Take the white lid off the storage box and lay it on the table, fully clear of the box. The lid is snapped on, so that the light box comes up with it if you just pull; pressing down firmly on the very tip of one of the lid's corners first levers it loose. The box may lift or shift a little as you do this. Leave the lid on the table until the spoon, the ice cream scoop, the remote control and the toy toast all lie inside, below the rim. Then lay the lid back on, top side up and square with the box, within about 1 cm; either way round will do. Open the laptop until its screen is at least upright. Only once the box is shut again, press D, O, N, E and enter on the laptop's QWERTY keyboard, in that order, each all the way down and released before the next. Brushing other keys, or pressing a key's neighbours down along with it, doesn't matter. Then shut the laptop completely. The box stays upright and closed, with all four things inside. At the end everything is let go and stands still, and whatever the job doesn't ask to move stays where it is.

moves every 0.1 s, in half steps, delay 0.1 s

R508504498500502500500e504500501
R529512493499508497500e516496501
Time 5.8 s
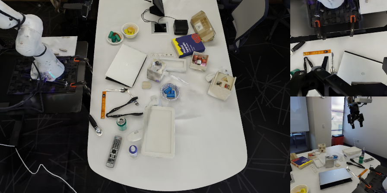C563 R422687470468594492508511599088e329620450

R562528484498520492500e535494505
R600546471499532487500e559490506
R634566453499544484500e583488506
R662584434498556482500e608490501
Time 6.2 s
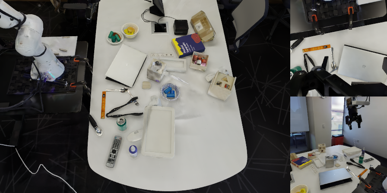C563 R431691468472596495517510598088e333620451

R684602412496566481500e629494496
R697616392496572478500e645500490
R703628370494578477500e656510481
R700640349493584476500e663520471
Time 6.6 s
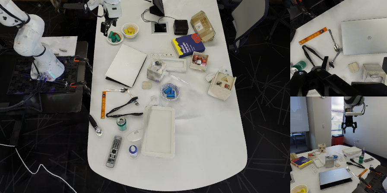C563 R457707456485599502549506587088e348619450

R640600387494560484500e622520474
R632606374494562484500e619528468
R627614357495568479500e618538459
R631632323494578474500e624548446
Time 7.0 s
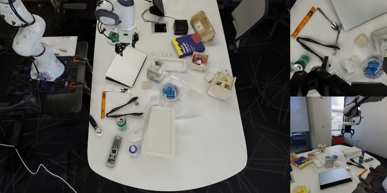C563 R479725436497600504576500565088e368622446

R618652299494582474500e628560433
R579616356496558485500e597550447
R566614361496556485500e592556444
R558608363495556482500e582558444
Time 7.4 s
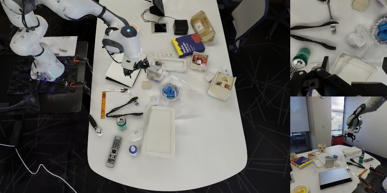C563 R494746410510599500594490534088e383629438

R549610350495560479500e576564438
R532612347495558482500e570566436
R520604364497550483500e561564440
R515582394496540488500e547554452
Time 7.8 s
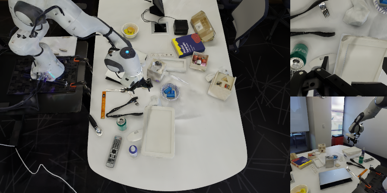C563 R499761389520598494598481506088e393636430

R512554429497526491500e531538468
R513526463499516494500e518522484
R511506483499508497500
R509496494
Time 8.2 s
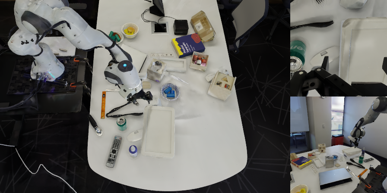C563 R500771378523597490597476493088e398642425

R506494495
R505498496
R502498497
hold
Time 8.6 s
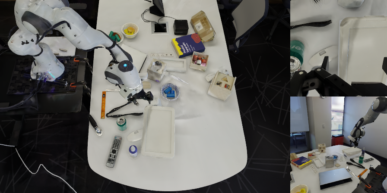C563 R501770377524597489597475492088e398643425

hold
hold
hold
hold
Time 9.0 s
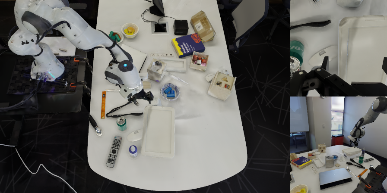C563 R501770377524597489597475492088e398643425

hold
hold
hold
hold
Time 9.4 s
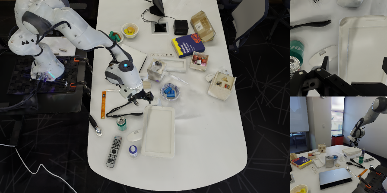C563 R501770377523597489597476492088e398643425

hold
R504524512500500500460
R509548526500500500460
R516568537500498500460
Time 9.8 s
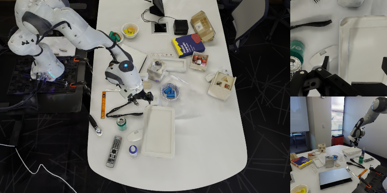C563 R500771378523597489597476492081e399643425

R521580544498498499460
R527582542498498496460
R528582541496498495460
R528578534496498495460
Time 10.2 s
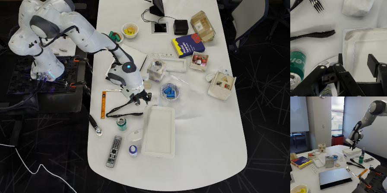C563 R502782384521597491597478492040e404648425

R525570527496498495465
R522554517496500495476
R519546508497500493486
R514536500497500493500
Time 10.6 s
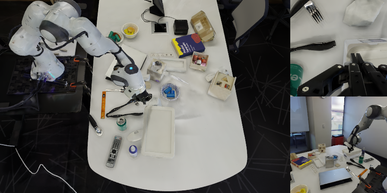C563 R504793389521597490597478493002e409655426

R511530498
R509526497
R511522498
R509518497
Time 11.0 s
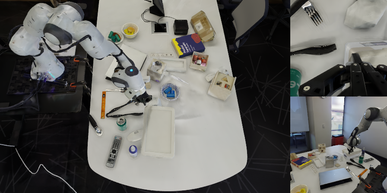C563 R504798390521597490597478493000e412658425

R508518498
R508518498
R508516498
R508512498
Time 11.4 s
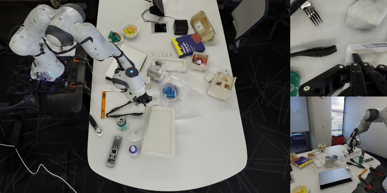C563 R504801389522597490597478493000e413660425

R506512499
R506510499
R506510499
R504510501
R504510501
R503510499
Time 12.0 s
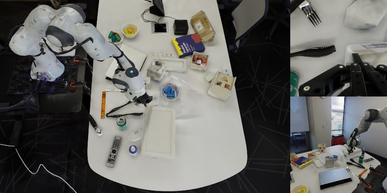C563 R505801389523597490597477493000e413660425

R500510500
R497508501
R496508502
R496508502
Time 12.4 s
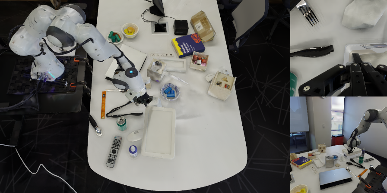C563 R506801389524596489597475494000e413661425

R496508502
R496508502
R496514502
R496520502
R496522502
R496528502
R493532503
R493534503
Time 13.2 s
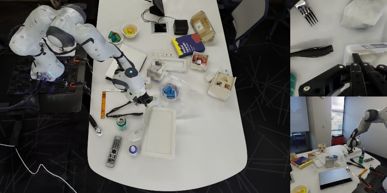C563 R506801389525596489596475494000e413661425

R493534503
R493532503
R494526501
R494522501
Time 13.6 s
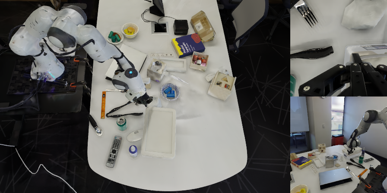C563 R506803389525596489596474494000e414662425

R493520503
R493520503
R493520503
R493520503
R493520503
R493520503
R493520503
R493520503
R493520503
R493486503
R493450503
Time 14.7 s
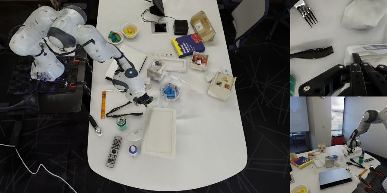C563 R506803389525596489596474494000e414662425

R492434483504500508500
R490424462509500511500
R488430443513500513500
R488442439514498512500
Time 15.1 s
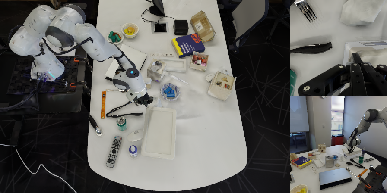C563 R506798386523597489597477492000e413661424

R490456447513496509500
R494468474511494505500
R499474487511494505500
R502478494511494505500
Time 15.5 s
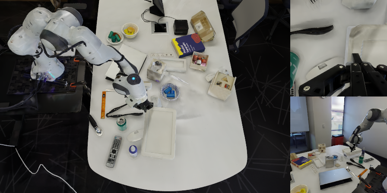C563 R505794376518598492598481491000e410660418

R503480495512496503500
R506482492511496502500
R504482491511496502500
R504482491511496502500
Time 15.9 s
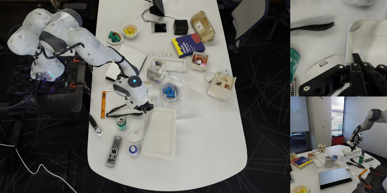C563 R504794373517598494598483491000e409660416

R505482493511496502500
R505482496511496502500
R504482501509496501500
R505482506507496500500
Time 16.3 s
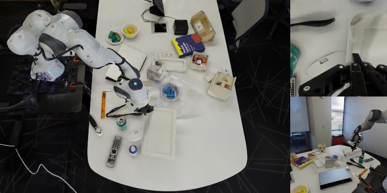C563 R504794370515599495598484491000e409661415

R505482511508496498500
R504482512507496500500
R504482512507496500500
R504482512507496500500
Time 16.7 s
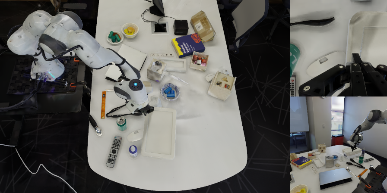C563 R505794370515599495598484491000e409662414

R502484511507496500500
R500486507
R496488502
R494492501
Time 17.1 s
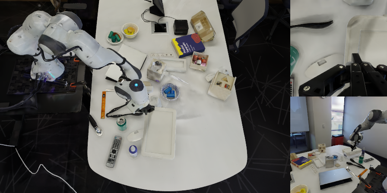C563 R506792371515599499598484492000e409661414

R493494503
R495496504
R495498504
R495500504
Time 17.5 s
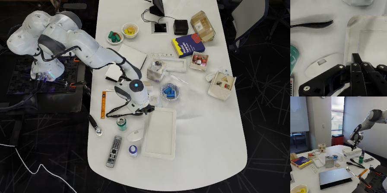C563 R506791371515599499599485492000e408661414

R493500503
R493500503
R496500502
hold
hold
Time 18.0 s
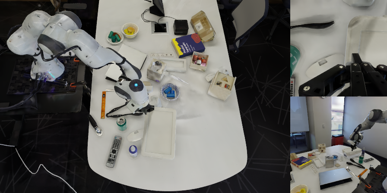C563 R505792371515599499599485492000e408661414

hold
hold
hold
R506518495498504499540
R510532492498504499540
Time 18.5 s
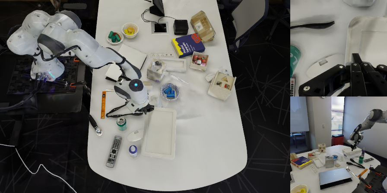C563 R505791371515599499599485492002e408661414

R511536491498506499540
R514544490498506499533
R518548488497506498523
R520546485497506498514
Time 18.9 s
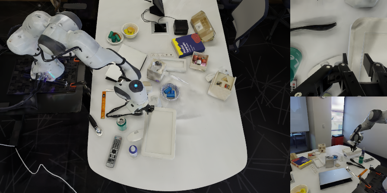C563 R504794372514599500599486491037e409662414

R524540483497506498500
R526536484498504496500
R527534482498504496500
R526534484
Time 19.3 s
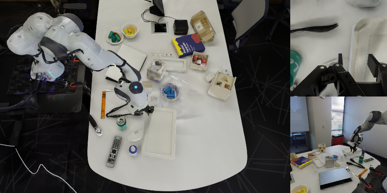C563 R504798372514599500599486490046e410664413

R523536484
R523532484
R523526484
R523522484
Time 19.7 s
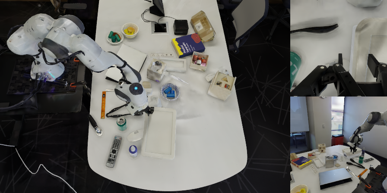C563 R504800372514599500599486490046e410666413

R523518484
R523516484
R519516486
R514514490
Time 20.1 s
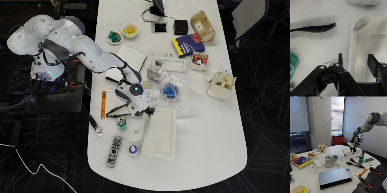C563 R505801371515599500598485490046e411667412

R509508494
R506502499
hold
hold
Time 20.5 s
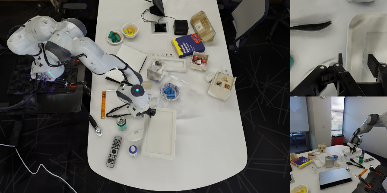C563 R507803370516599499598484489046e412670412

R494500501
R494500501
R494500501
R494500501
R494500501
R494500501
R494500501
R494500501499500502460
R494500501499500502460
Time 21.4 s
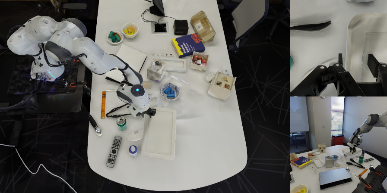C563 R507803370516599499598484489045e412670412

R494500501499500502460
R491504503501500503467
R492506504501500503476
R492506504501500503476
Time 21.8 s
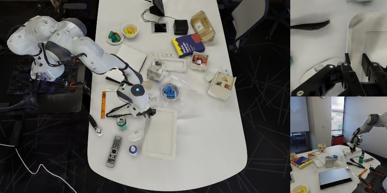C563 R508802369516599498598484489024e412669412

R492506504501500503476
R492506504
R492506504
R492506504
R492506504
R486506510501496503490
R481506514
R475510519501494503490
R470512523501492503490
R474518521498492492490
R478524519498492482490
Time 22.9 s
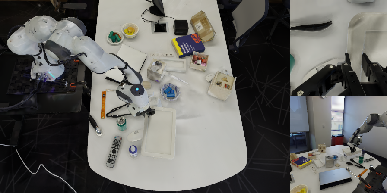C563 R506802370516599498598484489024e412668412

R481528514497492469490
R485530511498492460490
R486528510500492457490
R488526507500494457490
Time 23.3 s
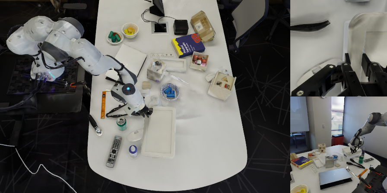C563 R506803370530595495595469491024e409667409

R493522507501494467490
R503520507500496471490
R512498508501496481490
R516478509499498487490
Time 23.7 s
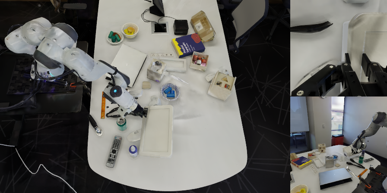C563 R502804371544590496589456492024e403667401

R522454510501498498490
R527432511502498508490
R527412506501498523490
R529390496500500532490
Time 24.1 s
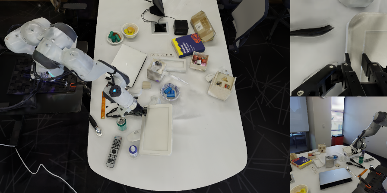C563 R502803373541591498591458493024e403666401

R535396488497502522490
R538408483495502507490
R532434481
R524458480497502493490
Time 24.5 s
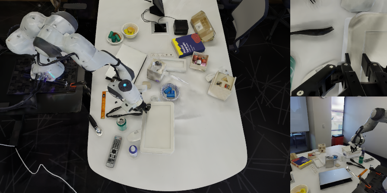C563 R503795375528596499596472494024e405659410

R519468479499504494490
R521468483499502494490
R523468487
R518474491
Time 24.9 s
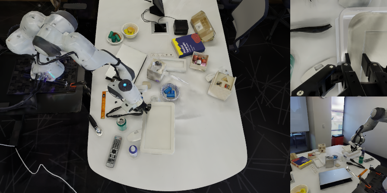C563 R504793373529596498595471493024e405658411

R509482497
R503492502
hold
R499504504
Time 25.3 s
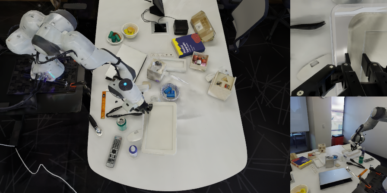C563 R506790372531595497595469492024e404658411

R499504504
R499504502
hold
hold
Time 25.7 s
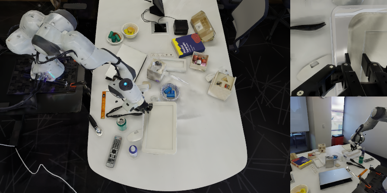C563 R506790372531595498595469493024e404657411

hold
R499504502
R499504502
R501504503
R499504502
hold
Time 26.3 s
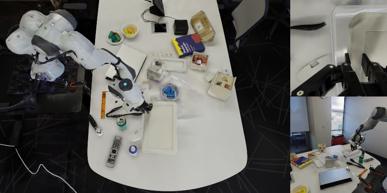C563 R506790372531595498595469493024e404657411

hold
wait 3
R502452501
R499404504
R492372526497496501490
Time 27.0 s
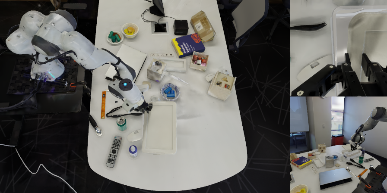C563 R506789372531595498595469493024e403656411

R477356547498490503490
R462380573498486506490
R449412589496482509490
R443450597496480509490
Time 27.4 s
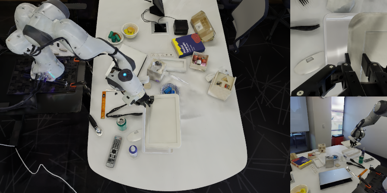C563 R507772378532595499595468498024e398647416

R442476599494480508490
R443494597493480507490
R447500592491480506490
R452502588489478505490
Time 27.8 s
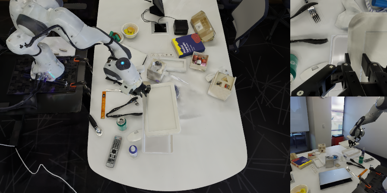C563 R501769393528596502596472507024e394640422

R456500586491478503490
R459498586491478503490
R460498584491478503490
R460498584492478502490
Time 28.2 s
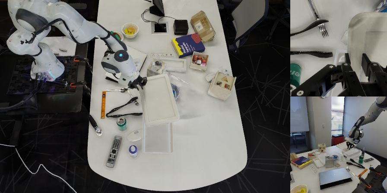C563 R495772407525597503595475518024e393637427

R461498585490480500490
R461496585490480500490
R463496586490480500490
R464496584492480502490
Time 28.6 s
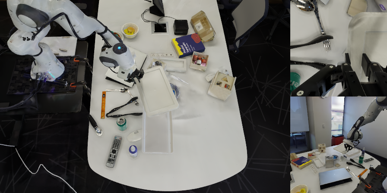C563 R490775421523597504593477530024e392635431

R465496583493482500490
R465496583493482500490
R467496584493482500490
R466496586493482500490
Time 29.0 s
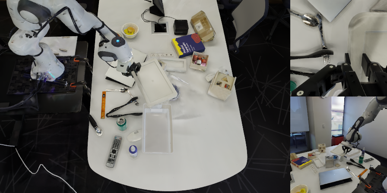C563 R485777435520598505589480541024e391634436

R469496585494484498490
R470496586494484498490
R470496586494484498490
R470496586494482498490
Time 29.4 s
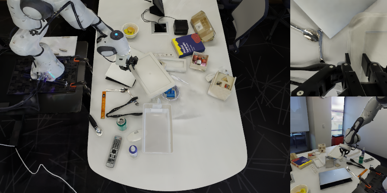C563 R480780449518598505584482550024e391633440

R471496585494482498490
R472496583494482498490
R472498583495482497490
R472498583495482497490
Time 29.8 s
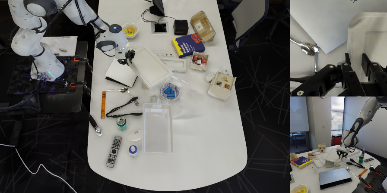C563 R475782463515599506579484560024e392633445

R474500581497484498490
R474500581497484498490
R477502584497484498490
R477504586497482498490
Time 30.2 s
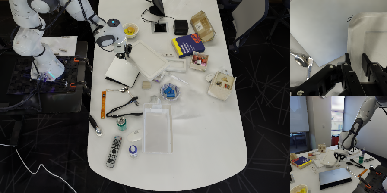C563 R470784476514599507572485568024e392633449

R477506586497482498490
R479510587497482498490
R479514587497482498490
R481514589498482499490
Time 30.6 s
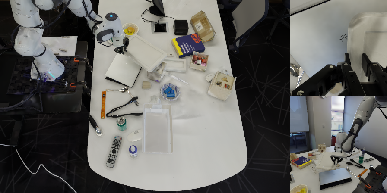C563 R465785490512599507564487576024e392634454

R483516588498482499490
R490516590498482499490
R492516594498482499490
R492516596498482499490
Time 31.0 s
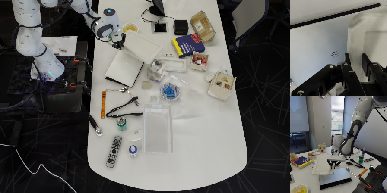C563 R459787503510599508556488582024e393635459

R491516598498482499490
R489516597498482499490
R489518597498482499490
R488518596497482501490
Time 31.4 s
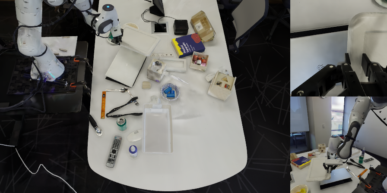C563 R455789517509599510546487588024e395637465

R488518596497482501490
R489518597497482501490
R489518597497482501490
R488520599497482501490
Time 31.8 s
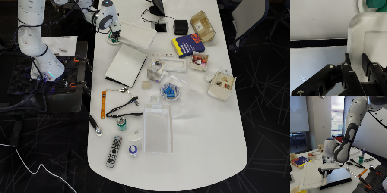C563 R450792530507599511536487592024e397640470

R488520599497482501490
R488520599497482498490
R488522599497482498490
R488522599497482498490
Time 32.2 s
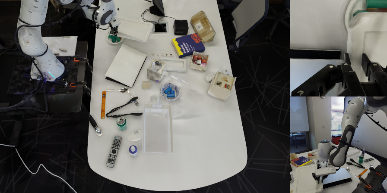C563 R446794544505599512527487596024e398644476

R488522599498482499490
R488522599498480499490
R488522599498480499490
R490524600498478499490
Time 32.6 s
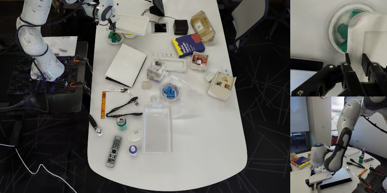C563 R441796558503599513517486598024e399649482

R490524600498478499490
R490524600497478498490
R490526600497478498490
R489526601498478496490
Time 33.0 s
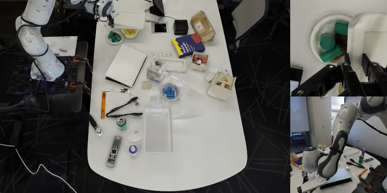C563 R436798572500599514507486599024e401654488

R489526601499478497490
R489528601499478497490
R489528601499478497490
R492532601499478497490
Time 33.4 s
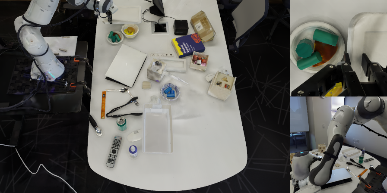C563 R431801585498599515496485599024e401661494

R492536601499478497490
R495554589499478497490
R497572578499478497490
R504592554498484496490
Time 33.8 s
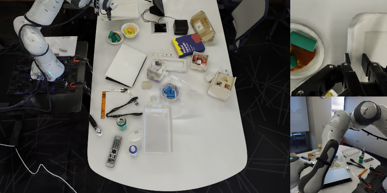C563 R427804598496599516486483598024e401670500

R511602537498490496490
R516584523497494493490
R521576515497496493490
R523564513498498492490
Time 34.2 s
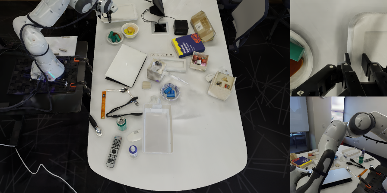C563 R425816602493598516481483597024e402681504

R523556513498498492490
R521550512500498490490
R518540512500498490490
R517534511500498490490
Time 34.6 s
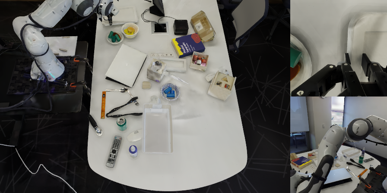C563 R426823603493599515481483597024e403687505

R517530511500498490490
R518530510500498490490
R518530510500498490490
R517532507500498490490
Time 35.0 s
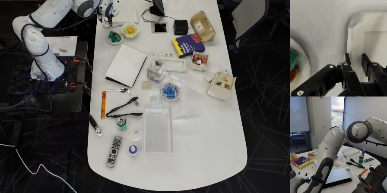C563 R426826603493599515481484597024e402689506

R517532507500498490490
R516526509501498491490
R516520509500498493490
R515516506498498492490
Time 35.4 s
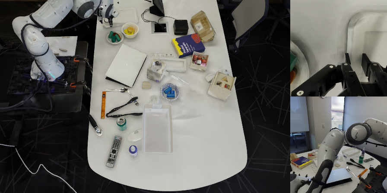C563 R426828603493599516481483597024e402691507

R514516505498498492490
R512514503498498492490
R512514503498498492490
R511512505499498494490
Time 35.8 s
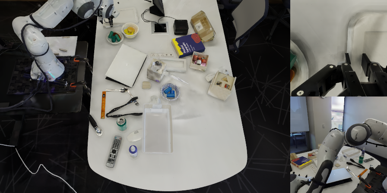C563 R427829603494599515480484597024e402692507

R508508506
R506508502
R504508498
R502508497
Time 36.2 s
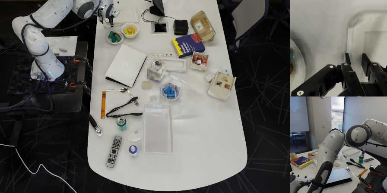C563 R428829605496599516479484596024e402693508

R501508496
R501508496
R499508494
R499508494
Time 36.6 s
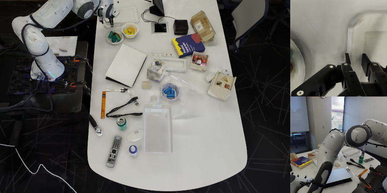C563 R428829605496599516479484596024e401693508

R499508494
R499508494
R499508494
R499508494498502499522
R499508494498502499522
R499508494500502500522
R498504496500500500514
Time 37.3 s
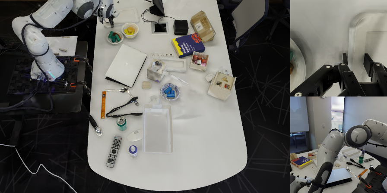C563 R429830604497599515480485597037e401694508

R496500499
R494498501
R494498501
R494498501
R494498501
R494498501
R494498501
R494498501
R497454491
R496412481
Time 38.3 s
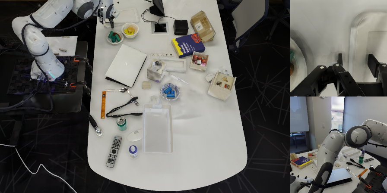C563 R429830604497599515479485597046e401693508

R500398454499502502500
R505392426
R507412398495502504500
R504434381493502503500
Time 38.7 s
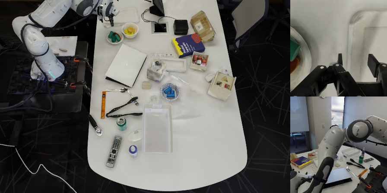C563 R430823602498599516480484597046e402686505

R499450374493502503500
R498458375
R500460376494502501500
R501458377
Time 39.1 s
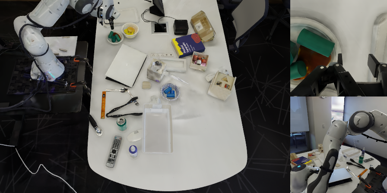C563 R431820587496599515482485597046e406676499

R506456378494502498500
R505454380
R506454381495502497500
R506456381
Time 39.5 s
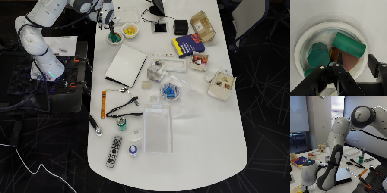C563 R433819572496599513484486598046e407670492

R506456381494500498500
R506456381
R508456382496500499500
R508456382
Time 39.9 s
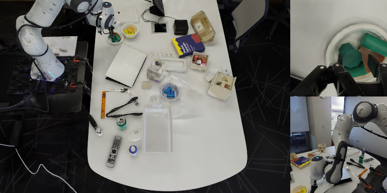C563 R434817557497599512487488598046e408664486

R507458384497500498500
R507458384
R506460385495498497500
R507458386495498497500
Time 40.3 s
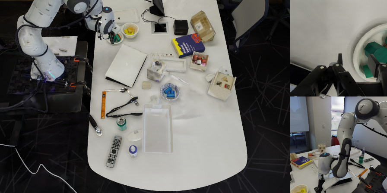C563 R436816542497599511489489599046e409659479

R509458387495498497500
R508458389
R508460389495498497500
R506460388
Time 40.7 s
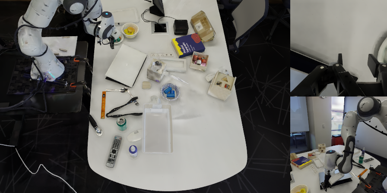C563 R437815528497600509490490599046e409655473

R508460389
R508460389497498498500
R509460387
R508462389495498497500
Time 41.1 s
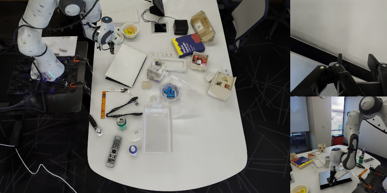C563 R439813513497600508491492599046e409652466

R508462389
R507462391495498497500
R507462394
R508462392497500498500
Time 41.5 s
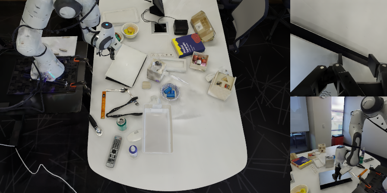C563 R441812498497600507493493600046e408649459

R508462392
R508462392497498498500
R508464392496498495500
R507464394495498497500
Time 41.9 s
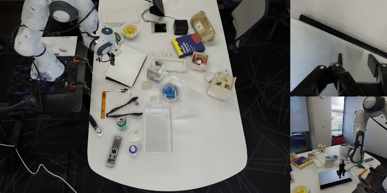C563 R443811484497600506495494600046e407647451

R506464392495498497500
R506464395
R506464392495498497500
R507464391495498497500
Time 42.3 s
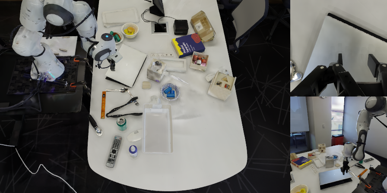C563 R444810469498600505496495600046e406645443

R505466390494498498500
R506466392494498498500
R504466391494498498500
R502466390493498500500
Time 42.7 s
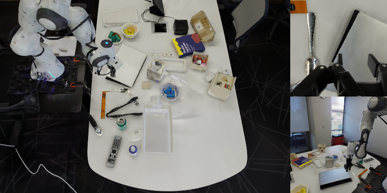C563 R446809455500600504498496600046e404644435

R499468420493496500500
R498468426494496501500
R499470434493496503500
R501470435493496503500
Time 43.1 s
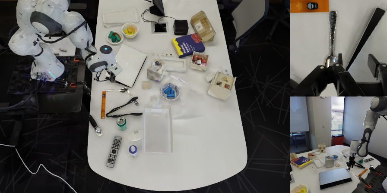C563 R447808443501600504499496600046e401644429

R502470448493496503500
R503472453494496501500
R504472459494496501500
R504474459494496501500
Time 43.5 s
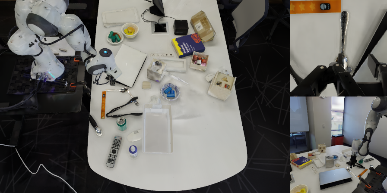C563 R447807437501600503500497600046e400643426

R504474462493496503500
R504474462493496503500
R505474465493496503500
R504474466496498502500
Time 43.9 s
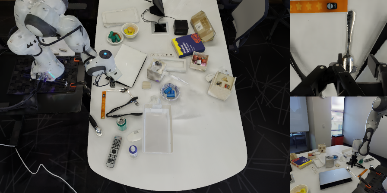C563 R448807433501600502500498600046e399643424

R502474465
R501474470496498502500
R501476477495496504500
R501476484495496504500
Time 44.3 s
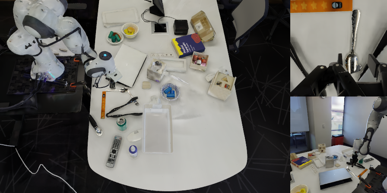C563 R448806430501600502500498600046e398643423

R502476487495496504500
R502476487496496502500
R500476486496498502500
R500478486
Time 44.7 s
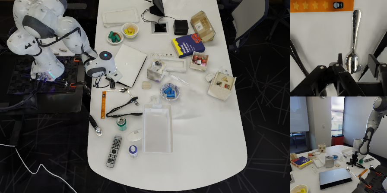C563 R448806430501600502499498600046e397643423

R498484492
R495490497
R493498503
R492502504
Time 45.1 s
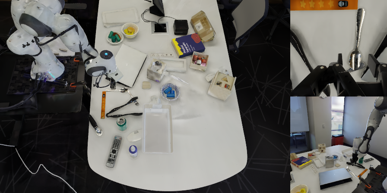C563 R449803428500600500499500600046e396641423

R492502504
R496502502
hold
hold
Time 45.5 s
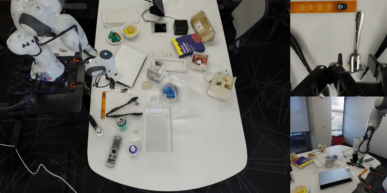C563 R448804428499600500499500600046e395641423

hold
R504500501
R504500501
R504500501
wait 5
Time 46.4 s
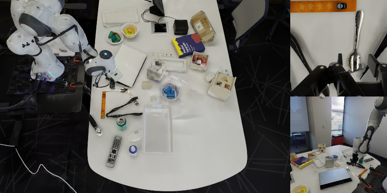C563 R448803428500600501499499600046e396641423

hold
R492526509500500500491
R482550516500502500491
R473574525499504502492
R467592531499506502500
R470602530499508502500
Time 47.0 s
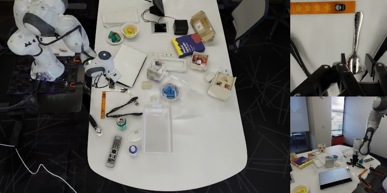C563 R446808430501600501500499600037e399643426

R476600525499508502500
R487582513
R498574503
R503568495
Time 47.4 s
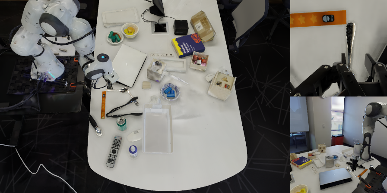C563 R442818435500600501503499600036e409652432

R506562492
R503558492
R502552494
R501548496
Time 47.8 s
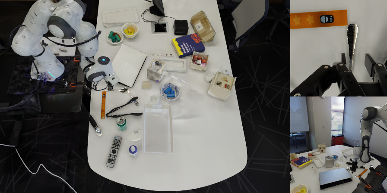C563 R442824435501600501503499600036e414657434

R502544497
R501542496
R501540496
R501538496
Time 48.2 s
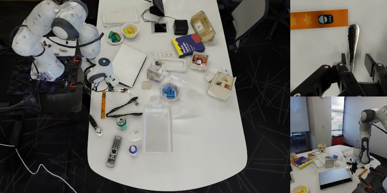C563 R442828435501600501503499600036e416661435

R501532496
R499528494
R499522494
R499520494
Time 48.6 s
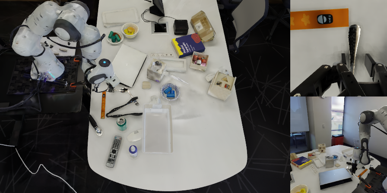C563 R442830435501600502503498600036e417663436

R499520494
R499520494
R498518496
R498514499
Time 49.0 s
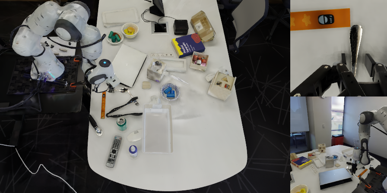C563 R442831434500600501504499600036e418664436

R500508500
R500508500
R500508500
R500508500
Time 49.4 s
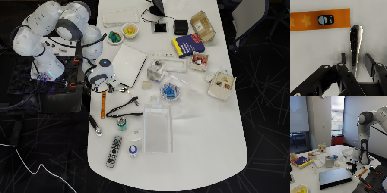C563 R442831434500600500504500600036e418664437

R500508500
R500508500
R500508500
R500508500
R500508500
R500508500
R500508500502498501464
R500508500502498501464
R499508502502498501467
R497508505501500503477
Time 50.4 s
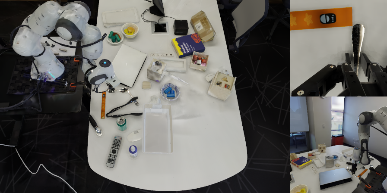C563 R443831433501600500504500600018e418664437

R493508507501500503488
R492508509501500503490
R492508509501500503490
R492508509501500503490
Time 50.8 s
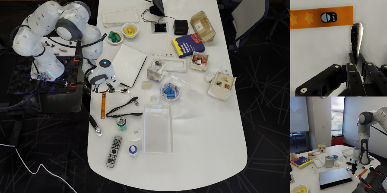C563 R443831433501600500504500600011e417663436

R492508509
R492508509
R492508509
R492508509
R492508509
R492508509
R492508509
R492508509
R492508509
R492508509
R492508509
R492508509
R492508509
R492508509
R492508509
R492508509
R492508509
R491462503
R487414498
R492370487
R495328472
R490348469
R494362455497510501490
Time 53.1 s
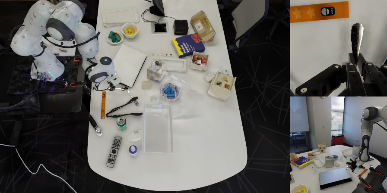C563 R446821433501600501506499600011e411655430

R496386453497522501490
R513410453499530502490
R527426450500534500490
R538442444500534500490
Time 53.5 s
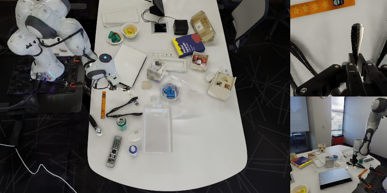C563 R451807425504600501519499598011e399644423

R548456441500536500490
R556466439500536500490
R562472441500538500490
R566480443502540501490
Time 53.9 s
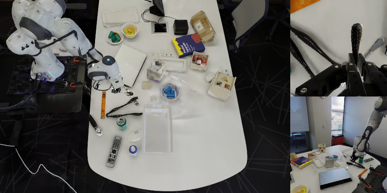C563 R460802416506600500537498593011e396643420

R566486446503540499490
R569488445504540501490
R569490445506540499490
R572490445506542499490
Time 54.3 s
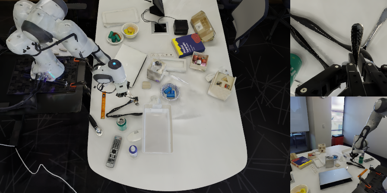C563 R471800407509600498555497583011e398646418

R572490445506542499490
R571488446507542500490
R572488445507542500490
R572488445508540498490
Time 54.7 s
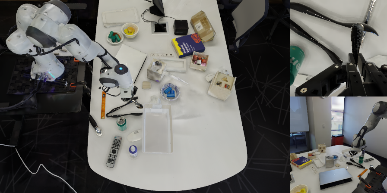C563 R482800398511599498571494570011e401650415

R573488443508540498490
R571490442508540498490
R572490440508542498490
R572490440508542498490
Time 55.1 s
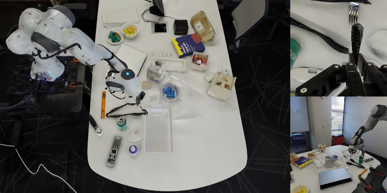C563 R494798389514599498584490554011e404655413

R574490441510542500490
R576490443510540500490
R577490444510540500490
R579490445508540498490
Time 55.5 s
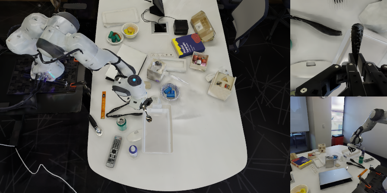C563 R504798380516599498593486534011e407662411

R579490445508540498490
R580494446511540498490
R582498444511540498490
R573522450511540498490
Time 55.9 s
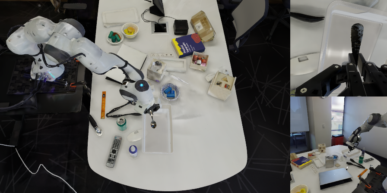C563 R515797371518598497597483514011e411671410

R564544456511538498490
R544570474508526498490
R529586486507516500490
R518594495506508499490
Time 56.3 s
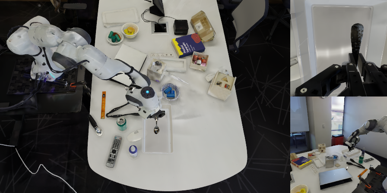C563 R523804365519598497598481497011e415684409

R514588497504504501490
R512558496
R513544495
R513534495
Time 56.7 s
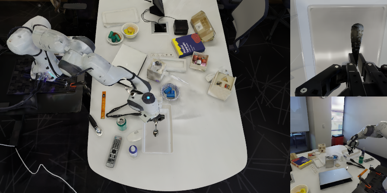C563 R523818366518598498598482495011e417697409

R513530495
R511524495
R508520496
R507516497
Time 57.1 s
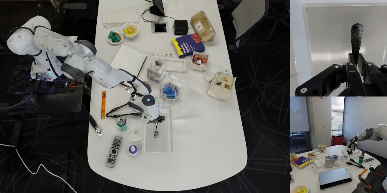C563 R524825365519598497598481495011e417704410

R507510497
R507508497
R504508498
R504508498
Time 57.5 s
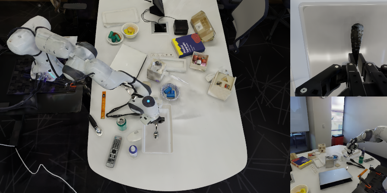C563 R525828365519598497598481494011e417708410

R501506498
hold
hold
R494500501505500503490
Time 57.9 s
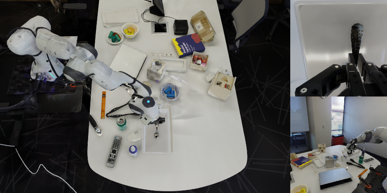C563 R526829365520598496598480494011e417711410

R493500503505500503490
R493500503
R494500501
R496500502
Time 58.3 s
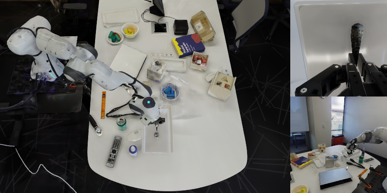C563 R525829365519598498598480493011e417712411

hold
hold
hold
R500498500500498500520
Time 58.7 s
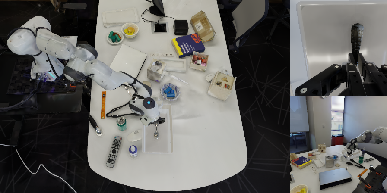C563 R525829365519598498598481494011e417712411

R500498500500500500520
R500498500500500500520
R497500501500500500510
hold
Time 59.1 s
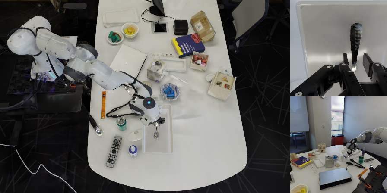C563 R525829365519598498598481494031e417712411

hold
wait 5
R497456501
R497410501
R498364499
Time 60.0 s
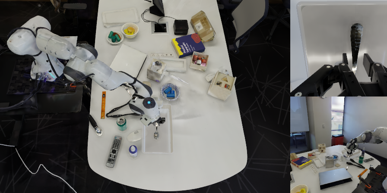C563 R525829365519598498598481494031e417710410

R498328499
R494356501
R484366520505500503500
R476376539507500507500
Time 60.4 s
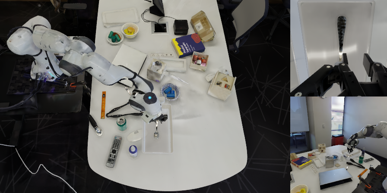C563 R527811363520598497598480495031e417695410

R470402565509500508500
R470420586510500507500
R469444602512500508500
R466462610512502508500
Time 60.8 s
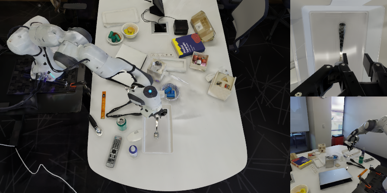C563 R524799370517598500598483496031e416682411

R469470609510502507500
R471472606508502506500
R475470604507502505500
R479466602507502505500
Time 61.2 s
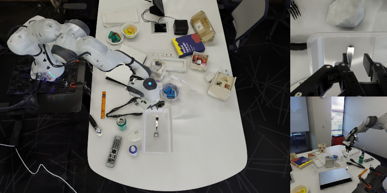C563 R519799385512599506599488497031e415674415

R482466601508502503500
R483466600508502503500
R483466600506502502500
R482466597506502502500
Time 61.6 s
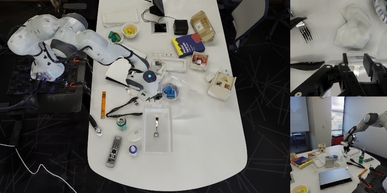C563 R516799399508599510600492497031e415669419

R484466598506502502500
R486466599507504500500
R487468597507504500500
R487468597507502500500
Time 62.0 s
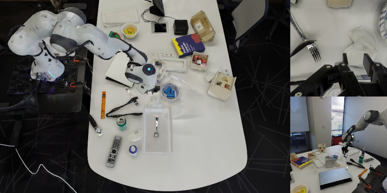C563 R512798413505599513600496498031e414664422

R488468596506502502500
R489468597506502502500
R491478595506502502500
R491486595506502502500
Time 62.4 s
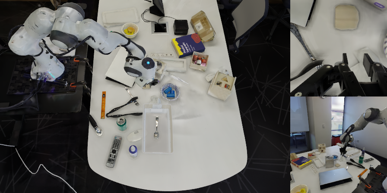C563 R508798427501598517600499499031e414662426

R497486568
R503500553504504498500
R506508541504504498500
R510514538504504498500
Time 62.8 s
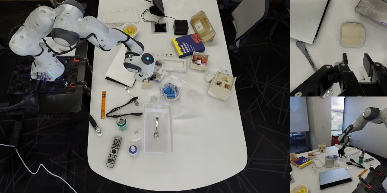C563 R504800437498598520600502500031e415661429

R516510530503506495500
R524514526502506494500
R525514520502506494500
R528514516502504494500
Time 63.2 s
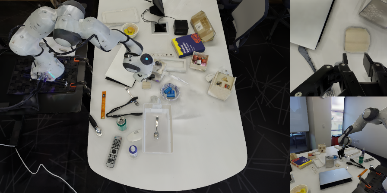C563 R502804440497598521600503500031e415662429

R529512515502504494500
R531510514500504493500
R533508513500504493500
R534508514500504493500
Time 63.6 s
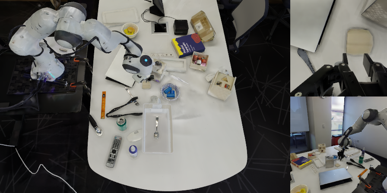C563 R502807440497598521600503499031e416664429

R533508513499504494500
R534502511499504494500
R535496509499504494500
R537492506499504494500
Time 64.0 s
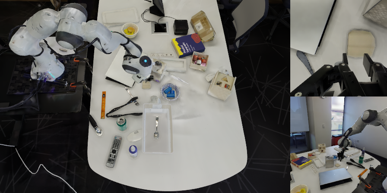C563 R501810441497598521600503499031e417666429

R538490504499504494500
R534492504
R524496504
R512500503
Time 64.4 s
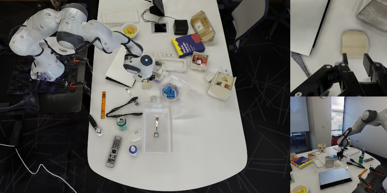C563 R505809442500598521600501498031e417666430

R504504501
hold
R497502498
R497498498
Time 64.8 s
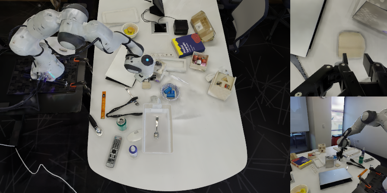C563 R506809442500598521600500497031e418667430

R497496498
R497496498
R497496498
R497496498
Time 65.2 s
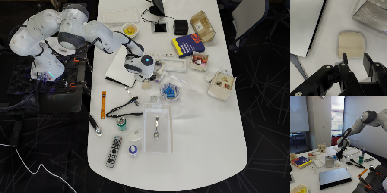C563 R506809442500598521600500497031e418667430

R496496499
R496496499
R497496501
R496496502
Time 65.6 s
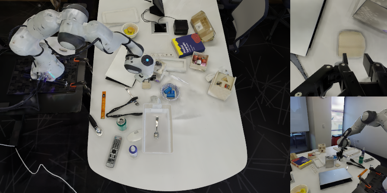C563 R506809442500598521600500497031e418667430

R496496502
R496496502
R496496502
R496498499
R496498499
R499524509500500500540
R503550521500500500540
R506576526500500500540
R512592528500500500540
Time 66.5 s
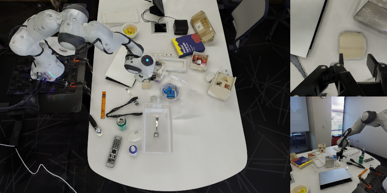C563 R505811443499598521600501498048e418668430

R520582521499500497536
R527578511499500494526
R528570502497500493517
R527564496497500493507
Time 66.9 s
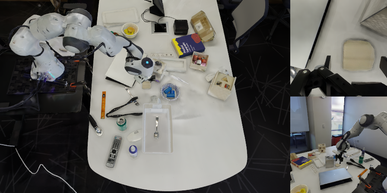C563 R504820447498597522600503498085e421675430

R525560495496500495500
R522552496496500495500
R522548496496500495500
R522544496496500495500
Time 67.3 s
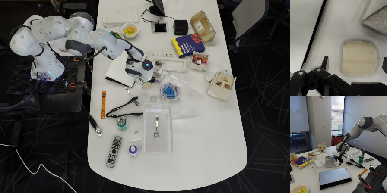C563 R505825447498597523600503498089e422680430

R521544495496500495500
R519544494496500495500
R519542494495498494500
R519538494495498494500
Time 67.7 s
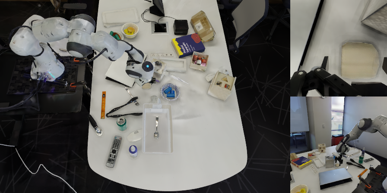C563 R505828447498597523600503497089e423682430

R519532494495498494500
R519526494496498495500
R517524492496498495500
R516522494496498495500
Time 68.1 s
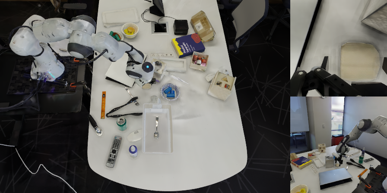C563 R506830447498597523600502497089e424684430

R513522495496498495500
R508516498
R504510501
hold
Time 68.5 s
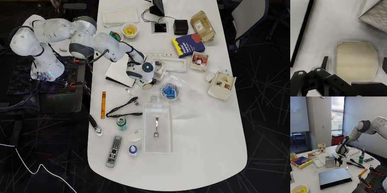C563 R507833447500598521600500498089e424686431

R501496498
R499494497
R498494499
R494496501
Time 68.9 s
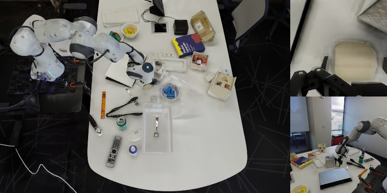C563 R508833446501598520600500498089e425687432

R494496501
R494496501
R494496501
R494496501
R494496501
R494496501
R495496504
R495496504
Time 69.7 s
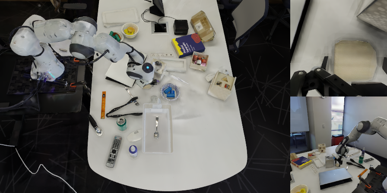C563 R508833446501598521600500498089e425687432

R495496504
R495496504
R496496502
R498496503
R499496502
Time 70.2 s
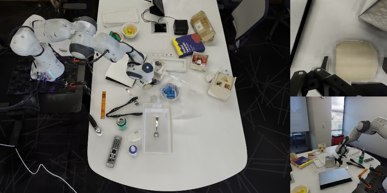C563 R507833446500598521600500498089e424687432

hold
hold
hold
hold
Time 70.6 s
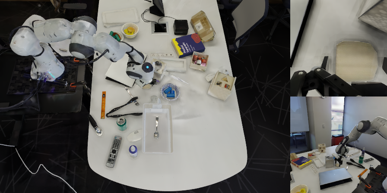C563 R507832446500598521600500498089e424686432

hold
R500500500500500500460
R500500500500500500460
R500500500500500500460
R500500500500500500460
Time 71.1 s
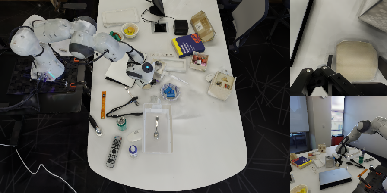C563 R507832446500598521600500498071e424686431

R500504500500500500460
R500506500500500500460
R502504501500500500460
R503504499
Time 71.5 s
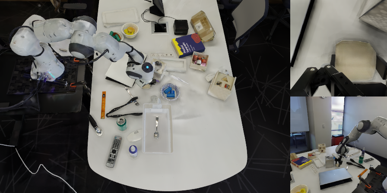C563 R507832446500598521600500498067e424686431

R503504499
R503504499
R503504499
R503504499
R503504499
R503504499
R504502501
R504502501
R504502501
R504502501
R504502501
R504502501
R503502499
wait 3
R500456500
R500410500
R500366493
R492334483
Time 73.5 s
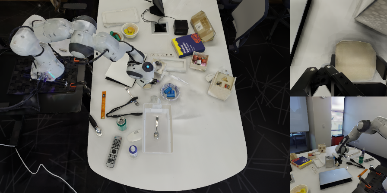C563 R509829446502598521600499498067e424684431

R478362483
R468382469496484502490
R463404458494470498490
R466422440492458497490
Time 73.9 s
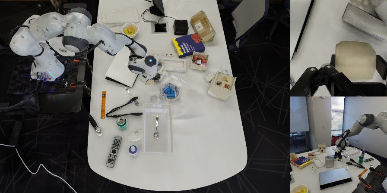C563 R513811443503598521600497502067e420673430

R469430425491452496490
R475442413489450495490
R478452408489448495490
R481460407488448497490
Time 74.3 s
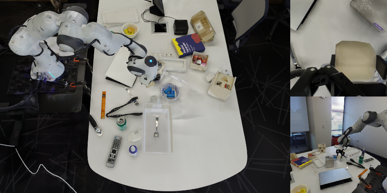C563 R513804433502598518597493524067e417668426

R486466408488448497490
R493466408488446497490
R498468407489446495490
R501468406489446495490
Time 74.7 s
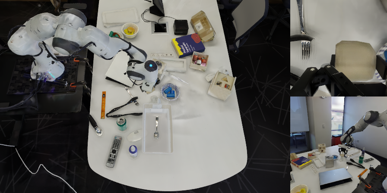C563 R512801419501599514587492549067e415667421

R504472406488448497490
R507476405488448497490
R508480406489448498490
R510482407489448498490
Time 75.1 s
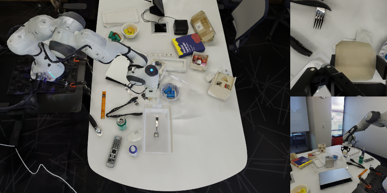C563 R513797405502600509571492570067e413668416

R511484406489448498490
R514484405488446499490
R514484405488446499490
R514484405488448499490
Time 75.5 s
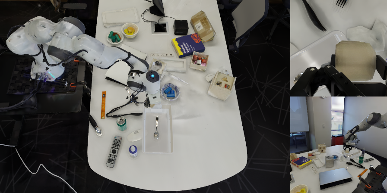C563 R514795391501600505550495586067e412671412

R515486404488448499490
R514502408490448500490
R515518411490448500490
R515546432490456500490
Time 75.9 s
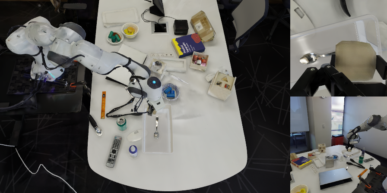C563 R515794377501600501526498597067e412676408

R514570451490464500490
R511586473492476502490
R513592485494486501490
R515592489494492498490
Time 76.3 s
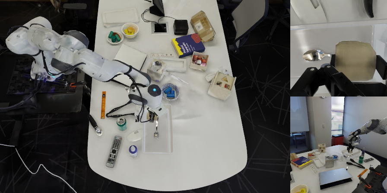C563 R515804371500600500510500600067e413685405

R520586489492494497490
R519560486492496497490
R519550486491496496490
R518540484491498496490
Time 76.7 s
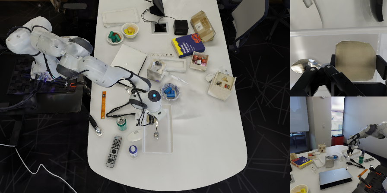C563 R515818371500600501508499600067e415696405

R517536482491498496490
R516530484489498498490
R516526484489496498490
R515522486489496498490
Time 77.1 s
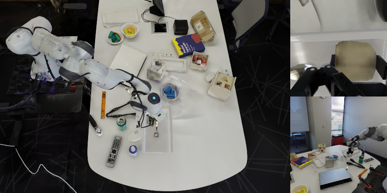C563 R515824371500600501508499600067e415703406

R515518486489496498490
R513514485491496499490
R512514486491496499490
R510514485491498499490
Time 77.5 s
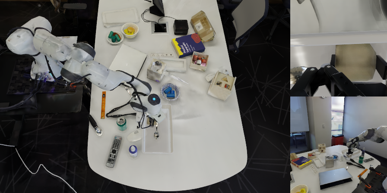C563 R516827371500600501508499600067e416707407

R509512487491498499490
R508504488491498499490
R508498488491498499490
R507498490493496500490
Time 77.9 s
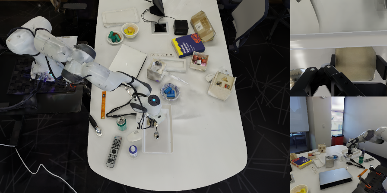C563 R516830371501600501508499600067e416710408

R507498490493496500490
R507498490493496500490
R506498492493498500490
R503498495
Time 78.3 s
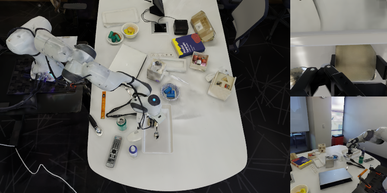C563 R516830370501600499507501600067e416710408

R502498497
R502498497
R501498496
R499498497
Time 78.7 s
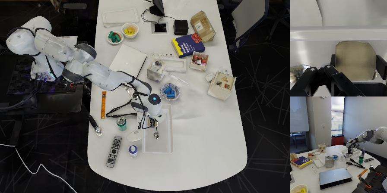C563 R517829369501600497506503600067e416710409

hold
hold
hold
hold
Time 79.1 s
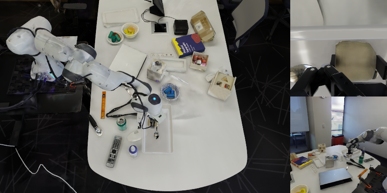C563 R517829369501600497507503600067e416710409

R499498502500500500514
R499498502500500500514
R498498503500500500514
R498500503502500501507
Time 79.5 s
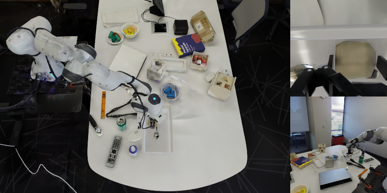C563 R517829369501600497507503600077e416710409

R498500503
R498500503
R498500503
R498500503
R498500503
R498500503
R498500503
R498454503
R498406503
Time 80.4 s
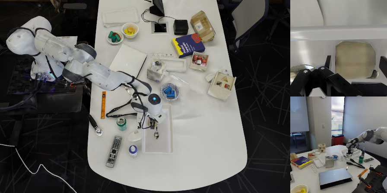C563 R517829369501600497507503600080e416709408

R496362502
R491332503
R454352503504508505500
R423384506505518506500
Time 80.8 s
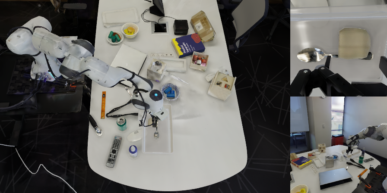C563 R520813368503600496507504600080e416698407

R395430505510524507500
R380462505510528507500
R380476505509528504500
R385478506509528501500
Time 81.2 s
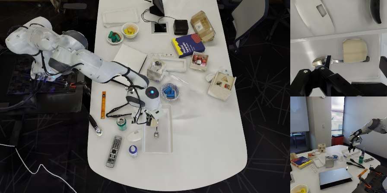C563 R509803366498600499517502598080e411681403

R389474507507528500500
R393470504507530500500
R394466503506530502500
R395466501504530501500
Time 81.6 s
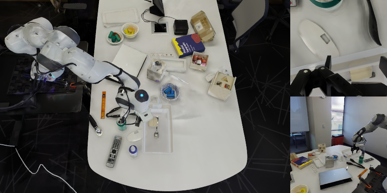C563 R493802365496600503530498595080e404671400

R397466498504530501500
R399466496503530499500
R398466493502530501500
R400466494502530501500
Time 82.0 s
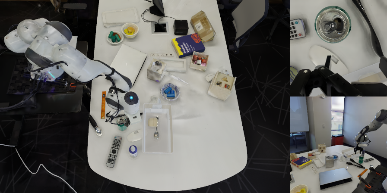C563 R479800364494600507543496590080e398662399

R401466496502530501500
R404466495502530501500
R404466492502530501500
R406468492502530501500
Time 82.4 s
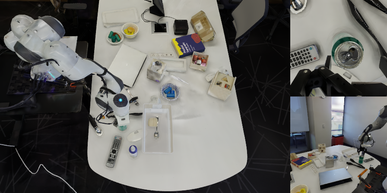C563 R464798363491599510555496583080e391654399

R407468490502530501500
R407468490500530500500
R409468491499530502500
R410468490499530502500
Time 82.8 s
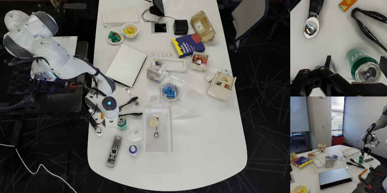C563 R449796361489598514566497575080e385649399

R412466491499530502500
R413466489499528502500
R441470491498522499500
R447476493498520499500
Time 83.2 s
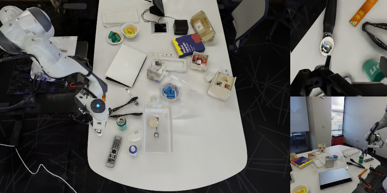C563 R435793360488598517575498566080e380644401

R454480493498520499500
R457484492497518501500
R470484491497514498500
R480494491495512497500
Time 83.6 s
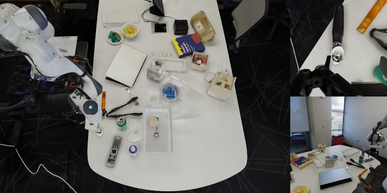C563 R427793360487597519580500560080e377641401

R490500493495510497500
R496506492496508495500
R498508492496506495500
R501510488496506495500
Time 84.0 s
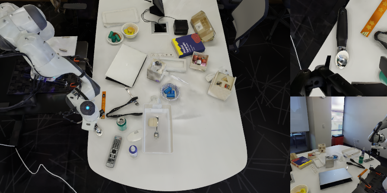C563 R424794360486597519582500557080e376641401

R502514487496506495500
R505516486496506495500
R505518486496506495500
R507514486496506495500
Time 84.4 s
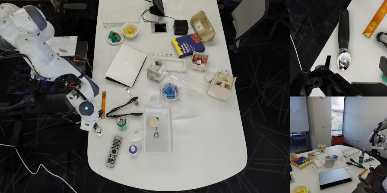C563 R422795360486597519583501556080e376641401

R509508487496504495500
R512504486496504495500
R512500486496504495500
R513500485496504495500
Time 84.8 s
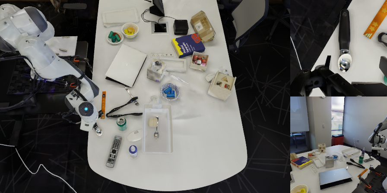C563 R421797360486597519583501556080e377642400

R513500485496504495500
R511500488
R508500491
R506500495
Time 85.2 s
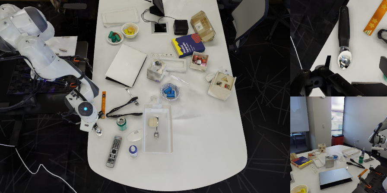C563 R422797359488598518584500554080e376642400

R504502498
hold
hold
R493524507500498500478
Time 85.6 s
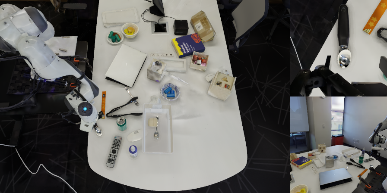C563 R423797359489598518584500554080e377642400

R483548515500498500478
R473568522500498500481
R464580528499498502491
R460584531
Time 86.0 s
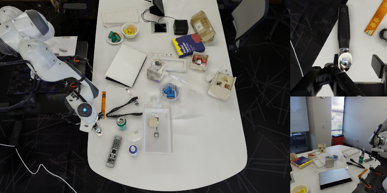C563 R421802360490598518585499553058e378645398

R459580532
R464580528
R470574523
R479556517
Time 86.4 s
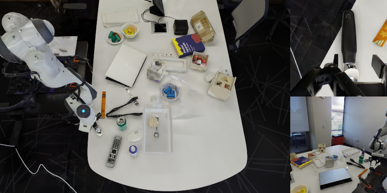C563 R416815364490598518585499553058e381651393

R488548511
R495540504
R498536499
R501534496
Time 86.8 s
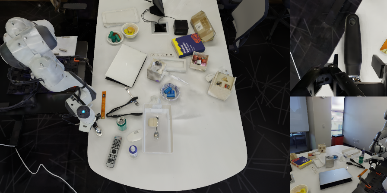C563 R414823366490598518585499553058e383657390

R501532496
R501528496
R501526496
R501524498
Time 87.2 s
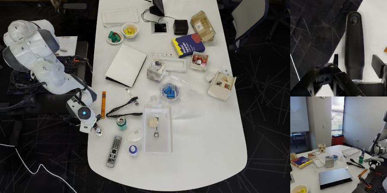C563 R414827366490598518585499553058e384660389

R501522498
R501518498
R499512497
R499508497
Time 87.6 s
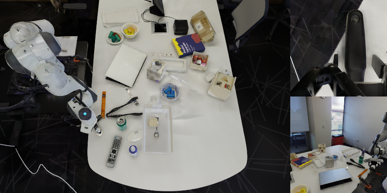C563 R414830366490598518585499553058e385663388

R499504497
hold
hold
hold
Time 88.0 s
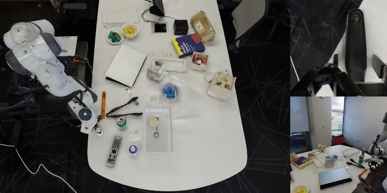C563 R414830366490598518585499553058e385663388

hold
hold
hold
hold
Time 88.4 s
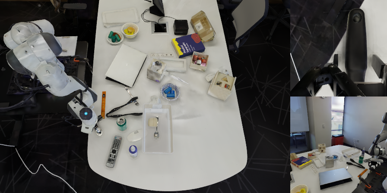C563 R414830366489598517584500554058e386663388

hold
hold
R500500500503500499460
R500500500503500499460
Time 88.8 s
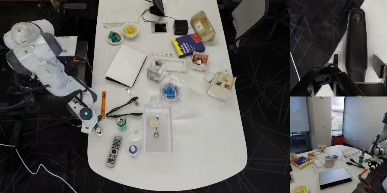C563 R414831366488598517584500554057e386663388

R500500500503500499460
R499498502503500499460
R499498502503500499465
R499498502503500499465
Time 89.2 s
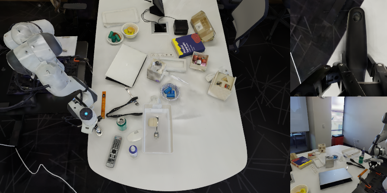C563 R414831366489598517584500554036e386664388

R499498502503500499465
hold
hold
hold
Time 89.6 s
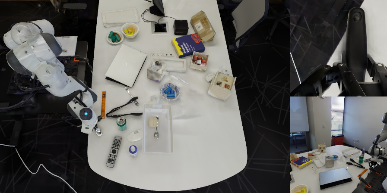C563 R414831366489598517584500554036e386664388

hold
hold
hold
hold
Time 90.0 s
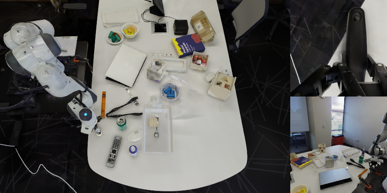C563 R414831366489598518584500554036e385664387

hold
hold
hold
hold
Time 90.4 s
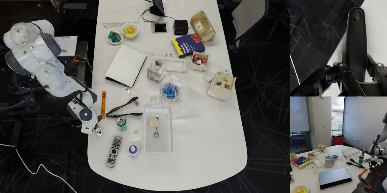C563 R414831366489598518584499555036e385663387

hold
R503452499
R506406499
R513360499
R516328501
R504358508
R515372513496510499490
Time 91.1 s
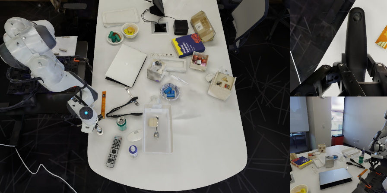C563 R418817364489598519584499555036e381654391

R528390516495518497490
R549410517495526497490
R563424514493530495490
R575442510493532495490
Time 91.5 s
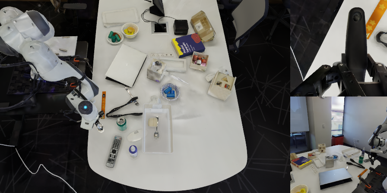C563 R424802364492598517587498549036e378645399

R585456507493534495490
R591470502495534497490
R596478498495534497490
R598484494495534497490
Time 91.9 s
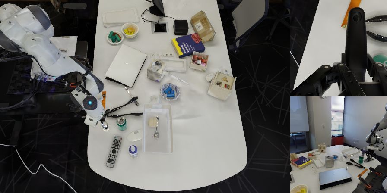C563 R436797365497599515593497537036e380643402

R601492494496534495490
R602498492498536496490
R603500491499536494490
R604502489499536494490
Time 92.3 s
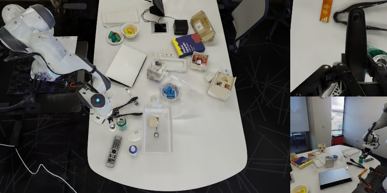C563 R450794364502599513597495523036e384644404

R604502489499534494490
R604502486499534494490
R604502486499534494490
R604502486501534496490
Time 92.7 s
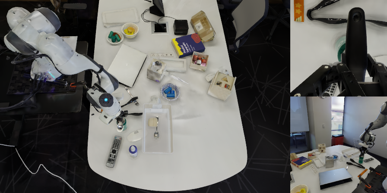C563 R465793364508599512599491509036e389648403

R602502485501534496490
R602502485501536496490
R603502483499536494490
R605504485501534496490
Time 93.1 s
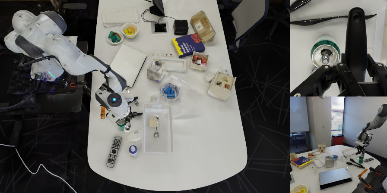C563 R479793363513599511599488494036e395653404

R604504486501534496490
R605504485501534496490
R605504485501534496490
R607504486502534494490
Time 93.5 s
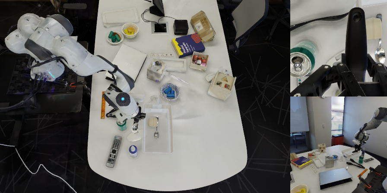C563 R493792362518598510597485480036e400659405

R607504486502534494490
R608506484502534494490
R608506484502534494490
R609510485503534492490
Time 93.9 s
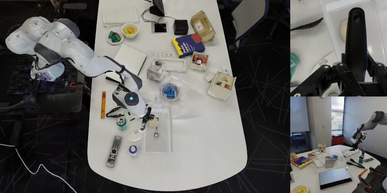C563 R508791361522597508592482466036e406666406

R609516485503534492490
R597540486503532492490
R584562487503530492490
R558588489501522496490
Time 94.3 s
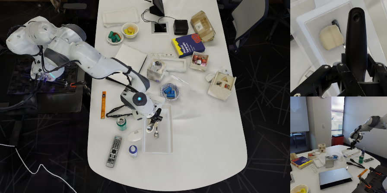C563 R521792360527596507586479453036e411675407

R538602490499516497490
R527608489498510499490
R524602490498508496490
R524572490496506495490
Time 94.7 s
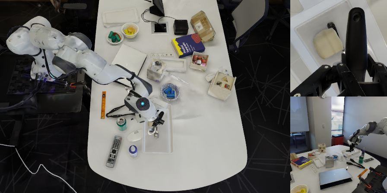C563 R524806360527596507583481448036e415688406

R526562491496506495490
R526550494496506495490
R525546495495504497490
R521540497495504497490
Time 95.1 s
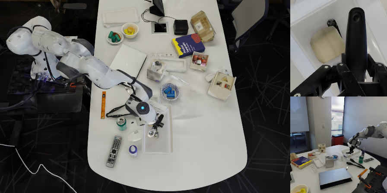C563 R524815359528596507582480447036e415698406

R518538498495504497490
R516534499497504498490
R516530499497504498490
R516526499
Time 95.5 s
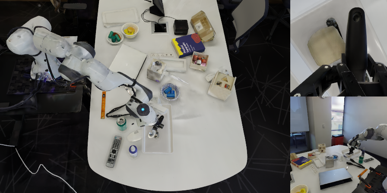C563 R525820359528596507582480447036e416703406

R514526500
R513524502
R512522503
R511518502
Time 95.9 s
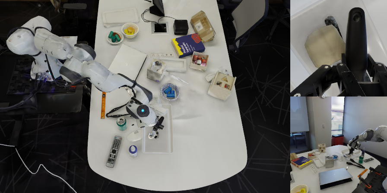C563 R526823359529596507582479446036e416707407

R509512504
R509508504
R509504504
R508504506
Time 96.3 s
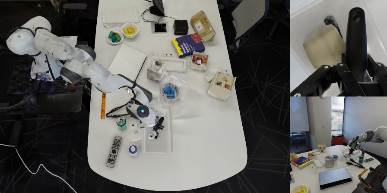C563 R526824358529595506582479446036e415709407

R508504506
R505506506
R503506502
hold
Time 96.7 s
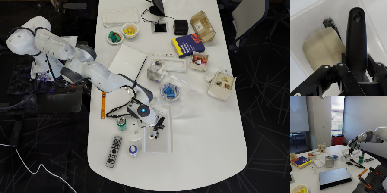C563 R527825359529595506582478446036e416710408

hold
hold
hold
hold
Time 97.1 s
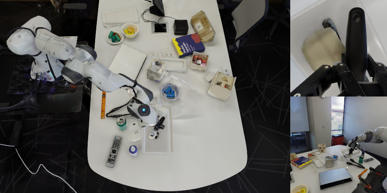C563 R527825359529596505581478446036e416711408

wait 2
R497500501500500500516
R497500501500500500516
R497500501500500500516
R497502501500500500509
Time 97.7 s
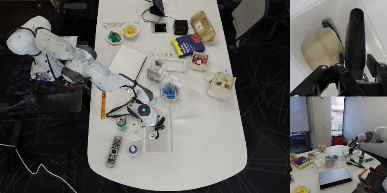C563 R527825359529596505581478446047e416711408

hold
hold
hold
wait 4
R499452502
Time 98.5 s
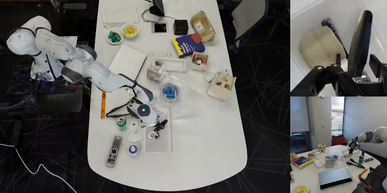C563 R527825359529596505581478446051e416710408

R500406500
R497362501
R492332504
R462354498501496506500
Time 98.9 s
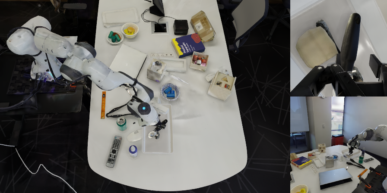C563 R529815357531595504581476446051e416703408

R430388496500494510500
R400434490500490514500
R386466483499488516500
R382482478499486516500
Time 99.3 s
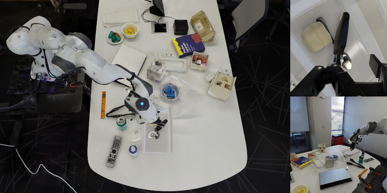C563 R524799354529596503582477447051e414685406

R386484475497484515500
R392480474495484514500
R396476475494484513500
R399472474494482513500
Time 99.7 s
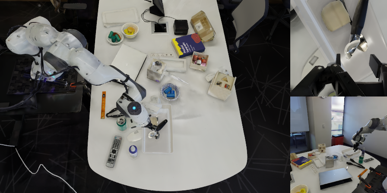C563 R509799349523597504585482451051e409677403

R399472474494482513500
R400472473492482512500
R401474471495484511500
R401474471495484511500
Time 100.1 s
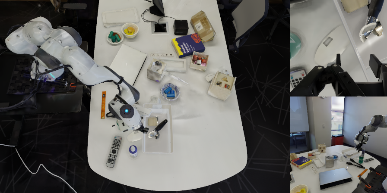C563 R495798344518598504589486456051e405670401

R404474471493482510500
R404472471493482510500
R407472470495482511500
R407472470495482511500
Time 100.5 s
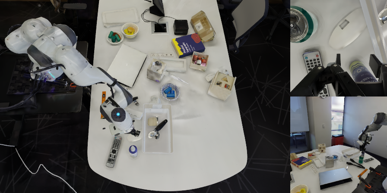C563 R482797338513599503591490461051e401665400

R407472470495482511500
R407472470495482511500
R407472470497482512500
R413472472497484512500
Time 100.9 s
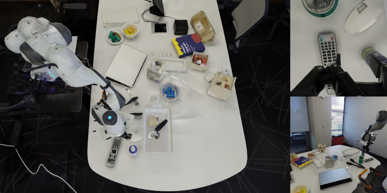C563 R468796332508600502594493466051e396661398

R422474476498484511500
R435474482499486509500
R457476492498488506500
R465478495498488506500
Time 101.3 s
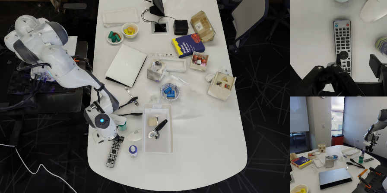C563 R458795328504600501595496470051e393658397

R469478496498488506500
R470480494498488506500
R471480492498490506500
R473480494498490506500
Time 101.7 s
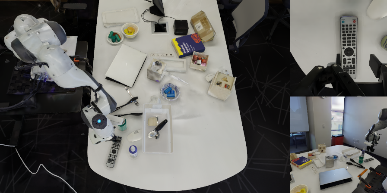C563 R454794327503600501596498472051e392656397

R476478493499490504500
R476478493499490504500
R476478493499490504500
R481480496499492504500
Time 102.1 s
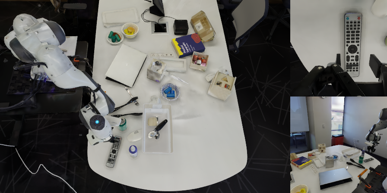C563 R451794325502600501596498473051e391656397

R487480498499492504500
R493480500499492504500
R494480501499492504500
R494482501499492504500
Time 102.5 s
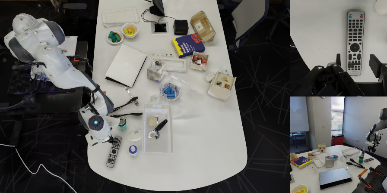C563 R449794325501600501596499474051e390655397

R494482501499492504500
R497484501499494502500
R499488502
R499494502
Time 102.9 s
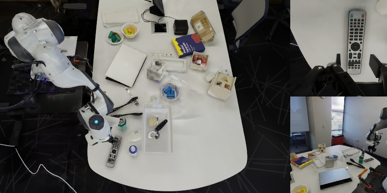C563 R449792325500600500597500476051e390655397

hold
hold
hold
hold
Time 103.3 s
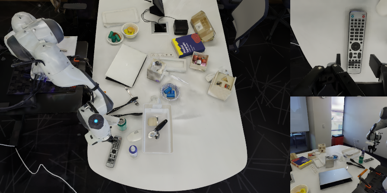C563 R448791325500600500597500477051e389654398

hold
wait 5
R506526492500500500521
R510550485500500500521
R515574479500500500519
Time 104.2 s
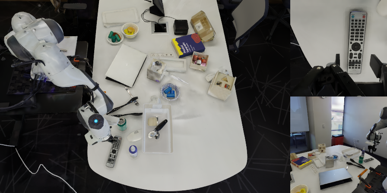C563 R448792326500600500597500477058e390654397

R520590467498500499509
R524600461
R527602458
R528600456
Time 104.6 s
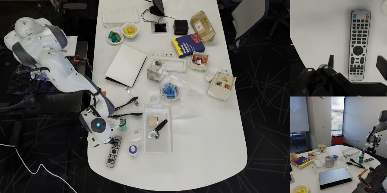C563 R449802324499600501597501477072e392661394

R528598456
R527598458
R525594464
R521576469
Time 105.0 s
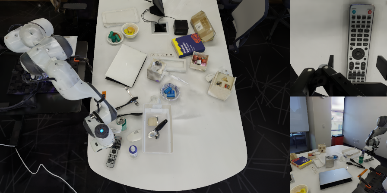C563 R450814321499600501597502477072e395672390

R520568475
R517558478
R515552481
R514548483
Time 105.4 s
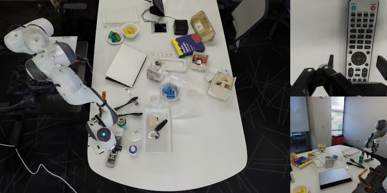C563 R451823320499600501597502477072e397679388

R513542485
R512534486
R510530485
R512530486
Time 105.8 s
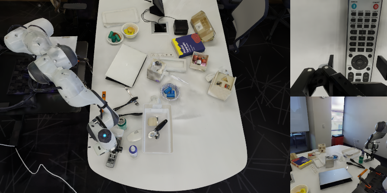C563 R451827319499600501597502477072e397683388

R509532487
R511536488
R510532490
R511526488
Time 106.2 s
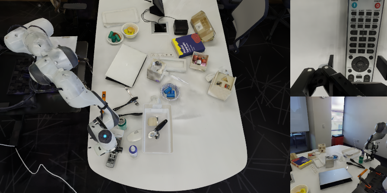C563 R451829319499600501597502477072e397685387

R511520488
R511516488
R510514490
R508514491
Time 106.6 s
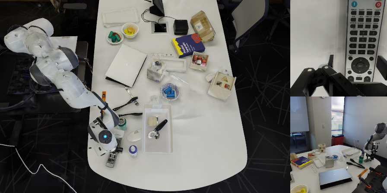C563 R452830319499600501597501477072e398687387

R506514492
R506512495
R504508498
R503502499
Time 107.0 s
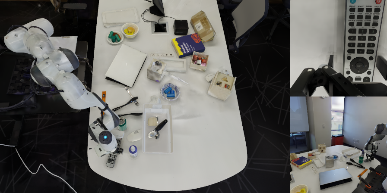C563 R452832318499600500597500477072e398688387

hold
R502496501
R501496503
R499496502
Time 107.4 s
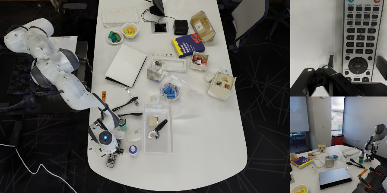C563 R453832317500600500597500477072e398689386

R498498503
R498498503
R498498503
R498498503
R498498503
R498498503502500501460
R498498503502500501460
R498498503502500501460
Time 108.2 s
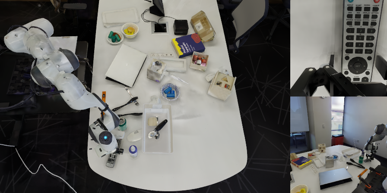C563 R453832317500600500597500477065e398689386

R498498503502500501460
R497494505502500501460
R495496507502500501460
R495496507502500501460
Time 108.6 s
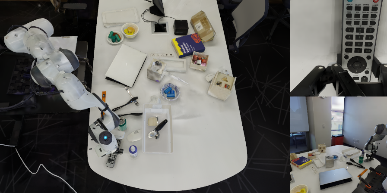C563 R453831317500600500597500477049e398689386

R495496507
R497494505
R497494505
R497494505
R497494505
R497494505
R497494505
R498494503
R499496502
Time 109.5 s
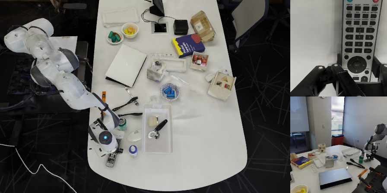C563 R453831318500600500597500477049e398689387

hold
hold
hold
hold
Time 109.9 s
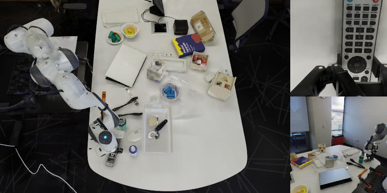C563 R452831318500600500597500477049e397687387

hold
R501454498
R501406498
R500364500
R498336503
R504328515
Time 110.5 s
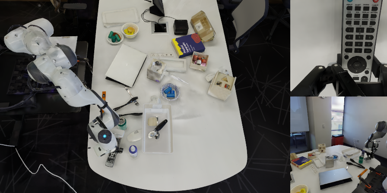C563 R454820317500600500597500477049e396680388

R512332525500498500490
R527358538498496499490
R539380546497494498490
R551412549497494498490
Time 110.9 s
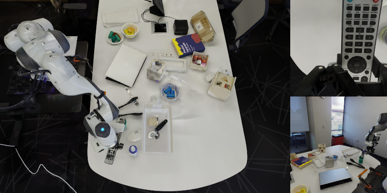C563 R457795319501600500598499479049e393664393

R557432548497494498490
R563450546497496498490
R567460543494498498490
R573470542494500498490
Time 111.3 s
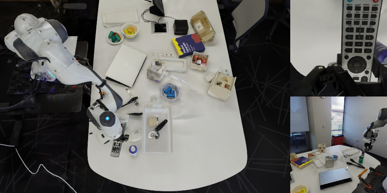C563 R466784326504600500599496484049e393656399

R576474542494500498490
R578478541494498498490
R582478536492498497490
R584478533492498497490
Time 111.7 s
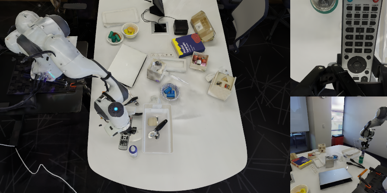C563 R477780335505600499599494487049e396655403

R587478528492498497490
R590480528491498499490
R591480526491500499490
R594484525491500499490
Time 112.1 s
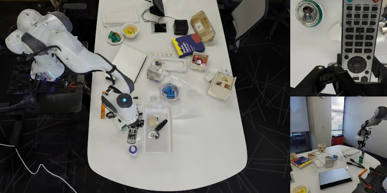C563 R488777343508600498599492491049e399654407

R597486525489500498490
R598492523491498496490
R600494524491498496490
R602500524492498497490
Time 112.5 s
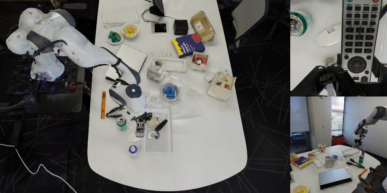C563 R499773351510599496599490494049e402655411

R602502524491498499490
R603516522491500499490
R603530522491500496490
R594556515491500496490
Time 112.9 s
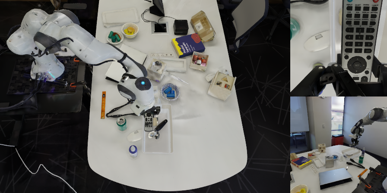C563 R511771359511599495599489498049e407659413

R583578510491498496490
R566596499491500496490
R556606490491502496490
R547612481491502496490
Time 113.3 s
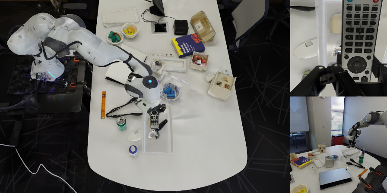C563 R518779364511599495599489501049e412667414

R540612477492504494490
R537610477490504493490
R535610478490504493490
R532610478490504493490
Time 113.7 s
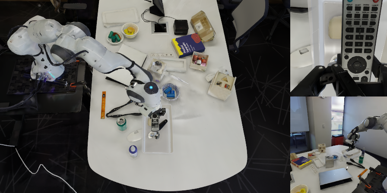C563 R519794364511599495599489501049e415677413

R532606478491504496490
R532580478491504496490
R533572477489504495490
R534564479489504495490
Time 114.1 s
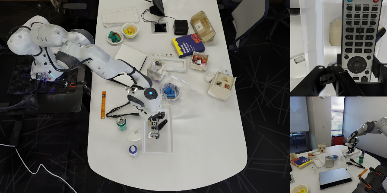C563 R520807364511599495599489501049e417687412

R531560480489504495490
R530554481489502495490
R527548482489502495490
R527544482489502495490
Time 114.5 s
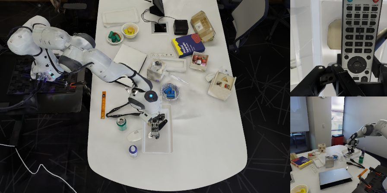C563 R520814364511599495599489501049e418693412

R526540484489502495490
R525538485489502495490
R523536484489502495490
R522536486491502496490
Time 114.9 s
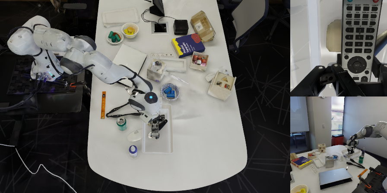C563 R521817363511599495599489500049e418697411

R522534486491502496490
R521530487491502496490
R521524487491502496490
R520520489491502496490
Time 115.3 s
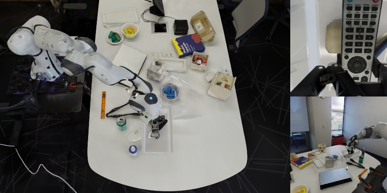C563 R521820363512599495599488500049e419700411

R518518488491502496490
R518516488491502496490
R518516488491502496490
R517514490491502496490
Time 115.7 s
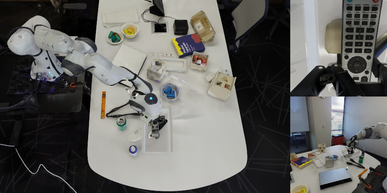C563 R521820363512599494599488500049e419701412

R516510491492502497490
R512502493
R507496493
R503492495
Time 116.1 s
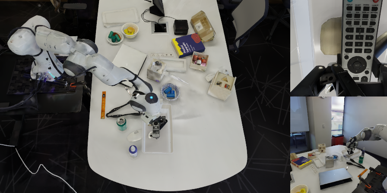C563 R523823362513599490599487500049e419704413

R498494496
R496496499
R494500501
R493500503
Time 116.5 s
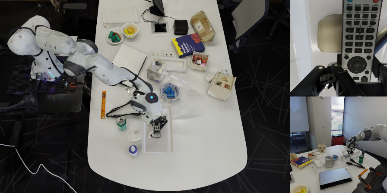C563 R524822361514598489599486500049e419705413

R493500503
R493500503
R493500503
R495500504
R495500504
R495500504
R497500505
R498498503
R498496503
R498496503
R501496503
R501496503502500501514
R501496503502500501514
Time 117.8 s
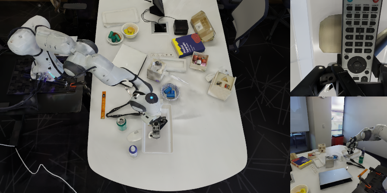C563 R523823361513599490599487500049e419705413

R502496501500500500514
R500496500500500500507
hold
R497504501
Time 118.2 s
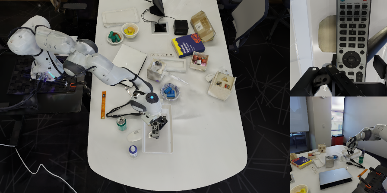C563 R524821361513599490599487500063e419704413

R497504501
R499504502
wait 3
R501454498
R501406498
R499362502
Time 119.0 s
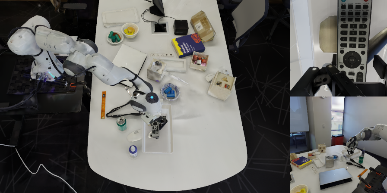C563 R524820361513599490599487500063e419702413

R494334505
R476362535502492504500
R459404564503486507500
R446454586503482507500
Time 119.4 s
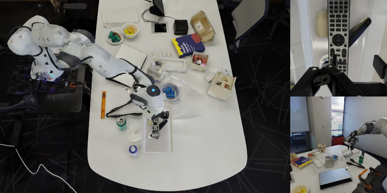C563 R526799362515598490599485501063e418686414

R442486596502478508500
R445498595499478504500
R448498593498478503500
R452492588497478501500
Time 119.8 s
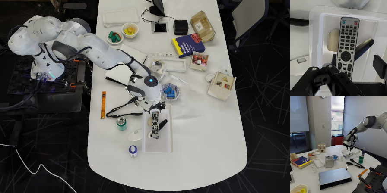C563 R519796376511599493599490510063e416673417

R454488585497478501500
R456484582498478499500
R457484580498478499500
R460484579498478499500
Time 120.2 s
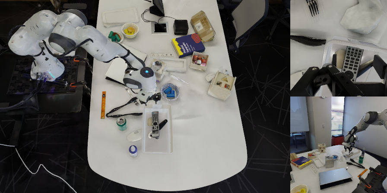C563 R513797391510599495598492520063e414665422

R463484579498478499500
R464486577498478499500
R466486578497478498500
R467486577497480498500
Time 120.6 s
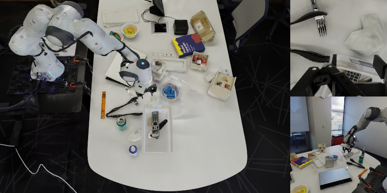C563 R506796405508600496595493530063e412658426

R470486576497480498500
R471484577499480497500
R473484576499480497500
R474484574498480496500
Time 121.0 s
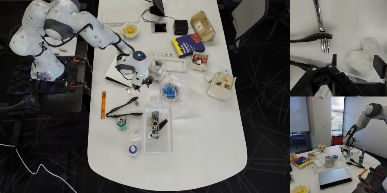C563 R500796419507600497592495540063e410653431

R476484574498480496500
R478484575498480496500
R478484575501480496500
R481484574501482496500
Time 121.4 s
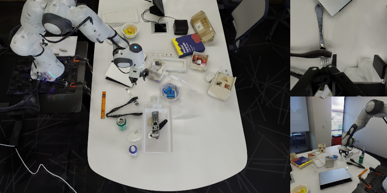C563 R494795433505600498587496549063e408649435

R481484574501482496500
R482484572499480494500
R484484576499480494500
R484484576499482494500
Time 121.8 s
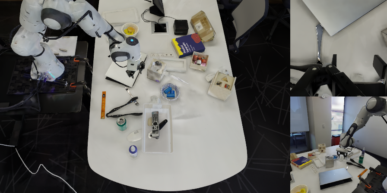C563 R488795446504600500581497558063e406646439

R486484578501482496500
R487484579501482496500
R487486579502484494500
R490486578502484494500
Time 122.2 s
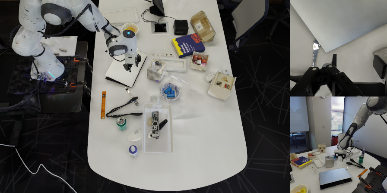C563 R482794460503600501574497567063e404644444

R489486580502484494500
R491486581502484494500
R491484581502484494500
R492484582502486494500
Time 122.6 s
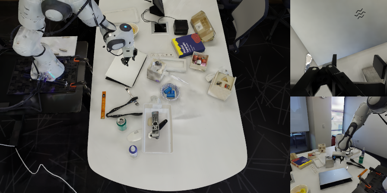C563 R476794473502600502567497574063e403642448

R494484583502486494500
R494484583502486494500
R495486586503486492500
R495486586505486493500
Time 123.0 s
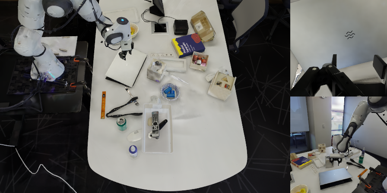C563 R470793487501600503559497581063e402641453

R495486586505486493500
R496486587503486495500
R496486587503486495500
R497486590503486495500
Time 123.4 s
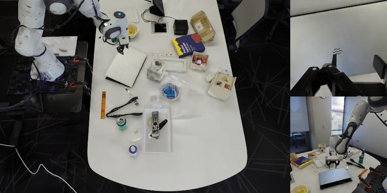C563 R465793500500600504550496586063e401641457

R495488589503486495500
R497488590503486495500
R497490590503486495500
R497490593503486495500
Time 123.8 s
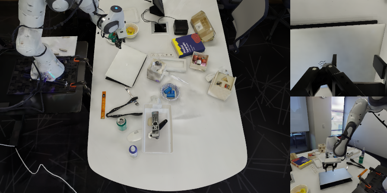C563 R459792513500600506541495591063e400641461

R501492595503486495500
R504492597503486495500
R506494601502486497500
R508496602504486498500
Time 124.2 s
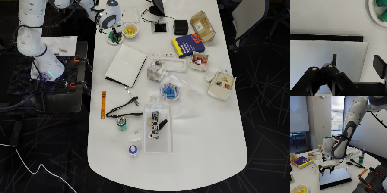C563 R452791526500600507531493595063e399641466

R507500604504488498500
R505504605504488498500
R505506605504488498500
R506506608504486498500
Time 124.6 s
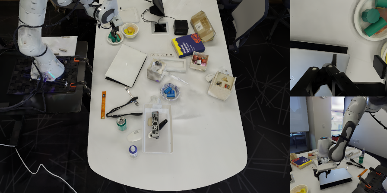C563 R447790539500600508522492597063e398642470

R505504610506486499500
R507504611506486499500
R507504611504486501500
R507506611503486499500
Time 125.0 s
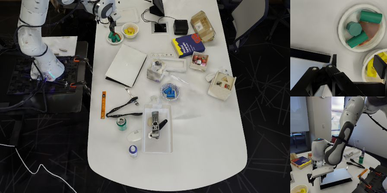C563 R442789552499600510512490599063e398644475

R505506613504486498500
R504508614506484499500
R501508615506484499500
R503508613506484499500
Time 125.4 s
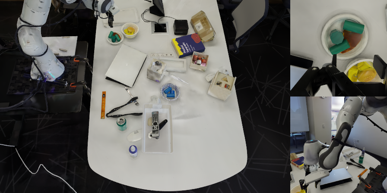C563 R437788566498599511503489599063e399647481

R503508613506484499500
R503508613506484499500
R501508615506484499500
R503510616506482499500
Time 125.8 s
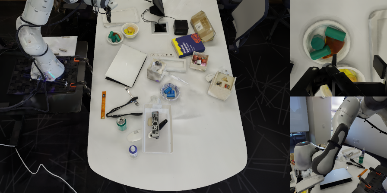C563 R431788579498599512493488599063e399651486

R503510616506482499500
R512512588503488499500
R514516582503490499500
R517520577503490499500
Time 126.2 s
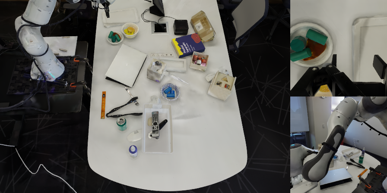C563 R426787591497599513484486598063e398655492

R517520575506492499500
R520518562504494501500
R522528549
R526532540
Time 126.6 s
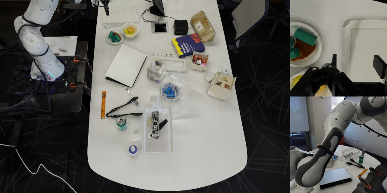C563 R424788598496599514479485597063e399659495

R527536535501500498500
R528536534
R529534532501500498500
R530534530
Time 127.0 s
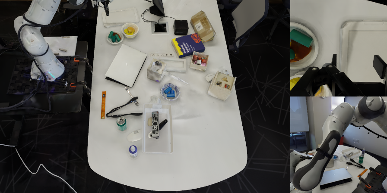C563 R423791601495599514478485596063e399662497

R531534529
R532532527502500497500
R534528525
R533522523
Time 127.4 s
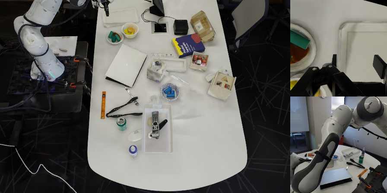C563 R423794602495599514478485596063e400664498

R534518521
R534514521
R534514521
R534514521
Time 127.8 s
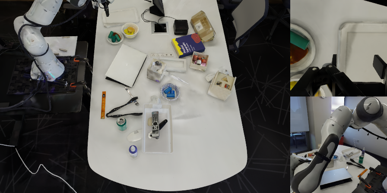C563 R423795602495599514477485596063e400666499

R531512519
R524508519
R517502514
R509498508
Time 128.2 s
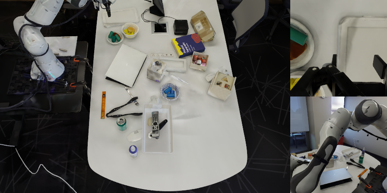C563 R426797604496599515477485596063e400668500

R502496504
R498494499
R497496498
R495496497
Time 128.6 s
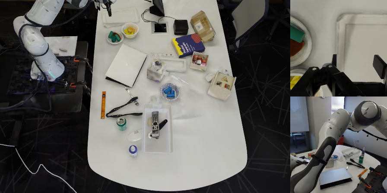C563 R427797605497599516478484596063e400669501

R496496495
R496496495
R496496495
R496496495
R496496495
R496496495
R499526497499500502488
R501554498499502502488
R504582498500502500490
R507604505
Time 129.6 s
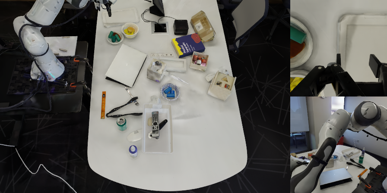C563 R427799604496599515478485596050e401670501

R510614514
R514610519503502499500
R516584523
R517574524
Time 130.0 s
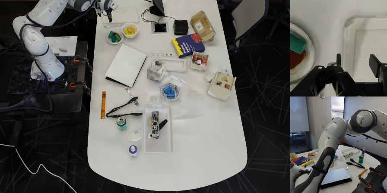C563 R427813602495599514479485597050e401678504

R517564524
R517558521
R514554519
R513548516
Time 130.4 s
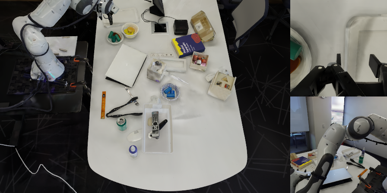C563 R427820603495599515480485597050e402685506

R513542516
R513540516
R513538513
R511538512
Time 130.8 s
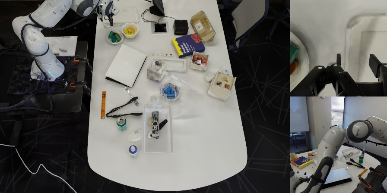C563 R428824604495599515480485597050e402688507

R511538512
R511534512
R511530512
R509524511
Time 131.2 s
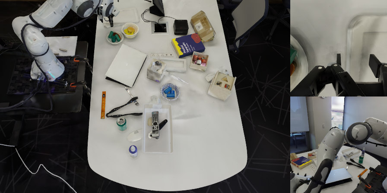C563 R428826604495599515480484597050e402691507

R510520510
R510518510
R510518510
R509518508
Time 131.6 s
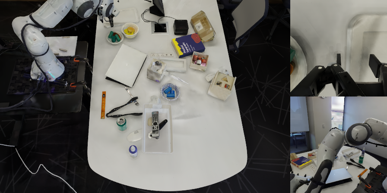C563 R428827605495599515479484597050e402692507

R505514506
R502508504
hold
hold
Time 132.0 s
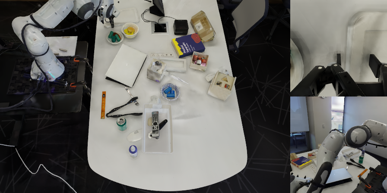C563 R429830605496599516478484596050e401694508

R500494500
R499496497
R498496496
R498496496
R498496496
R498498496
R498498496
R498498496
R498496496499502502460
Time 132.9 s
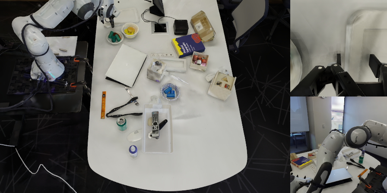C563 R429830606497599516479484596050e401695508

R498498496497502501460
R498498496497502501460
R498498496497500501463
R498498496498500499473
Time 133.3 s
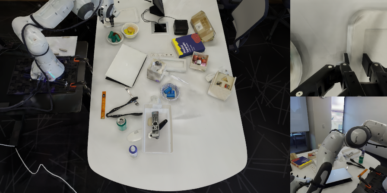C563 R429830606497599516480484597026e401695508

R498498496497500501476
R498498496497500501476
R499498494498500499476
R498498496
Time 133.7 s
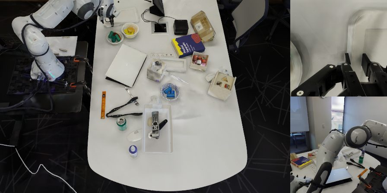C563 R429829606497599516480484597024e401695508

hold
hold
hold
R501452498
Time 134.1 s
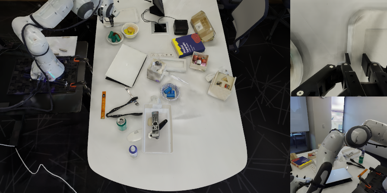C563 R429829606497599515480485597024e401693508

R501404498
R505362493
R503332485
R503340461499506504490
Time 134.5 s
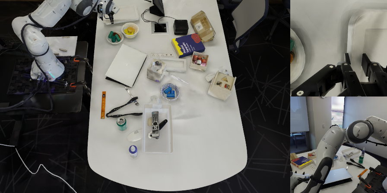C563 R430819606499599515479485597024e401686507

R502360441500514507490
R505398421499518509490
R505426411499520509490
R507452408500520507490
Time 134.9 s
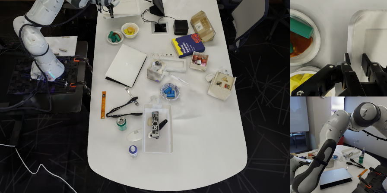C563 R434800599500599514485487598024e401668500

R508466411503522507490
R509470416504522505490
R513474421507522505490
R517474422506520502490
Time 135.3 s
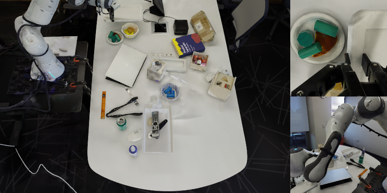C563 R437796583499599510496490599024e401659492

R520474424506520502490
R522474425506520502490
R524474426507522500490
R524474429507522500490
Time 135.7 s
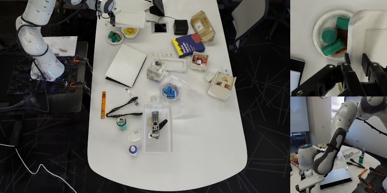C563 R440795568499600509507491599024e401653485

R524474429507520500490
R526474430507520500490
R527474432508520498490
R529474433508520498490
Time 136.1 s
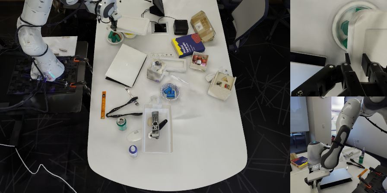C563 R444794554500600507518493598024e400648479

R528474434508520498490
R528474434508520498490
R530474435508520498490
R532474435509520497490
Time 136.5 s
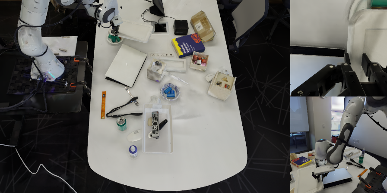C563 R448792539500600507529493595024e399643473

R534474436508520496490
R534476436508518496490
R536476437508518496490
R536476437508518496490
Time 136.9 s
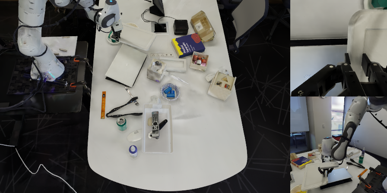C563 R452791525501600506540494592024e398640467

R538476437508518496490
R541476436508518496490
R541476436508516496490
R544476436507514493490
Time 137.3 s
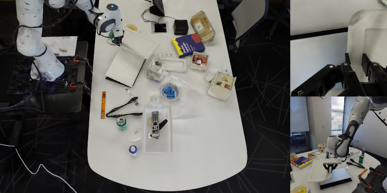C563 R456790511502600506551494586024e396638462

R544476436507514493490
R545476434507514493490
R545478434506514495490
R548478433507514493490
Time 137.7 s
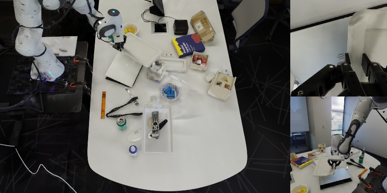C563 R460789497503600505560494580024e395636457

R548478433507514493490
R550478435507512493490
R551478433506512492490
R552478431506512492490
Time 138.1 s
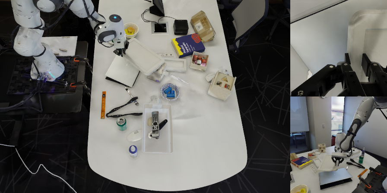C563 R464787483504600505569494573024e394634452

R552480431506514492490
R553480430506514492490
R553480430505514493490
R554480428505512493490
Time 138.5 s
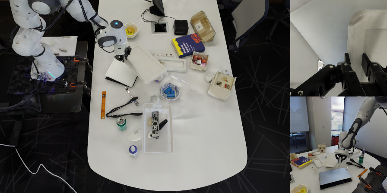C563 R467786470505600504576494565024e393634447

R557480427505512493490
R561480428505512493490
R564480428505514493490
R565480426505514493490
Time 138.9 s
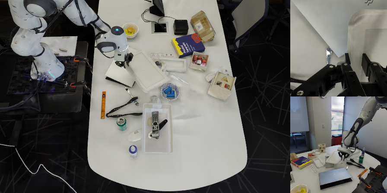C563 R471785456507600503582493556024e392633443

R565482426505512493490
R565484423503512495490
R565486423503512495490
R567488423505512496490
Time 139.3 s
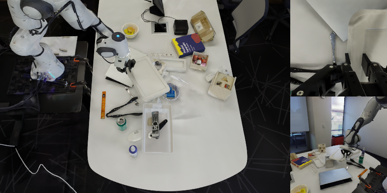C563 R475783442509600502588491547024e392633439

R567490423505512496490
R570492422505514496490
R570496422505514496490
R571500420505514496490
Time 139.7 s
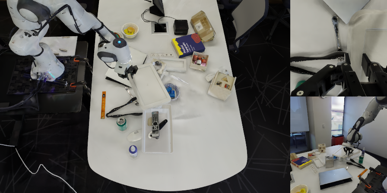C563 R479780428510600501592491537024e391634436

R571500420505512496490
R572502419506512495490
R574502417506512495490
R574502417506512495490
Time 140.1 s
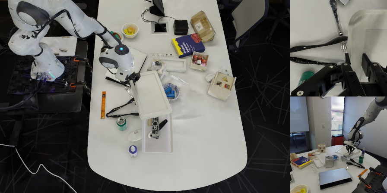C563 R483779415511599500596490527024e393636432

R575502415505512496490
R575502415506512495490
R575502415506514495490
R574502413506514495490
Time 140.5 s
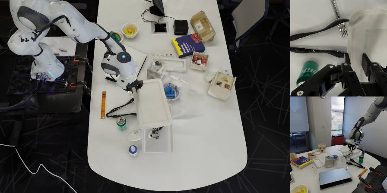C563 R487777401512599499598489517024e394638428

R574504413506514495490
R575504411506514495490
R575506411506514495490
R573522414505516493490
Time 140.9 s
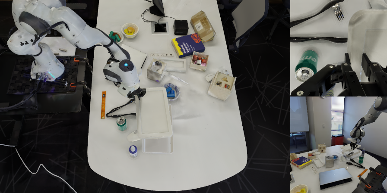C563 R492776387513599499599488507024e396642423

R572538419505516493490
R564562445506512495490
R556576468506508495490
R551580486505504496490
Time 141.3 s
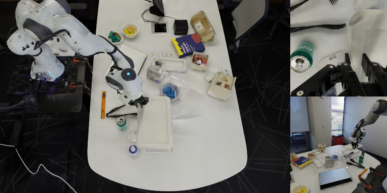C563 R495779376513599498599487498024e400647419

R549560495503502495490
R549550495503500492490
R549540495501498491490
R548538497501498491490
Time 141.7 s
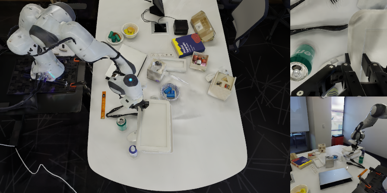C563 R496787375512599499599488496024e403652417

R546536497501498491490
R544536499501498491490
R544536499501498491490
R543534498501498491490
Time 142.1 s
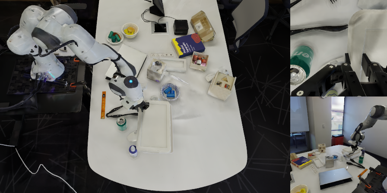C563 R496790375512599499599488496024e405654416

R543534498501498491490
R543528498501498491490
R543524498503498492490
R543518498502498494490
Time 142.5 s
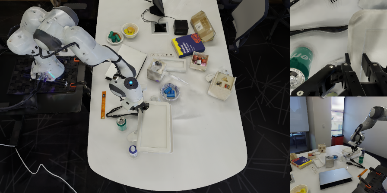C563 R496793375512599499599488495024e406656415

R542516499500496493490
R542514499502496494490
R539514500502496494490
R536514500502498494490
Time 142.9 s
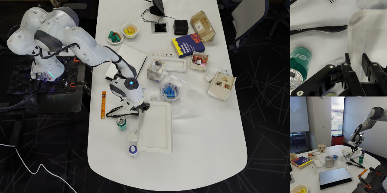C563 R497794375513599499599487496024e406657415

R529510500502498494490
R522504500501496496490
R510498500
R503494499
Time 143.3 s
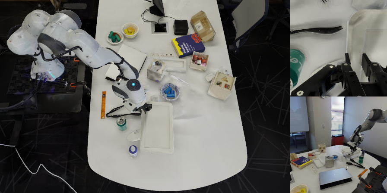C563 R501796375515599500599485496024e408660414

R497494501
R494494501
R494496501
R494496501
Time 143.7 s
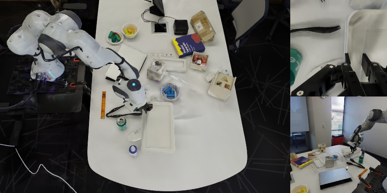C563 R502796374515599500599485497024e408661414

R494496501
R493496503
R493496503
R493496503
R493496503
R493504503
R493510503
R493514503
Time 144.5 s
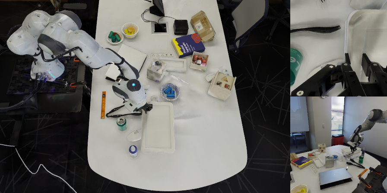C563 R502796374515599500599485497024e408661414

R494516501
R497518501
R498522499
R501520498
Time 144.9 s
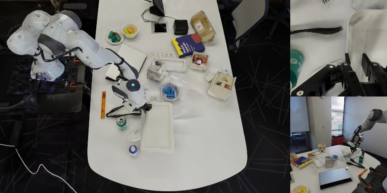C563 R501797375515599500599485497024e408661414

R502520497
R505518496
R505516496
R505514496
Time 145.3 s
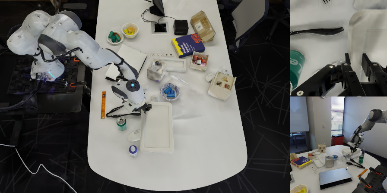C563 R500798375515599500599485497024e408661414

R505514496
R505512496
R505510496
R506506495
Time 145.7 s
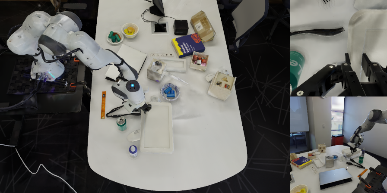C563 R500799375515599500599485497024e409662414

R506502495
R506498495
R504498498
hold
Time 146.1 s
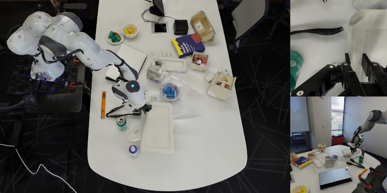C563 R501799375515599500599485497024e409662413

hold
hold
hold
R500500500
R501500498500498500490
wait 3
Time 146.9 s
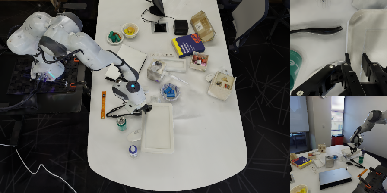C563 R501799375516599500599484498024e409663413

hold
R500506500
R498510499
R498514499
R497514501
R497514501
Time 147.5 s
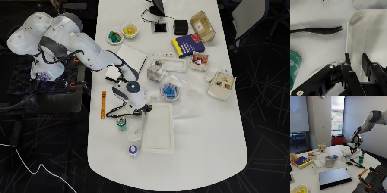C563 R501800374516599500599484498024e409663413

R497516501
R497514501
R497514501
R497512501
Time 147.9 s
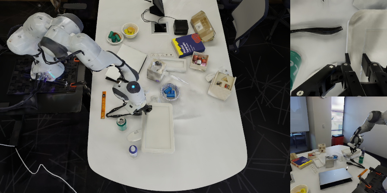C563 R502801374516599500599484498024e410664413

R497512501
R497510501
R496510502
R496508502
R496508502
R497506501
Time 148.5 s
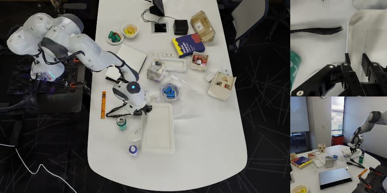C563 R502802374516599500599484498024e410664413

R497504501
R497502501
R497502501
R497502501
R497502501
R497502501
R497502501
R497502501
R497502501
hold
R497506501
R497510501
R497510501
R498512499
R501510496500502500490
R503510492500504500490
R506510487500506500490
R509510484500508500490
R512510479500508500490
R514510476500508500490
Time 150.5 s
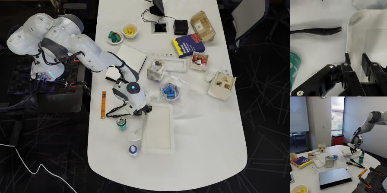C563 R502802374516599500599484497024e410665413

R515510474499508502490
R515510474
R512508479
R507506483
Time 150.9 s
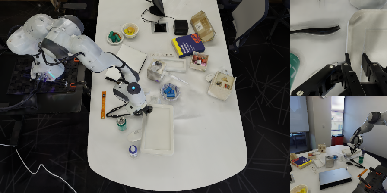C563 R503802373516599500598484494024e410665412

R506506485
R506506485
R506506485
R506506485
R506506485
R506506485
R506506485
R506506485
R506506485
R506506485
R506506485
R506506485
R506506485
R501504491501500503514
R497500501501500503514
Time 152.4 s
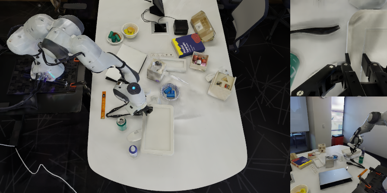C563 R503802373517599500598483494024e410665412

R492464512499500502514
R487426523499500502507
R479426549494494501500
R468430572491488499500
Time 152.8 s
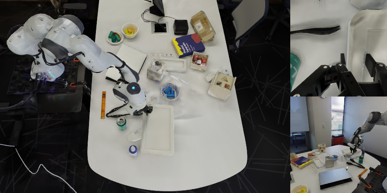C563 R502801374516599500598484494038e410664413

R457446592487484498500
R450460599485482497500
R445468595485480497500
R444470590483480496500
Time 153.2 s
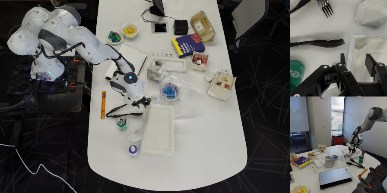C563 R499798387518598497598482503038e408657419

R445468584483480496500
R446468582482482495500
R449466582482482498500
R451466583482482498500
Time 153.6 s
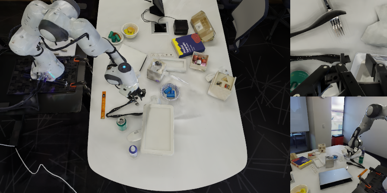C563 R492800400520598492597481514038e408653428

R454464582483482496500
R456464582482482495500
R456466582482482495500
R459466581482482495500
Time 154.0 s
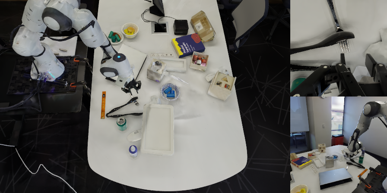C563 R485801414522597487595482526038e409650441

R462466583483482496500
R464466584485480494500
R465468583485480494500
R466470581485482494500
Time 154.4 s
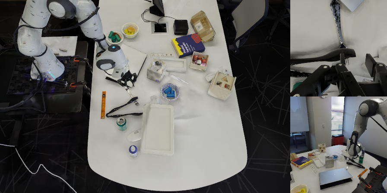C563 R478802427524595481592484537038e408649457

R469474581485482494500
R472478580485484494500
R474482581485484494500
R476484581483484493500
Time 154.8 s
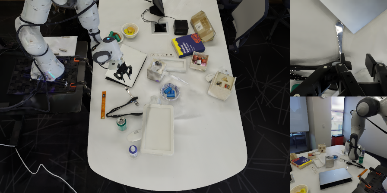C563 R471802440526594477587488547038e404649474

R478484582482484495500
R481484581482484495500
R480484583483484493500
R480486583483484496500
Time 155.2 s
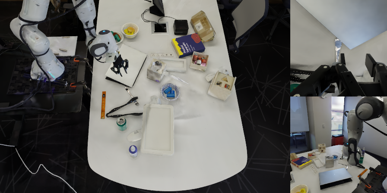C563 R465803453528592472582492556038e396652491

R478486582483484496500
R480486583482484498500
R479486585482484498500
R479486587482486498500
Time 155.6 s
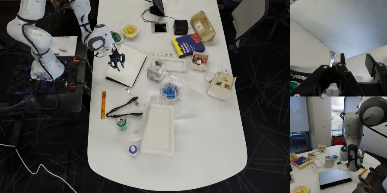C563 R459804466532589468576497565038e385656505

R478486589482486498500
R478486592484486499500
R483486595484486499500
R486486599484486499500
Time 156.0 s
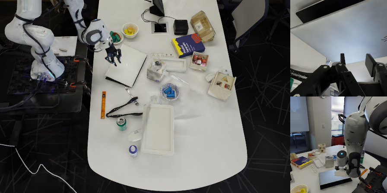C563 R452805478534586463570504572038e371659514

R486486602484486499500
R485488604484486499500
R484490605484486499500
R483490607484486499500
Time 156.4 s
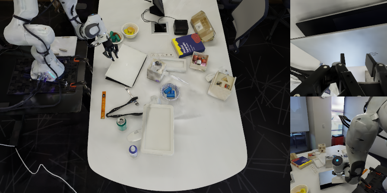C563 R446806490536583458563512577038e358662520

R482490609484486499500
R482488609486486500500
R493486585490490500500
R494486580490490500500
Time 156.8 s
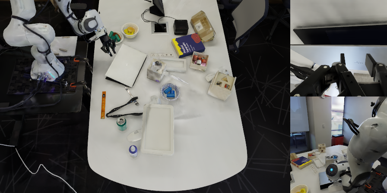C563 R441808502539580454556519580038e347666523

R495484574490492500500
R494484573492492502500
R494484566494494501500
R497494554
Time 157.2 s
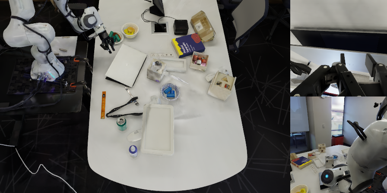C563 R439808509540578452553523582038e343668524

R500502543
R500508536
R498510535500500500500
R500512536
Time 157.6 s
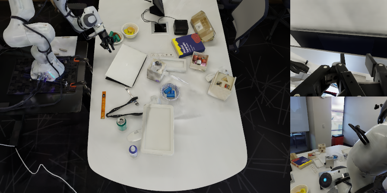C563 R439810512541577451551525582038e341670524

R498510538
R500510539
R501506537
R500502536
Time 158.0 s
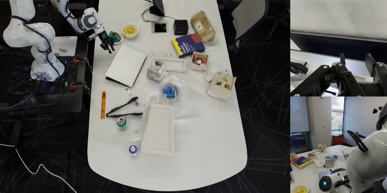C563 R438813512542576450551525582038e341673525

R501496534
R501492534
R501490534
R498490535
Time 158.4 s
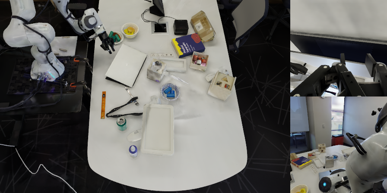C563 R439814513542576450551525582038e341674526

R497490529
R495490521
R493492510
R493494503
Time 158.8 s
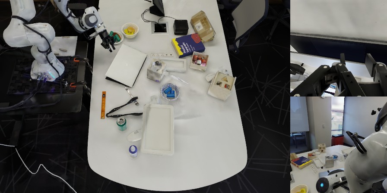C563 R439813517542576451551525582038e342674526

R494496498
R495498497
R496500495
R495500494
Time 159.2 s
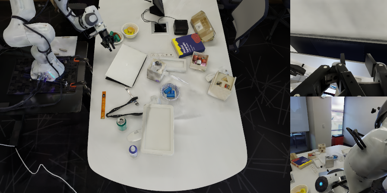C563 R439812517541577451552524582038e342673525

R495500494
R496500495
hold
hold
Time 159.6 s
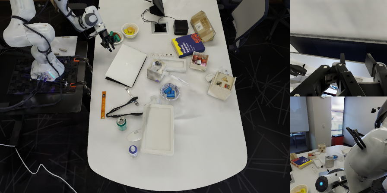C563 R439812516541577451552524582038e342673525

hold
hold
hold
hold
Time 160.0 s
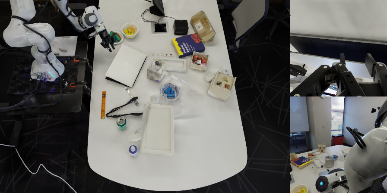C563 R438812516540577451552525582038e342672525

hold
R511520498500498500462
R523538494500500500462
R536554490498500499465
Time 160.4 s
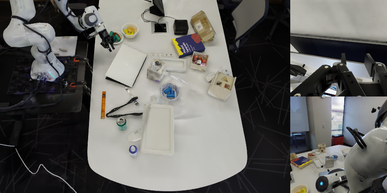C563 R438813516540577451552525582031e343673525

R548566487498502499475
R557562488498500496485
R559556492
R556544492
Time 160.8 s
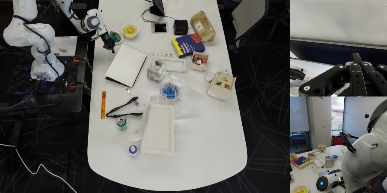C563 R441818514539578451553525581000e347676527

R552534494
R544516496
R538500497
R536482498
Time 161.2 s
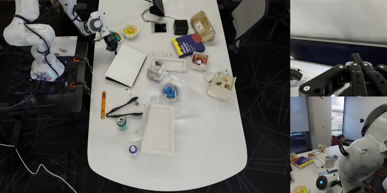C563 R446821512540578451553525581000e351680527

R536468498
R537454496
R539440493
R546424486498500499500
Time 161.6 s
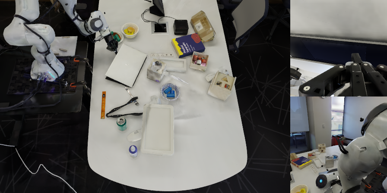C563 R447819513539578451552525582000e351679527

R552412480499498497500
R558402472501498498500
R561398467
R565400462501496498500
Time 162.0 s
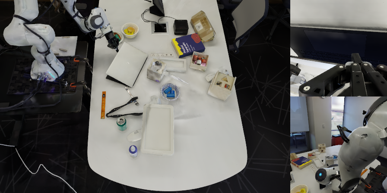C563 R450812513539579453551523583000e352672525

R567402459504494498500
R572408455506494499500
R574412451506494499500
R582414447507494500500
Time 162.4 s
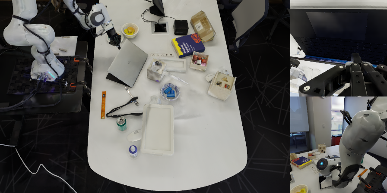C563 R456800511539581457549521585000e355663521

R588414442507494500500
R595418439509494501500
R599422437510492500500
R602430439510492500500
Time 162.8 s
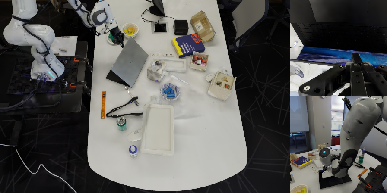C563 R464791506539584463547517587000e361655514

R602434439510492500500
R604442440510494500500
R606448444510494500500
R610458449510492500500
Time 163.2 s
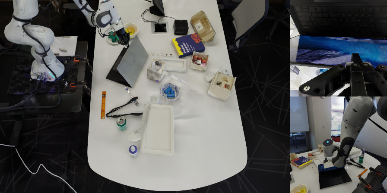C563 R475784498538587469544512589000e370648506

R616464451510492500500
R620472451508492498500
R623478448508492498500
R623488448508492498500
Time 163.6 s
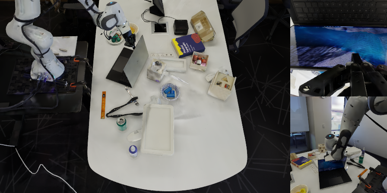C563 R487780492537590476541507591000e381645497

R621496447508494498500
R618508448507494500500
R617516446507494500500
R590518460506496499500
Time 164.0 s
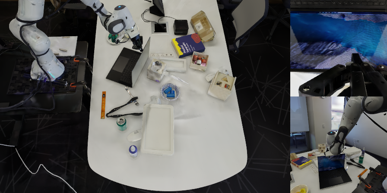C563 R500779486537591483539501592000e392645487

R565518472
R517522497
R479528517
R451540529496498502500
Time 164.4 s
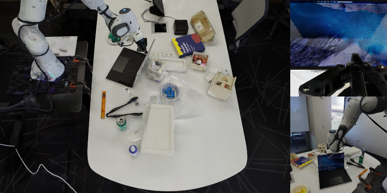C563 R506778483537592487537498593000e397646481

R428552531497500505500
R423566525500502510500
R427576518503504514500
R433584513505504518500
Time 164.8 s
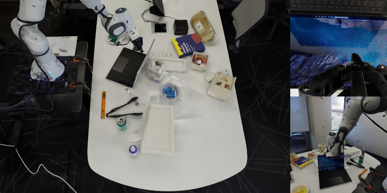C563 R497783489535593488535499594000e395646484

R441590513506504519500
R461572505503504514500
R464572502503504514500
R467570502503502514500
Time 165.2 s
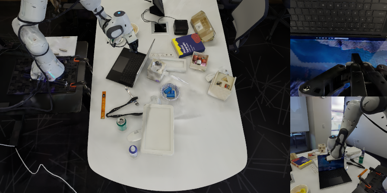C563 R489792491528596491536499593000e397647483

R465572505503502514500
R474562499501502513500
R477558499499502512500
R481554499500502510500
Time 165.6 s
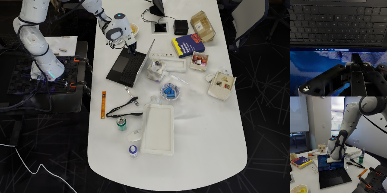C563 R484797493523597493537498593000e399648482

R481552499500502510500
R483552500500502510500
R484550499499502509500
R485550497499502509500
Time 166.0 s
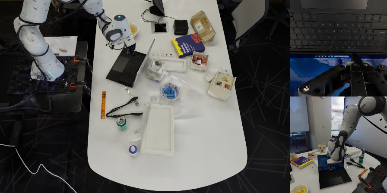C563 R482800494521598494537498593000e401649481

R487548498499502509500
R487548498499502509500
R491544496499502509500
R495540494497502508500
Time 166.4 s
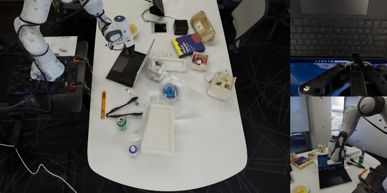C563 R480802494519598495537498593000e402650481

R497536493498502506500
R499534494497502505500
R499534494497502505500
R499534494497502505500
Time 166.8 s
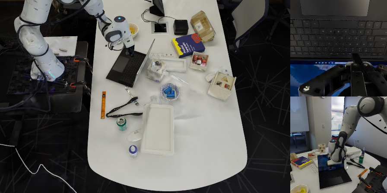C563 R480803494518598495537498593000e402651480

R499530497497502505500
R501524498
R503512499
hold
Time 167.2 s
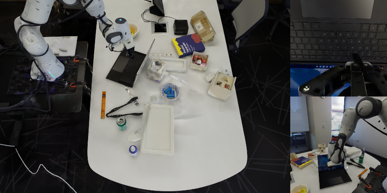C563 R479807494516598494537500593000e404653481

R500496500
R497494501
R497494501
R496494499
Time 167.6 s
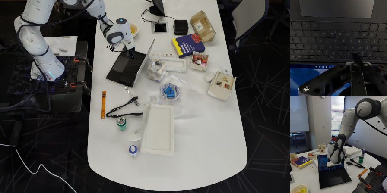C563 R480808494516598493537500593000e404654482

R496494499
R496494499
R496494499
R496494499
R496494499
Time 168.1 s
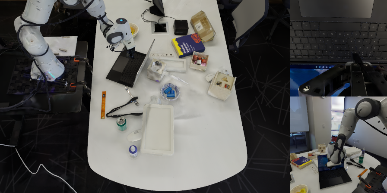C563 R480808494516598493537500593000e404654482

R496496499
R496496499
R494498498
R494500498
R497500498
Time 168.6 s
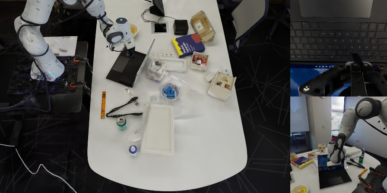C563 R480807494516598493538500593000e404654482

hold
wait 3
R508516506
R515532510500502500500
R525554517
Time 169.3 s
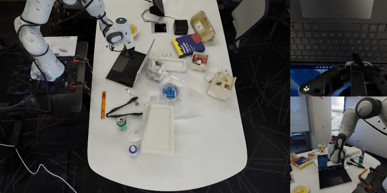C563 R479807494516599493538500593000e404654482

R539574522
R546584524
R549588524
R541570518
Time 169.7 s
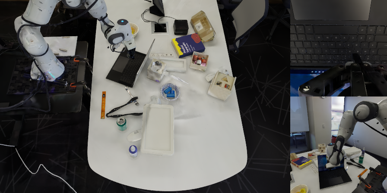C563 R481813496515599494538500592000e407658483

R533560513
R526548508
R523544506
R520544506
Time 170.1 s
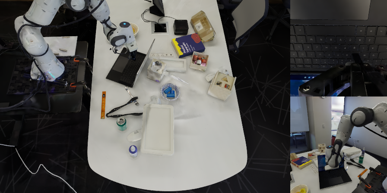C563 R483819497515599493538501592000e410664484

R518544505
R517544507
R517544507
R517542507
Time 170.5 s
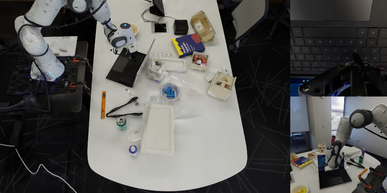C563 R483822497514599493538501592000e411667485

R518542505
R518540505
R520538506
R520538506
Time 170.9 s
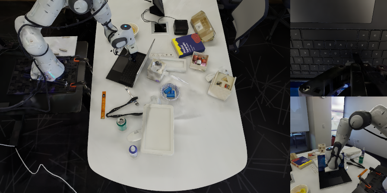C563 R483824497514599492539502592000e412669485

R519534508
R517530507
R517526507
R517524507
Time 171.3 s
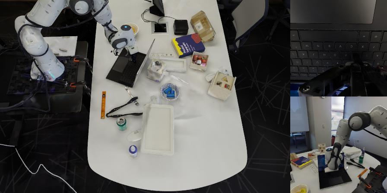C563 R484826497514599492539502592000e412670485

R517524507
R515524506
R514522505
R511518502
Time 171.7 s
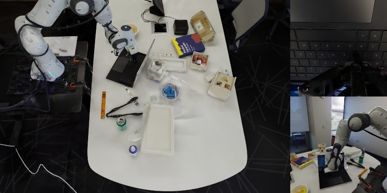C563 R485827498515599493538501592000e413671485

R506510502
R506508502
R506508502
R506508502
R506508502
R506508502
R506508502
R506508502
R506508502
R506508502
R506484502
R506460502
R506448502
R503438499
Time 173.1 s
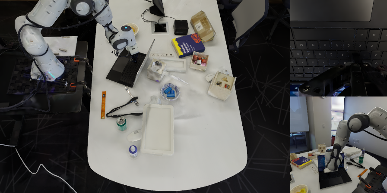C563 R486827498516599493538500592000e413672485

R492446480
R479458459
R467470431
R459474414
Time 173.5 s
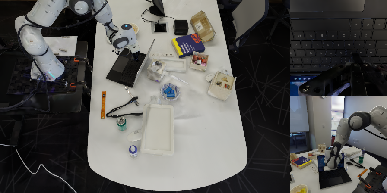C563 R488823497517598494540498592000e413669484

R457474403
R454472401
R453472405499494502500
R454470411501494503500
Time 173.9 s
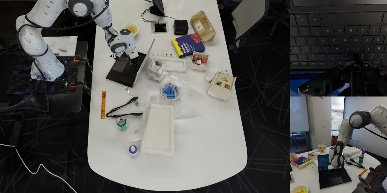C563 R486824484517598493541499591000e414668479

R454470425501494503500
R458470437501494503500
R464476461501494503500
R469484481501492503500
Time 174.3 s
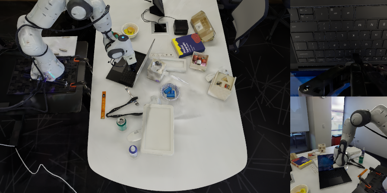C563 R483824472517598493542499591000e416666472

R473492496501492503500
R477496501499492502500
R480502501499492502500
R482506498499494502500
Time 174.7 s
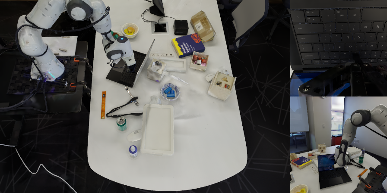C563 R481824471517598494541499591000e416666471

R483510496498494503500
R485510497499494502500
R489508498499494502500
R494508498499494502500
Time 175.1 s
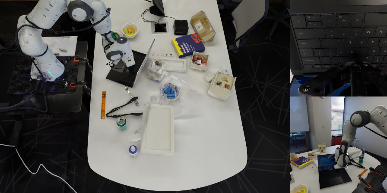C563 R480826471516599494541499591000e417667471

R497510498499494502500
R498510499
R498506499
R498504499
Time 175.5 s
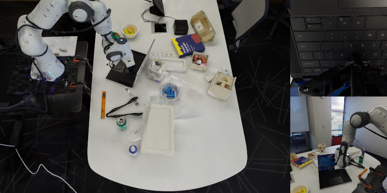C563 R479828471516599494541499591000e417668471

R498504499
R498504499
R498504499
R498504499
R498504499
R498504499
R498504499
R498504499
R498504499
R498504499
R498504499
R498482499
R498460499
R498448499
R497438498
R486444510499494502500
R470456523498494503500
R457468541497494505500
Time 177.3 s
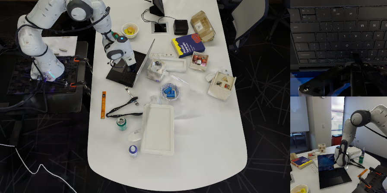C563 R482823473518598495541497591000e416666471

R451474558495496507500
R451476561495498507500
R454476553495500507500
R463480526494500505500
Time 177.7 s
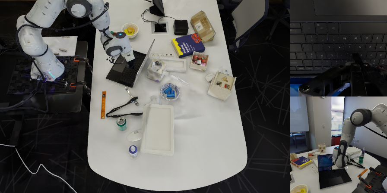C563 R479823483518598496538497592000e414665476

R470488501494502505500
R477494484495502504500
R480500479495502504500
R482506480495502504500
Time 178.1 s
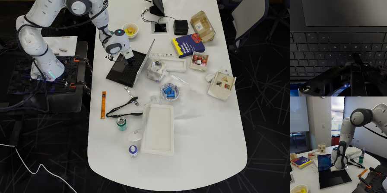C563 R477823487517598496538497592000e413665479

R482510483
R486510485
R491510489
R494508491
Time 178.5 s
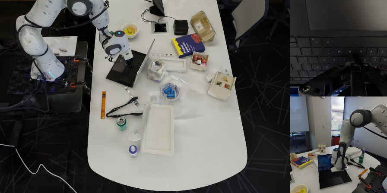C563 R475826485516599495539499592000e413666479

R498508492
R499510494
R499510494
R501506496
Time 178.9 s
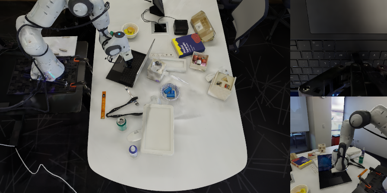C563 R475828485516599494539499592000e414668480

R501504496
R501504496
R501504496
R501504496
R501504496
R501504496
R501504496
R501504496
R501504496
R501504496
R501504496
R501504496
R501482496
R501460496
R499448494
R499436494
R504444501
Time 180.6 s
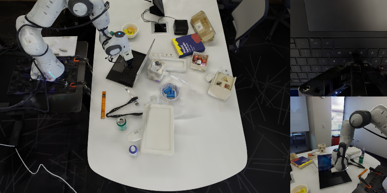C563 R476826486517598495539498592000e414667479

R506454509
R517466521497500505500
R531474533495500507500
R543480544497500505500
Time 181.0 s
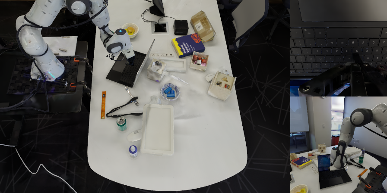C563 R480822488518598495539497592000e413665479

R550484551497500505500
R546492546
R541500540495500504500
R525510524495500504500
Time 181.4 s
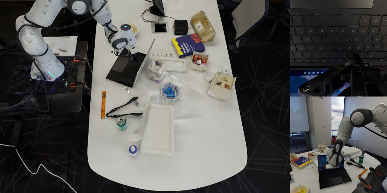C563 R488819495517598495539497592000e412666481

R511518512495500504500
R499522502495502504500
R494524498497502505500
R494520498
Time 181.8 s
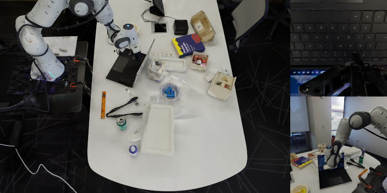C563 R491822498517598495539498592000e414670482

R496518499
R496514499
R496514499
R496512499
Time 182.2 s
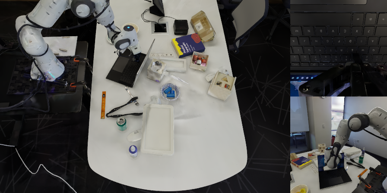C563 R491825497517598494539499592000e414672483

R496512499
R497510501
R497512501
R497506501
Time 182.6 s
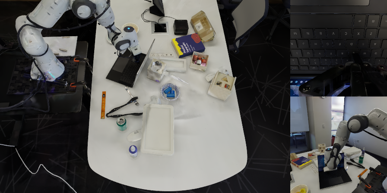C563 R491828497516599494539499592000e415674483

R497504501
R497504501
R497504501
R497504501
R497504501
R497504501
R497504501
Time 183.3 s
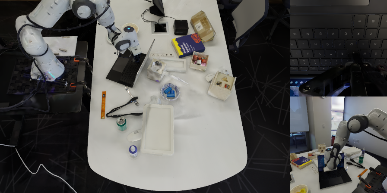C563 R491828497516599494539499592000e415674483

R497504501
R497504501
R497504501
R497504501
R497504501
R497482501
R497460501
R497448501
R496436499
R484442484
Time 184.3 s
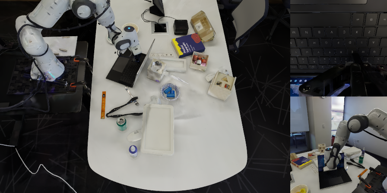C563 R492827498516598494539499592000e415674483

R473450469
R457460446
R448466428
R444466416
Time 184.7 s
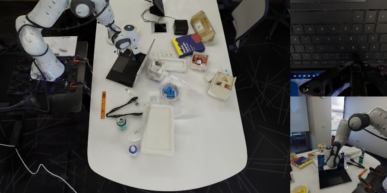C563 R491824496516599494541499591000e414671482

R441464409
R437464404498494499500
R434462402498494499500
R433460403498492499500
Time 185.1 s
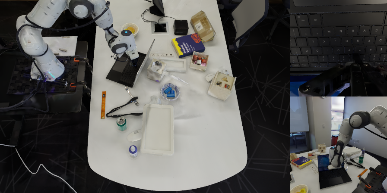C563 R485825484515599493542500591000e415668477

R430458404498492499500
R432458408500492500500
R433458410501494498500
R437458418501494498500
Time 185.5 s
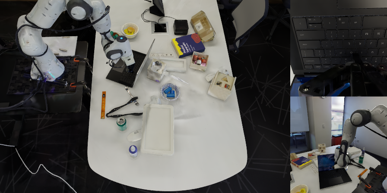C563 R478825470515599493541500591000e416665471

R440460425501494498500
R445460438500492500500
R451460447500492500500
R463468465501492498500
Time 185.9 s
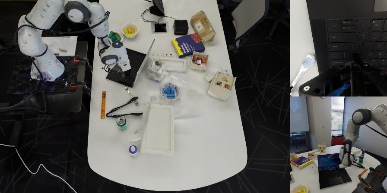C563 R472825459515599493542500591000e417663465

R472474481501494498500
R478482490501494498500
R482488498501492498500
R484494499499492497500
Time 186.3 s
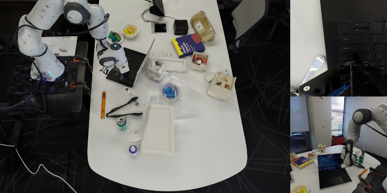C563 R470825456515599493542500591000e417663463

R486498500499492497500
R487500498499494497500
R489502498499494497500
R494500498499494497500
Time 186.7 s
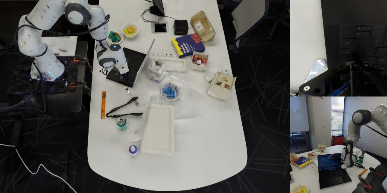C563 R469827456515599493541500591000e418664463

R497500501499494497500
R498500499499494497500
R498504499499494497500
R498504499499494497500
R498504499499494497500
R498504499499494497500
R498504499499494497500
R498504499499494497500
R498504499499494497500
R498504499499494497500
R498504499499494497500
R498504499499494497500
R498504499499494497500
R498504499499494497500
R498504499499494497500
R498504499499494497500
R500456500501494498500
R502408501501494498500
R508362503
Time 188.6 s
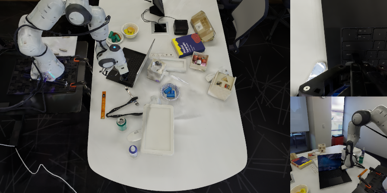C563 R469827456515599493541500591000e417664463

R509322501501494503500
R494346498499494504500
R488338497501494506500
R481336499501494506500
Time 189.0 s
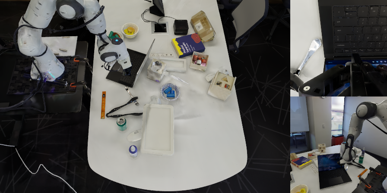C563 R475811457516598493541499591000e410653461

R483328500502494508500
R487316501502494508500
R479356498501494506500
R483356496501494506500
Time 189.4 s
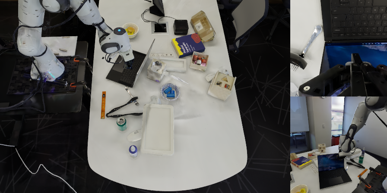C563 R479791458514599494541499591000e399639456

R486356495501494506500
R504370491501494506500
R525382485501496506500
R545414477501496506500
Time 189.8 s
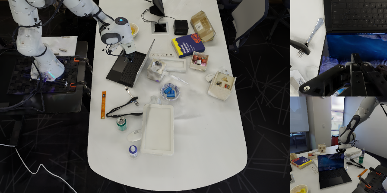C563 R482773458512599495540500592000e389631453

R559444470503496507500
R569472467503496507500
R577488465503496507500
R584502465503496507500
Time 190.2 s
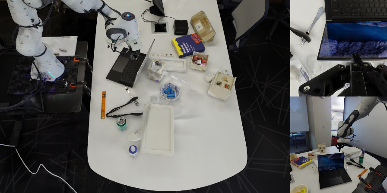C563 R491763454510599496540499591000e389631451

R587508468502496508500
R570534475501496506500
R553556483501496506500
R522578493
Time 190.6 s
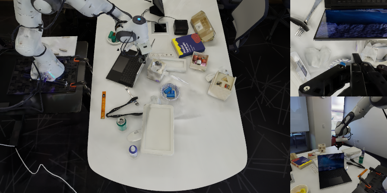C563 R503766450508600497540500591000e398637450

R503586499
R472562512
R449532521
R425502529
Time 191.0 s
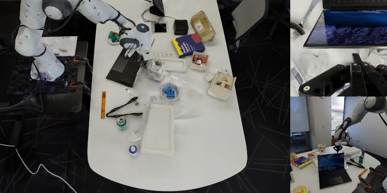C563 R503779451504600498540500592000e405644450

R408482532
R393472533500500500500
R372472538
R359480544
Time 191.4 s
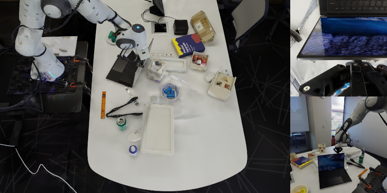C563 R498781454506600498539499592000e403642451

R355486546499500504500
R353496545501498506500
R357504543
R359512539501500506500
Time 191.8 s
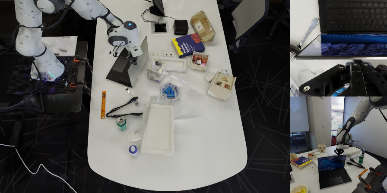C563 R485781460505600499539499592000e397637453

R360520538498500506500
R363530537498500506500
R367536535498500506500
R375544531
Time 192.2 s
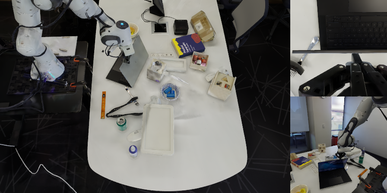C563 R472785466503600500540499592000e394635454

R382548528499498504500
R388554525
R395562523
R403568521
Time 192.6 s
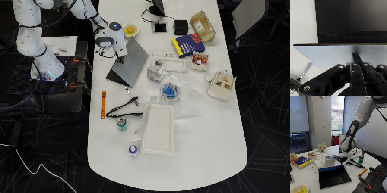C563 R460793471502600501540499592000e395636457

R410572518
R423568513
R435562506
R444556503
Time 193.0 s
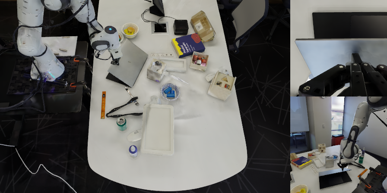C563 R452803474501600501540499592000e400640460

R451552501
R455552498
R458552498
R463548497
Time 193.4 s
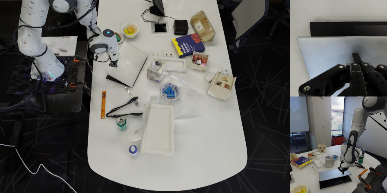C563 R447811476501600501540499592000e405646463

R471542497
R476536496
R482532495
R485532494
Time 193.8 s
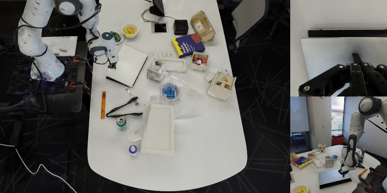C563 R444818476500600501540499592000e409651465

R485530494
R487530494
R488526492
R488522492
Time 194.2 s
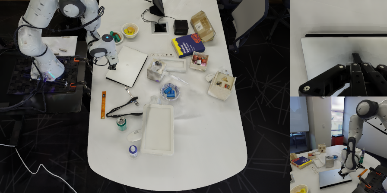C563 R443823477500600501540499592000e411655466

R490518493
R491516492
R491516492
R491512492
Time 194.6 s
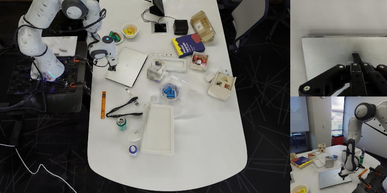C563 R443826477500600501540499592000e413658467

R491506492
R491506492
R491506492
R491506492
R491506492
R491506492
R491506492
R491506492
R491506492
R491506492
R491506492
R491506492
R491506492
R491460492498498499540
R490414490498498499540
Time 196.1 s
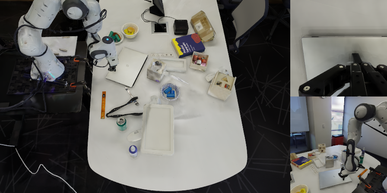C563 R443827477500600501540499592002e413658467

R475370488498498499540
R455334481497498501540
R450354481499498502540
R429348476499498502540
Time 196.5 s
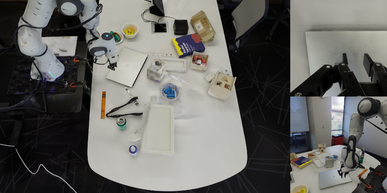C563 R444816477501600501540499592037e407650465

R413348472499498502540
R422380476499498502538
R416370474499498502528
R410360472499498502518
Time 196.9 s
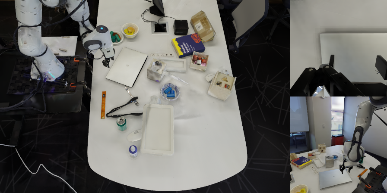C563 R438801475500600501540499592075e393636461

R425384475498498499509
R441412477
R454444478
R461468483
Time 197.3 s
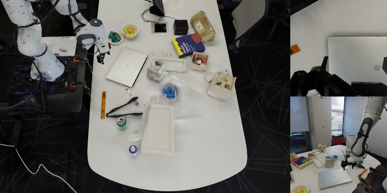C563 R432788474500600501540499592089e379626456

R469480486
R473482486
R481482489
R490480493
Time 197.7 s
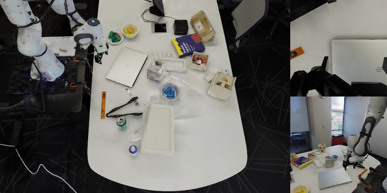C563 R428787473499600500540500592089e375625456

R498484496
R501490498
R503496499
hold
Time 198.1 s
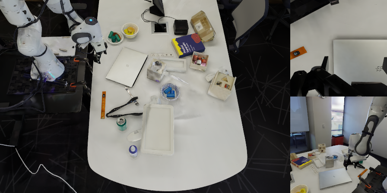C563 R427784472500600500539500592089e371623455

R504504501
R504506501
R503506502
R503506502
R503506502
R503506502
R503506502
R503504502
R506504502
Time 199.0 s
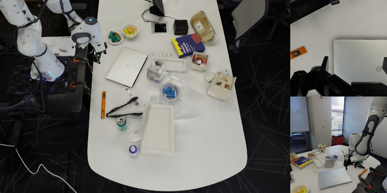C563 R427784472500600500539500592089e371623455

R506502502
R504502501
hold
hold
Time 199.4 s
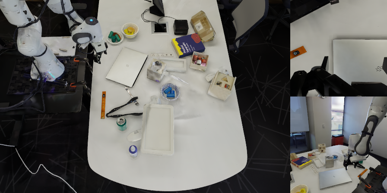C563 R428785472500600500539500592089e372623455

hold
hold
hold
hold
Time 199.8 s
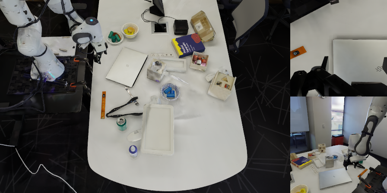C563 R428785472500600500539500592089e372623455

hold
hold
hold
hold
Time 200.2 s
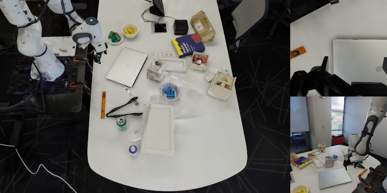C563 R428785472500600500539500592089e372623455

hold
hold
hold
hold
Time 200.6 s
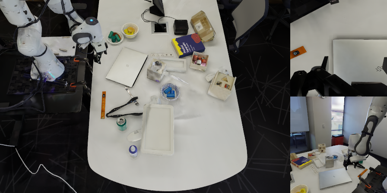C563 R428785472500600500539500592089e372623455

done
